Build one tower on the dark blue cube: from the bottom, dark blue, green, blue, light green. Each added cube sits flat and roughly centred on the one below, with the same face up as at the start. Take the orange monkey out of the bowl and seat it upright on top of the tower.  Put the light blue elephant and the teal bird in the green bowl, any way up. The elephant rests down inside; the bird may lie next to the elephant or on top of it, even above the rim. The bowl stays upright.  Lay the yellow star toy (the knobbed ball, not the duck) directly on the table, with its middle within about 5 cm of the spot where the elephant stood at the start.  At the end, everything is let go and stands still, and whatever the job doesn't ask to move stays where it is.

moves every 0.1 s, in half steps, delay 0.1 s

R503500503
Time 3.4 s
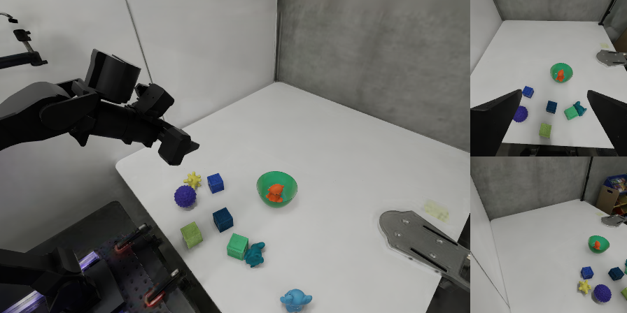C543 R470579360555566552568500427086

R514504512
R530508522497502503500
R546512532
R558522541497502505500
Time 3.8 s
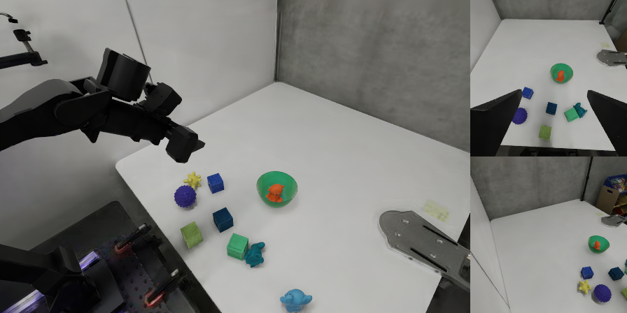C543 R475580364554568550568500427086

R570532550495502505500
R581542557494504507500
R590556559494504507500
R594570560494506509500
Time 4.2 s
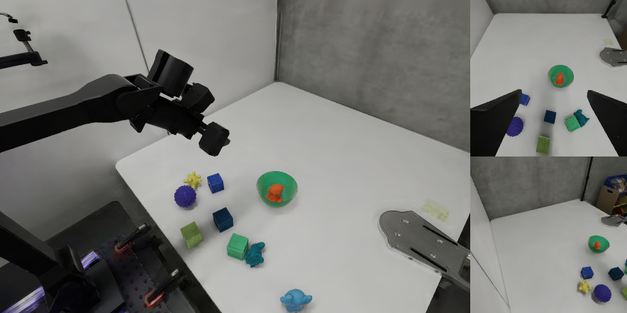C543 R491589375552572546566500425086

R595588558494506509500
R593600558494504509500
R592612552494504509500
R588620544494504507500
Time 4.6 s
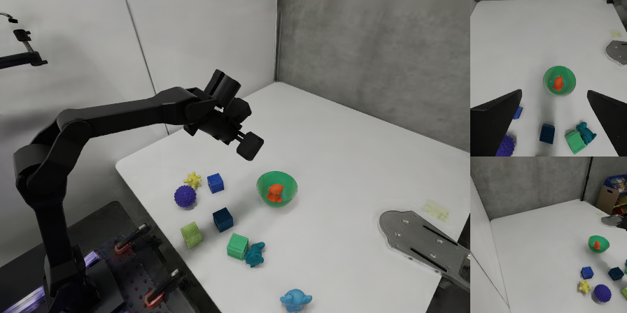C543 R507607385549577541564500423086

R577628538494504507500
R567630531494504507500
R556626522494504507500
R548614516496504507500
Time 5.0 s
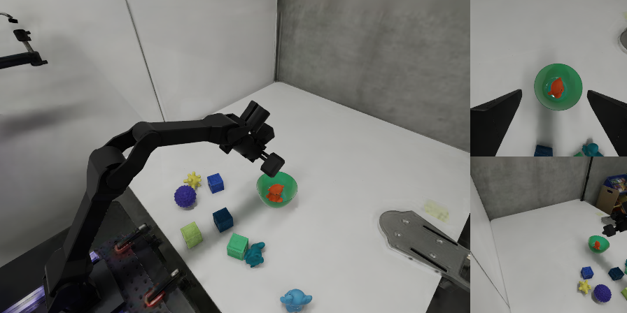C543 R523636392545582535562500421086

R538602512497504505500
R527584507497502503500
R517562504
R510536500500502502500
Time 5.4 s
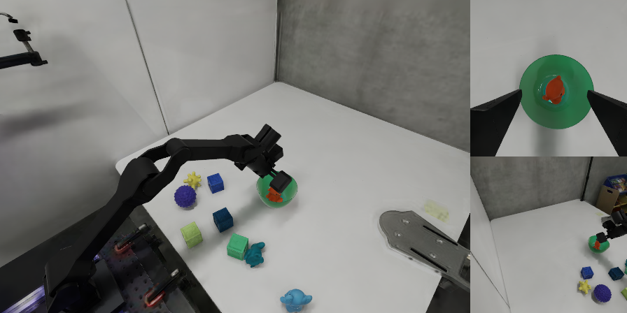C543 R528655393543584533560500420086

R506514501
hold
R499496504
hold
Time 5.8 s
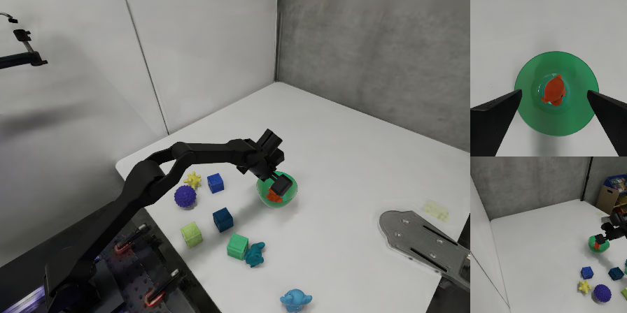C543 R529656393543584532560500420086

hold
R503510503500500500495
R506524501498500500495
R506528501500500500490
R505526503500500500490
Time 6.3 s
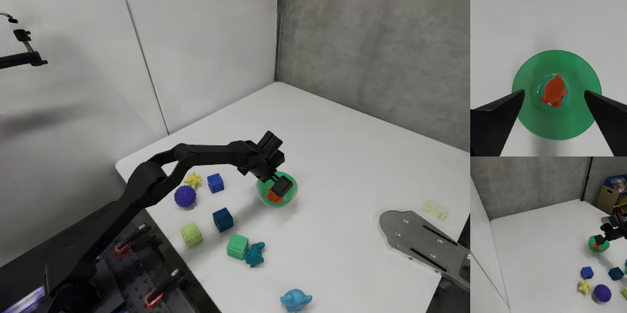C543 R530659394543584532559500420078

R507522506500500500490
R507520504500498500490
R505518503500498500490
R505516503500500500494
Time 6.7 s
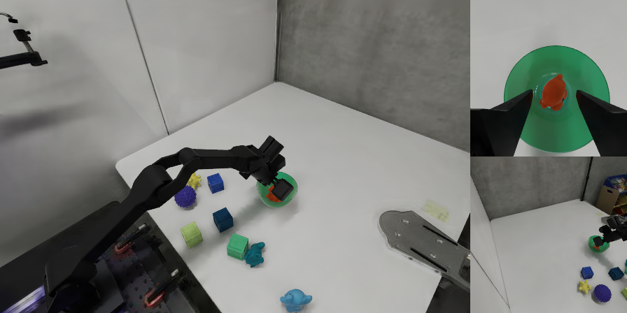C543 R531664394543585532559500420057

R503516505500500500495
R503514505
R503512503
R503510503
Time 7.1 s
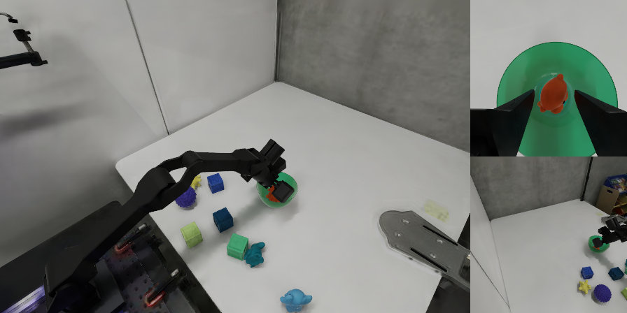C543 R532667395543585532560500420052

R502510500
R503510503
R501510504
R504508501
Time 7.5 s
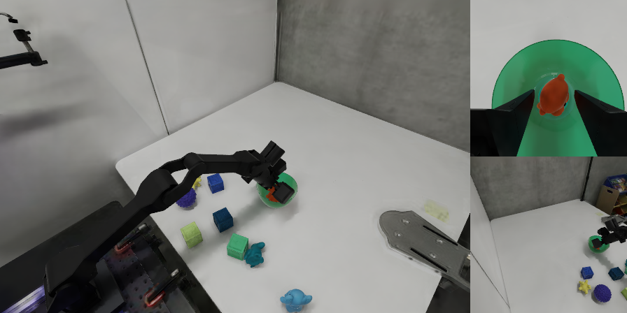C543 R532669395543585532560500420052

R502510500
R503508503
R501508502
R500510502
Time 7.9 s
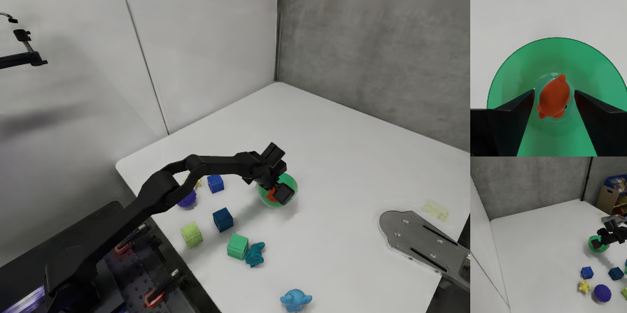C543 R533671395543585532560500420052

R502510500
R501510502
R501508502
R501506502
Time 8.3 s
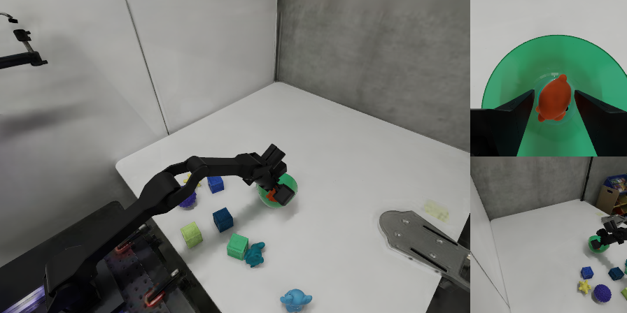C543 R533673396543585532560500420052

hold
hold
hold
hold
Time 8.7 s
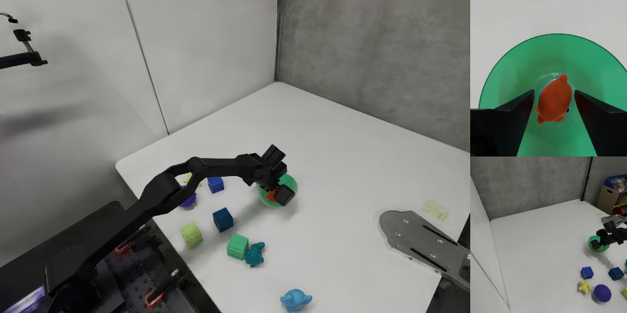C543 R533673396543585532560500420052

hold
R498500501500500500495
R500500500500500500495
R500500500500500500495
R502498500500500500495
R498502500500500500495
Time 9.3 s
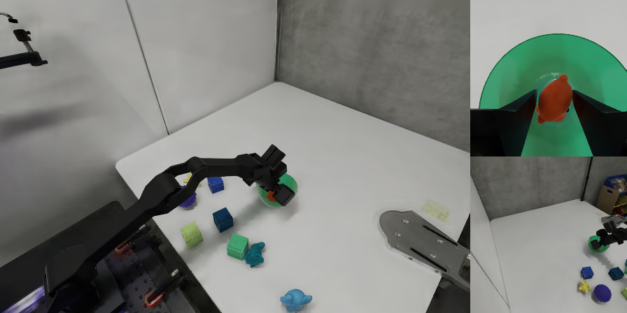C543 R533673396543585532560500420043

R500498500500500500495
R498500501500500500495
R500502498500500500495
R500500500500500500495
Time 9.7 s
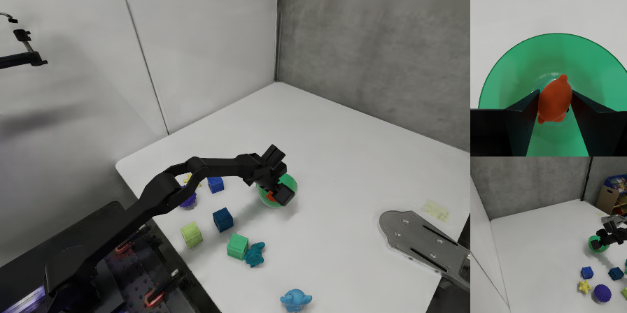C543 R533673396543585532560500420037

R500500500500500500495
R500500502500500500495
R500488500500500500508
R500476500
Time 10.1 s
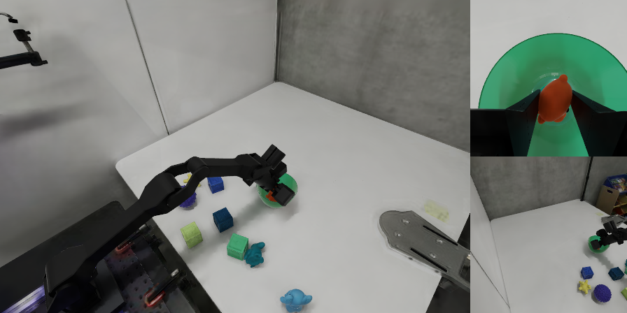C543 R533673396543585532560500420036

R500480500
R502476500
R500474500
R500480500
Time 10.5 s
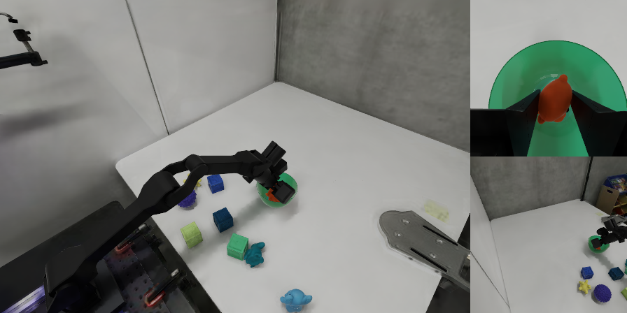C543 R533669396543585531560500420036

R500492500
hold
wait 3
R507470496502504499500
R516398485506508493500
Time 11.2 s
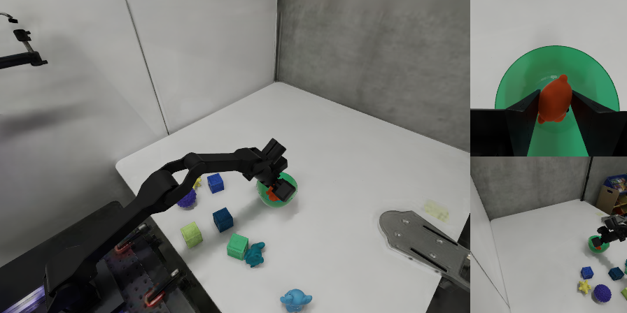C543 R533667396543585532560500420036

R520318468507514487500
R517276449510516484500
R503290445510516484500
R494362457506512491500
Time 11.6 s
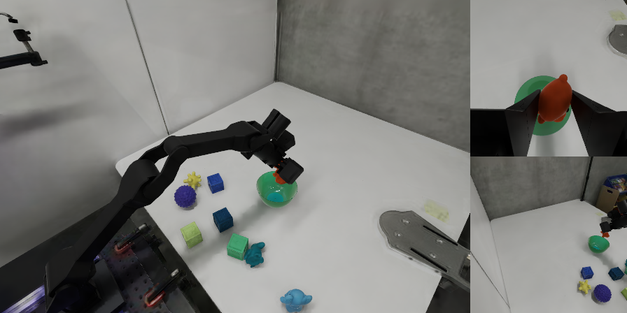C543 R537631389553579532552500415036

R494444482501506496500
R497492497
R500504500
hold
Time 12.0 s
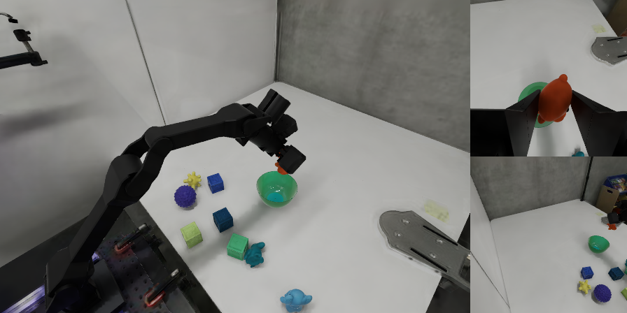C543 R536619385556577531549500413036

hold
hold
hold
R509524488500500502500
R534582455497506505500
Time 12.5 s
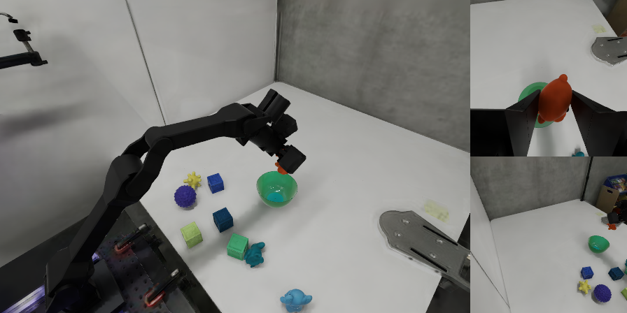C543 R537620385556577531549499413036

R553652412493512511500
R553702377491516512500
R532708364491514512500
R510674375493512511500
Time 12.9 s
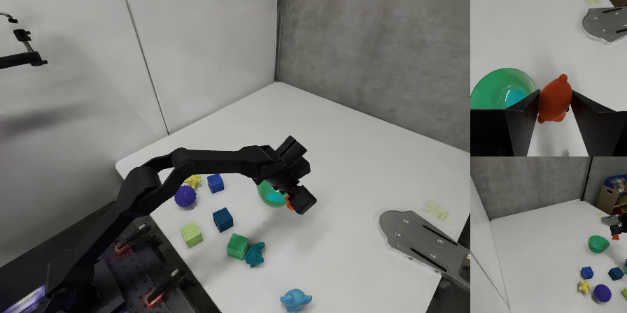C543 R545650366553582522541498409036

R497612419496508507500
R497544470
R500504498
R501496504
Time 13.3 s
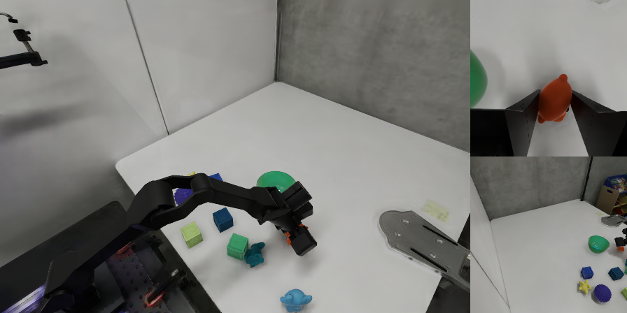C543 R545670352551584518537497407036

hold
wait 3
R500504500
R502506500
R502508500
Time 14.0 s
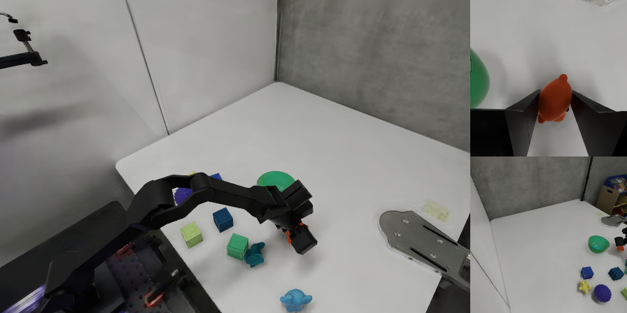C543 R545670352551584518537498407036

R500510500498500500500
R502510499
R500510500
R500510500
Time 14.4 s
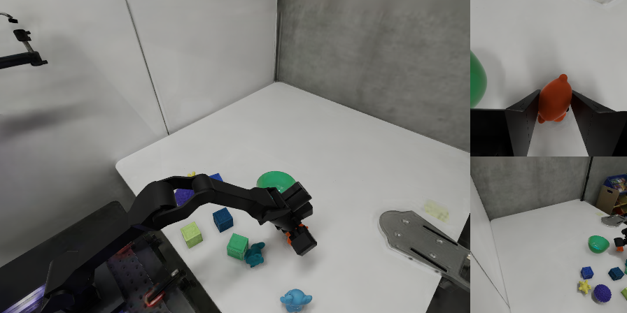C543 R545671352551584518537497407036

R500510498
R500510500498500500500
R500510500
R500506500
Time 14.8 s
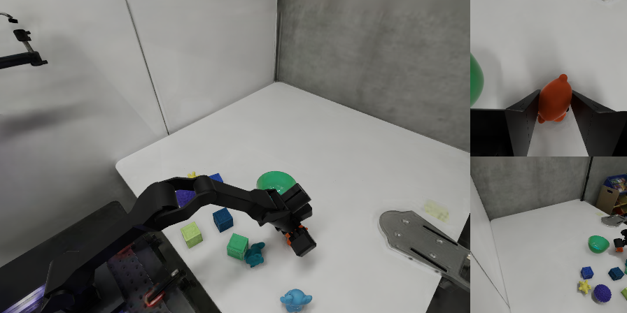C543 R545673352551584517537497407036

hold
hold
hold
R500500500500500500533
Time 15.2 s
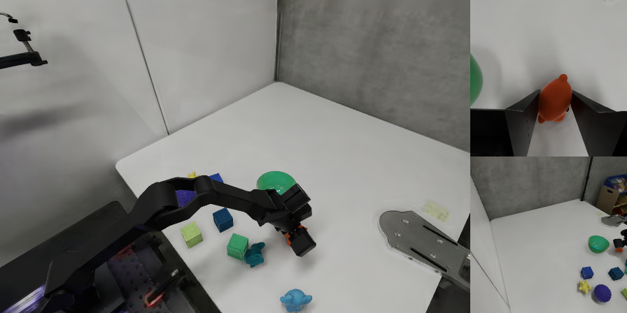C543 R545674352551584517537497407036

R500500500500500500533
R500500500500500500520
hold
hold
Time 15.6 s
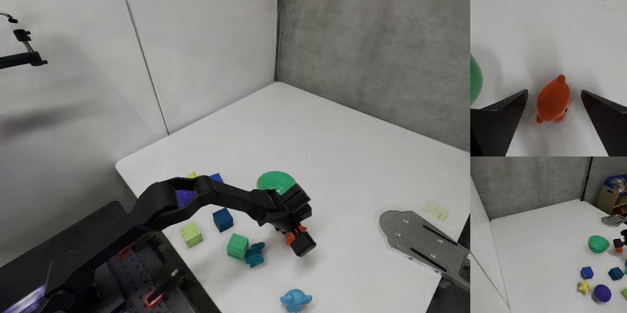C543 R545674352551584517537497407070

hold
R496488499
R494478499
R495470497
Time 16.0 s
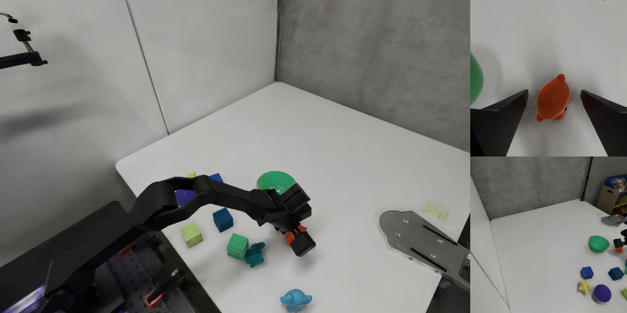C543 R545673352551584517537497407069

R495470497
R495468497
R494470499
R493472496
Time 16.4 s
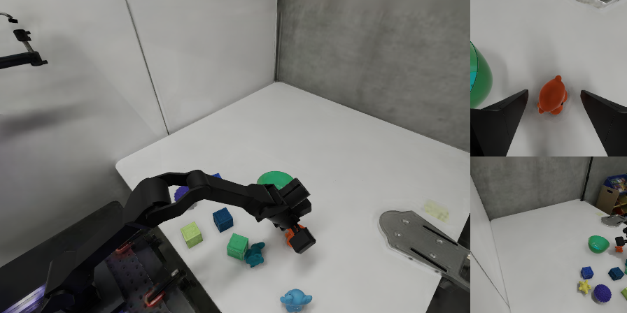C543 R543666352551584517537497407069

R495478497
R496476501
R496474501
R498470500
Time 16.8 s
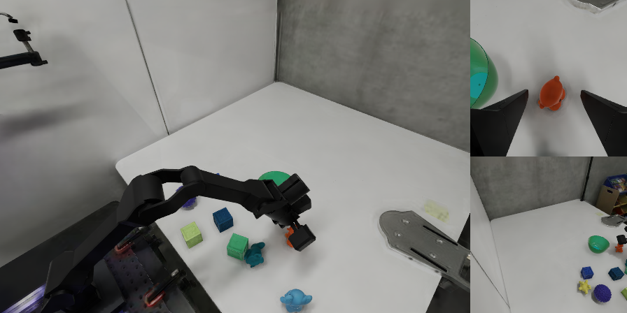C543 R542662351551584517537497407069

R500480500
R500492500
hold
hold
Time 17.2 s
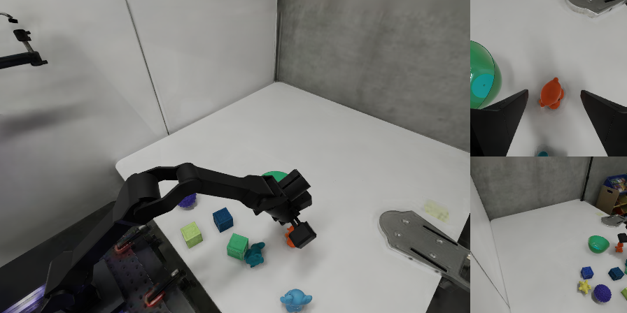C543 R542659351551584517537496407069

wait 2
R501498494500502502500
R502502476498506508500
R504502450497510514500
R502504424495514521500
R497502404493518527500
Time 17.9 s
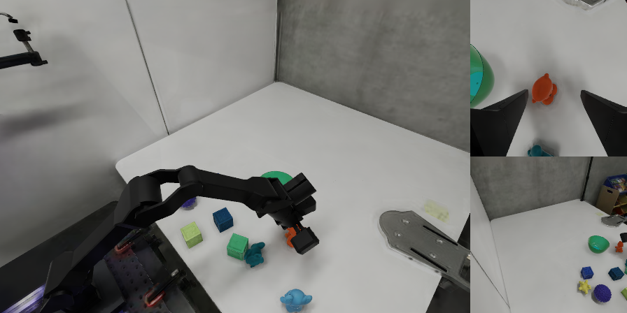C543 R543659345546588513533497406069

R489498394495522530500
R481494392494522532500
R474492390496522532500
R468488397496522532500
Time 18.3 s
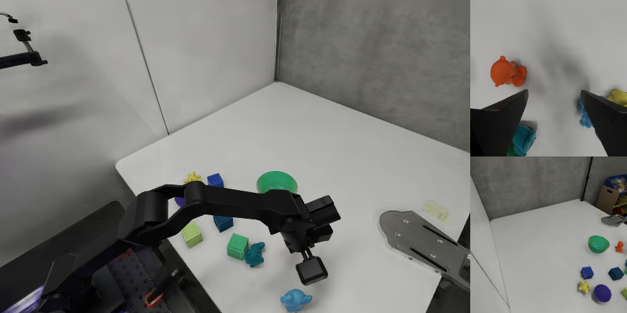C543 R540658324528596504519498402069

R465484409499520529500
R463484423500518525500
R471486443500514518500
R481494467499508512500
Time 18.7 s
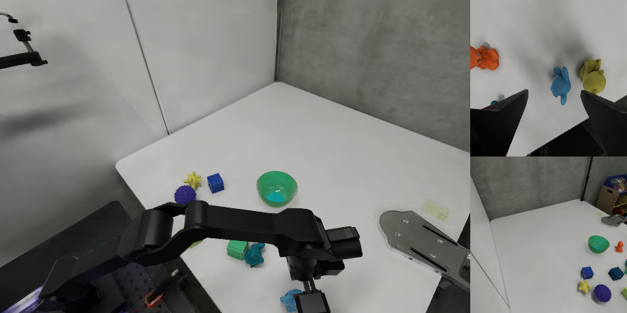C543 R533654305509600500505500400069

R493496488
hold
hold
hold
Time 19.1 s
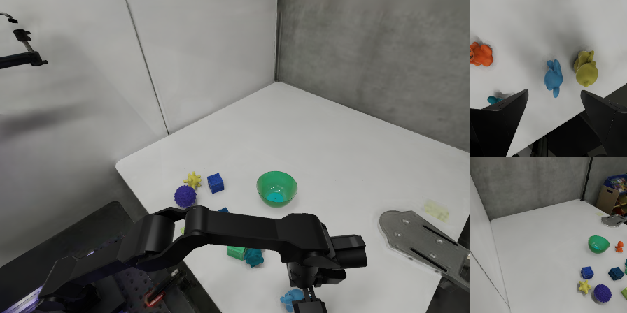C543 R532654304507600500504500400069

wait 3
R500514500500500500495
R502524499500500498495
R500528498500500500490
R500526498500500500493
R500526498
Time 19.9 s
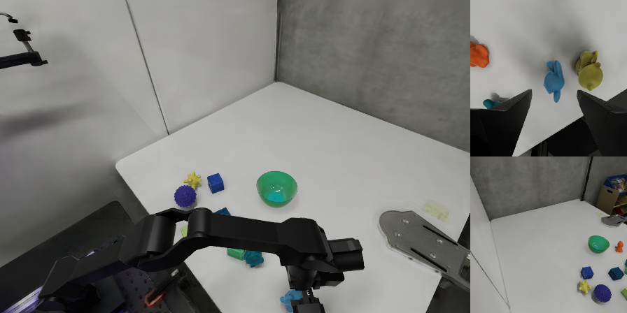C543 R532658304507600500504500400055

R500524498
R500522498
R500518498
R500518498
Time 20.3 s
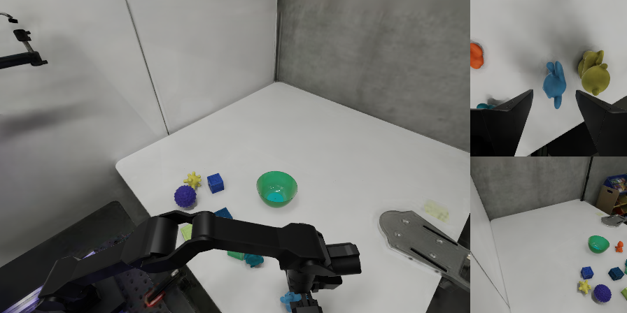C543 R532662304507600500504500400056

R500516500
R500514500
R500512498
R500510500
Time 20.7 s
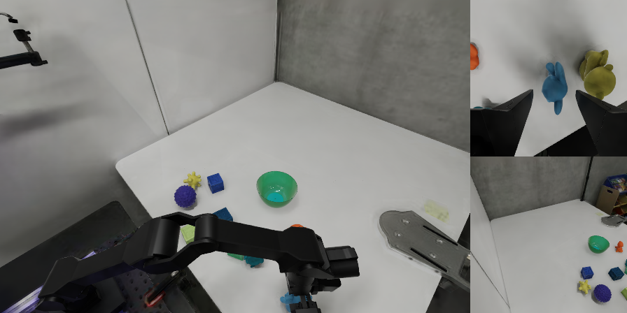C543 R532666304507600500504500400056

R502508500
R502510500
R500510498
R500508498
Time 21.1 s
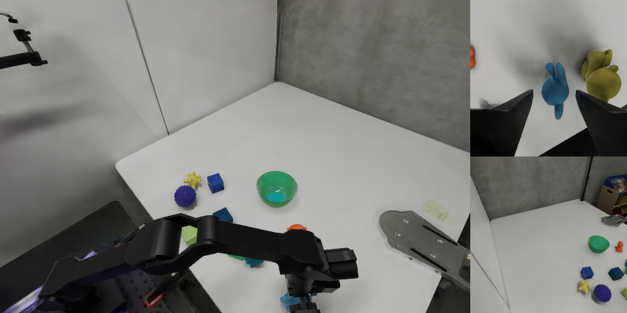C543 R533667304507600500504500400056

R500510500
R500510500
R500510500
R500508500
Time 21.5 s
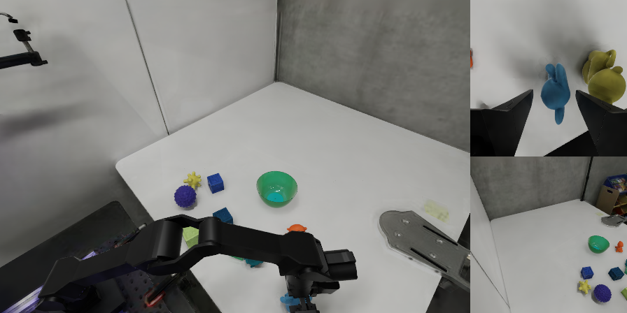C543 R533669304507600500504500400056

R500510500
R500510498
R500508500
R498504500
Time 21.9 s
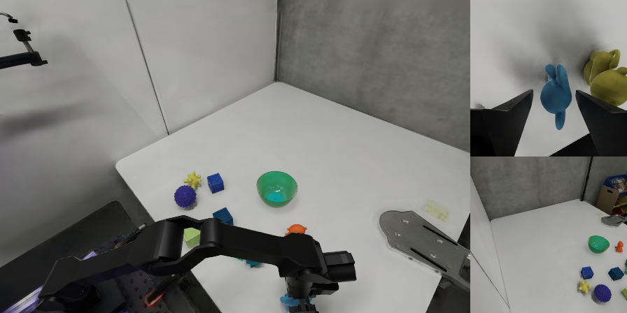C543 R533671304507600500504500400056

hold
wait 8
R500500500500502500495
R500500502500500500495
R500500500500500500495
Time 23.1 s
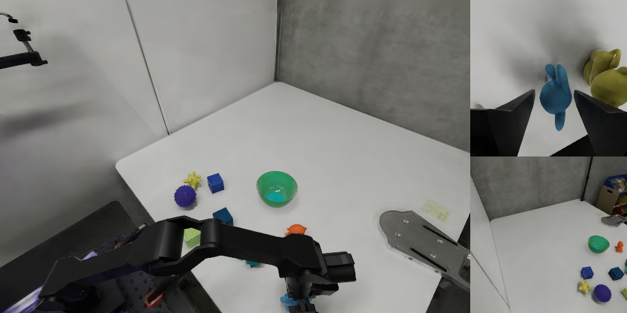C543 R533671303507600500504500400050

R502500499500500498495
R500500500500500500495
R500500500500500500495
R500500502500500500495
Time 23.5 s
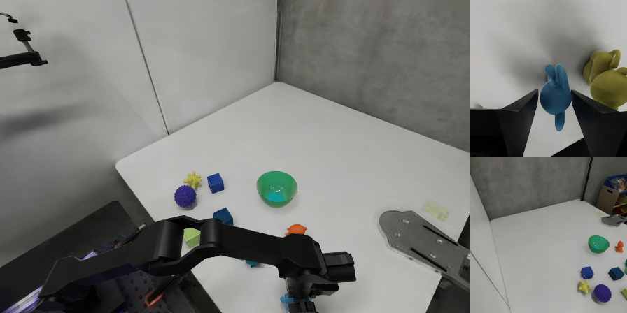C543 R533671303507600500504500400041

R498502500500500500495
R500500500500500500495
R500500500500500500495
R500500500500500500495
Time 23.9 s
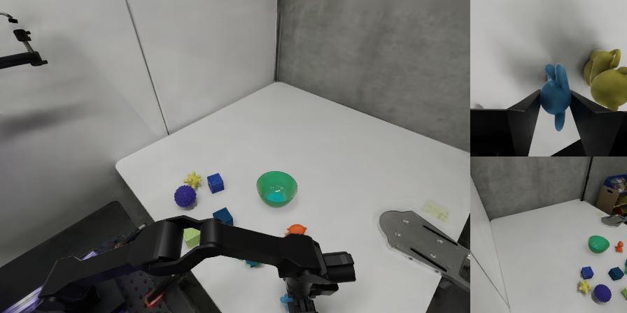C543 R533671303508600500504500400033

R500500498500500500495
R502500500500500500495
R501500502500500500495
R498488501500500500508
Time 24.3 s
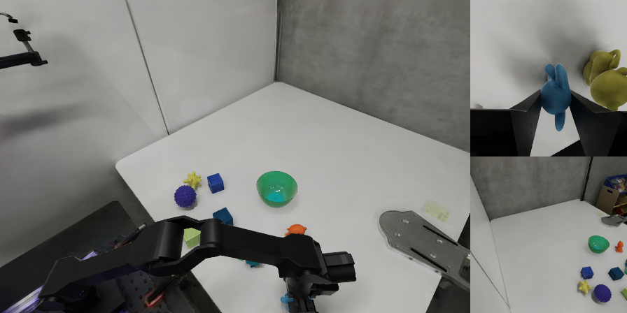C543 R533671303508600500504500400031

R498476500
R500480500
R502480499
R500476500
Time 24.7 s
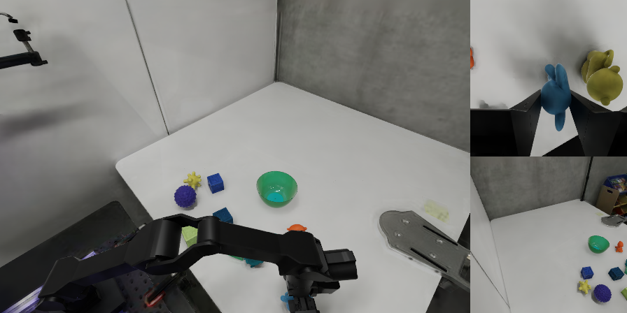C543 R533668303507600500504500400031

R500480500
R502490500
hold
hold
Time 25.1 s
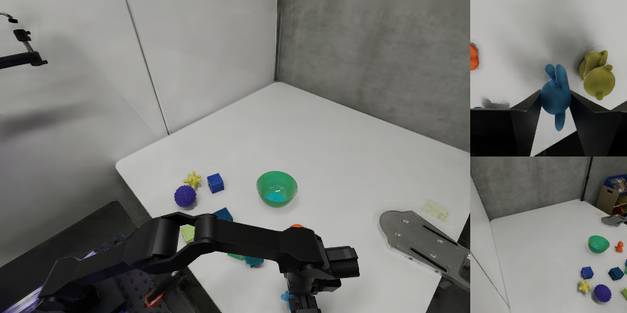C543 R533665303508600500504500400031

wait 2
R530470555508500485500
R583398681530496454500
R599322790552490430500
R556368706538490454500
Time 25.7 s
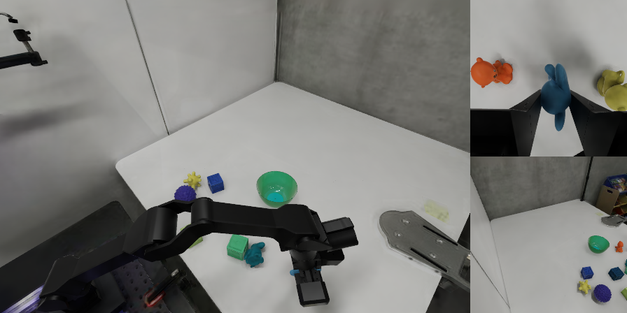C543 R542653325526596512506511401031

R518412626527492474500
R508466543511498490500
R504480526505500495500
R499496506
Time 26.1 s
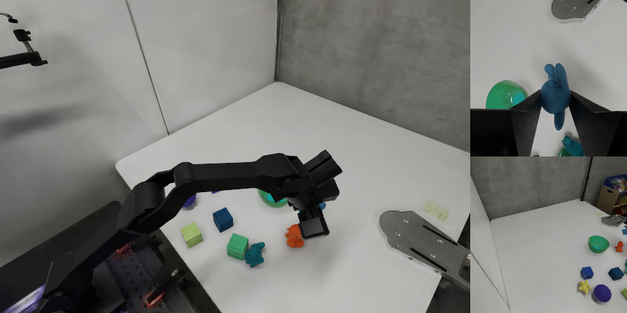C543 R548637351542586530514526405031

R501502494
hold
hold
hold
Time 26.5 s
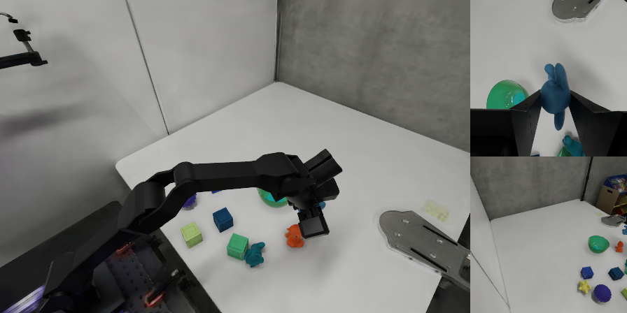C543 R548637350542586529513526404031

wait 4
R495506528502498499500
R480518598509494498500
R454534676515492499500
R427544721518490502500
R419542702518490502500
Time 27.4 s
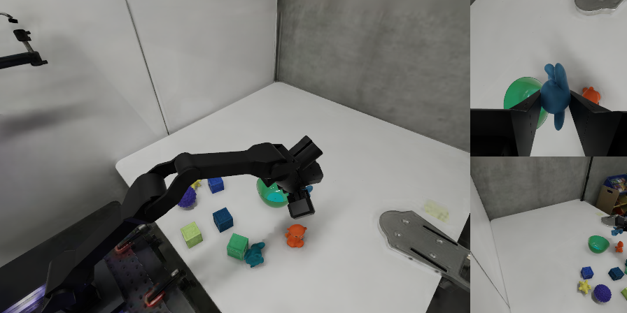C543 R542642374542583536517532407031

R438528635514492501500
R474510553506498501500
R497502505
R501500496
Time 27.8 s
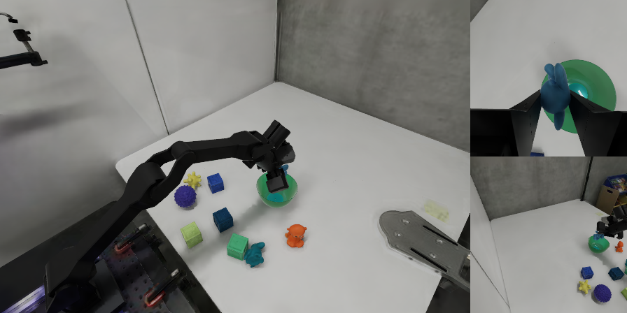C543 R532646397539581544520539410031

hold
hold
hold
hold
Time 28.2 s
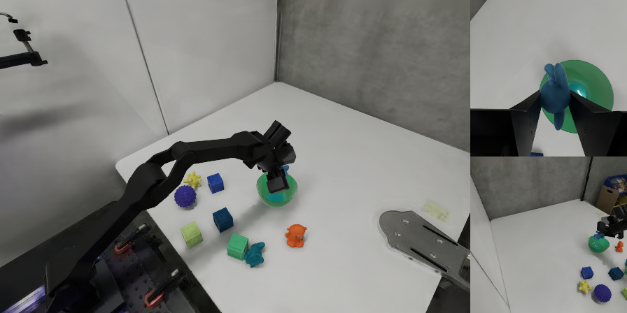C543 R532647396539581544520539410031

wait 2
R500512500
R500526498500500502500
R498524500
R498526500497500503500
R498528500
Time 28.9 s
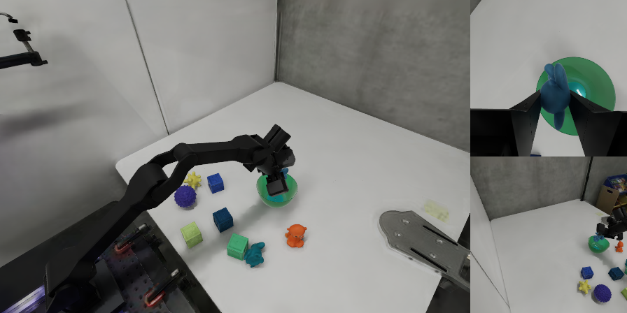C543 R532651396538582543520538410031

R500524500
R498528500
R498528500500500502500
R499528498
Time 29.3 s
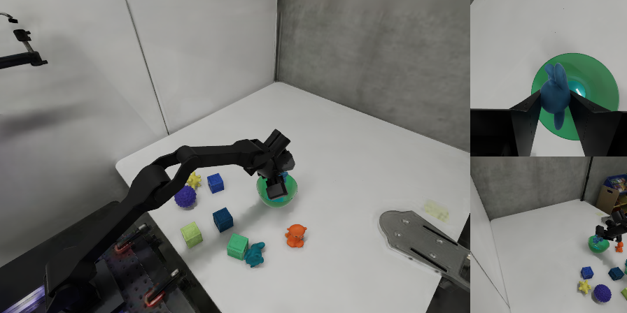C543 R532655396538582543520538410031

R498524500
R500522500
R500522500
R500520500
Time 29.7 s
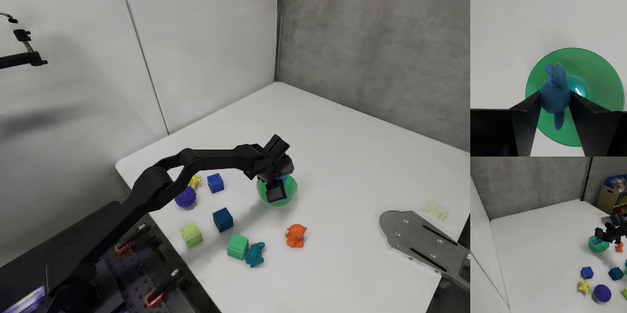C543 R532660396537582542519538409031

R500516500
R500514500
R500514500
R500514498
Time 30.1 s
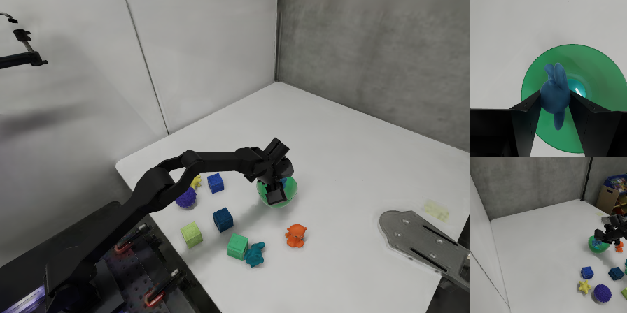C543 R532662396538582542519538409031

R500514498
R500512500
R500508500
R500508500
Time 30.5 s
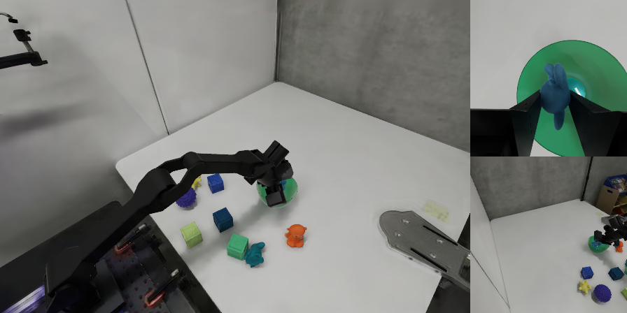C543 R532665396537583542519538409031

R500508502
R500510500
R500512498
R498512500
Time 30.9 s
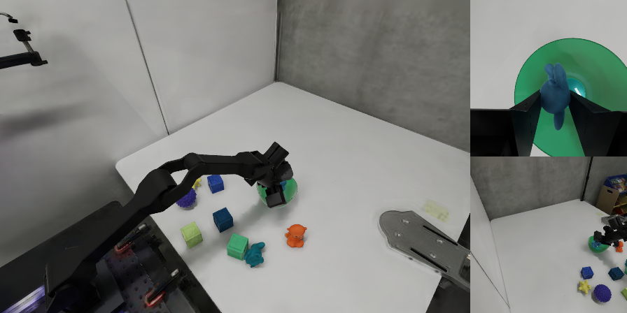C543 R532666396538582542519538409031

R500512498
R500512500
R500510500
R500506500
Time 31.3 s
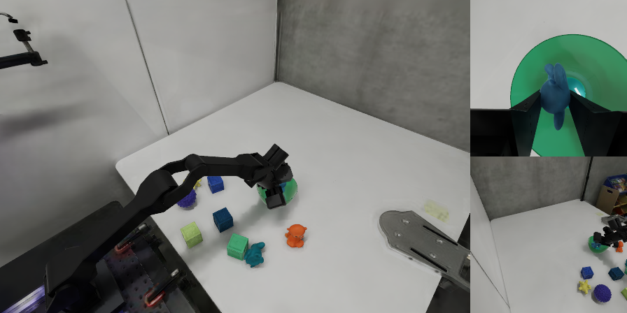C543 R532668396537583542519538409031

hold
hold
hold
hold
R500500500500500502522
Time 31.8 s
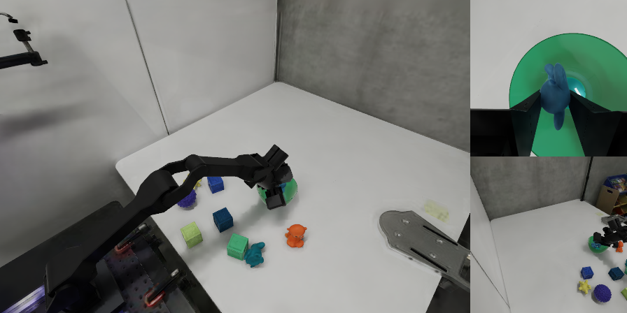C543 R532668396537583542519538409031

R500498502500500502522
R500500500500500500512
hold
hold
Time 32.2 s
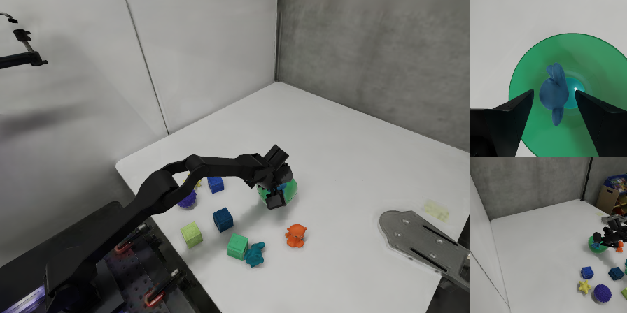C543 R532669396537583542519537409054

hold
hold
R499488498
R495478495
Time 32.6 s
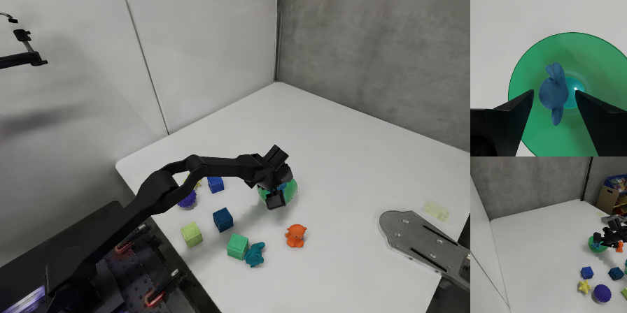C543 R531668395537583542519537409054

R493470494
R495476497
R496478493
R496476493
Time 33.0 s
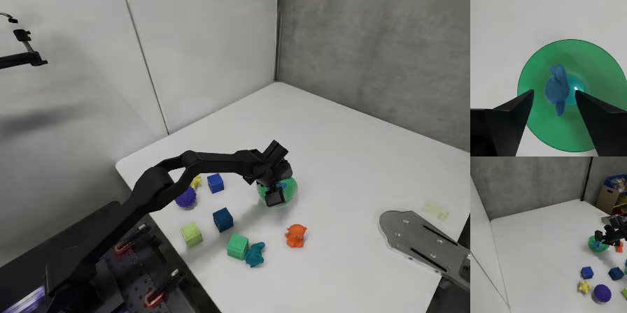C543 R530663395537583542519538409054

R495472495
R495472495
R497470495
R499482498
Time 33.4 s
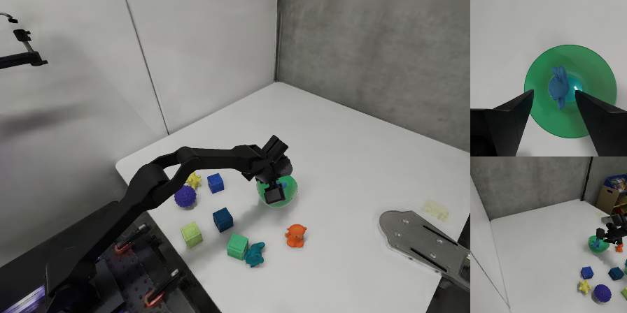C543 R530658394537583542519538409054

R498482500500498500525
R499476498500500500525
R499470498500500500513
R499474498
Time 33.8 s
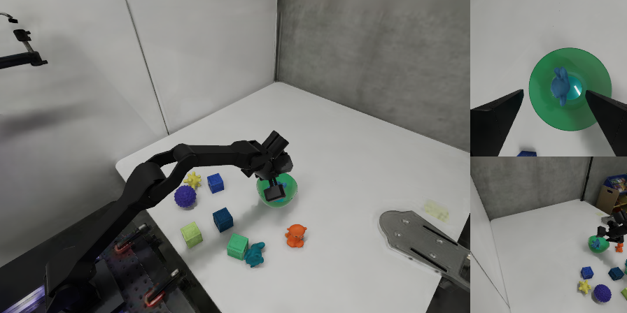C543 R529653394537583542519538409081

R500486498
R502494499
hold
hold
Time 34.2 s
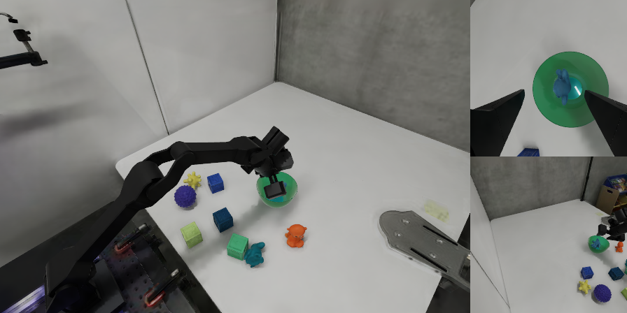C543 R530650393537583542519538409079

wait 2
R495508488497504503500
R481524458492512515500
R462542419486522525500
R442552383479534536500
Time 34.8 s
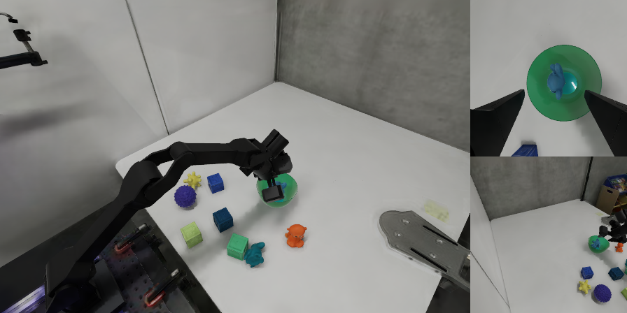C543 R526654386532588536510535407079

R419558361475540541500
R400552354473542543500
R391544356473540541500
R394532371475536535500
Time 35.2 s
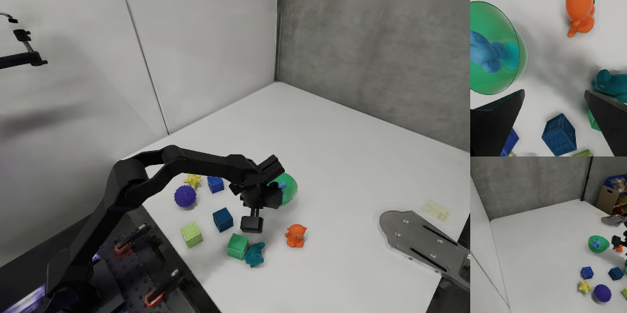C543 R507664357512599511475514404079

R409520401479528528500
R443510439485518517500
R479502476495508505500
R497498495
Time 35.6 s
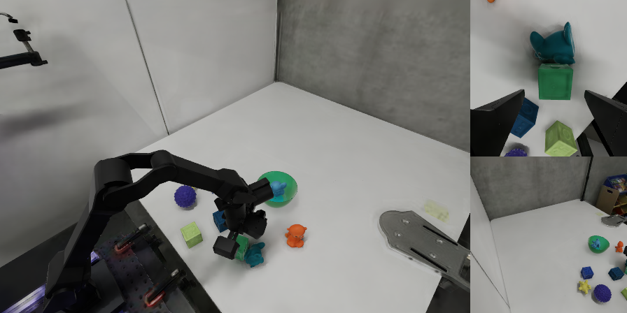C543 R494666343500600501461500408079

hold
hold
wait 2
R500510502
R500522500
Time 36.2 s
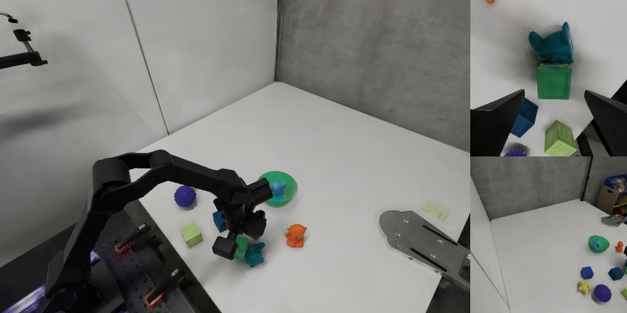C543 R494666343500600501461501408079

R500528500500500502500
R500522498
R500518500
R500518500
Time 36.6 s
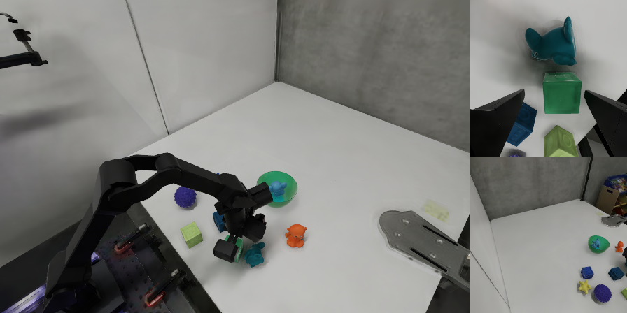C543 R494671343500600500461500408079

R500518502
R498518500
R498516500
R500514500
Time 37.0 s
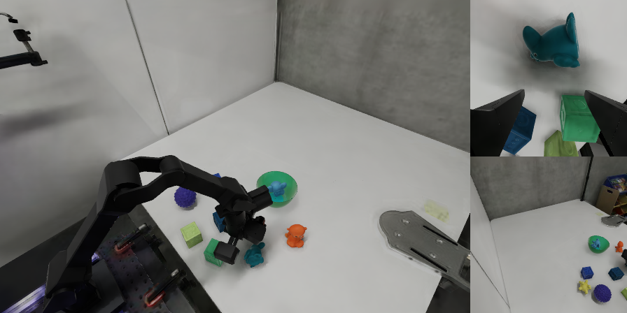C543 R494674343500600500461500408079

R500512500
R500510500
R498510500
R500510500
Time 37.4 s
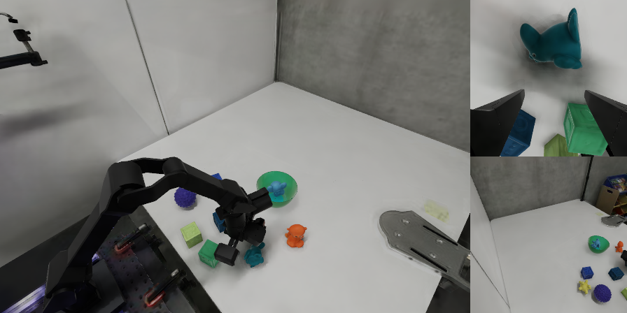C543 R494676343500600500461500408079

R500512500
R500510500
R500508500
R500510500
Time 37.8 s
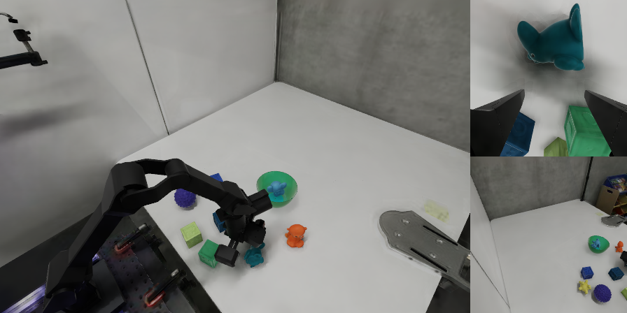C543 R494678343500600500461500408079

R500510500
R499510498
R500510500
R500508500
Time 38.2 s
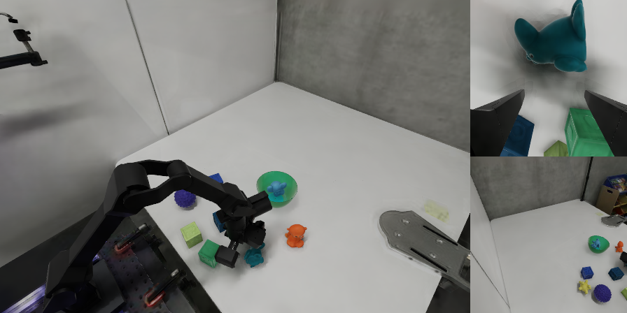C543 R494680343500600500461500408079

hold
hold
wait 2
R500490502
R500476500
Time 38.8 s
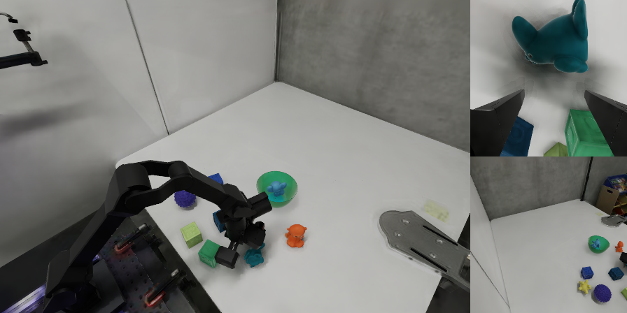C543 R494680343500600500461500408079

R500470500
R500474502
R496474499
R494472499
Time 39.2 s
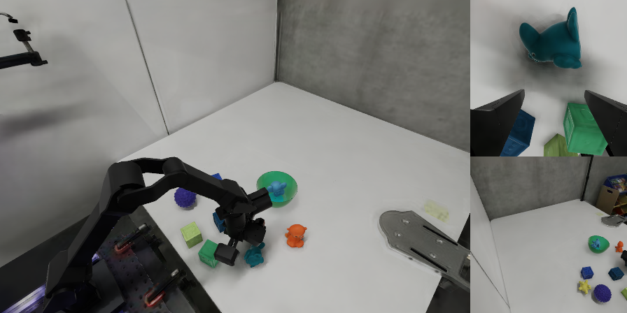C543 R494675343500600500461500408079

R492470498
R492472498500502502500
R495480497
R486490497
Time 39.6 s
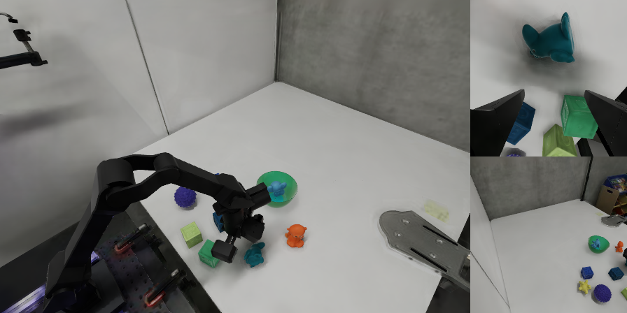C543 R493670343499600500461500408079

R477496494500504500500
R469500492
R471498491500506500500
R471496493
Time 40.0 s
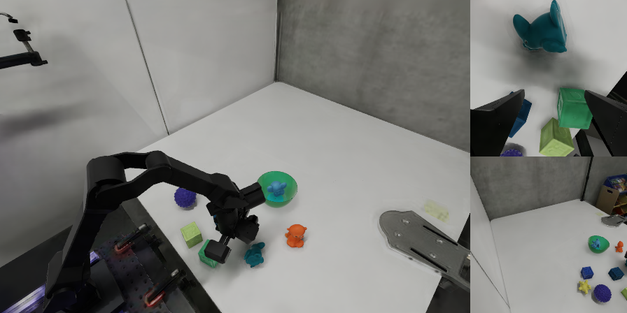C543 R488669341499600500458499409079

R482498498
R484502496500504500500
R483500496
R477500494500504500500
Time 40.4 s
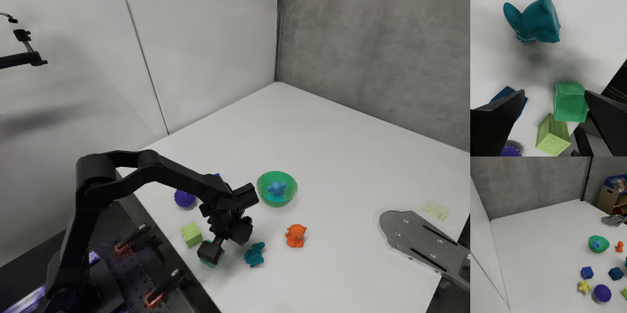C543 R484669341499600500455499410079

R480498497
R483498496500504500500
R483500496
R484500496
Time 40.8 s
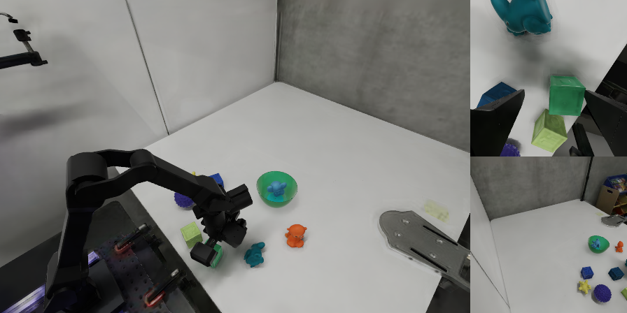C543 R480669340499600500454499411079

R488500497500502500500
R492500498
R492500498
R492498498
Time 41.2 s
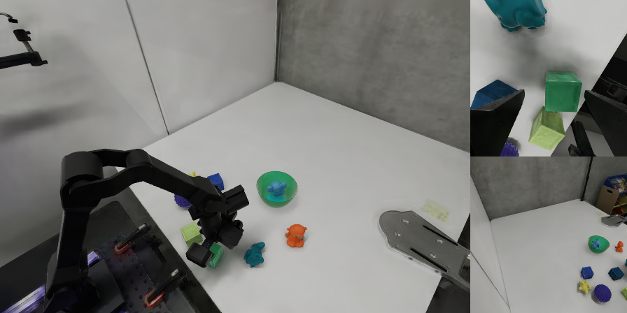C543 R478669339499600500453499412079

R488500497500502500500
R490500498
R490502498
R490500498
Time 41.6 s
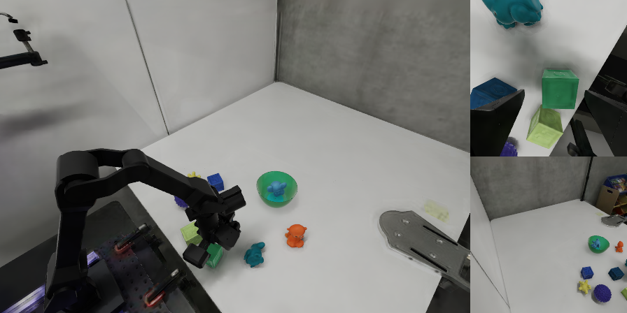C543 R476669339499600500452499412079

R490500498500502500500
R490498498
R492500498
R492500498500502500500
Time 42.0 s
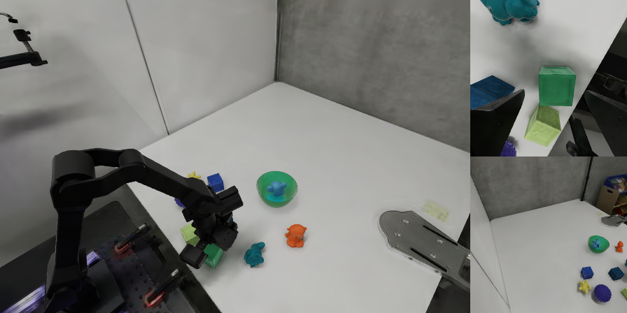C543 R474669338499600500452499413079

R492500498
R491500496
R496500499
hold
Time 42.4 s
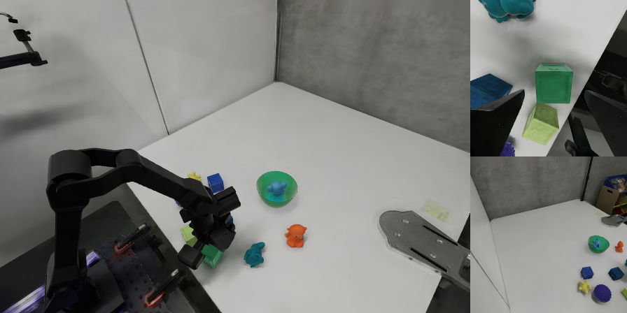C543 R473669338499600500451499413079

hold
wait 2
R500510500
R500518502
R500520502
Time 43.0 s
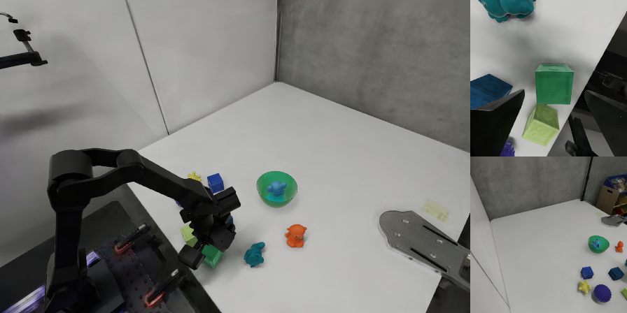C543 R473670338499600500451500413079

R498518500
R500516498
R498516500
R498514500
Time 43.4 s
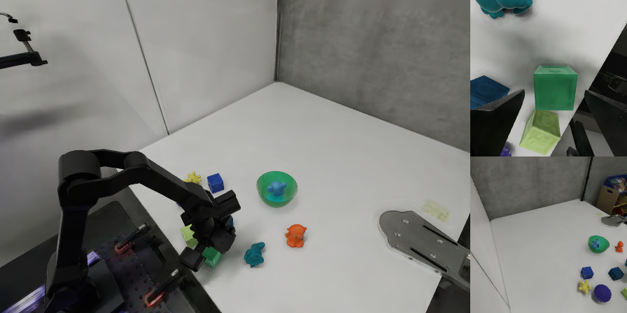C543 R473674338499600500451500413079

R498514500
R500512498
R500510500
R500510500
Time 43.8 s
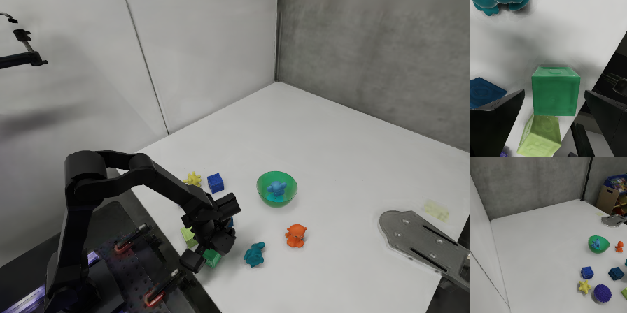C543 R473676338499600500451499413079

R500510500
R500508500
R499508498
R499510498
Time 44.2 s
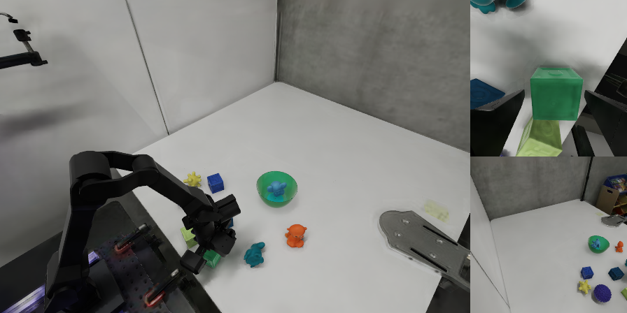C543 R473678338499600500451499413079

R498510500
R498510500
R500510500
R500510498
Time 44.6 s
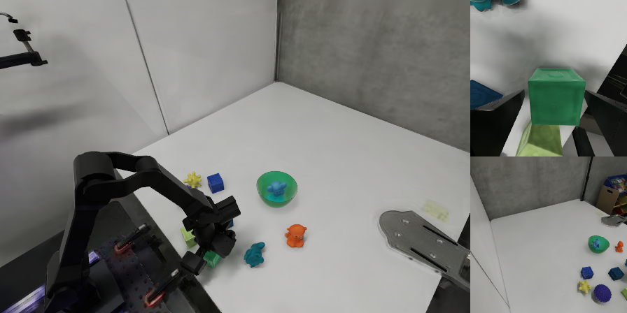C543 R473680338499600500451499413079

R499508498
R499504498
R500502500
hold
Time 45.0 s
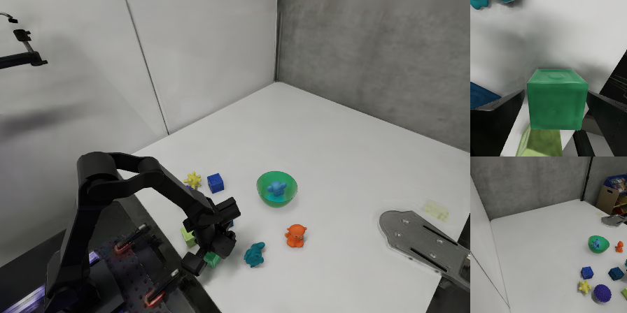C543 R473680338499600500451499413079

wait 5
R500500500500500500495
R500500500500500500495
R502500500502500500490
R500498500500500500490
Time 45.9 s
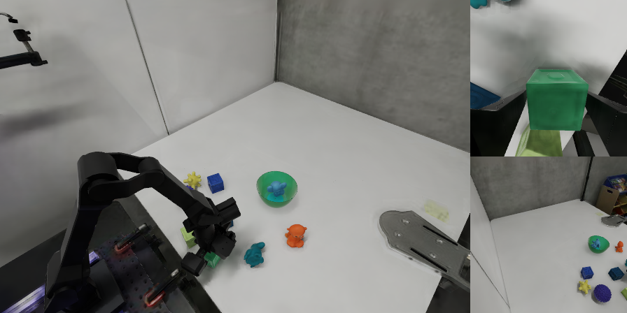C543 R473681338499600500451499413071

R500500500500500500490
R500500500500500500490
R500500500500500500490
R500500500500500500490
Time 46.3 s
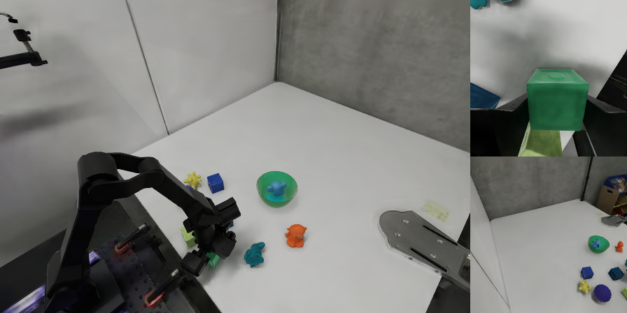C543 R473681338499600500451499413049

R500500500500500500495
R500500502500500500490
R500500500500500500490
R500500500500500500495
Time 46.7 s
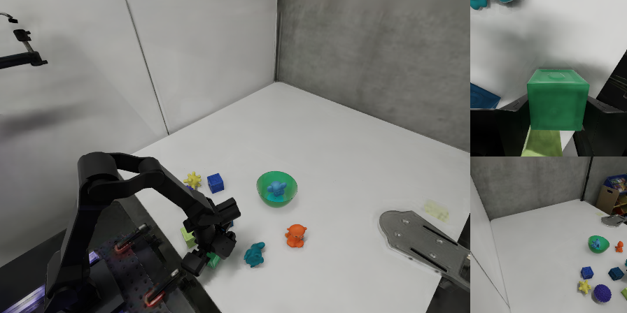C543 R473681338499600500451499413044

R498500500500498500490
R498500500500500500495
R500500500500500500495
R502488500500500500495
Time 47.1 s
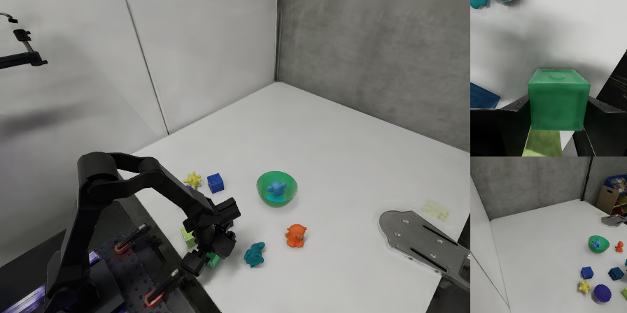C543 R472681338499600500451499413044

R500476500500500500505
R500470500
R500468500
R502478500
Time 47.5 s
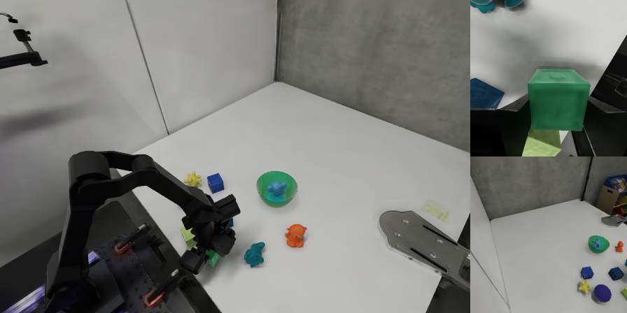C543 R472676338499600500451499413044

R502478500
R501474502
R501468502
R500470500
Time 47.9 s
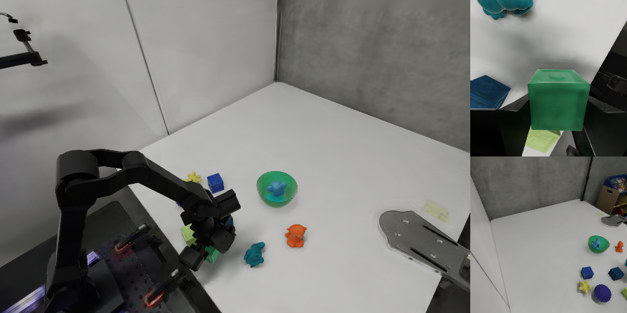C543 R473671338499600500451499413044

R500470500
R502474500
R500472500
R500470500
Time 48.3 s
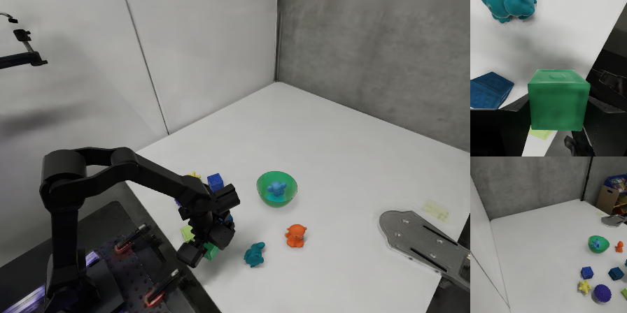C543 R473665338499600500451499413044

R500470500
R502470500
R502478500
R500490500
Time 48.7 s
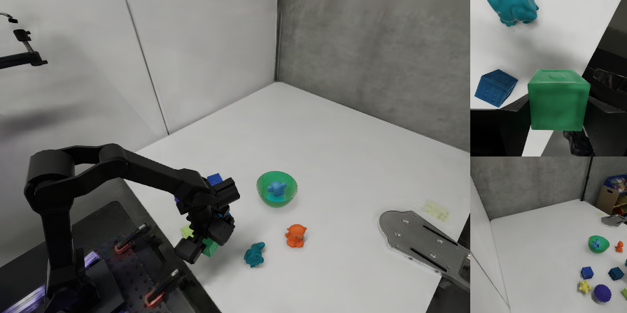C543 R473659338499600500451499413044

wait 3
R501500504500494500500
R508500516500482500500
R519500533500466498500
R525500549500450498500
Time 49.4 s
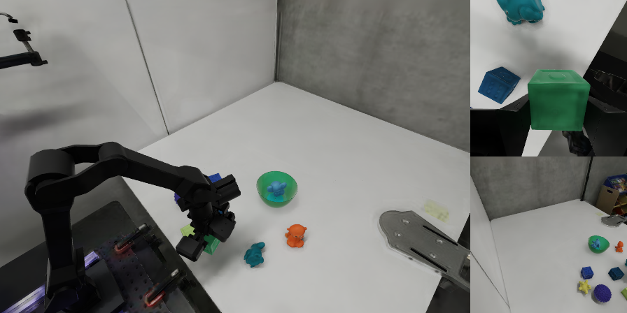C543 R474659340499600500458499409044

R525504564500440500500
R527504573500432500500
R523508576498428500500
R518508577499430498500
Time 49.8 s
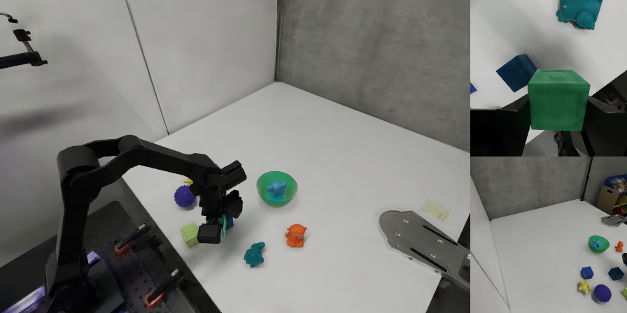C543 R480660355499600500506500400044

R513510571499436498500
R509508562500444500500
R505508547500456500500
R502506527500474500500
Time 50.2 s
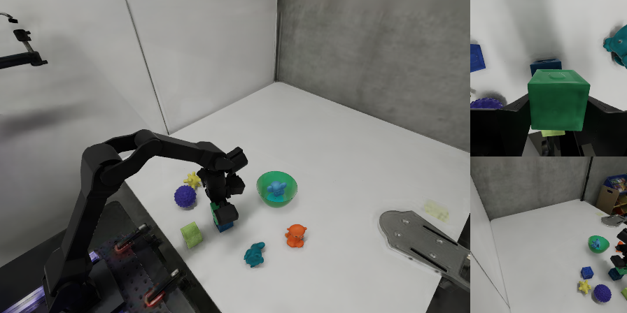C543 R481662366499600499541500409044

R499504512500490500500
hold
hold
hold
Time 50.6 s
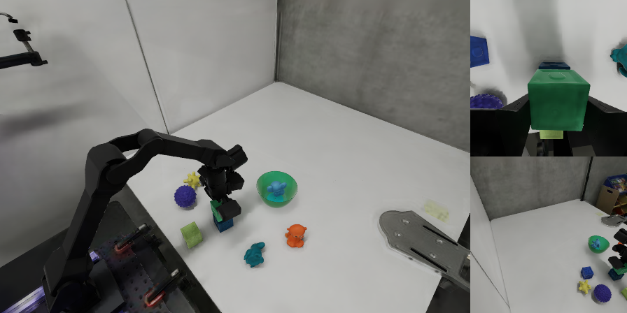C543 R481663369499600499548500412044

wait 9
R500502500
R500506500
R500510500
R498510501
R498510500
R500506500
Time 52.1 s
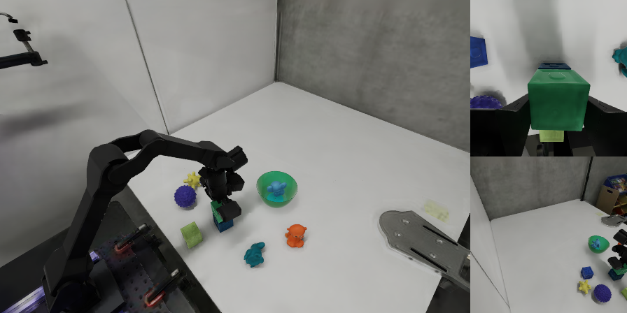C543 R481665369499600499548500412044

R500506500
R500508500
R500510500
R498510500
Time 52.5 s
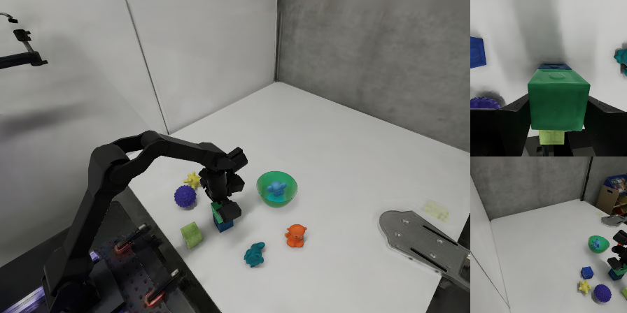C543 R482666369499600499548500412044

R498512500
R498508500
hold
hold
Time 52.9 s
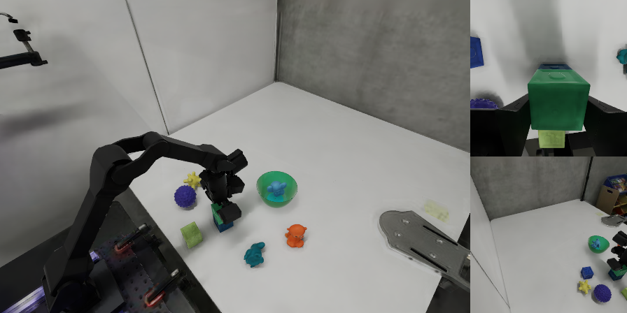C543 R481667369499600500548500412044

hold
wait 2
R500500500500498500535
R500500500500498500535
R502500500500500500523
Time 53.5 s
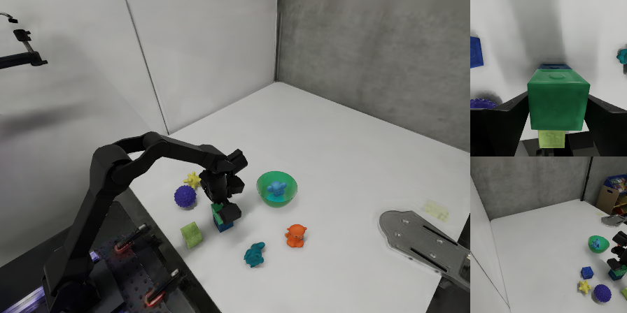C543 R481668369499600499548500412067

hold
hold
hold
hold
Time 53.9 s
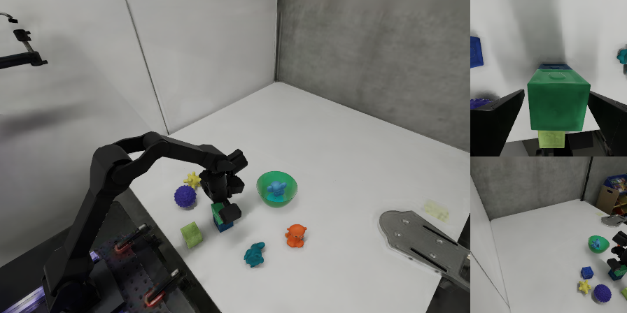C543 R481668369499600499548500413079

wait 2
R500486500
R500474500
R502468500
R500482500
R500482500
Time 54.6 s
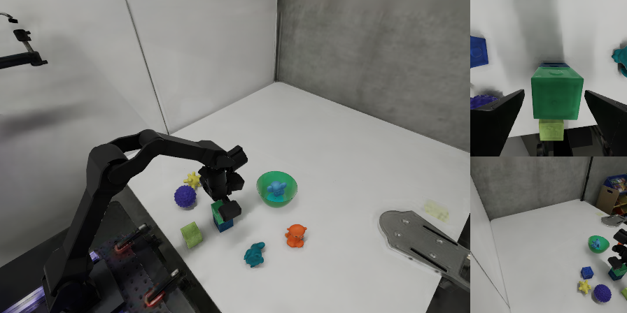C543 R481663369499600499548500413079

R500476500
R500468500
R500468500
R500476500
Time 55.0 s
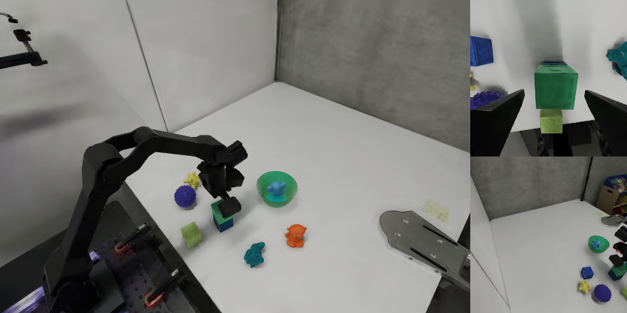C543 R481658369499600499549500413079

R500476500
R500472500
R500468500
R500480500
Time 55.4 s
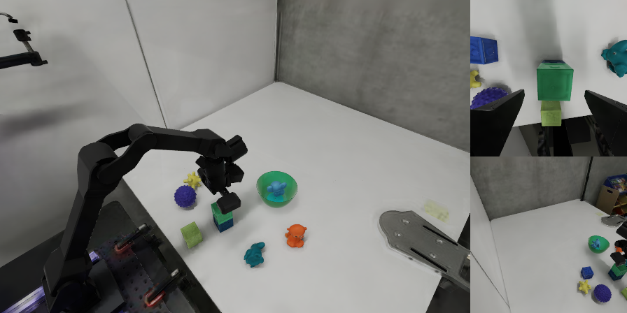C543 R481653369499600499549500413079

R502494500
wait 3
R502500499500498500500
R510500494500492500500
R522502485500486500500
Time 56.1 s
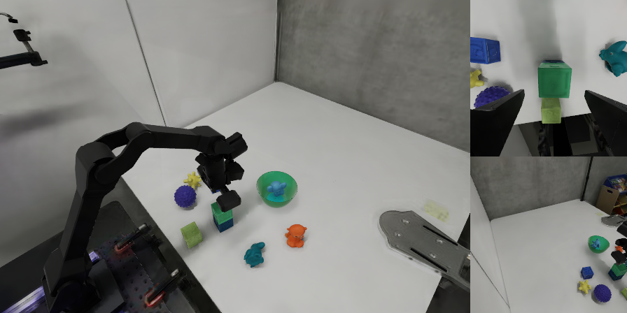C543 R482652369499600499549500413079

R533502475498478500500
R541502467498472500500
R547504460499468498500
R553506453499466498500
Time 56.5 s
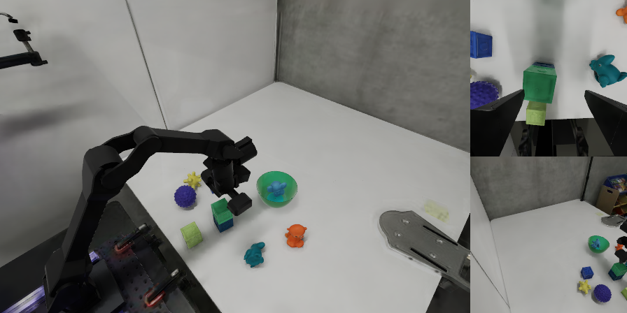C543 R488652364499600499563500422079

R553506451498462500500
R552504449500460500500
R549504444498462500500
R547506444498464500500
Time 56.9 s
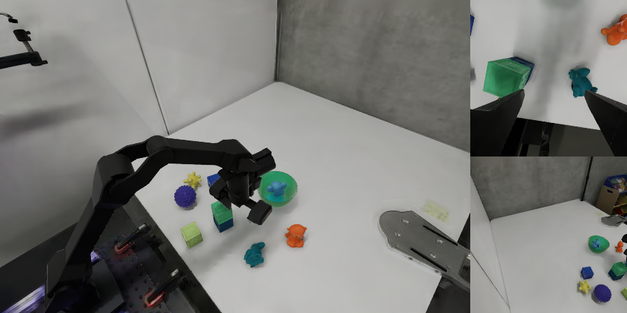C543 R500653352499600499582500443079

R542504448498466500500
R536504453498468500500
R530504460500474500500
R522502468500482500500
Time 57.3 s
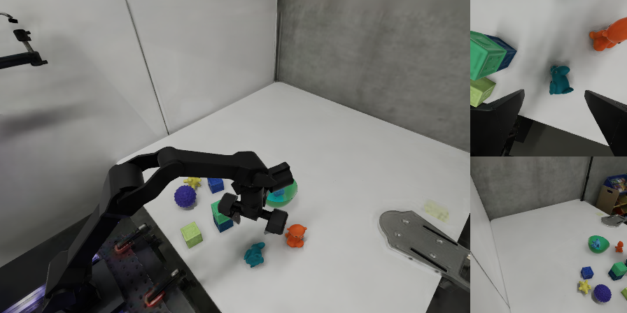C543 R508654343499600499593500462079

R513502483500488500500
R503500495
hold
hold
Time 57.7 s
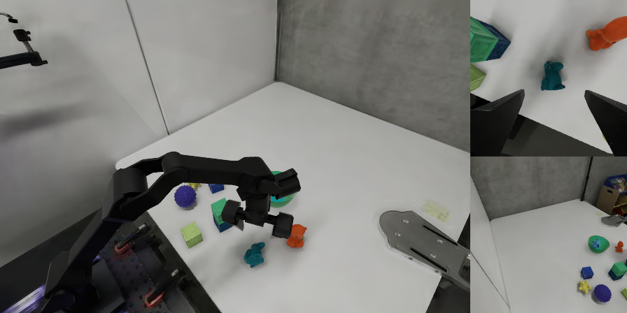C543 R509655341499600499594500467079

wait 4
R500512498500500500495
R500524500500500500495
R500532500500500500492
R500520500500500500495
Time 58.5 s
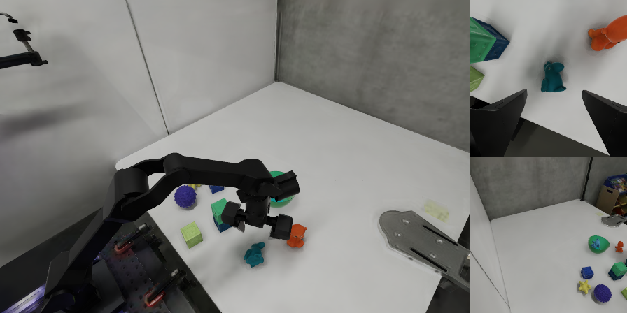C543 R509657341499600499594500467072

R500518500
R502524500
R500530500
R500522500
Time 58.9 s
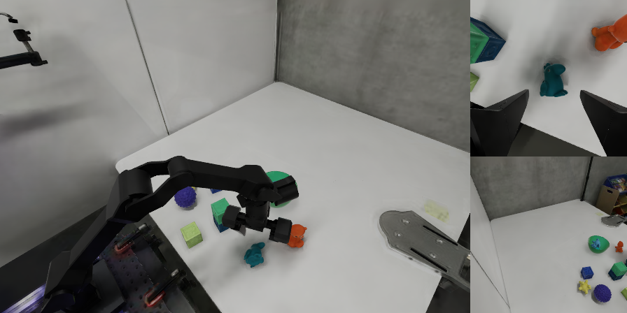C543 R509663341499600499594500467067

R500522500
R500526500
R500532500
R500522500
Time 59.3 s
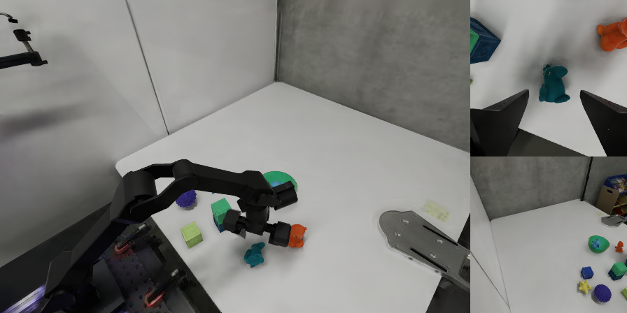C543 R509667341499600499594500467067

R500522500
R500526500
R500528498
R500524498
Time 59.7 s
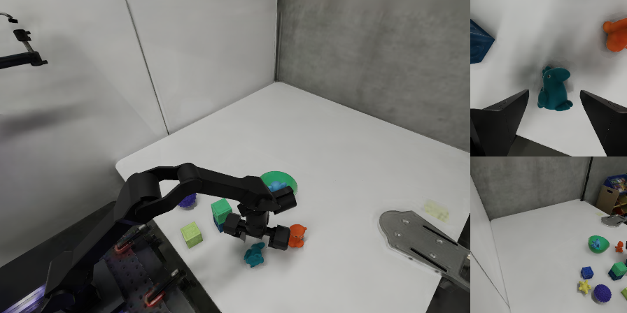C543 R509672341499600499594500467067

R500520500
R500520500
R500518500
R500516500
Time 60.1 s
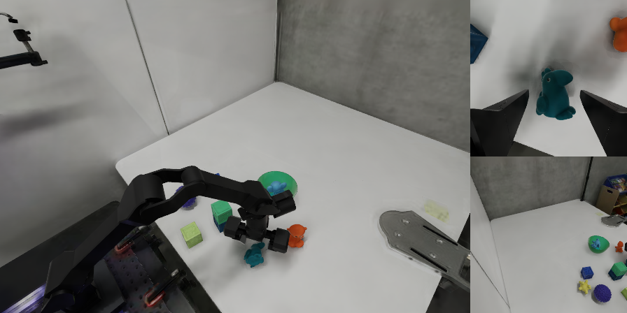C543 R509676341499600499594500467067

R500514500
R500512500
R500510500
R500510500
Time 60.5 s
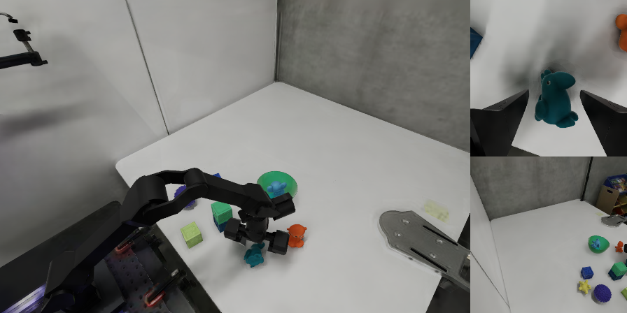C543 R509678341499600499594500467067

R500510500
R500512500
R500510500
R500510500
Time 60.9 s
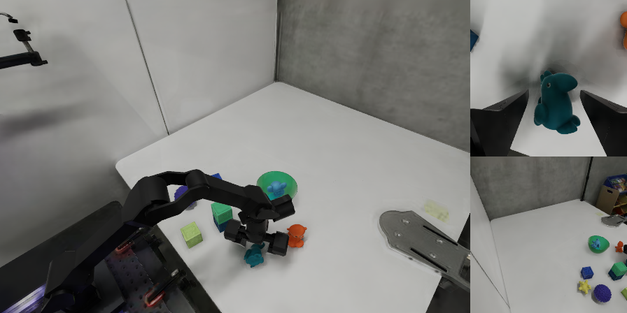C543 R509680341499600499594500467067

R500510500
R500510500
R500510500
R500512500
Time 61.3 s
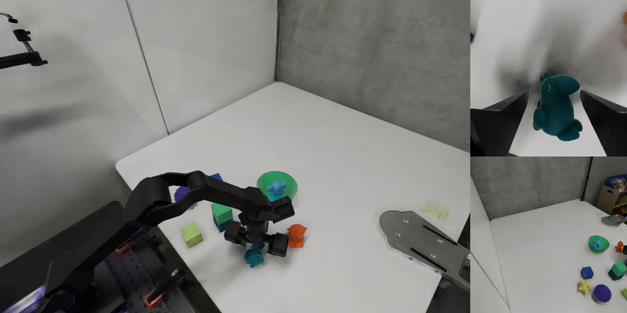C543 R509682341500600499594500467067

R500510500
R500506498
hold
hold
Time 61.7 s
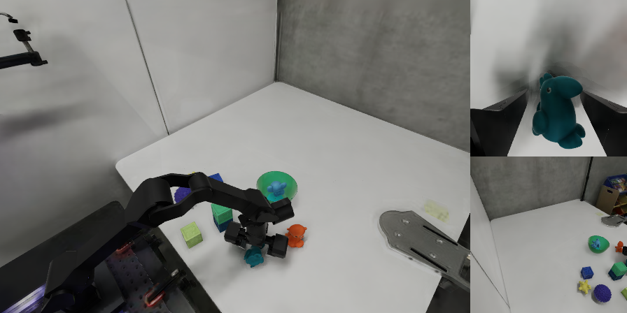C543 R509683341499600499594500467067

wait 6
R500500500500500500495
R498502501500500500495
R500500498498500500495
R500502498500500500495
R500500500500500500495
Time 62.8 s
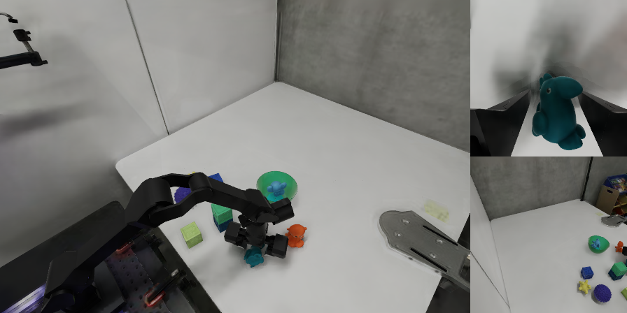C543 R509683341499600499594500467058

R498500500500500500495
R500500500500500500495
R500500500500500500495
R502498500500500500495
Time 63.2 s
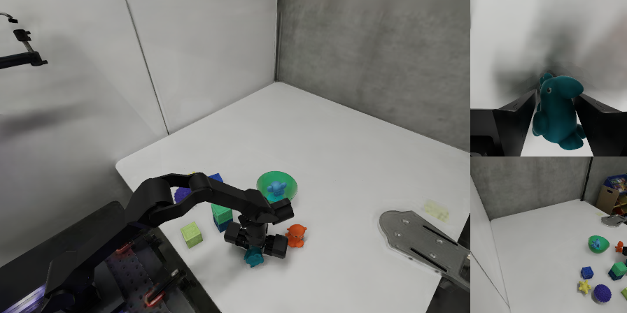C543 R509683341499600499594500467048

R500500500500500500495
R500500502500500500495
R499502498500500502495
R500500500500500500495
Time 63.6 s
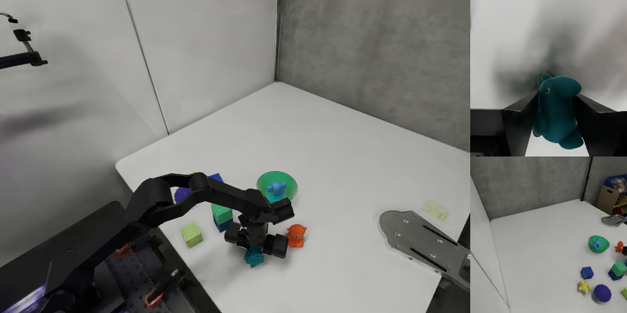C543 R509683341499600499594500467035

R500500500500500500495
R500500500500500500495
R500500500500500500495
R500500500500500500495
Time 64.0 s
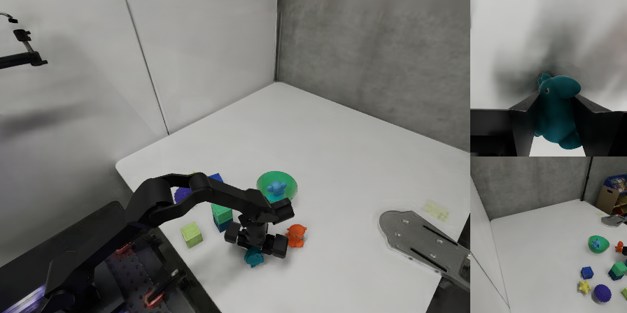C543 R509683341499600499594500467032

R500500500500500500495
R502488500500500500508
R500476500
R500468500
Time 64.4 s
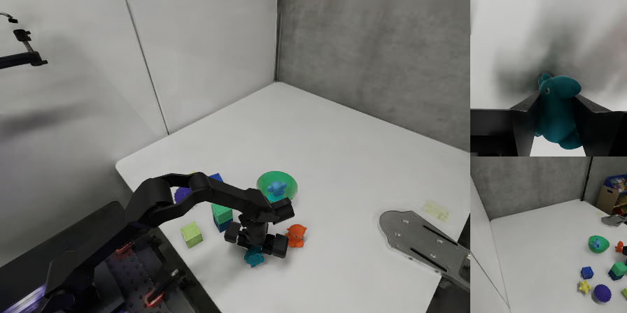C543 R509681341499600499594501467032

R500476500
R500476500
R500472500
R501468502
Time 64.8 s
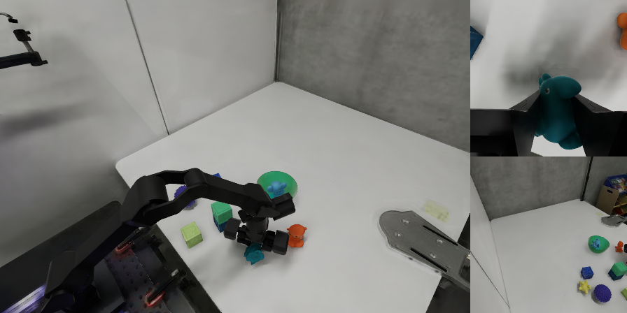C543 R509677341499600499594501467032

R502470500
R500472500
R500470500
R500470500
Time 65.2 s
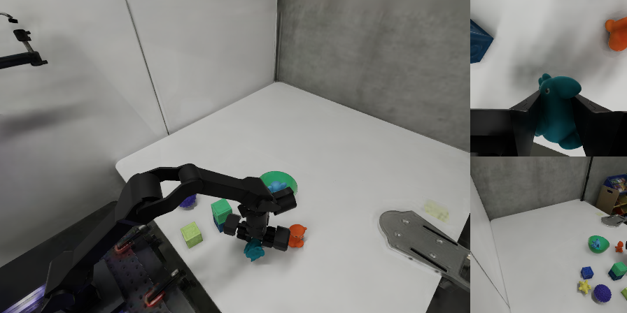C543 R509670341499600499594501467032

R502468500
R500474500
R502488500
hold
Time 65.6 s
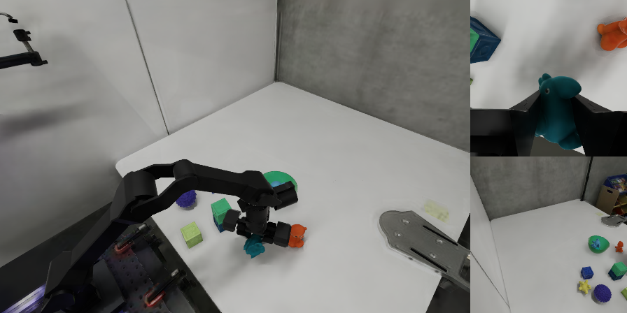C543 R509666341499600499594501467032

hold
hold
R518494521506502493500
R559474576521506474500
R602444645542508457500
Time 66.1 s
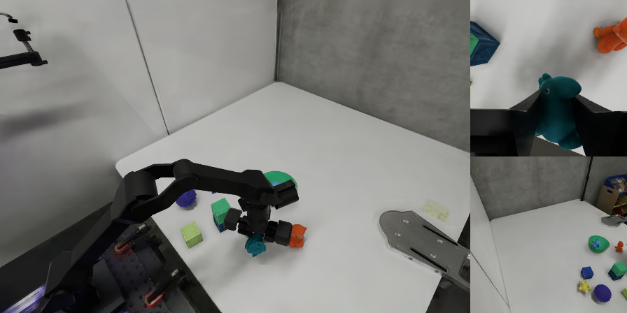C543 R512665344503600502594498466032

R618408696559508446500
R603384707564504448500
R573382681560500459500
R536416620541498475500
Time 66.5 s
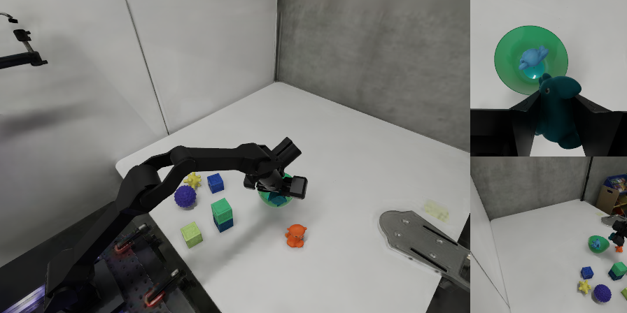C543 R534644385539582541588480456032

R513464548517498490500
R502496509
hold
hold
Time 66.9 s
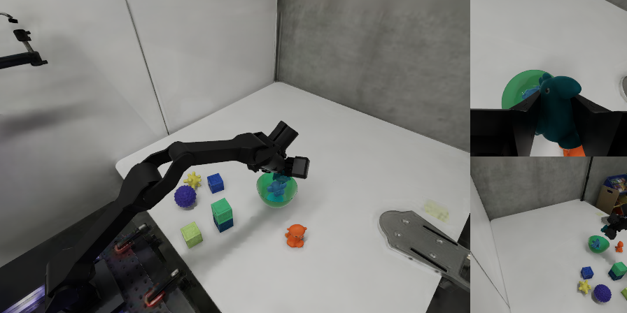C543 R536640391542577547587480455032

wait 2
R500504500501504502500
R500508498504508507500
R501512496504510507500
R500512498504510507500
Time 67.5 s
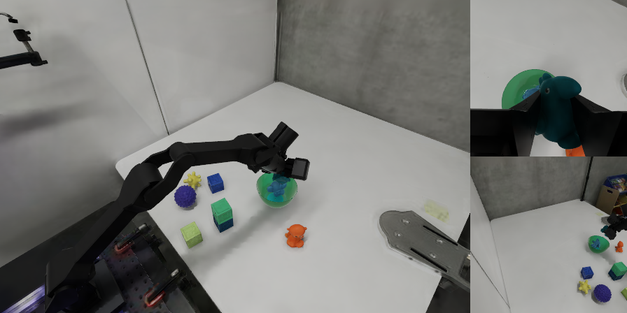C543 R536641391542578547586483451032

R501512496504510507500
R501510496506510508500
R501514496504510507500
R501514496504510507500
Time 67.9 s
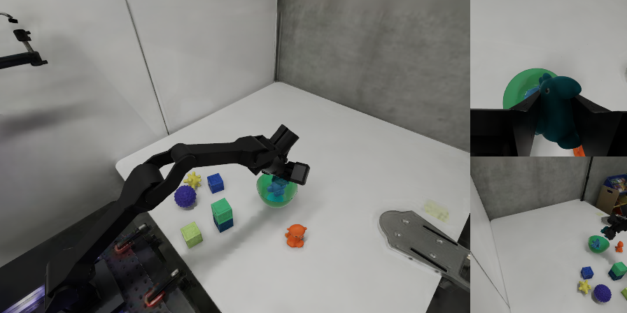C543 R536643390542578547583488446032

R503510497504510507500
R503510497506510508500
R503510497506510508500
R501512496504512507500
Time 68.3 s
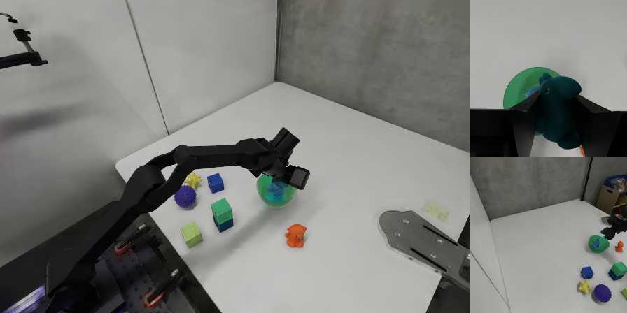C543 R537645389541579546580494440032

R500510498504510507500
R501512496504510507500
R503510497505510505500
R503512497506510508500
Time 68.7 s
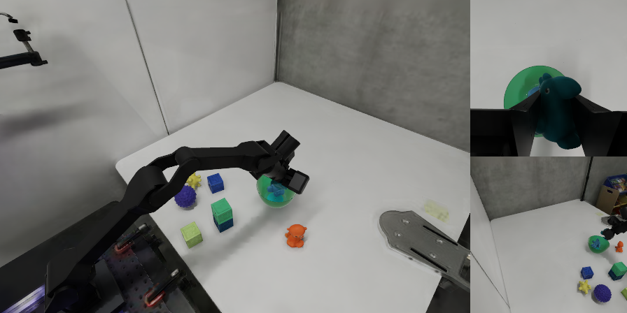C543 R537648389541579546574500433032

R503518497504510507500
R502526499503508505500
R500520500
R500518498
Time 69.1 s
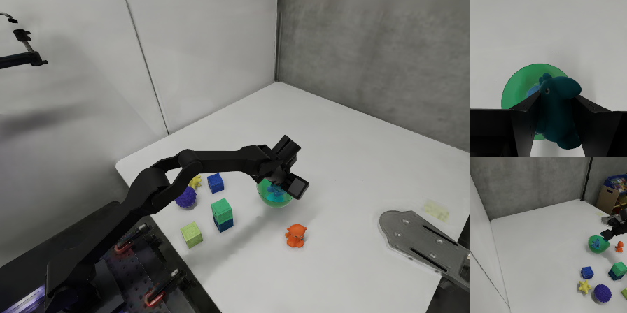C543 R537652388540580545570504429031

R500520498
R500522500
R500520500
R500514500
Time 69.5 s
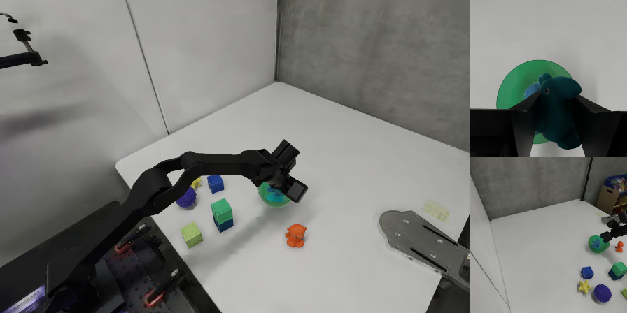C543 R537656388540580545570504429031

R500514500
R500514500
R500514500
R500510500
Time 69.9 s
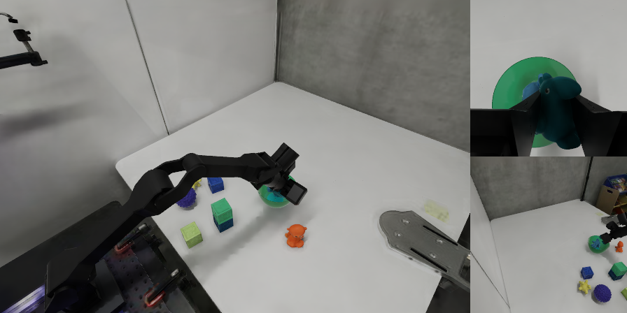C543 R537658388540580545570504429031

R500510500
R500510500
R500510500
R500510500
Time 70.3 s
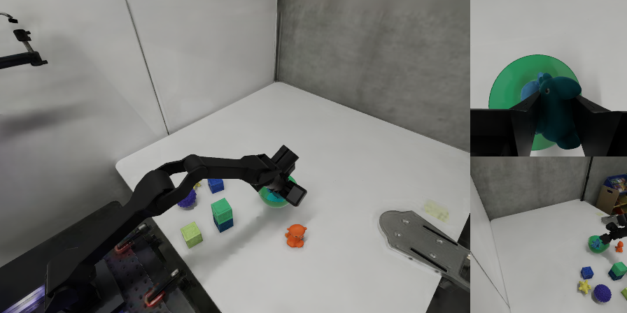C543 R537660388540580545570504429031

R500510498
R498512500
R500508500
R500510500
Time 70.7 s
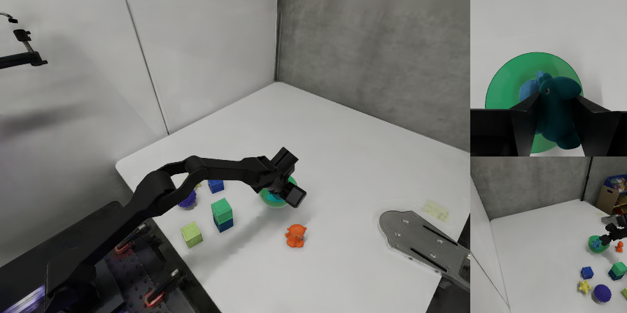C543 R537662388540580545570504429031

R500508500
R500510500
R500510500
R500504500
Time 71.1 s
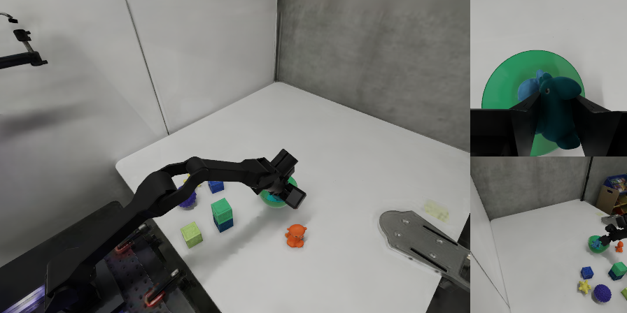C543 R537663388540580545570504429031

hold
hold
hold
hold
R500502500502500500520
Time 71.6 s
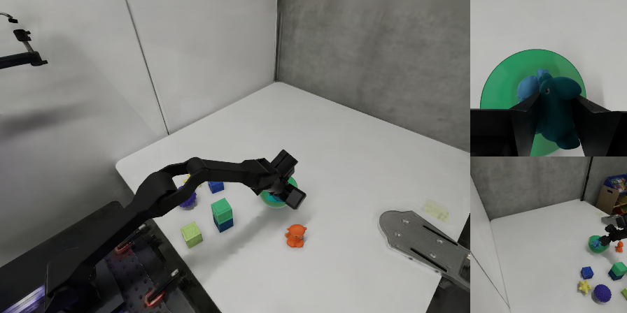C543 R537664388540580545570504429031

R498502500500500502520
R498502500500500502510
hold
hold
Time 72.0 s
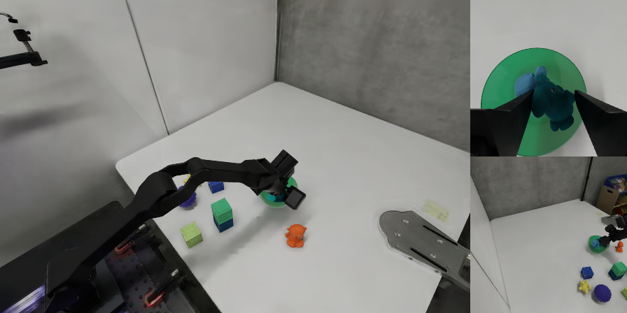C543 R537664388540580545570505429051

hold
hold
hold
R499488498
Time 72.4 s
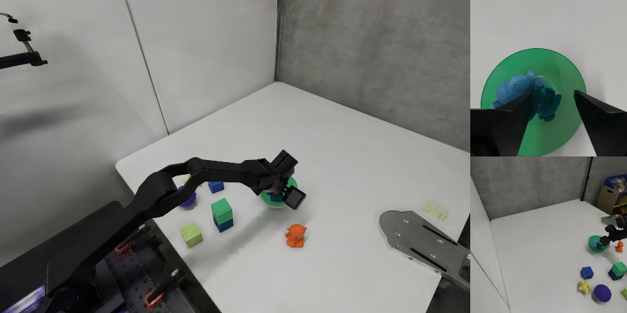C543 R537664388540580545570505429051

R496476493
R494470492
R493472494
R493474494
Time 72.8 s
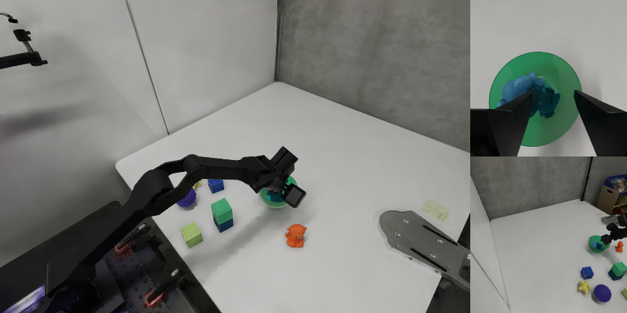C543 R536659387540580545570505429051

R495472495
R495470495
R495470497
R495472495
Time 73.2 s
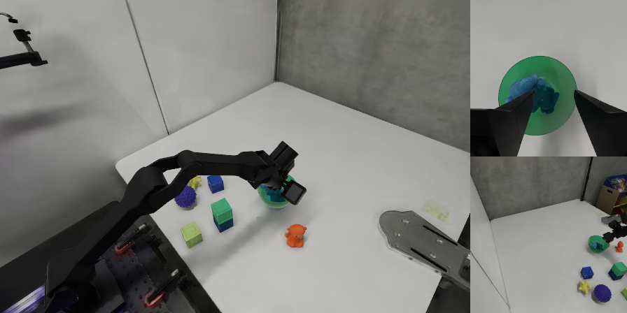C543 R535654386540580545570505429051

R497478497
R497478497500500500534
R497474497500500500533
R498468500500500498520
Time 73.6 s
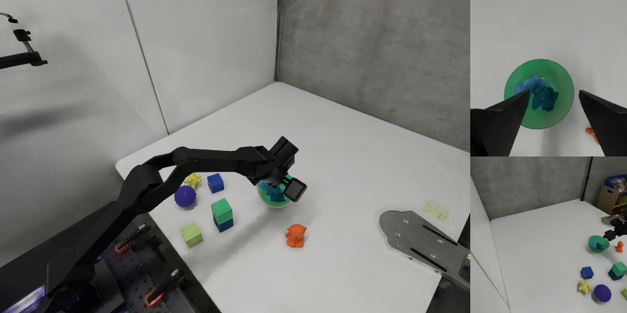C543 R535648385540580545570505429086

R498470500
R498484501
R500492500
hold
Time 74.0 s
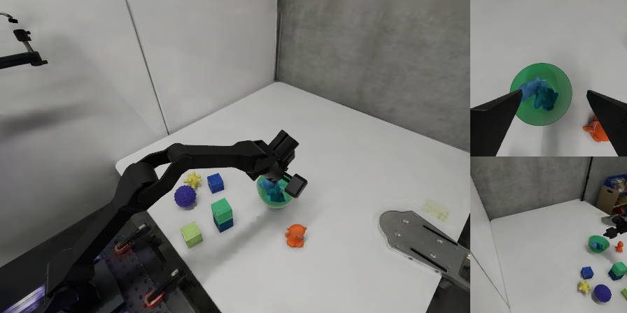C543 R535644385540579545570505429085

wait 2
R482506516499498504500
R433526554492492515500
R362552598483486527500
R299570623475480535500
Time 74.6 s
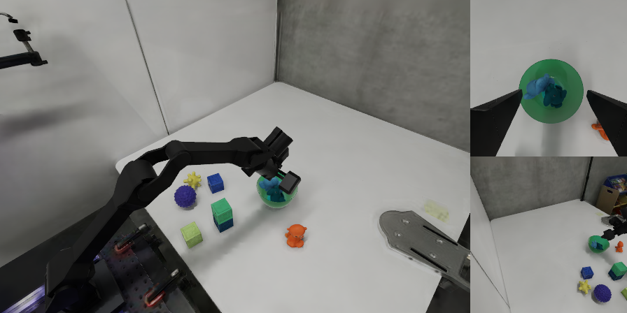C543 R526647392534583544572507431085

R255576617465478535500
R237572589457476531500
R241562555454476526500
R272548524457478516500
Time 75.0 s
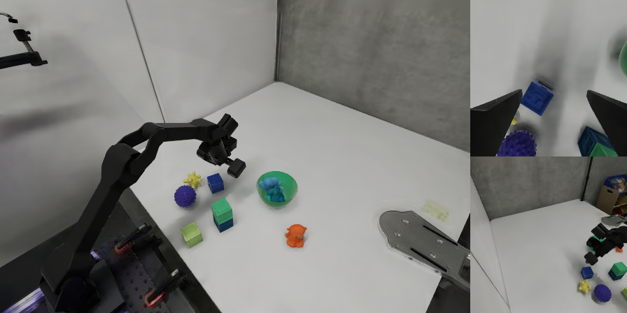C543 R477660412508597524581507442085

R323534499465484508500
R392518494479490503500
R460508494491496502500
R495502497
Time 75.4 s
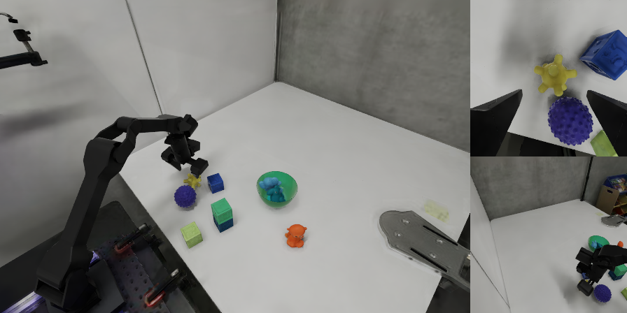C543 R446666413501600504586501449085

hold
hold
hold
hold
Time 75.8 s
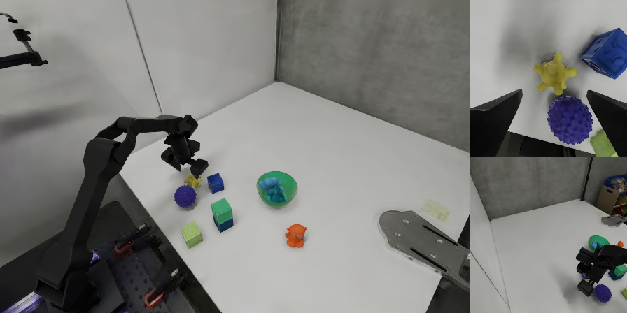C543 R447666413501600504586501449085

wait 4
R500512500
R502524500
R500526500
R500526498
R500524500
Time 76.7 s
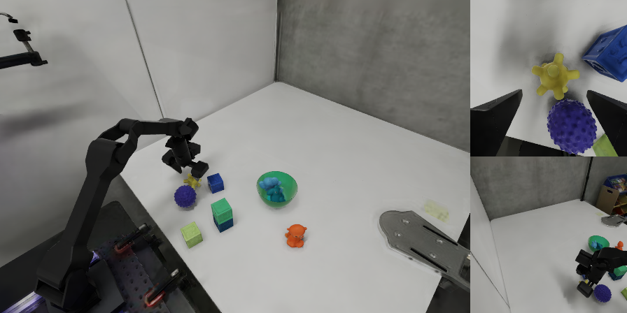C543 R447670413501600504586501449085

R500522500
R502520499
R502520500
R500518502
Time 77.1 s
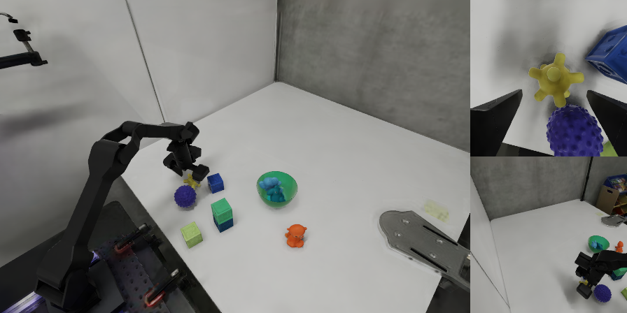C543 R447674413501600504586501449085

R500514502
R500512500
R500512500
R500512500
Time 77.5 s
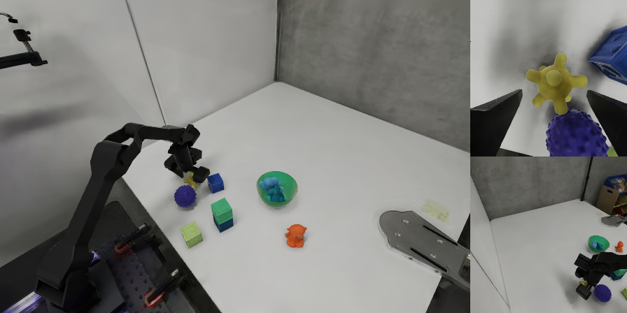C543 R447677413501600504586501449085

R498510500
R500510500
R500510500
R500510500
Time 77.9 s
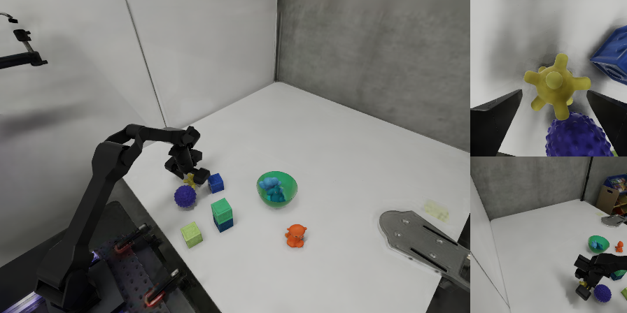C543 R447679413501600504586501449085

R500510500
R500510500
R500510500
R500510500
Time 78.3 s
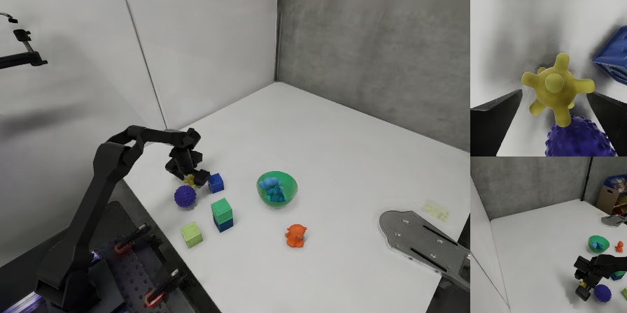C543 R447681413501600504586501449085

R500510500
R500508500
R500504500
hold
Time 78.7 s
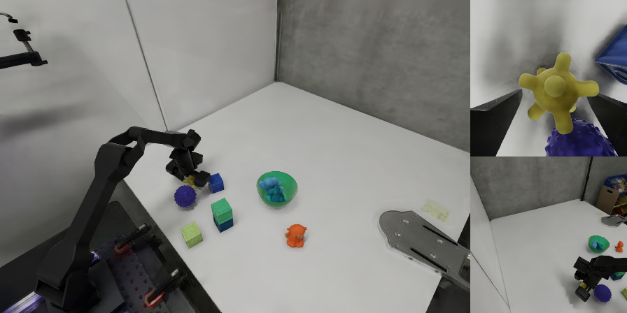C543 R447683413501600504586501449085

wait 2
R501500502500500500495
R500502500498500500495
R500502500500500500495
R500500500500500500495
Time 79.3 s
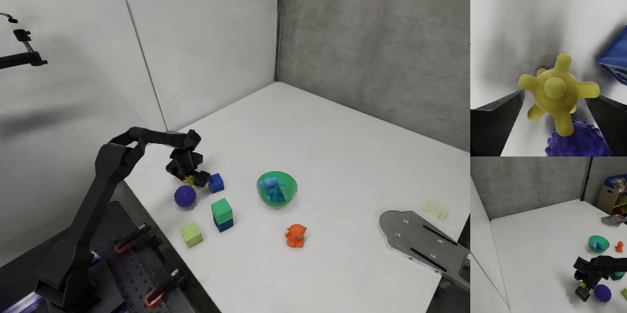C543 R447683413501600503586501449079

R500498500500500500495
R502498500500500500495
R500500500500500500495
R498500500500500500495
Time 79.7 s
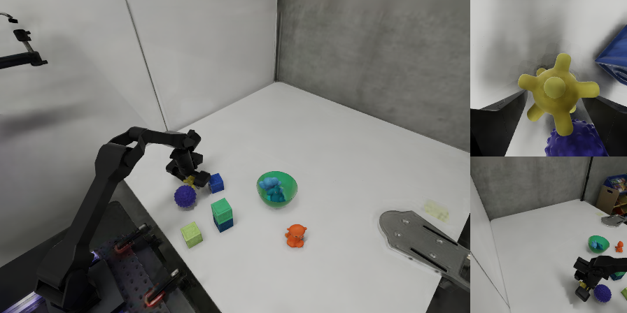C543 R447683413501600503586501449063

R500500500500500500495
R500500500500502500495
R500498502500500500495
R500502500500500500495
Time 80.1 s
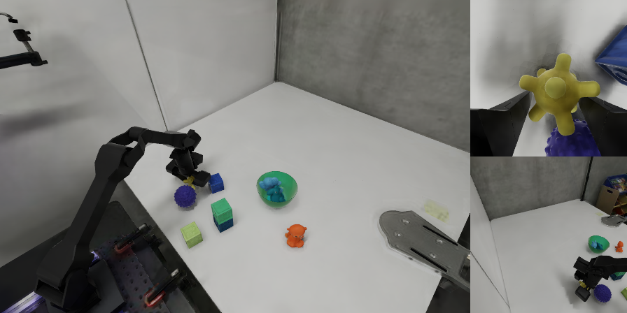C543 R447683413501600504586501449058

R500500500500500500495
R500500498500500500495
R498500500500500500495
R500500500500500500495
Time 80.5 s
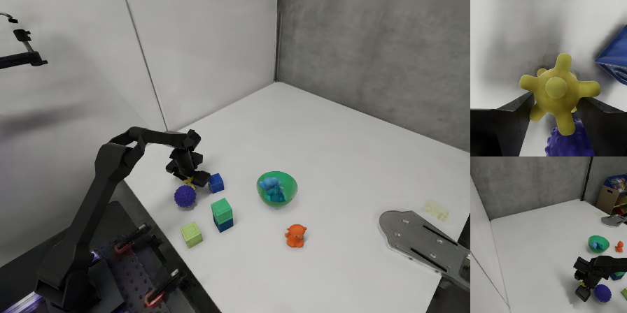C543 R447683413501600504586501449047

R502500500500500500495
R500502500500500500495
R498502500500500500495
R500500500500500500495
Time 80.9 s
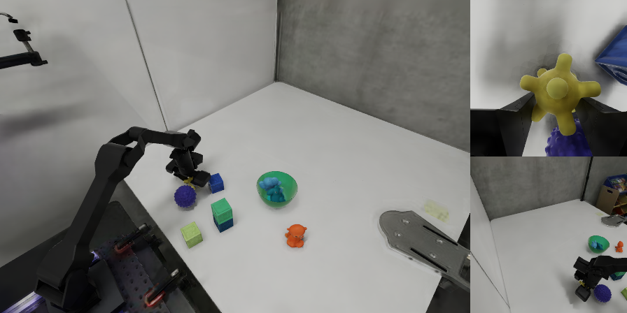C543 R447683413501600504586501449043

R500502498500500500495
R500500500500500500508
hold
R500488500
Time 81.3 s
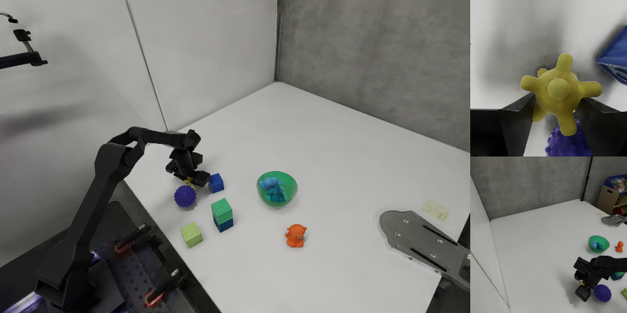C543 R447683413501600504586501449042

R500476500
R501468502
R501466502
R501474502
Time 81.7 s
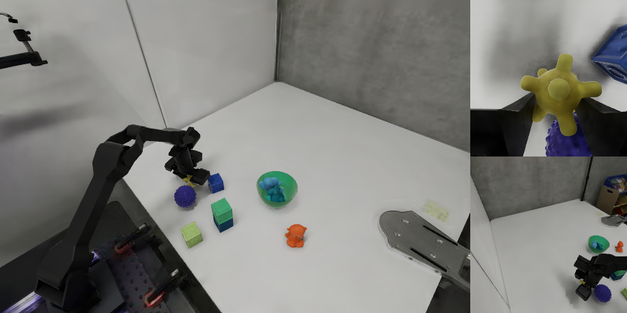C543 R447678413501600503586501449042

R501476502
R500472502
R500466502
R501466502
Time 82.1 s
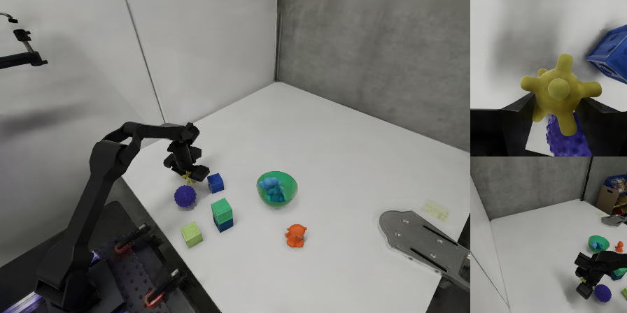C543 R447674413501600503586501449042

R501466502
R500468502
R500470500
R501468502
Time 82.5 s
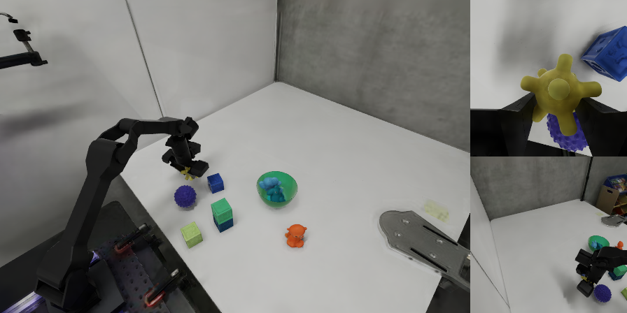C543 R447667413501600503586501449042

R501466502
R500466502
R500466502
R499468504
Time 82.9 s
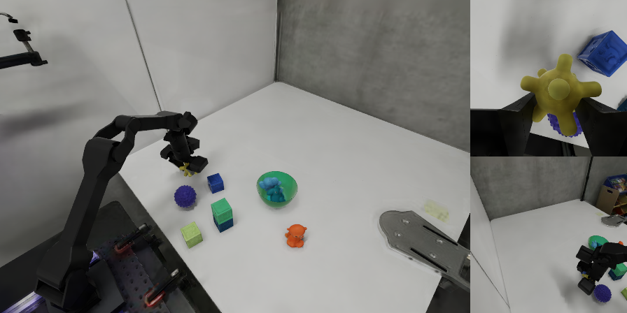C543 R447661413501600503586501449042

R500470500
R500470500
R501466502
R501466502
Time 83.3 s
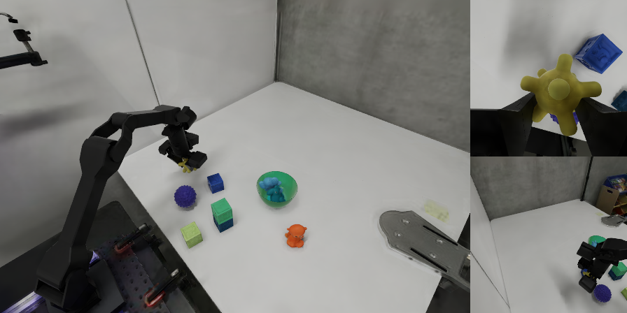C543 R447656413501600503586501449042

R500466500
R500468502
R500470502
R500468502
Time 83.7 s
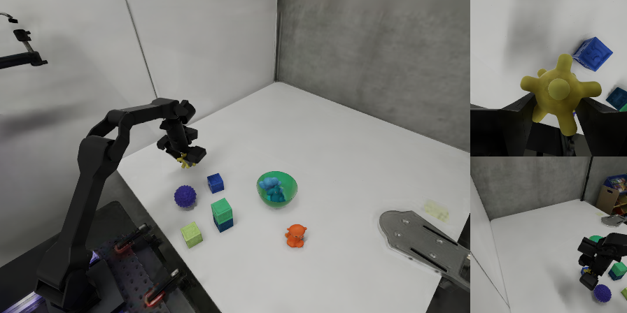C543 R447650413501600503586501449042

R500468500
R500466500
R500474502
R498486501
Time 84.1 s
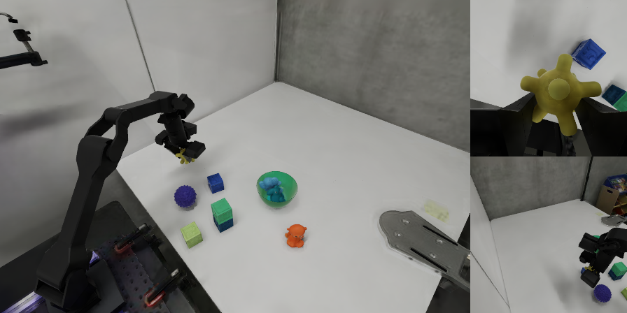C543 R447645413501600503586501449042

R501496502
R500496502
hold
hold
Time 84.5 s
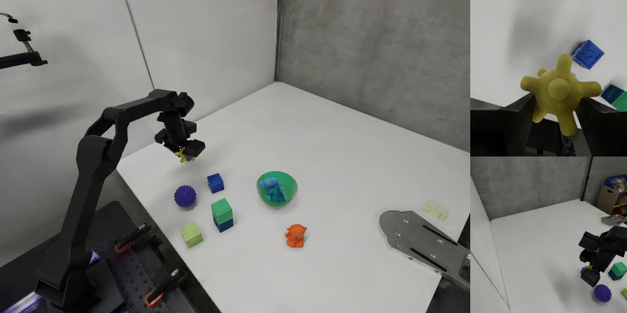C543 R447644414501600504586501449042

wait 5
R511504497500504500500
R538510489500510500500
R575520471498520500500
R610528455498532500500
R638536435498542500500
R658540411499548498500
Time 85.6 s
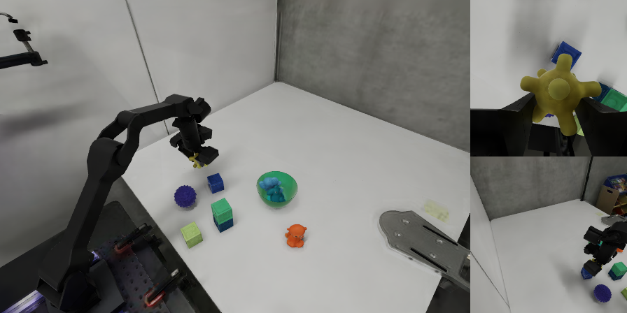C543 R463648407502600503577500436042

R668548387499554498500
R670552361498558500500
R664556339498560500500
R652556319496562499500
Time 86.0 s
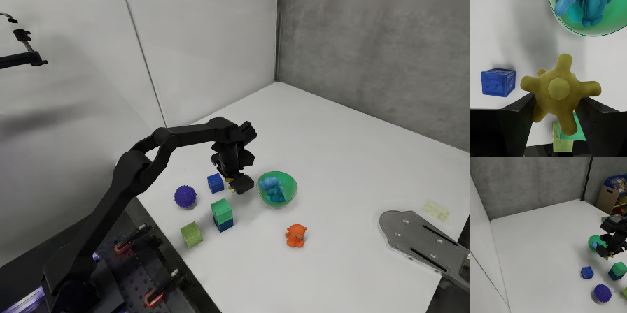C543 R496658383504600500547499412042

R630556306496562499500
R609554300496560499500
R586550303498556500500
R562548316498550500500
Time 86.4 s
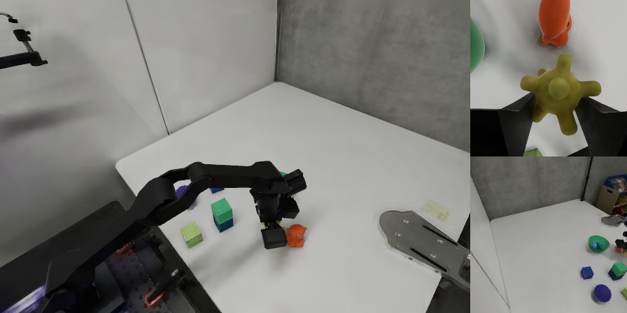C543 R521668344504600496507496400042

R541542335498544500500
R525536364498536500500
R513524398498526501500
R505516439500516502500
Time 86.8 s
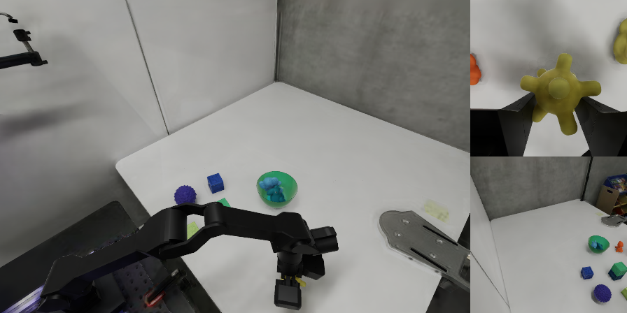C543 R529676313503600494478495403042

R503506478500506500500
hold
hold
hold
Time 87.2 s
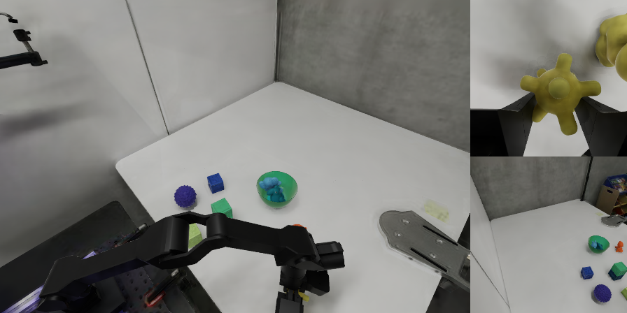C543 R530677308502600493474494404042

hold
R500504502
R500508502
R500512502
R500510500
R498510501
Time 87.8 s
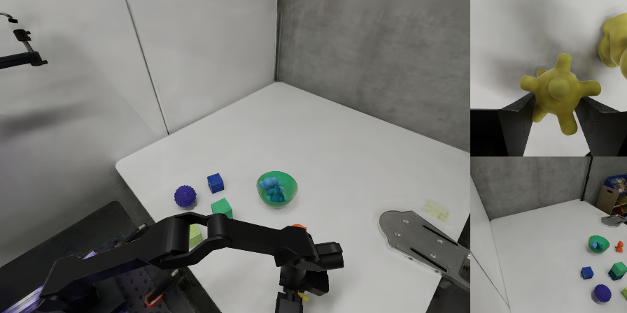C543 R530679309502600493474494404042

R500506502
R500508500
R500510500
R498510500
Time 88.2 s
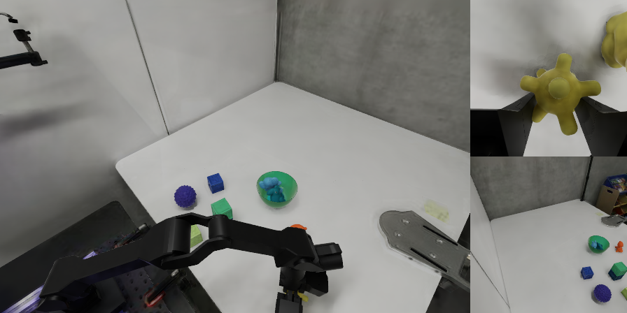C543 R530680309502600493474494404042

R500508500
R498512500
R500510500
R500504500
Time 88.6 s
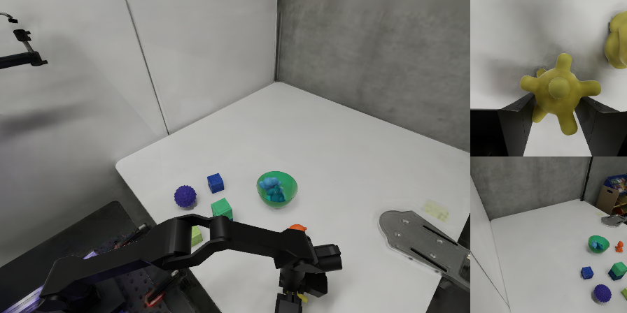C543 R530682309502600493474494404042

hold
hold
hold
hold
R498502500500500500533
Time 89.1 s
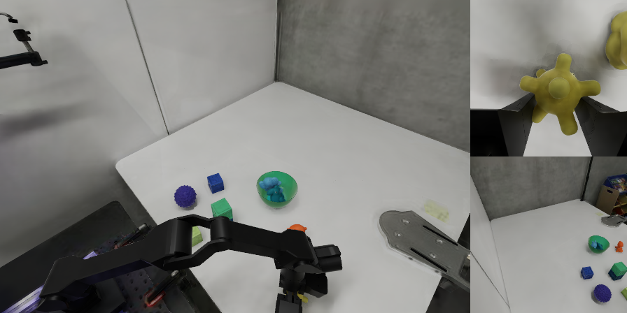C543 R530682309502600493474494404042

R498502500500500500533
R500500500500500500521
hold
hold
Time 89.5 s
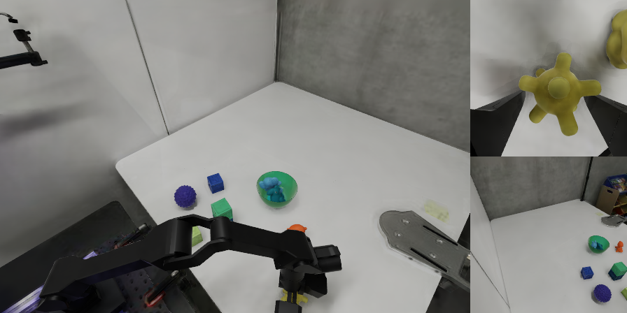C543 R530682309502600493474494404077

hold
hold
R498488500
R498476501
R500470502
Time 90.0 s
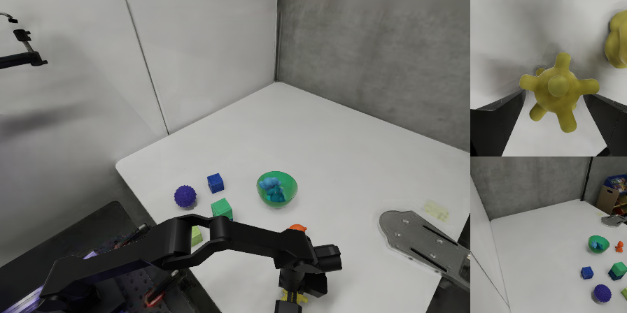C543 R529681309502600493474494404076

R501474502
R500474500
R500472502
R500470502
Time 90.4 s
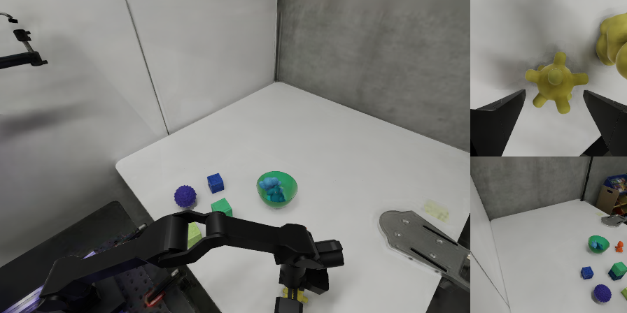C543 R529675309502600493474494404076

R500468500
R502468500
R500480500
R500480502
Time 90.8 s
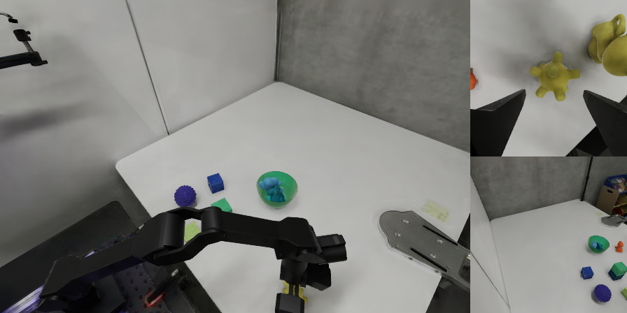C543 R529670309502600494474494404076

R498476501
R500470502
R502474500
R502486500
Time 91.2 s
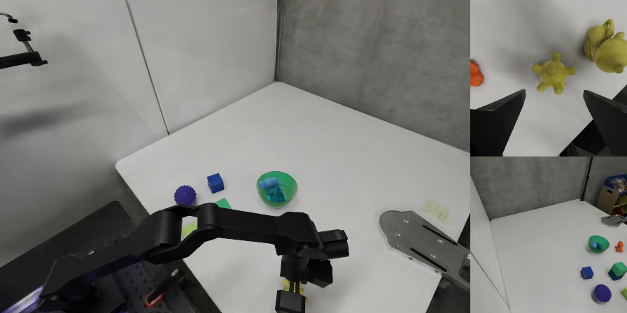C543 R529665309502600493474494404076

R502494500
hold
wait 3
R499500514
R496498549500494500500
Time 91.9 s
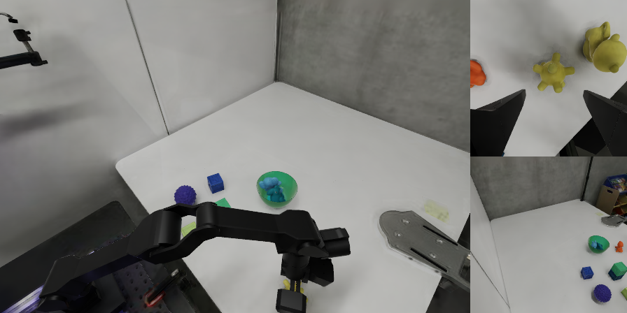C543 R529664310502600494474494404076

R493496595501484496500
R482494640499476494500
R465494675499470494500
R444492700501466494500
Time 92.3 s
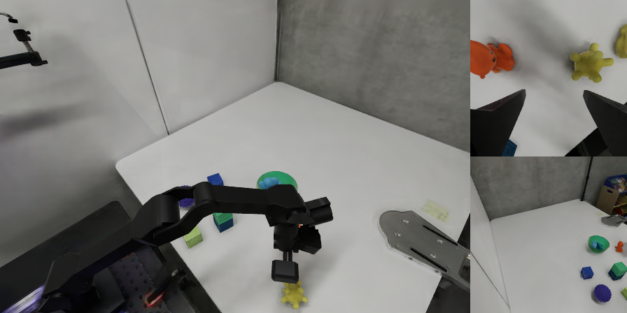C543 R527664331505600494485495401076

R422490714504464493500
R398490714504462493500
R377492706503462495500
R363492689503464495500
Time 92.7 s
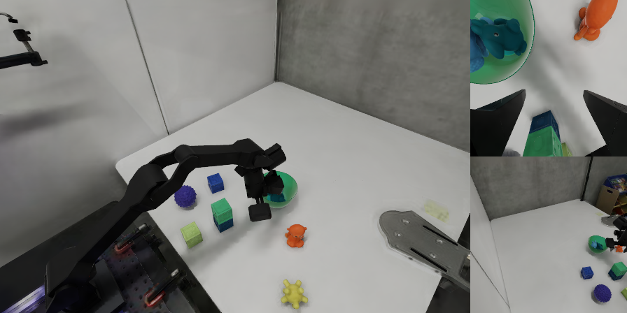C543 R510662373511599498511497401076

R356490666505466495500
R359492636505470495500
R377494608505474497500
R403494575503480497500
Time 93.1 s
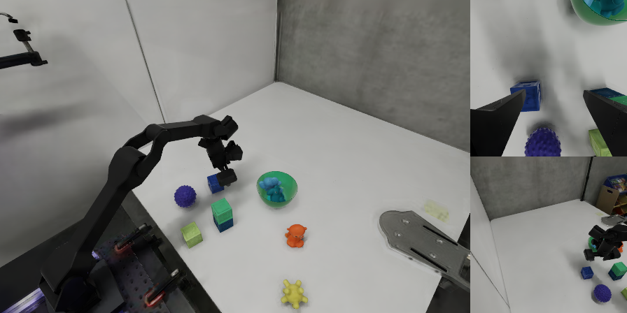C543 R478661407514599505535500407076

R442496541502488499500
R480498516
hold
hold
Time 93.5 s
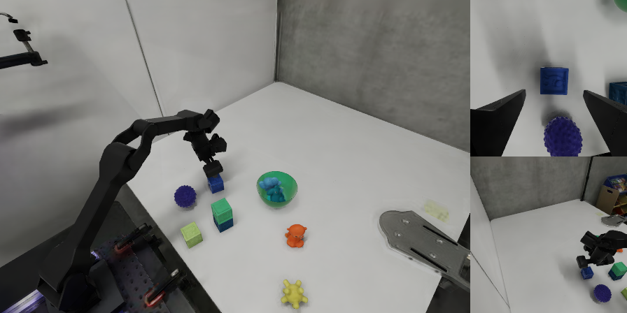C543 R471660412514599507540500408076

hold
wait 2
R500512498
R500522500
R500530500
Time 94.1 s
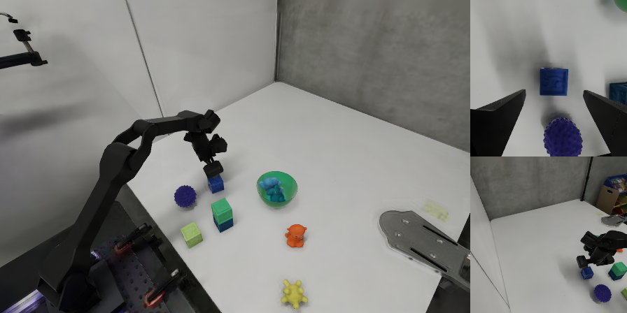C543 R472662412514599507540500408076

R500524500
R500526500
R500528500
R500530500
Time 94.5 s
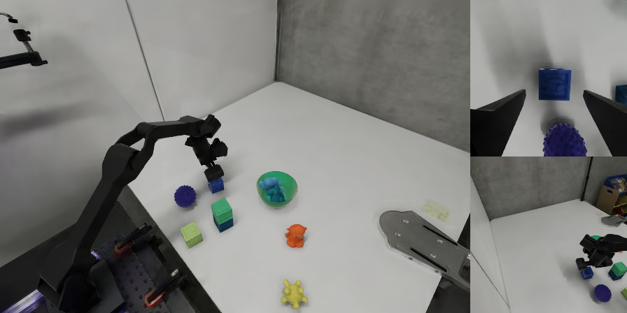C543 R472666412514599507540500408076

R500526498
R500516498
R500514500
R502518500
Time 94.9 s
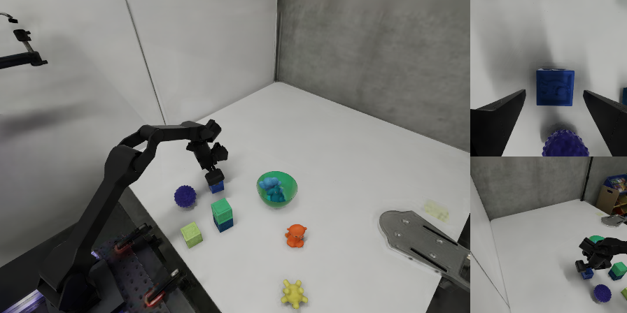C543 R472671412514599506540500408076

R500520502
R500518500
R502514500
R500514498
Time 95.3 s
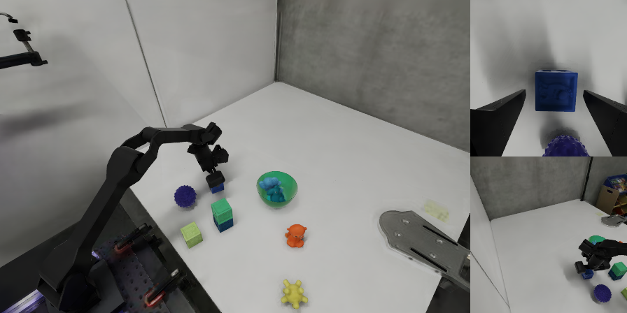C543 R472675412514599507540500408076

R500512498
R502512500
R500512500
R500510500
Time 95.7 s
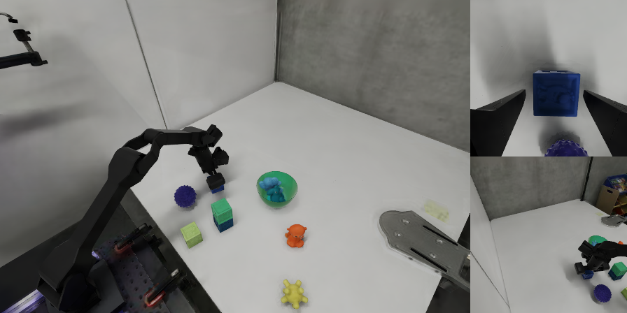C543 R472677412514599506540500408076

R500510500
R500510500
R502508500
R502508500
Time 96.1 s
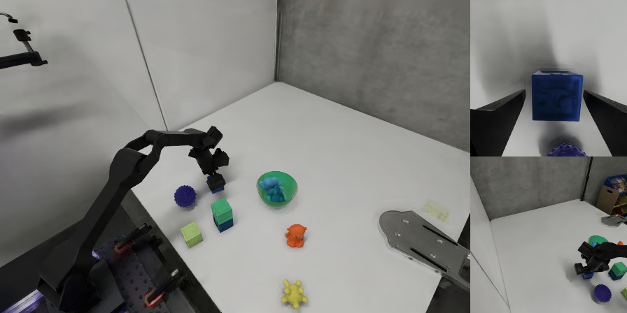C543 R472679412514599507540500408076

R502508500
R500508500
R500510500
R500510500
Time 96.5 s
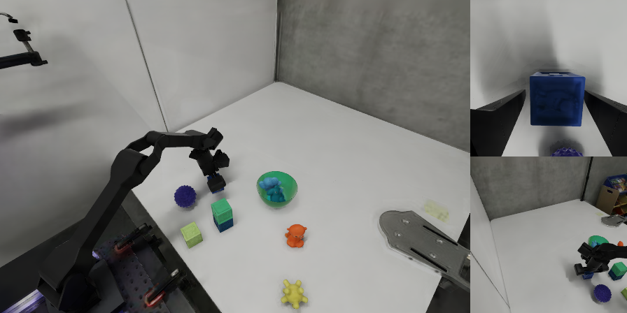C543 R472680412514599507540500408076

R500508500
hold
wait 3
R500500500500500500495
R500500500500500500495
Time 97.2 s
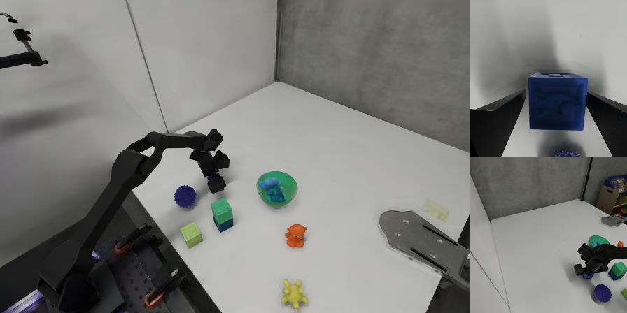C543 R472681412514599506540500408072

R500500502500500500490
R500502500498500500490
R500500500498500500490
R500498500500500500490
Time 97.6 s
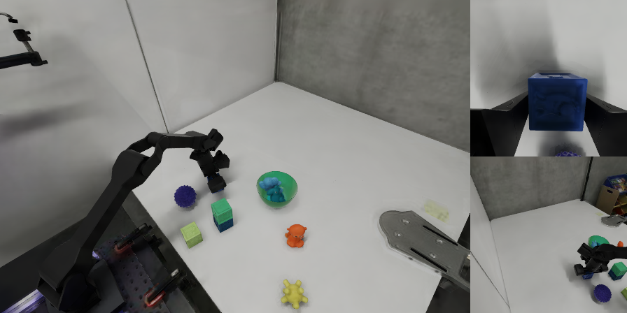C543 R472681412514599506540500408057

R500500500500500500490
R502500500500500500490
R500500500500500500490
R500500500500500500490
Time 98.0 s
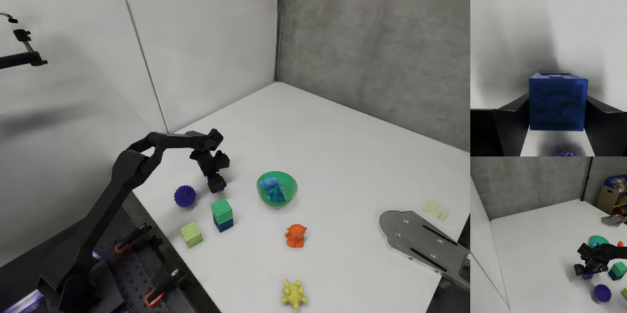C543 R472681412514599506540500408045

R500502498500500500490
R500500500500500500495
R498502500500500500495
R500486500500500500495
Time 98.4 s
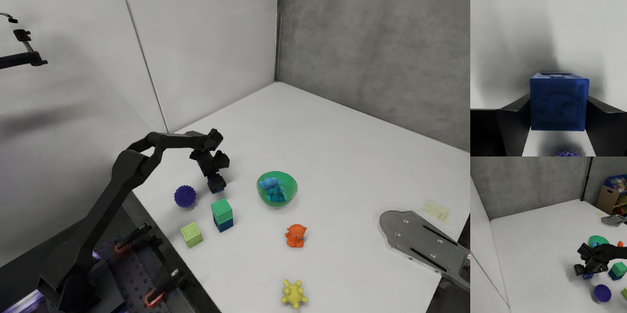C543 R472681412514599506540500408044

R500476498500500500505
R500470500
R500468502
R500470500
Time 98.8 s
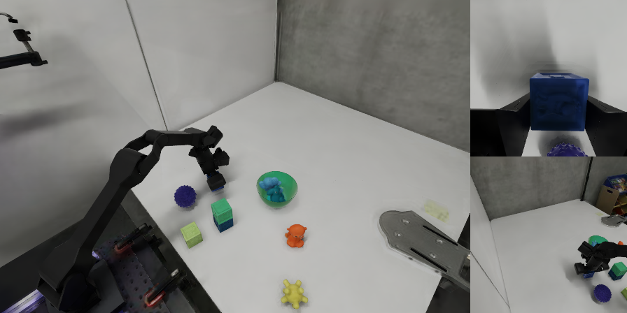C543 R472676412514599506540500408044

R500470500
R502480500
R500494500
hold
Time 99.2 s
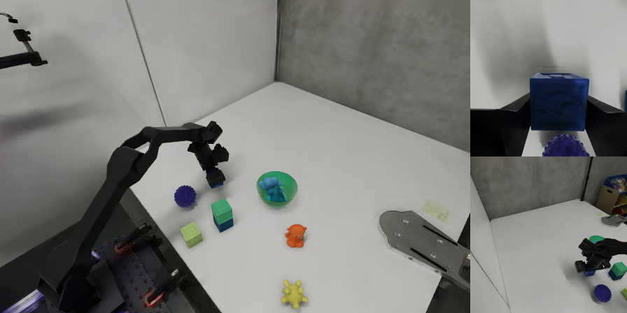C543 R472673412514599506540500408044

hold
hold
hold
R506490493
R520464470
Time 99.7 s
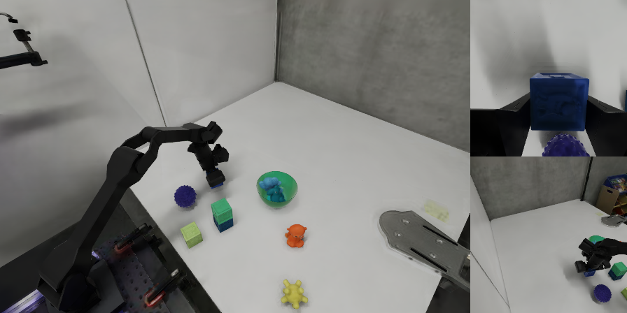C543 R472673412514599506540500408044

R537430441500496500500
R547406411500492500500
R542394387500490500500
R531394374500492500500
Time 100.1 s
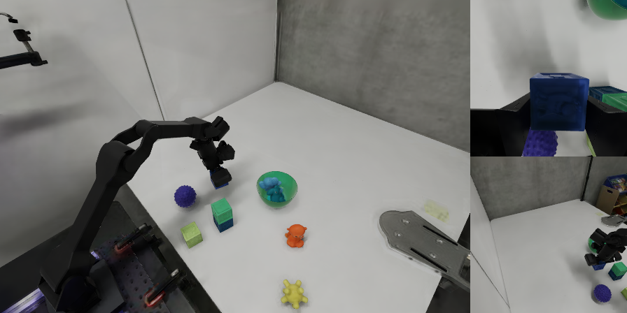C543 R480658398514599506543500410044

R518404370498492500500
R506422382498492500500
R497444404500494500500
R492468440
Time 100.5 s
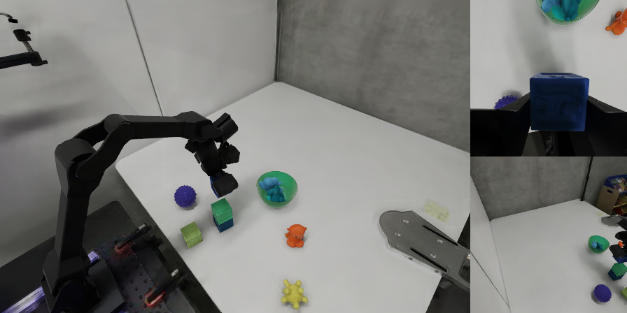C543 R483640374514599507548499412044

R496488476
R497498497
hold
hold
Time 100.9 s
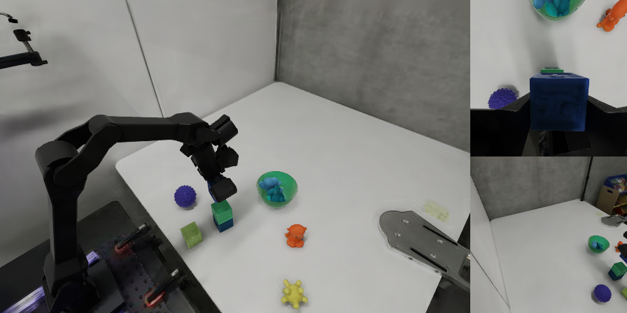C543 R482637369514599507548500413044

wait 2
R500512500
R501522502
R500522502500498500500
R502522500
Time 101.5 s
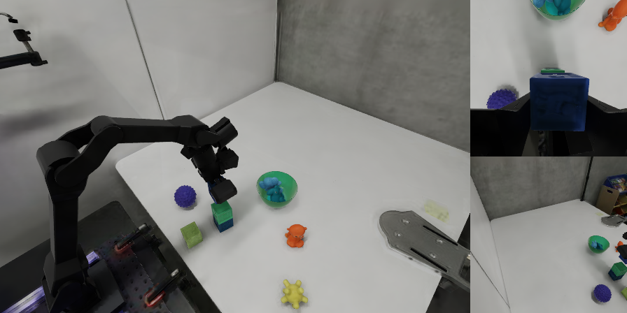C543 R482639369514599508548500413044

R500522502
R498524500
R500520500
R502520500
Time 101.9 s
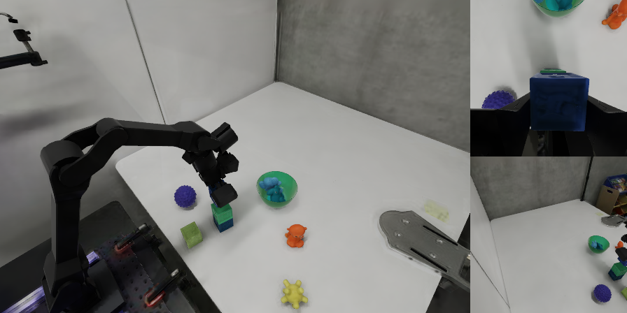C543 R482644369514599508549500413044

R500520502
R500518502
R500516502
R500514500
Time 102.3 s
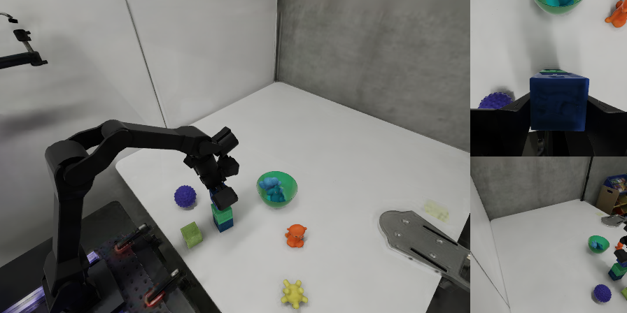C543 R483647370514599508549500413044

R498512500
R500512500
R500512500
R500510502
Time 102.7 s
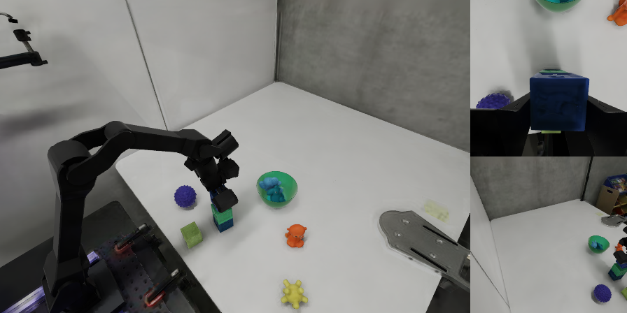C543 R482649369514599508549500413044

R500508500
R500508500
R498510500
R498510500
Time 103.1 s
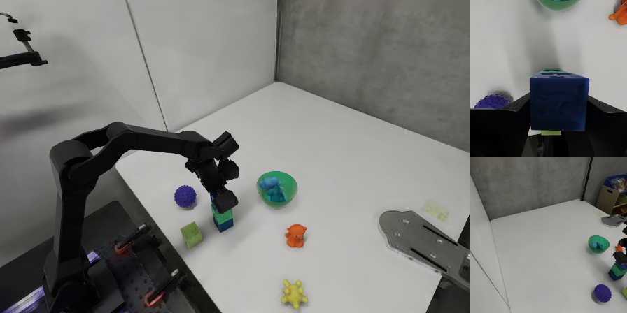C543 R482651369514599508549500413044

R498512500
R500512500
R500510502
R500510502
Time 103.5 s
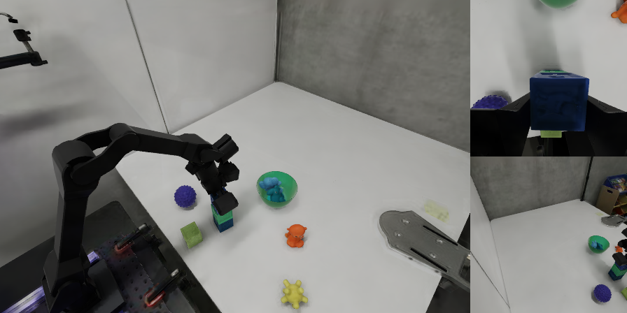C543 R482653369514599508549500413044

R502508500
R500504500
hold
hold
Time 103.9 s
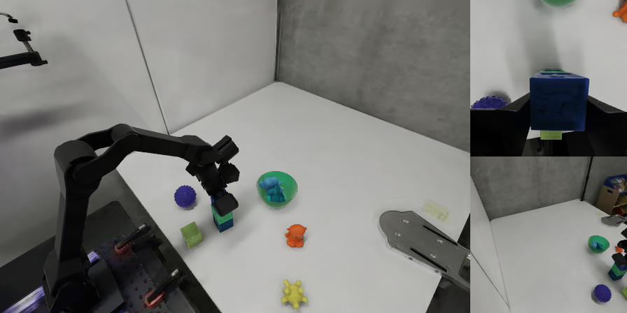C543 R482654369514599508549500413044

hold
R500500500498500500535
R500500500498500500535
R502500500500500500523
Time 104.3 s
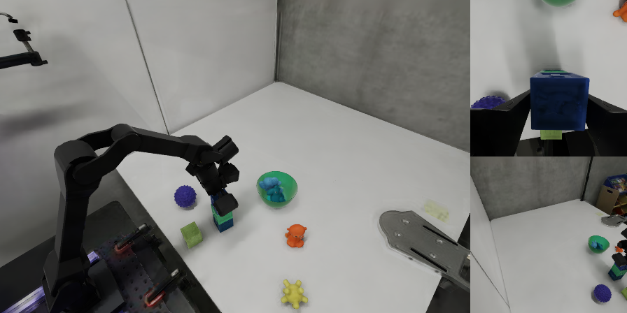C543 R482654370514599507549500413078

hold
hold
hold
hold
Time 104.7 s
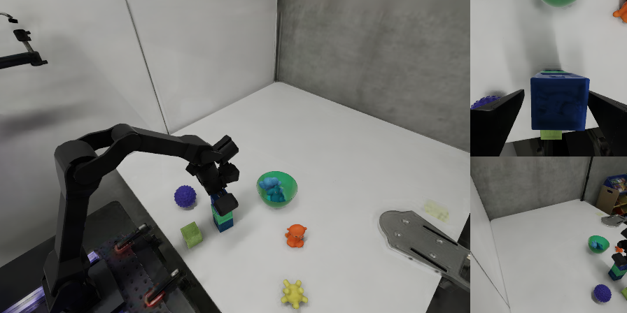C543 R482654370514599508549500413080

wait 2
R498488500
R499476498
R498468500
R498472501
R498472501
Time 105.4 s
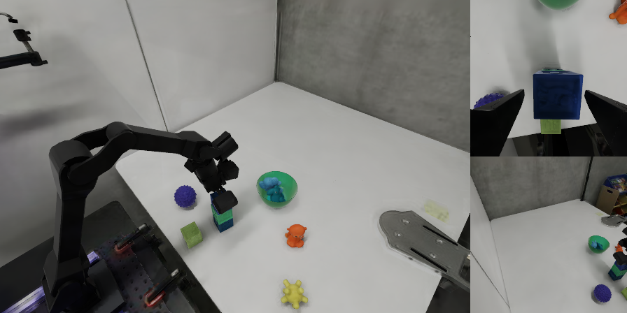C543 R482649369514599507549500413080

R498470500
R498468500
R498472500
R500484500
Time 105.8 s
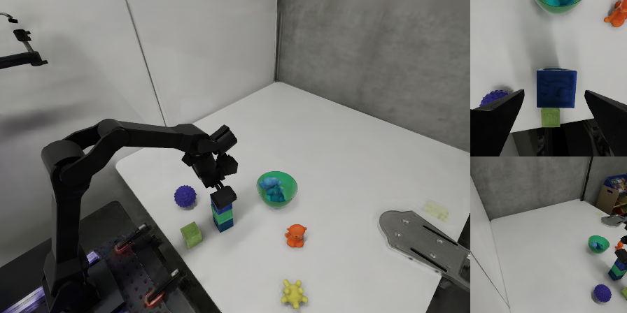C543 R482644369514599507549500413080

R500496500
hold
hold
R487496495
R459492482500498502500
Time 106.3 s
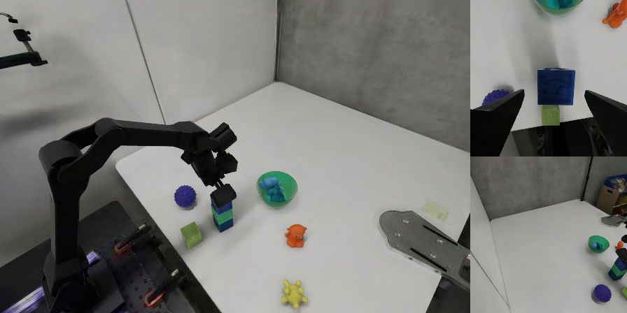C543 R481643369514599507549500413080

R424490465497498505500
R409492453497498505500
R413496454497498505500
R441500465
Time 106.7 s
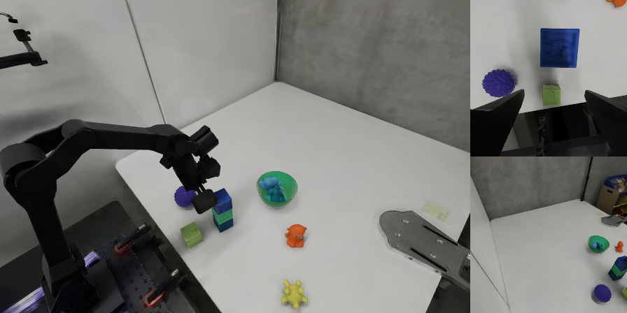C543 R467641362511599506551499414080

R475500486
R495500497
hold
hold
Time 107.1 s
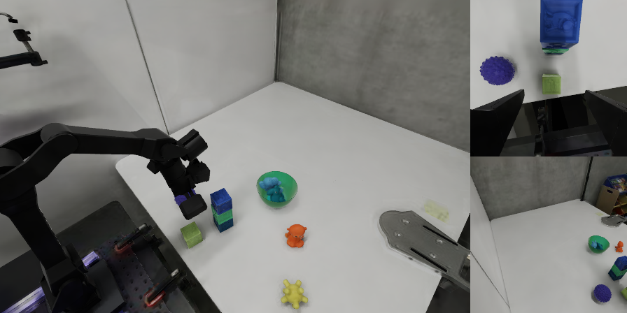C543 R462641359510599505551499414080

hold
R498514500
R494548499500498502500
R488586497499498504500
R478612490497498505500
R471612485497498505500
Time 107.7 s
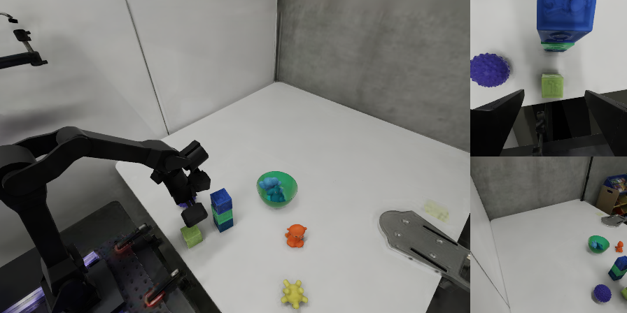C543 R459656358508600504551500414080

R470594480
R479562485
R491524494
R497506497
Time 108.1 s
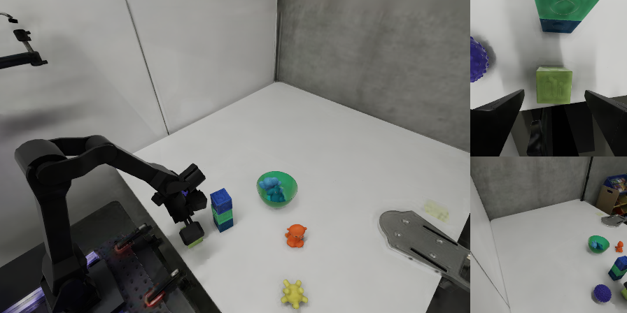C543 R455668355507600504552500415080

hold
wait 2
R500510500
R501518502
R500522500
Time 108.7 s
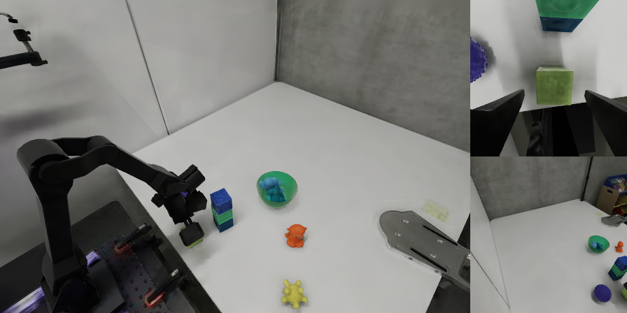C543 R455670355507600504552500415080

R500518500
R500518500
R500516498
R500516500
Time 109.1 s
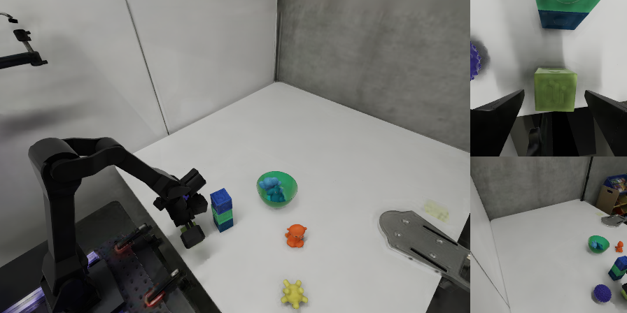C543 R455674355507600504552500415080

R500516498
R500514498
R500512498
R498510500
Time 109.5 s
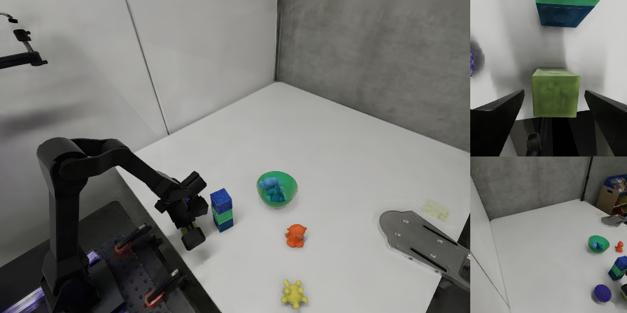C543 R455676355507600504552500415080

R500510500
R500510500
R500510500
R500510500
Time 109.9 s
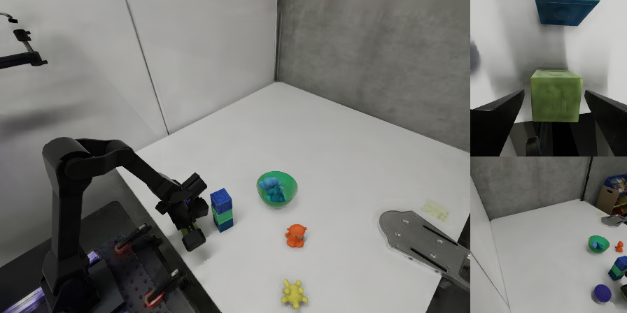C543 R455678355507600504552500415080

R500510500
R500510498
R500510500
R500510500
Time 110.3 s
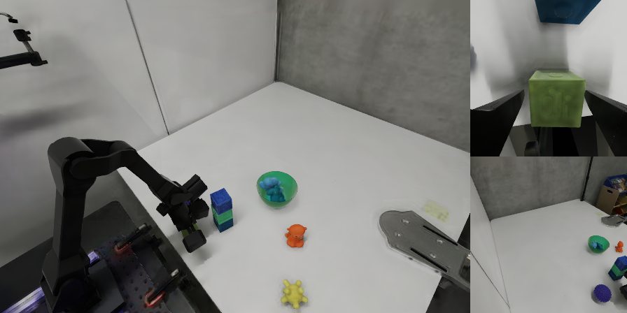C543 R455680355507600504552500414080

R500510500
R500506500
hold
hold
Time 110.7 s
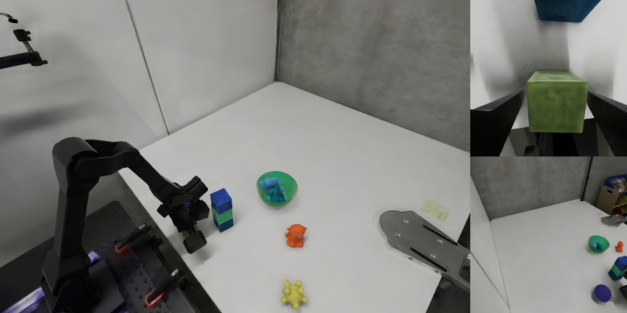C543 R455681355507600504552500414080

hold
R500500500500500502495
R500500500500500502495
R502500500500500500490
R498500500500498500490
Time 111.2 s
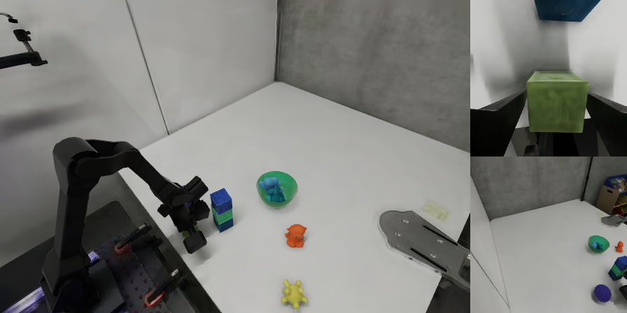C543 R455681355506600504552500414070

R500500500500500500490
R500500500500500502490
R500500500500500500490
R502500500500500500490
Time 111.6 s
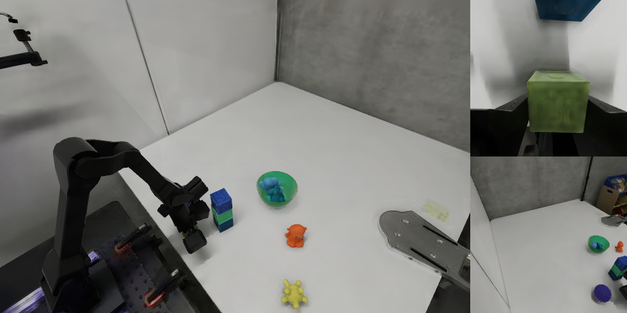C543 R455681355506600504552500415050

R500500500498500500495
R500500500500500500490
R500500500500500500490
R500500500500500500495
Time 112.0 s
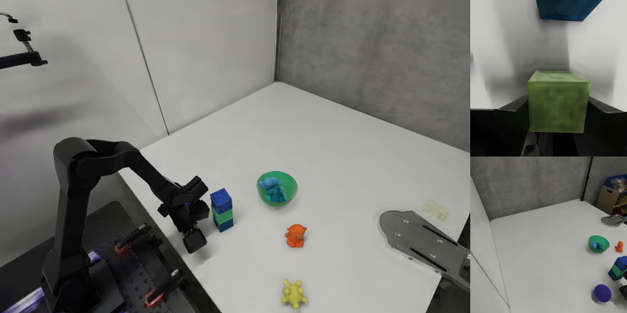C543 R455681355506600504552500415045

R500500500500500500490
R502500500500500500495
R500500500500500500495
R501486502500500500495
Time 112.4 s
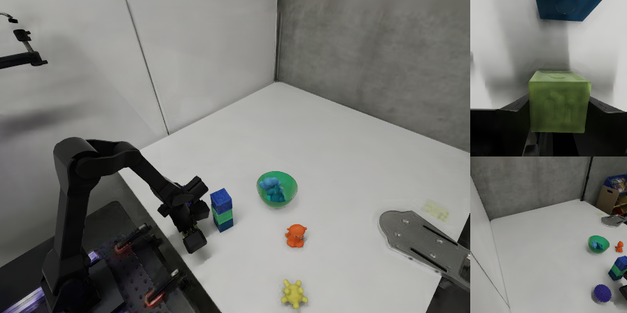C543 R455681355506600504552500415044

R498476500500500500505
R500470502
R500470500
R500480500
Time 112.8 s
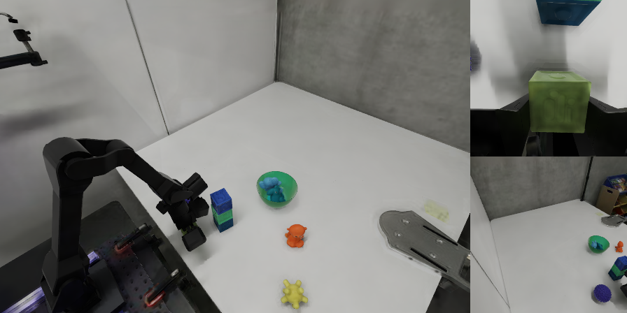C543 R455676355506600504552500415044

R502478500
R500474500
R500470500
R500470500
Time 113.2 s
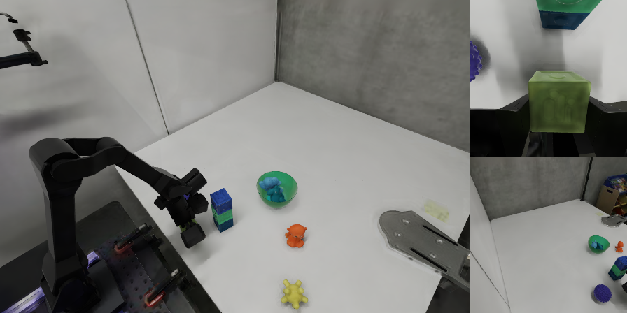C543 R455671355506600504552500415044

R500470500
R502474500
R502474500
R500472498
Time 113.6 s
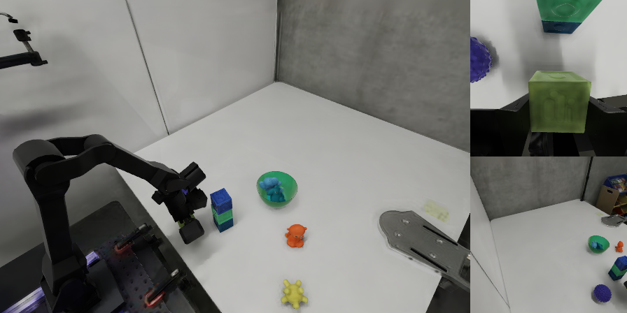C543 R455666355506600504552500415044

R500470500
R500470500
R502470500
R502472500
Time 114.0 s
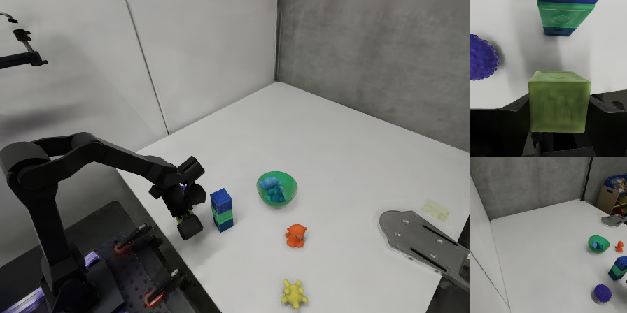C543 R455660355506600504552500415044

R500474500
R500472500
R500470500
R500468500
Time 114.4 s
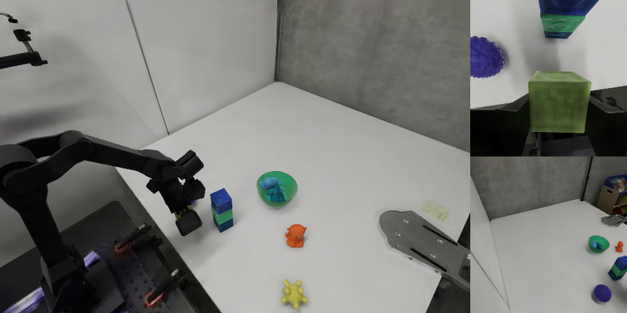C543 R455655355506600504552500415044

R500470500
R502474500
R500474500
R500470500
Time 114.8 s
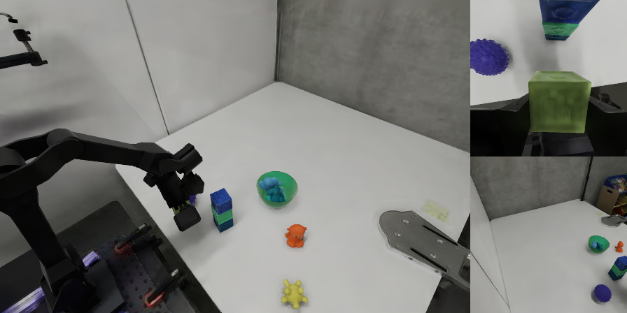C543 R455649355506600504552500415044

R502468500
R500470500
R500470500
R500474500
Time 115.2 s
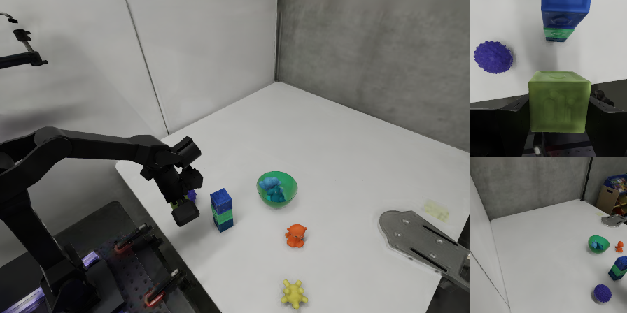C543 R455643356506600504552500415044

R502474500
R502472500
R500468500
R500468498
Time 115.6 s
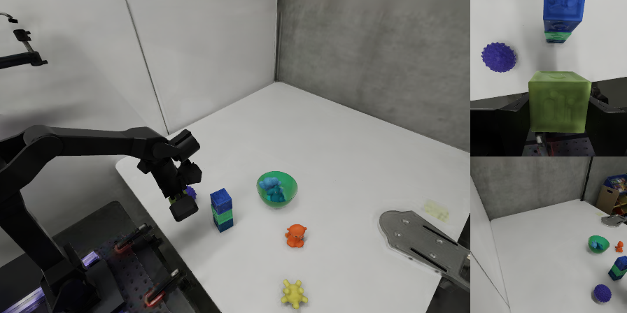C543 R455638356506600504552500415044

R500478500
R500492500
hold
hold
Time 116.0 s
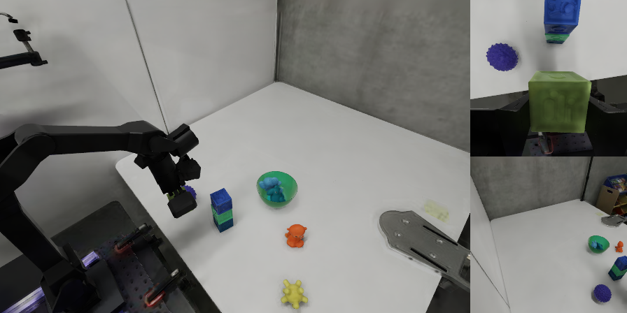C543 R455635356506600504552500415044

hold
R509498504
R527496517
R553492534
R573494545500502498500
R585498546
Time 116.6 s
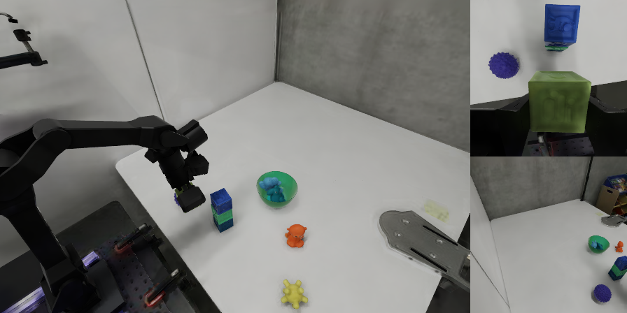C543 R463634360506600504552500414044

R586506542
R580510534500502500500
R566512527
R539508516
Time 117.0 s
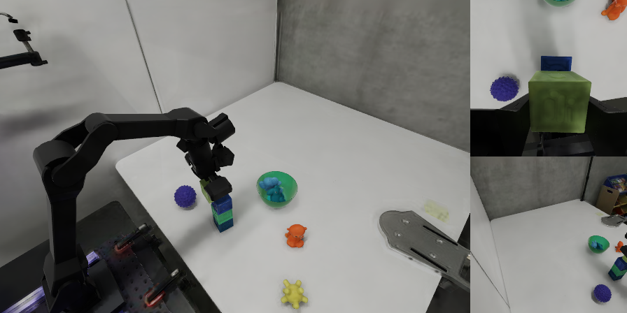C543 R481636368507600503550500413044

R517504506
hold
hold
hold
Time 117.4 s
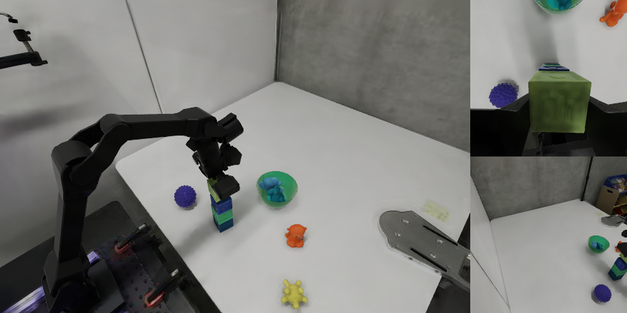C543 R482636369506600503550500413045

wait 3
R500502500
R498506501
R496510499
R496510501
R498508501
R498510500
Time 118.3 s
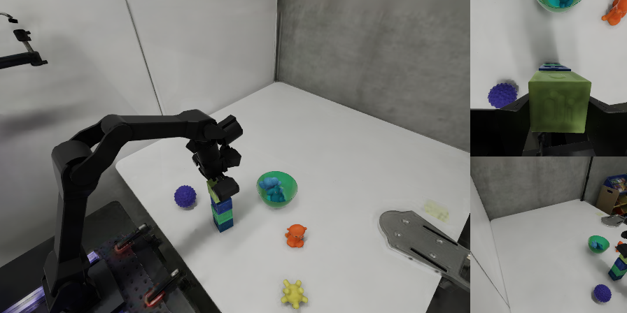C543 R482638369506600503550500414045

R500508500
R500508500
R500510500
R502510500
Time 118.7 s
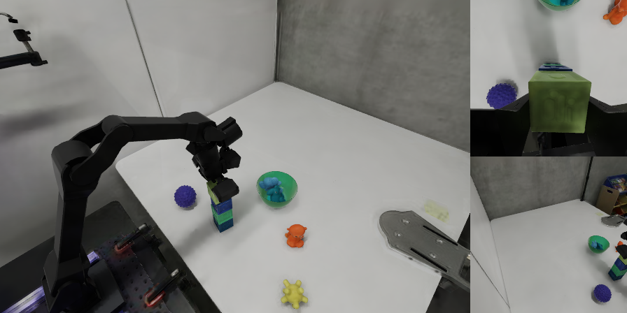C543 R482640369506600503550500414045

R501506502
hold
hold
hold
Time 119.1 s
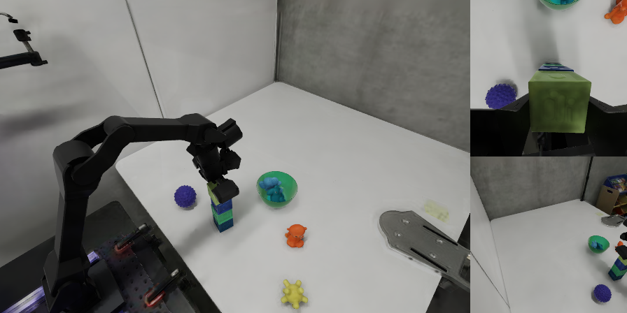C543 R482641369506600503550500414045

hold
R500500498500500500535
R500498498500500500535
R498500500500500500523
hold
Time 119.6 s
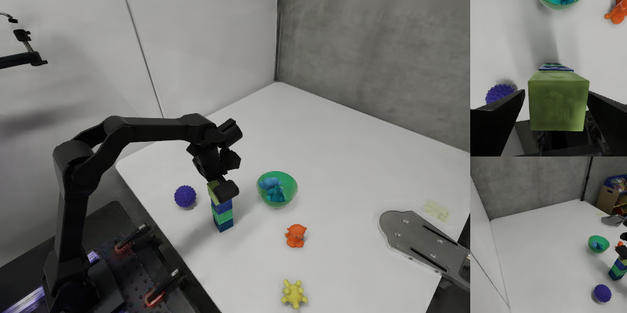C543 R482641369506600503550500414081

hold
hold
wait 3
R500488500
R500476500
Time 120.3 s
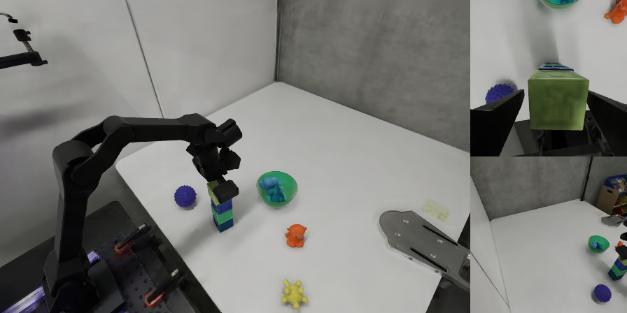C543 R482640369506600503550500414080

R500468500
R500474500
R500476500
R498472500
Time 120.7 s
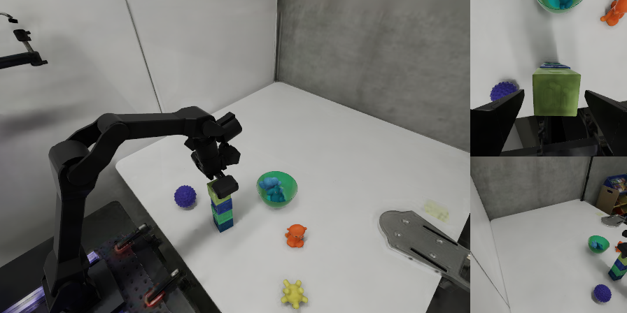C543 R482635369506600503550500414080

R498468500
R500470498
R500470500
R500480500
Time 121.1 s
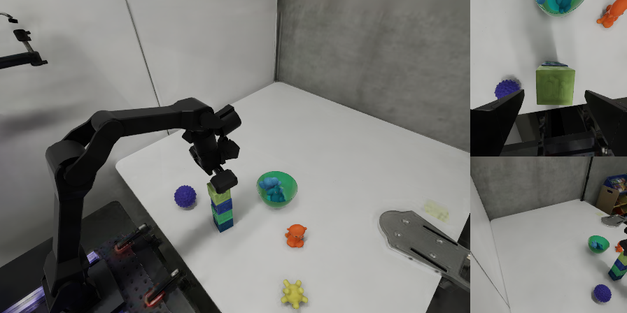C543 R481629369506600503550500414080

R500480500
R500476498
R502470500
R500474500
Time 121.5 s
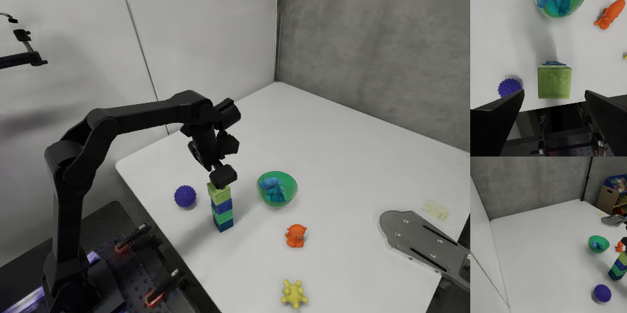C543 R481625369506600503550500414080

R500486500
hold
hold
hold
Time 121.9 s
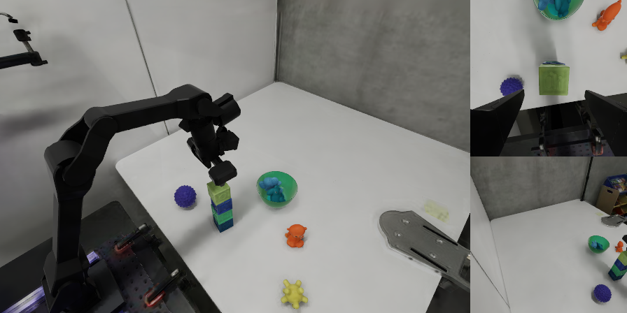C543 R481622369506600503550500414080

R518508502500504498500
R567532504502514490500
R630566499506528483500
R681594483508540475500
R701612461509546471500
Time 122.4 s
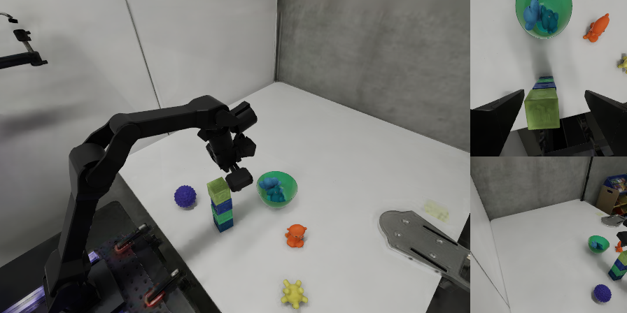C543 R503634369517598505535499406080

R698618440510548469500
R675614424509546471500
R636594424506536477500
R581560446502522484500
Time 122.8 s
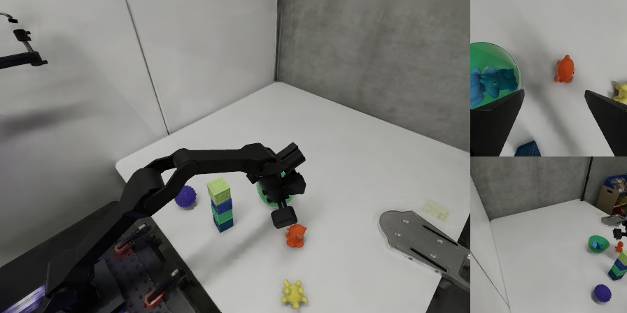C543 R535655357535594502508500400080

R532524479501510494500
R504504499
hold
hold
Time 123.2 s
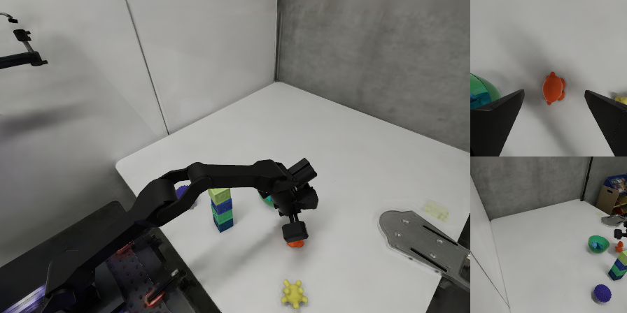C543 R542660352539592500501500400080

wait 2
R502512500500500500495
R502526500500500500495
R504528499500500500490
R504526499500500500491
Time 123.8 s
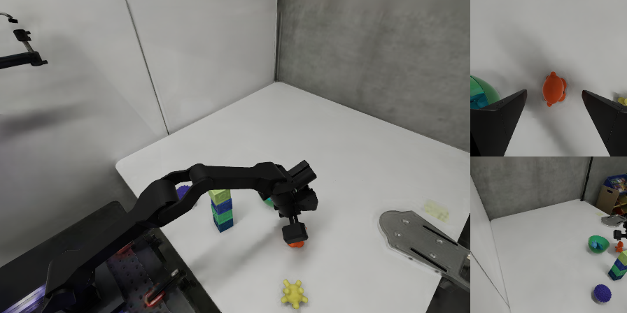C543 R542664352539592500501500400070

R504524501500500500494
R504522501
R502520499
R504518501
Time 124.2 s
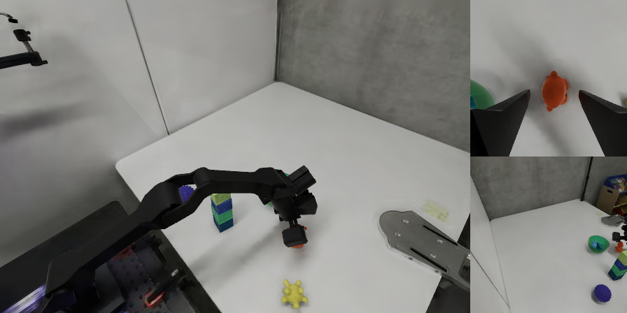C543 R543668352539592500500500400064

R504516501
R504514501
R502514499
R504512499
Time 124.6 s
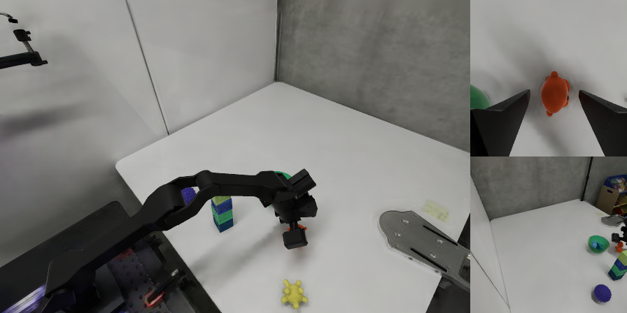C543 R543671352539592500500500400064

R502512499
R502510500
R501508502
R502508499
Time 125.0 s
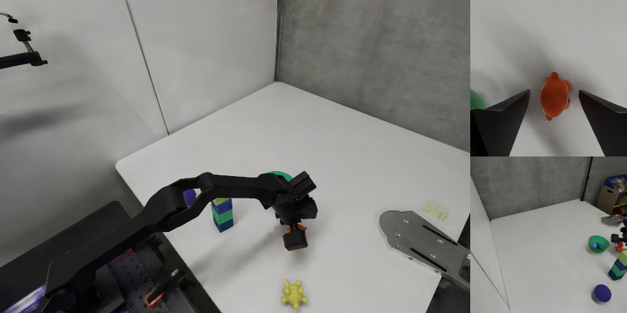C543 R544673352539592500500500400064

R504508501
R504508501
R502510500
R500512500
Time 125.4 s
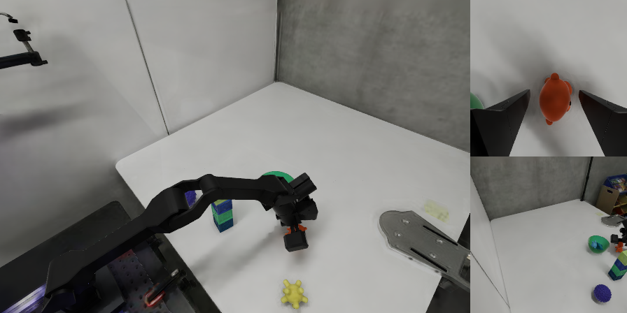C543 R544674352540592500500500400064

R502510499
R502510499
R502508499
R502504500
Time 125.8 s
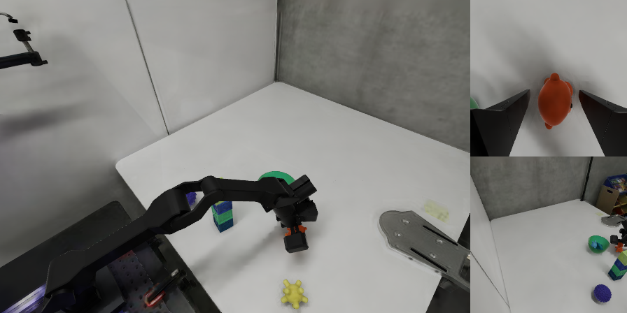C543 R545676352540592500500500400064

hold
hold
hold
hold
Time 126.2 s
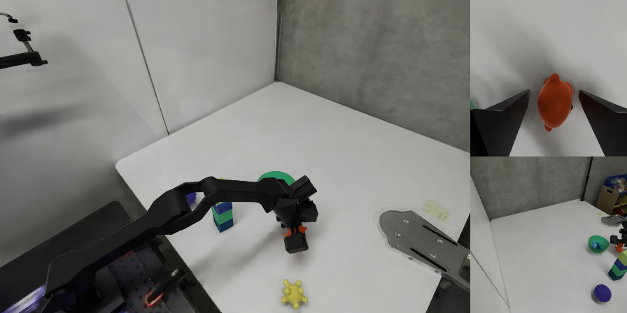C543 R545677352540592500500500400064

R500502500500500500495
R500500502500498500495
R500500500500498500495
R500500500500500500495
R500498500500500500495
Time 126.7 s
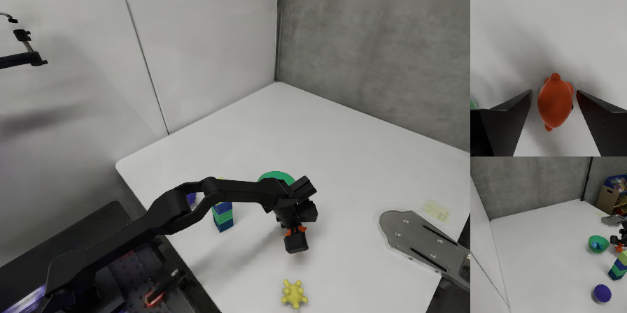C543 R545677352539592500501500400054

R500500498500500500495
R500500500500500500495
R500500500500500500495
R500500500500500500495
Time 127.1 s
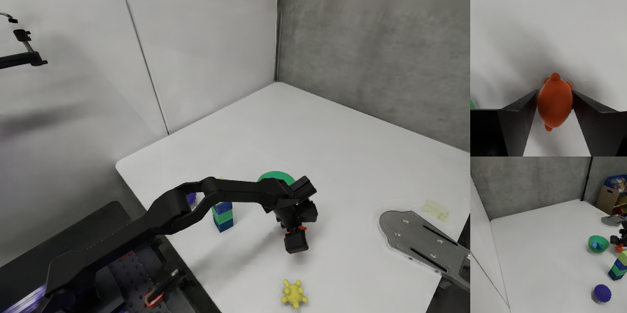C543 R545677352539592500501500400046

R500498500500500500495
R500498500500500500495
R500500500500500500495
R500502502500500500495
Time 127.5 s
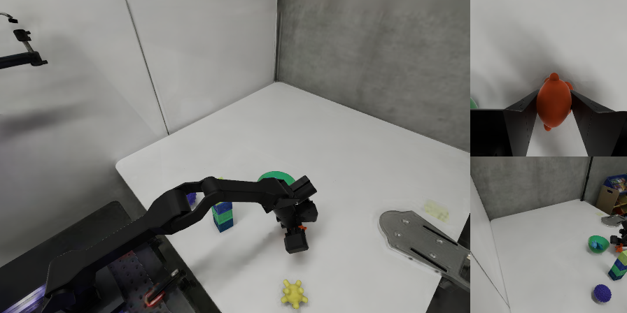C543 R545677352539592500501500400037

R500500498500500500495
R500500500500500500495
R500502498500500500495
R500488500500500500508
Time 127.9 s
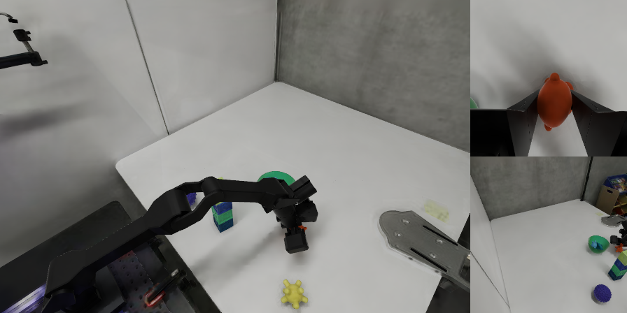C543 R545677352539592500501500400034

R498476500
R500480502
R500480500
R500476502
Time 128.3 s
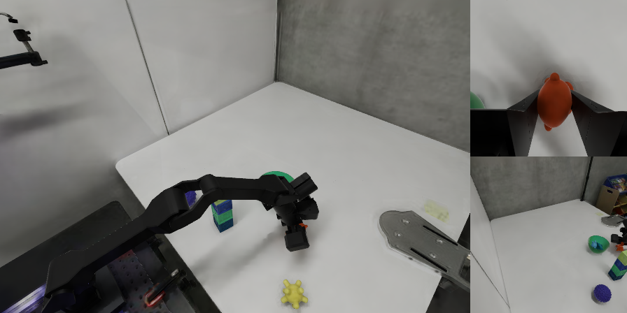C543 R545673352539592500501500400034

R500478500
R501490502
R500500500
hold
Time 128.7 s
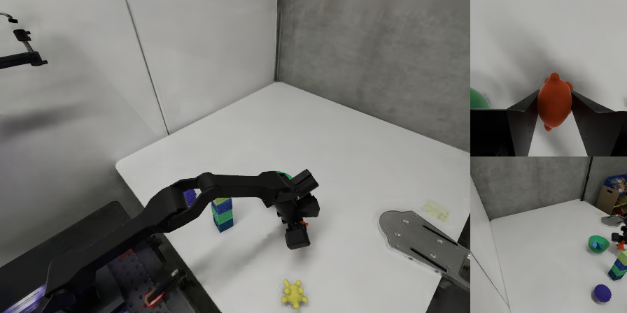C543 R545671352539592500501500400034

hold
hold
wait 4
R497492505
R486466521500494500500
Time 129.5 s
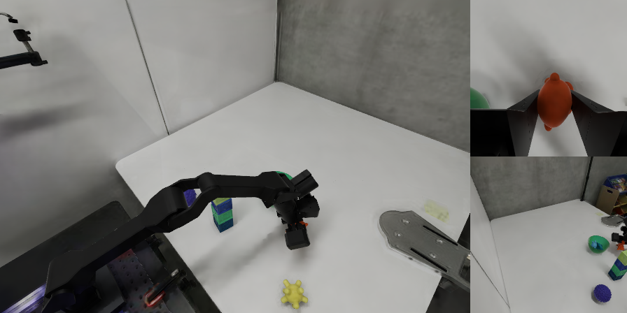C543 R545670352539592500501500400034

R468434537500488500500
R447408555500482500500
R427388562500478500500
R408372564500474500500
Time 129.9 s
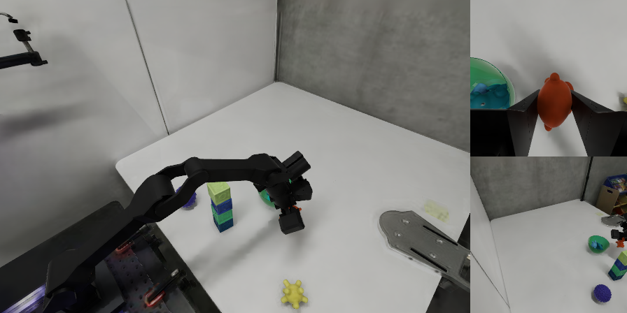C543 R536653362539592504512500401034

R389368559500472502500
R376368550500472500500
R368378535500470500500
R365388522500470500500
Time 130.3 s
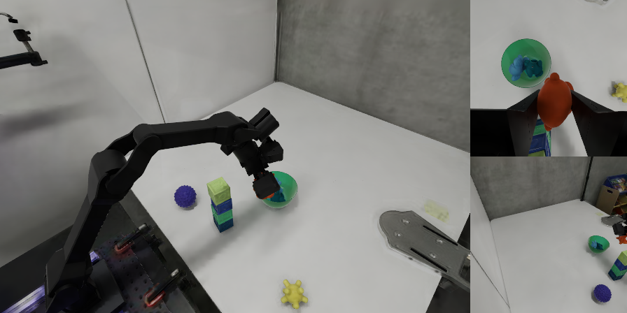C543 R516629371538592511529500404034

R368404511498472501500
R381422499498476501500
R401440494500480500500
R424460490500486500500
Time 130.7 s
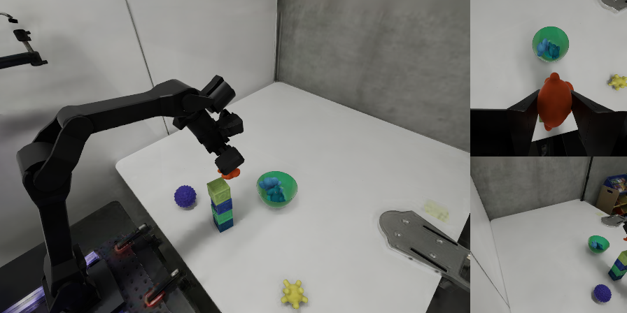C543 R488609373535592519547500412034

R454478493500492500500
R483492496
hold
hold
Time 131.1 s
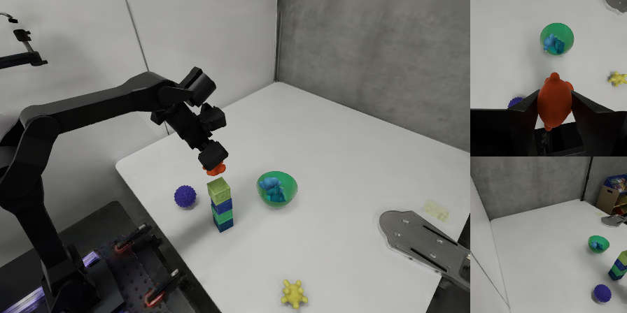C543 R483606372534592520550500414034

hold
hold
R500512500
R500524500
R498524500
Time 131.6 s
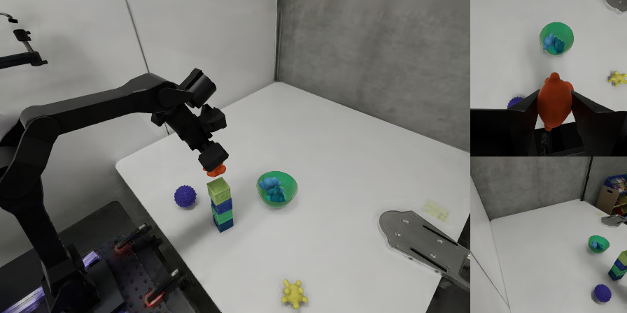C543 R483608372534592520550500414034

R500524498
R500522500
R500522500
R500520500
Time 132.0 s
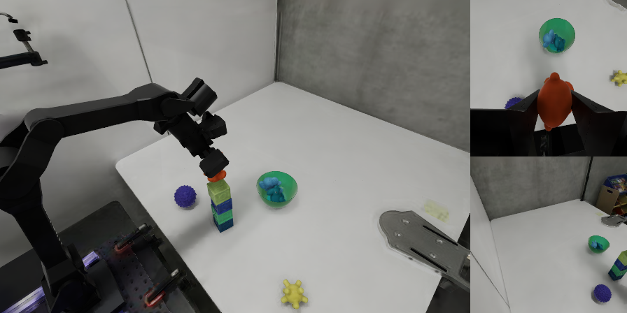C543 R483612372534592520550500414034

R500520500
R500520500
R500516500
R500512502
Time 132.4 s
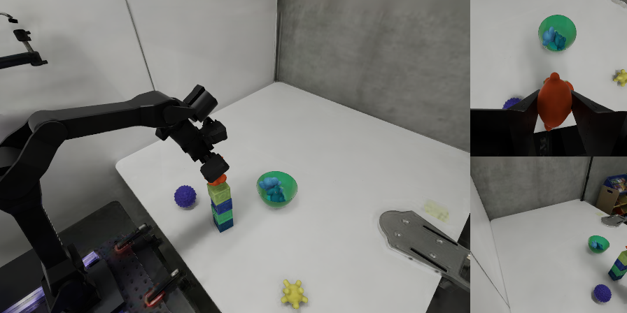C543 R483616372534592520550500414034

R500514500
R500514500
R502512500
R502512500
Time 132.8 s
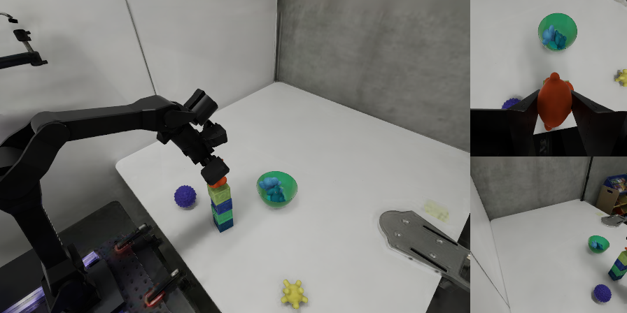C543 R483618372534592520550500414034

R500510502
R500508502
R500508500
R500510500
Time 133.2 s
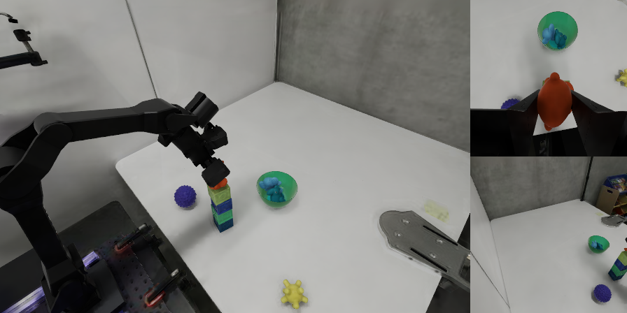C543 R483620372534592520550500414034

R500512500
R500510500
R500512500
R500510500
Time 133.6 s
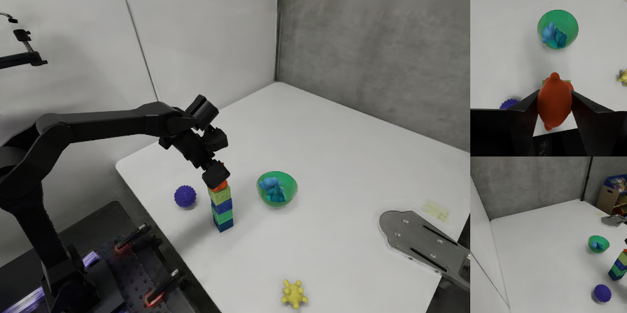C543 R483622372534592520550500414034

R500510502
R500508500
R500506500
R500504500
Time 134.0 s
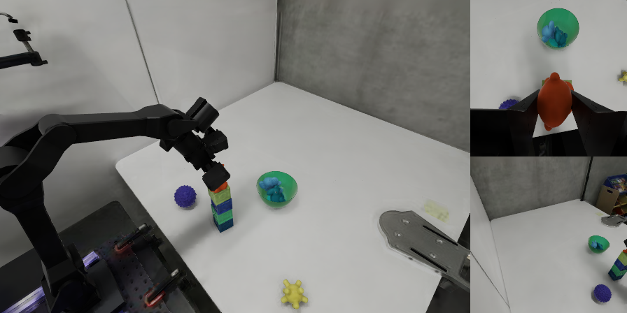C543 R483623372534592520550500414034

hold
hold
R500502500500500502533
R500500500500500500533
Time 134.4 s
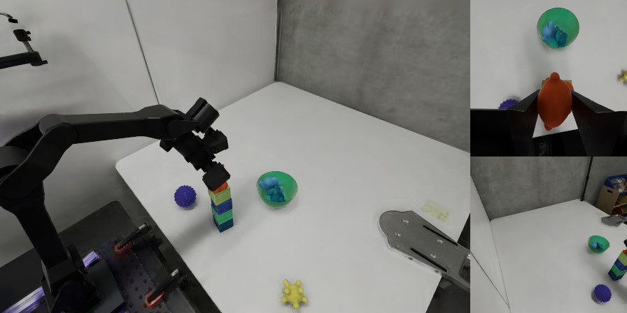C543 R483623372534592520550500414047

R500500500500500500520
hold
hold
hold
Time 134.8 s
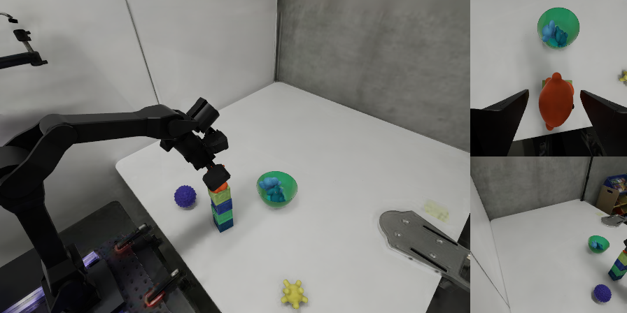C543 R483623372534592520551500414067

R498488500
R495476497
R495470497
R495474497
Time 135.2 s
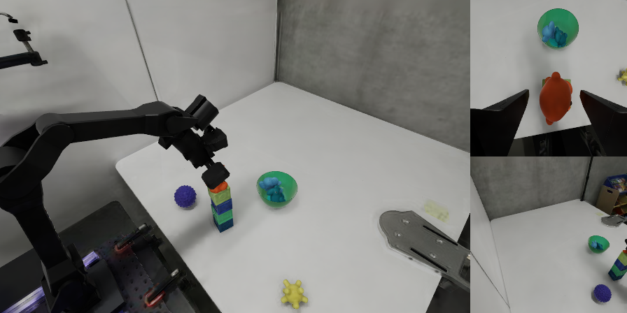C543 R482621371534592520551500414067

R493472496
R493472494
R493470494
R491472496
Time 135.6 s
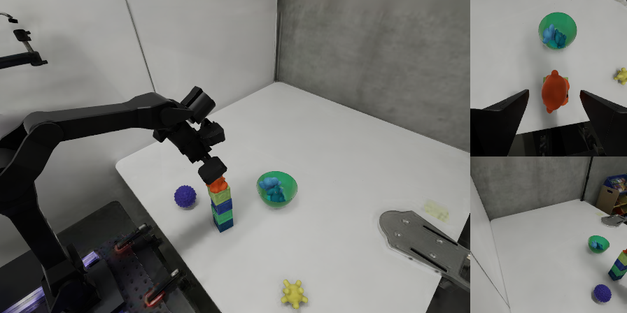C543 R481614370534592520551500414067

R491472496
R490476491
R487478486
R483480485
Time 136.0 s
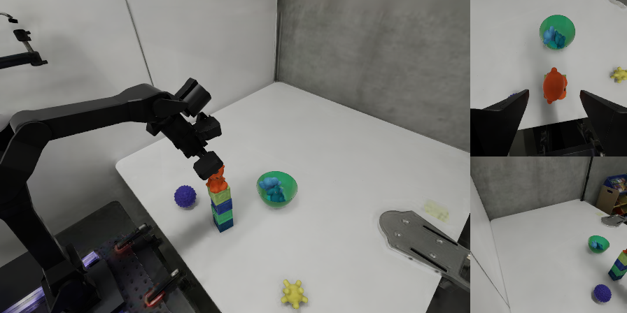C543 R479609369534592520551500414067

R483480484
R483482485
R483482484
R487484486
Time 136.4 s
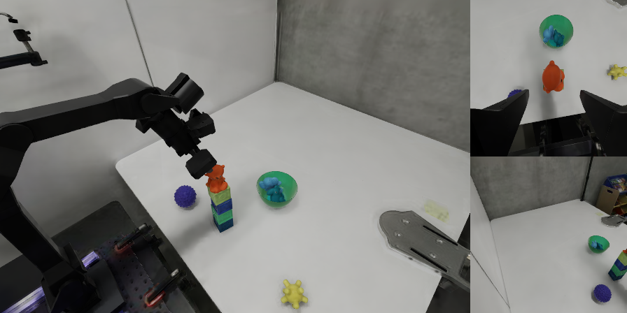C543 R475605366534592520551500414067

R485484486
R483482485
R481482485
R482482483
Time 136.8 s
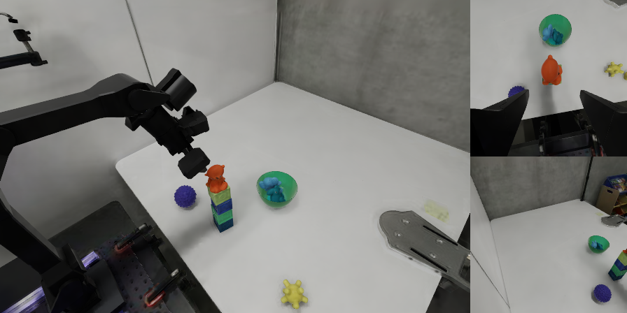C543 R472602363534592520551500414067

R490490489
R497496495
hold
hold
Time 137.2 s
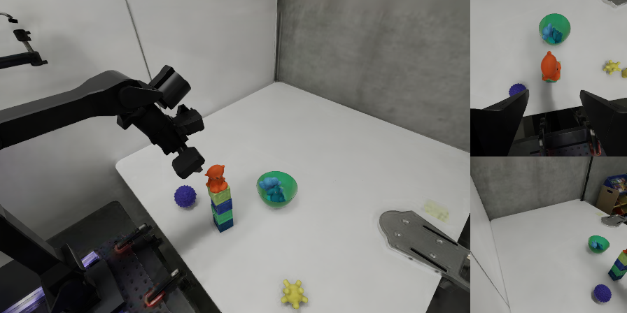C543 R471600362534592520551500414067

hold
hold
hold
hold
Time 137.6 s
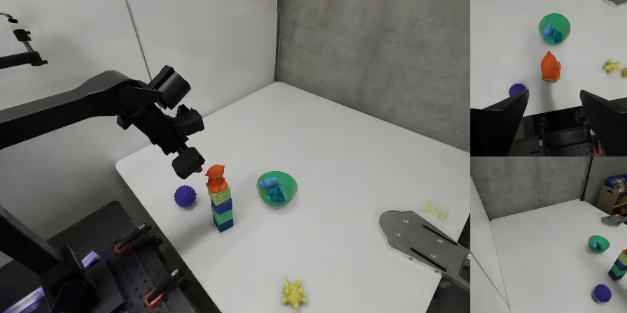C543 R471600362534592520551500414067

hold
hold
hold
hold
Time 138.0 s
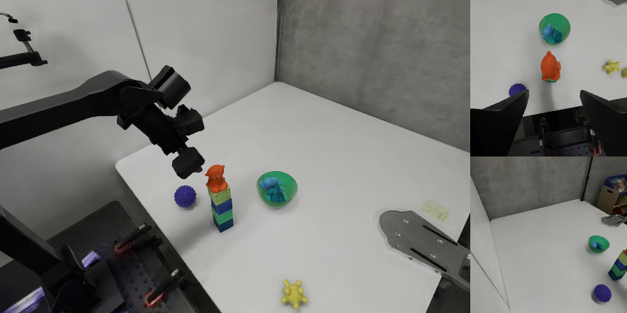C543 R471600362534592520551500414067

hold
hold
hold
hold
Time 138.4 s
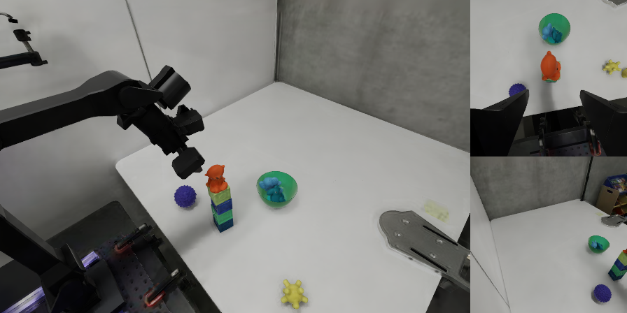C543 R471600362534592520551500414067

done
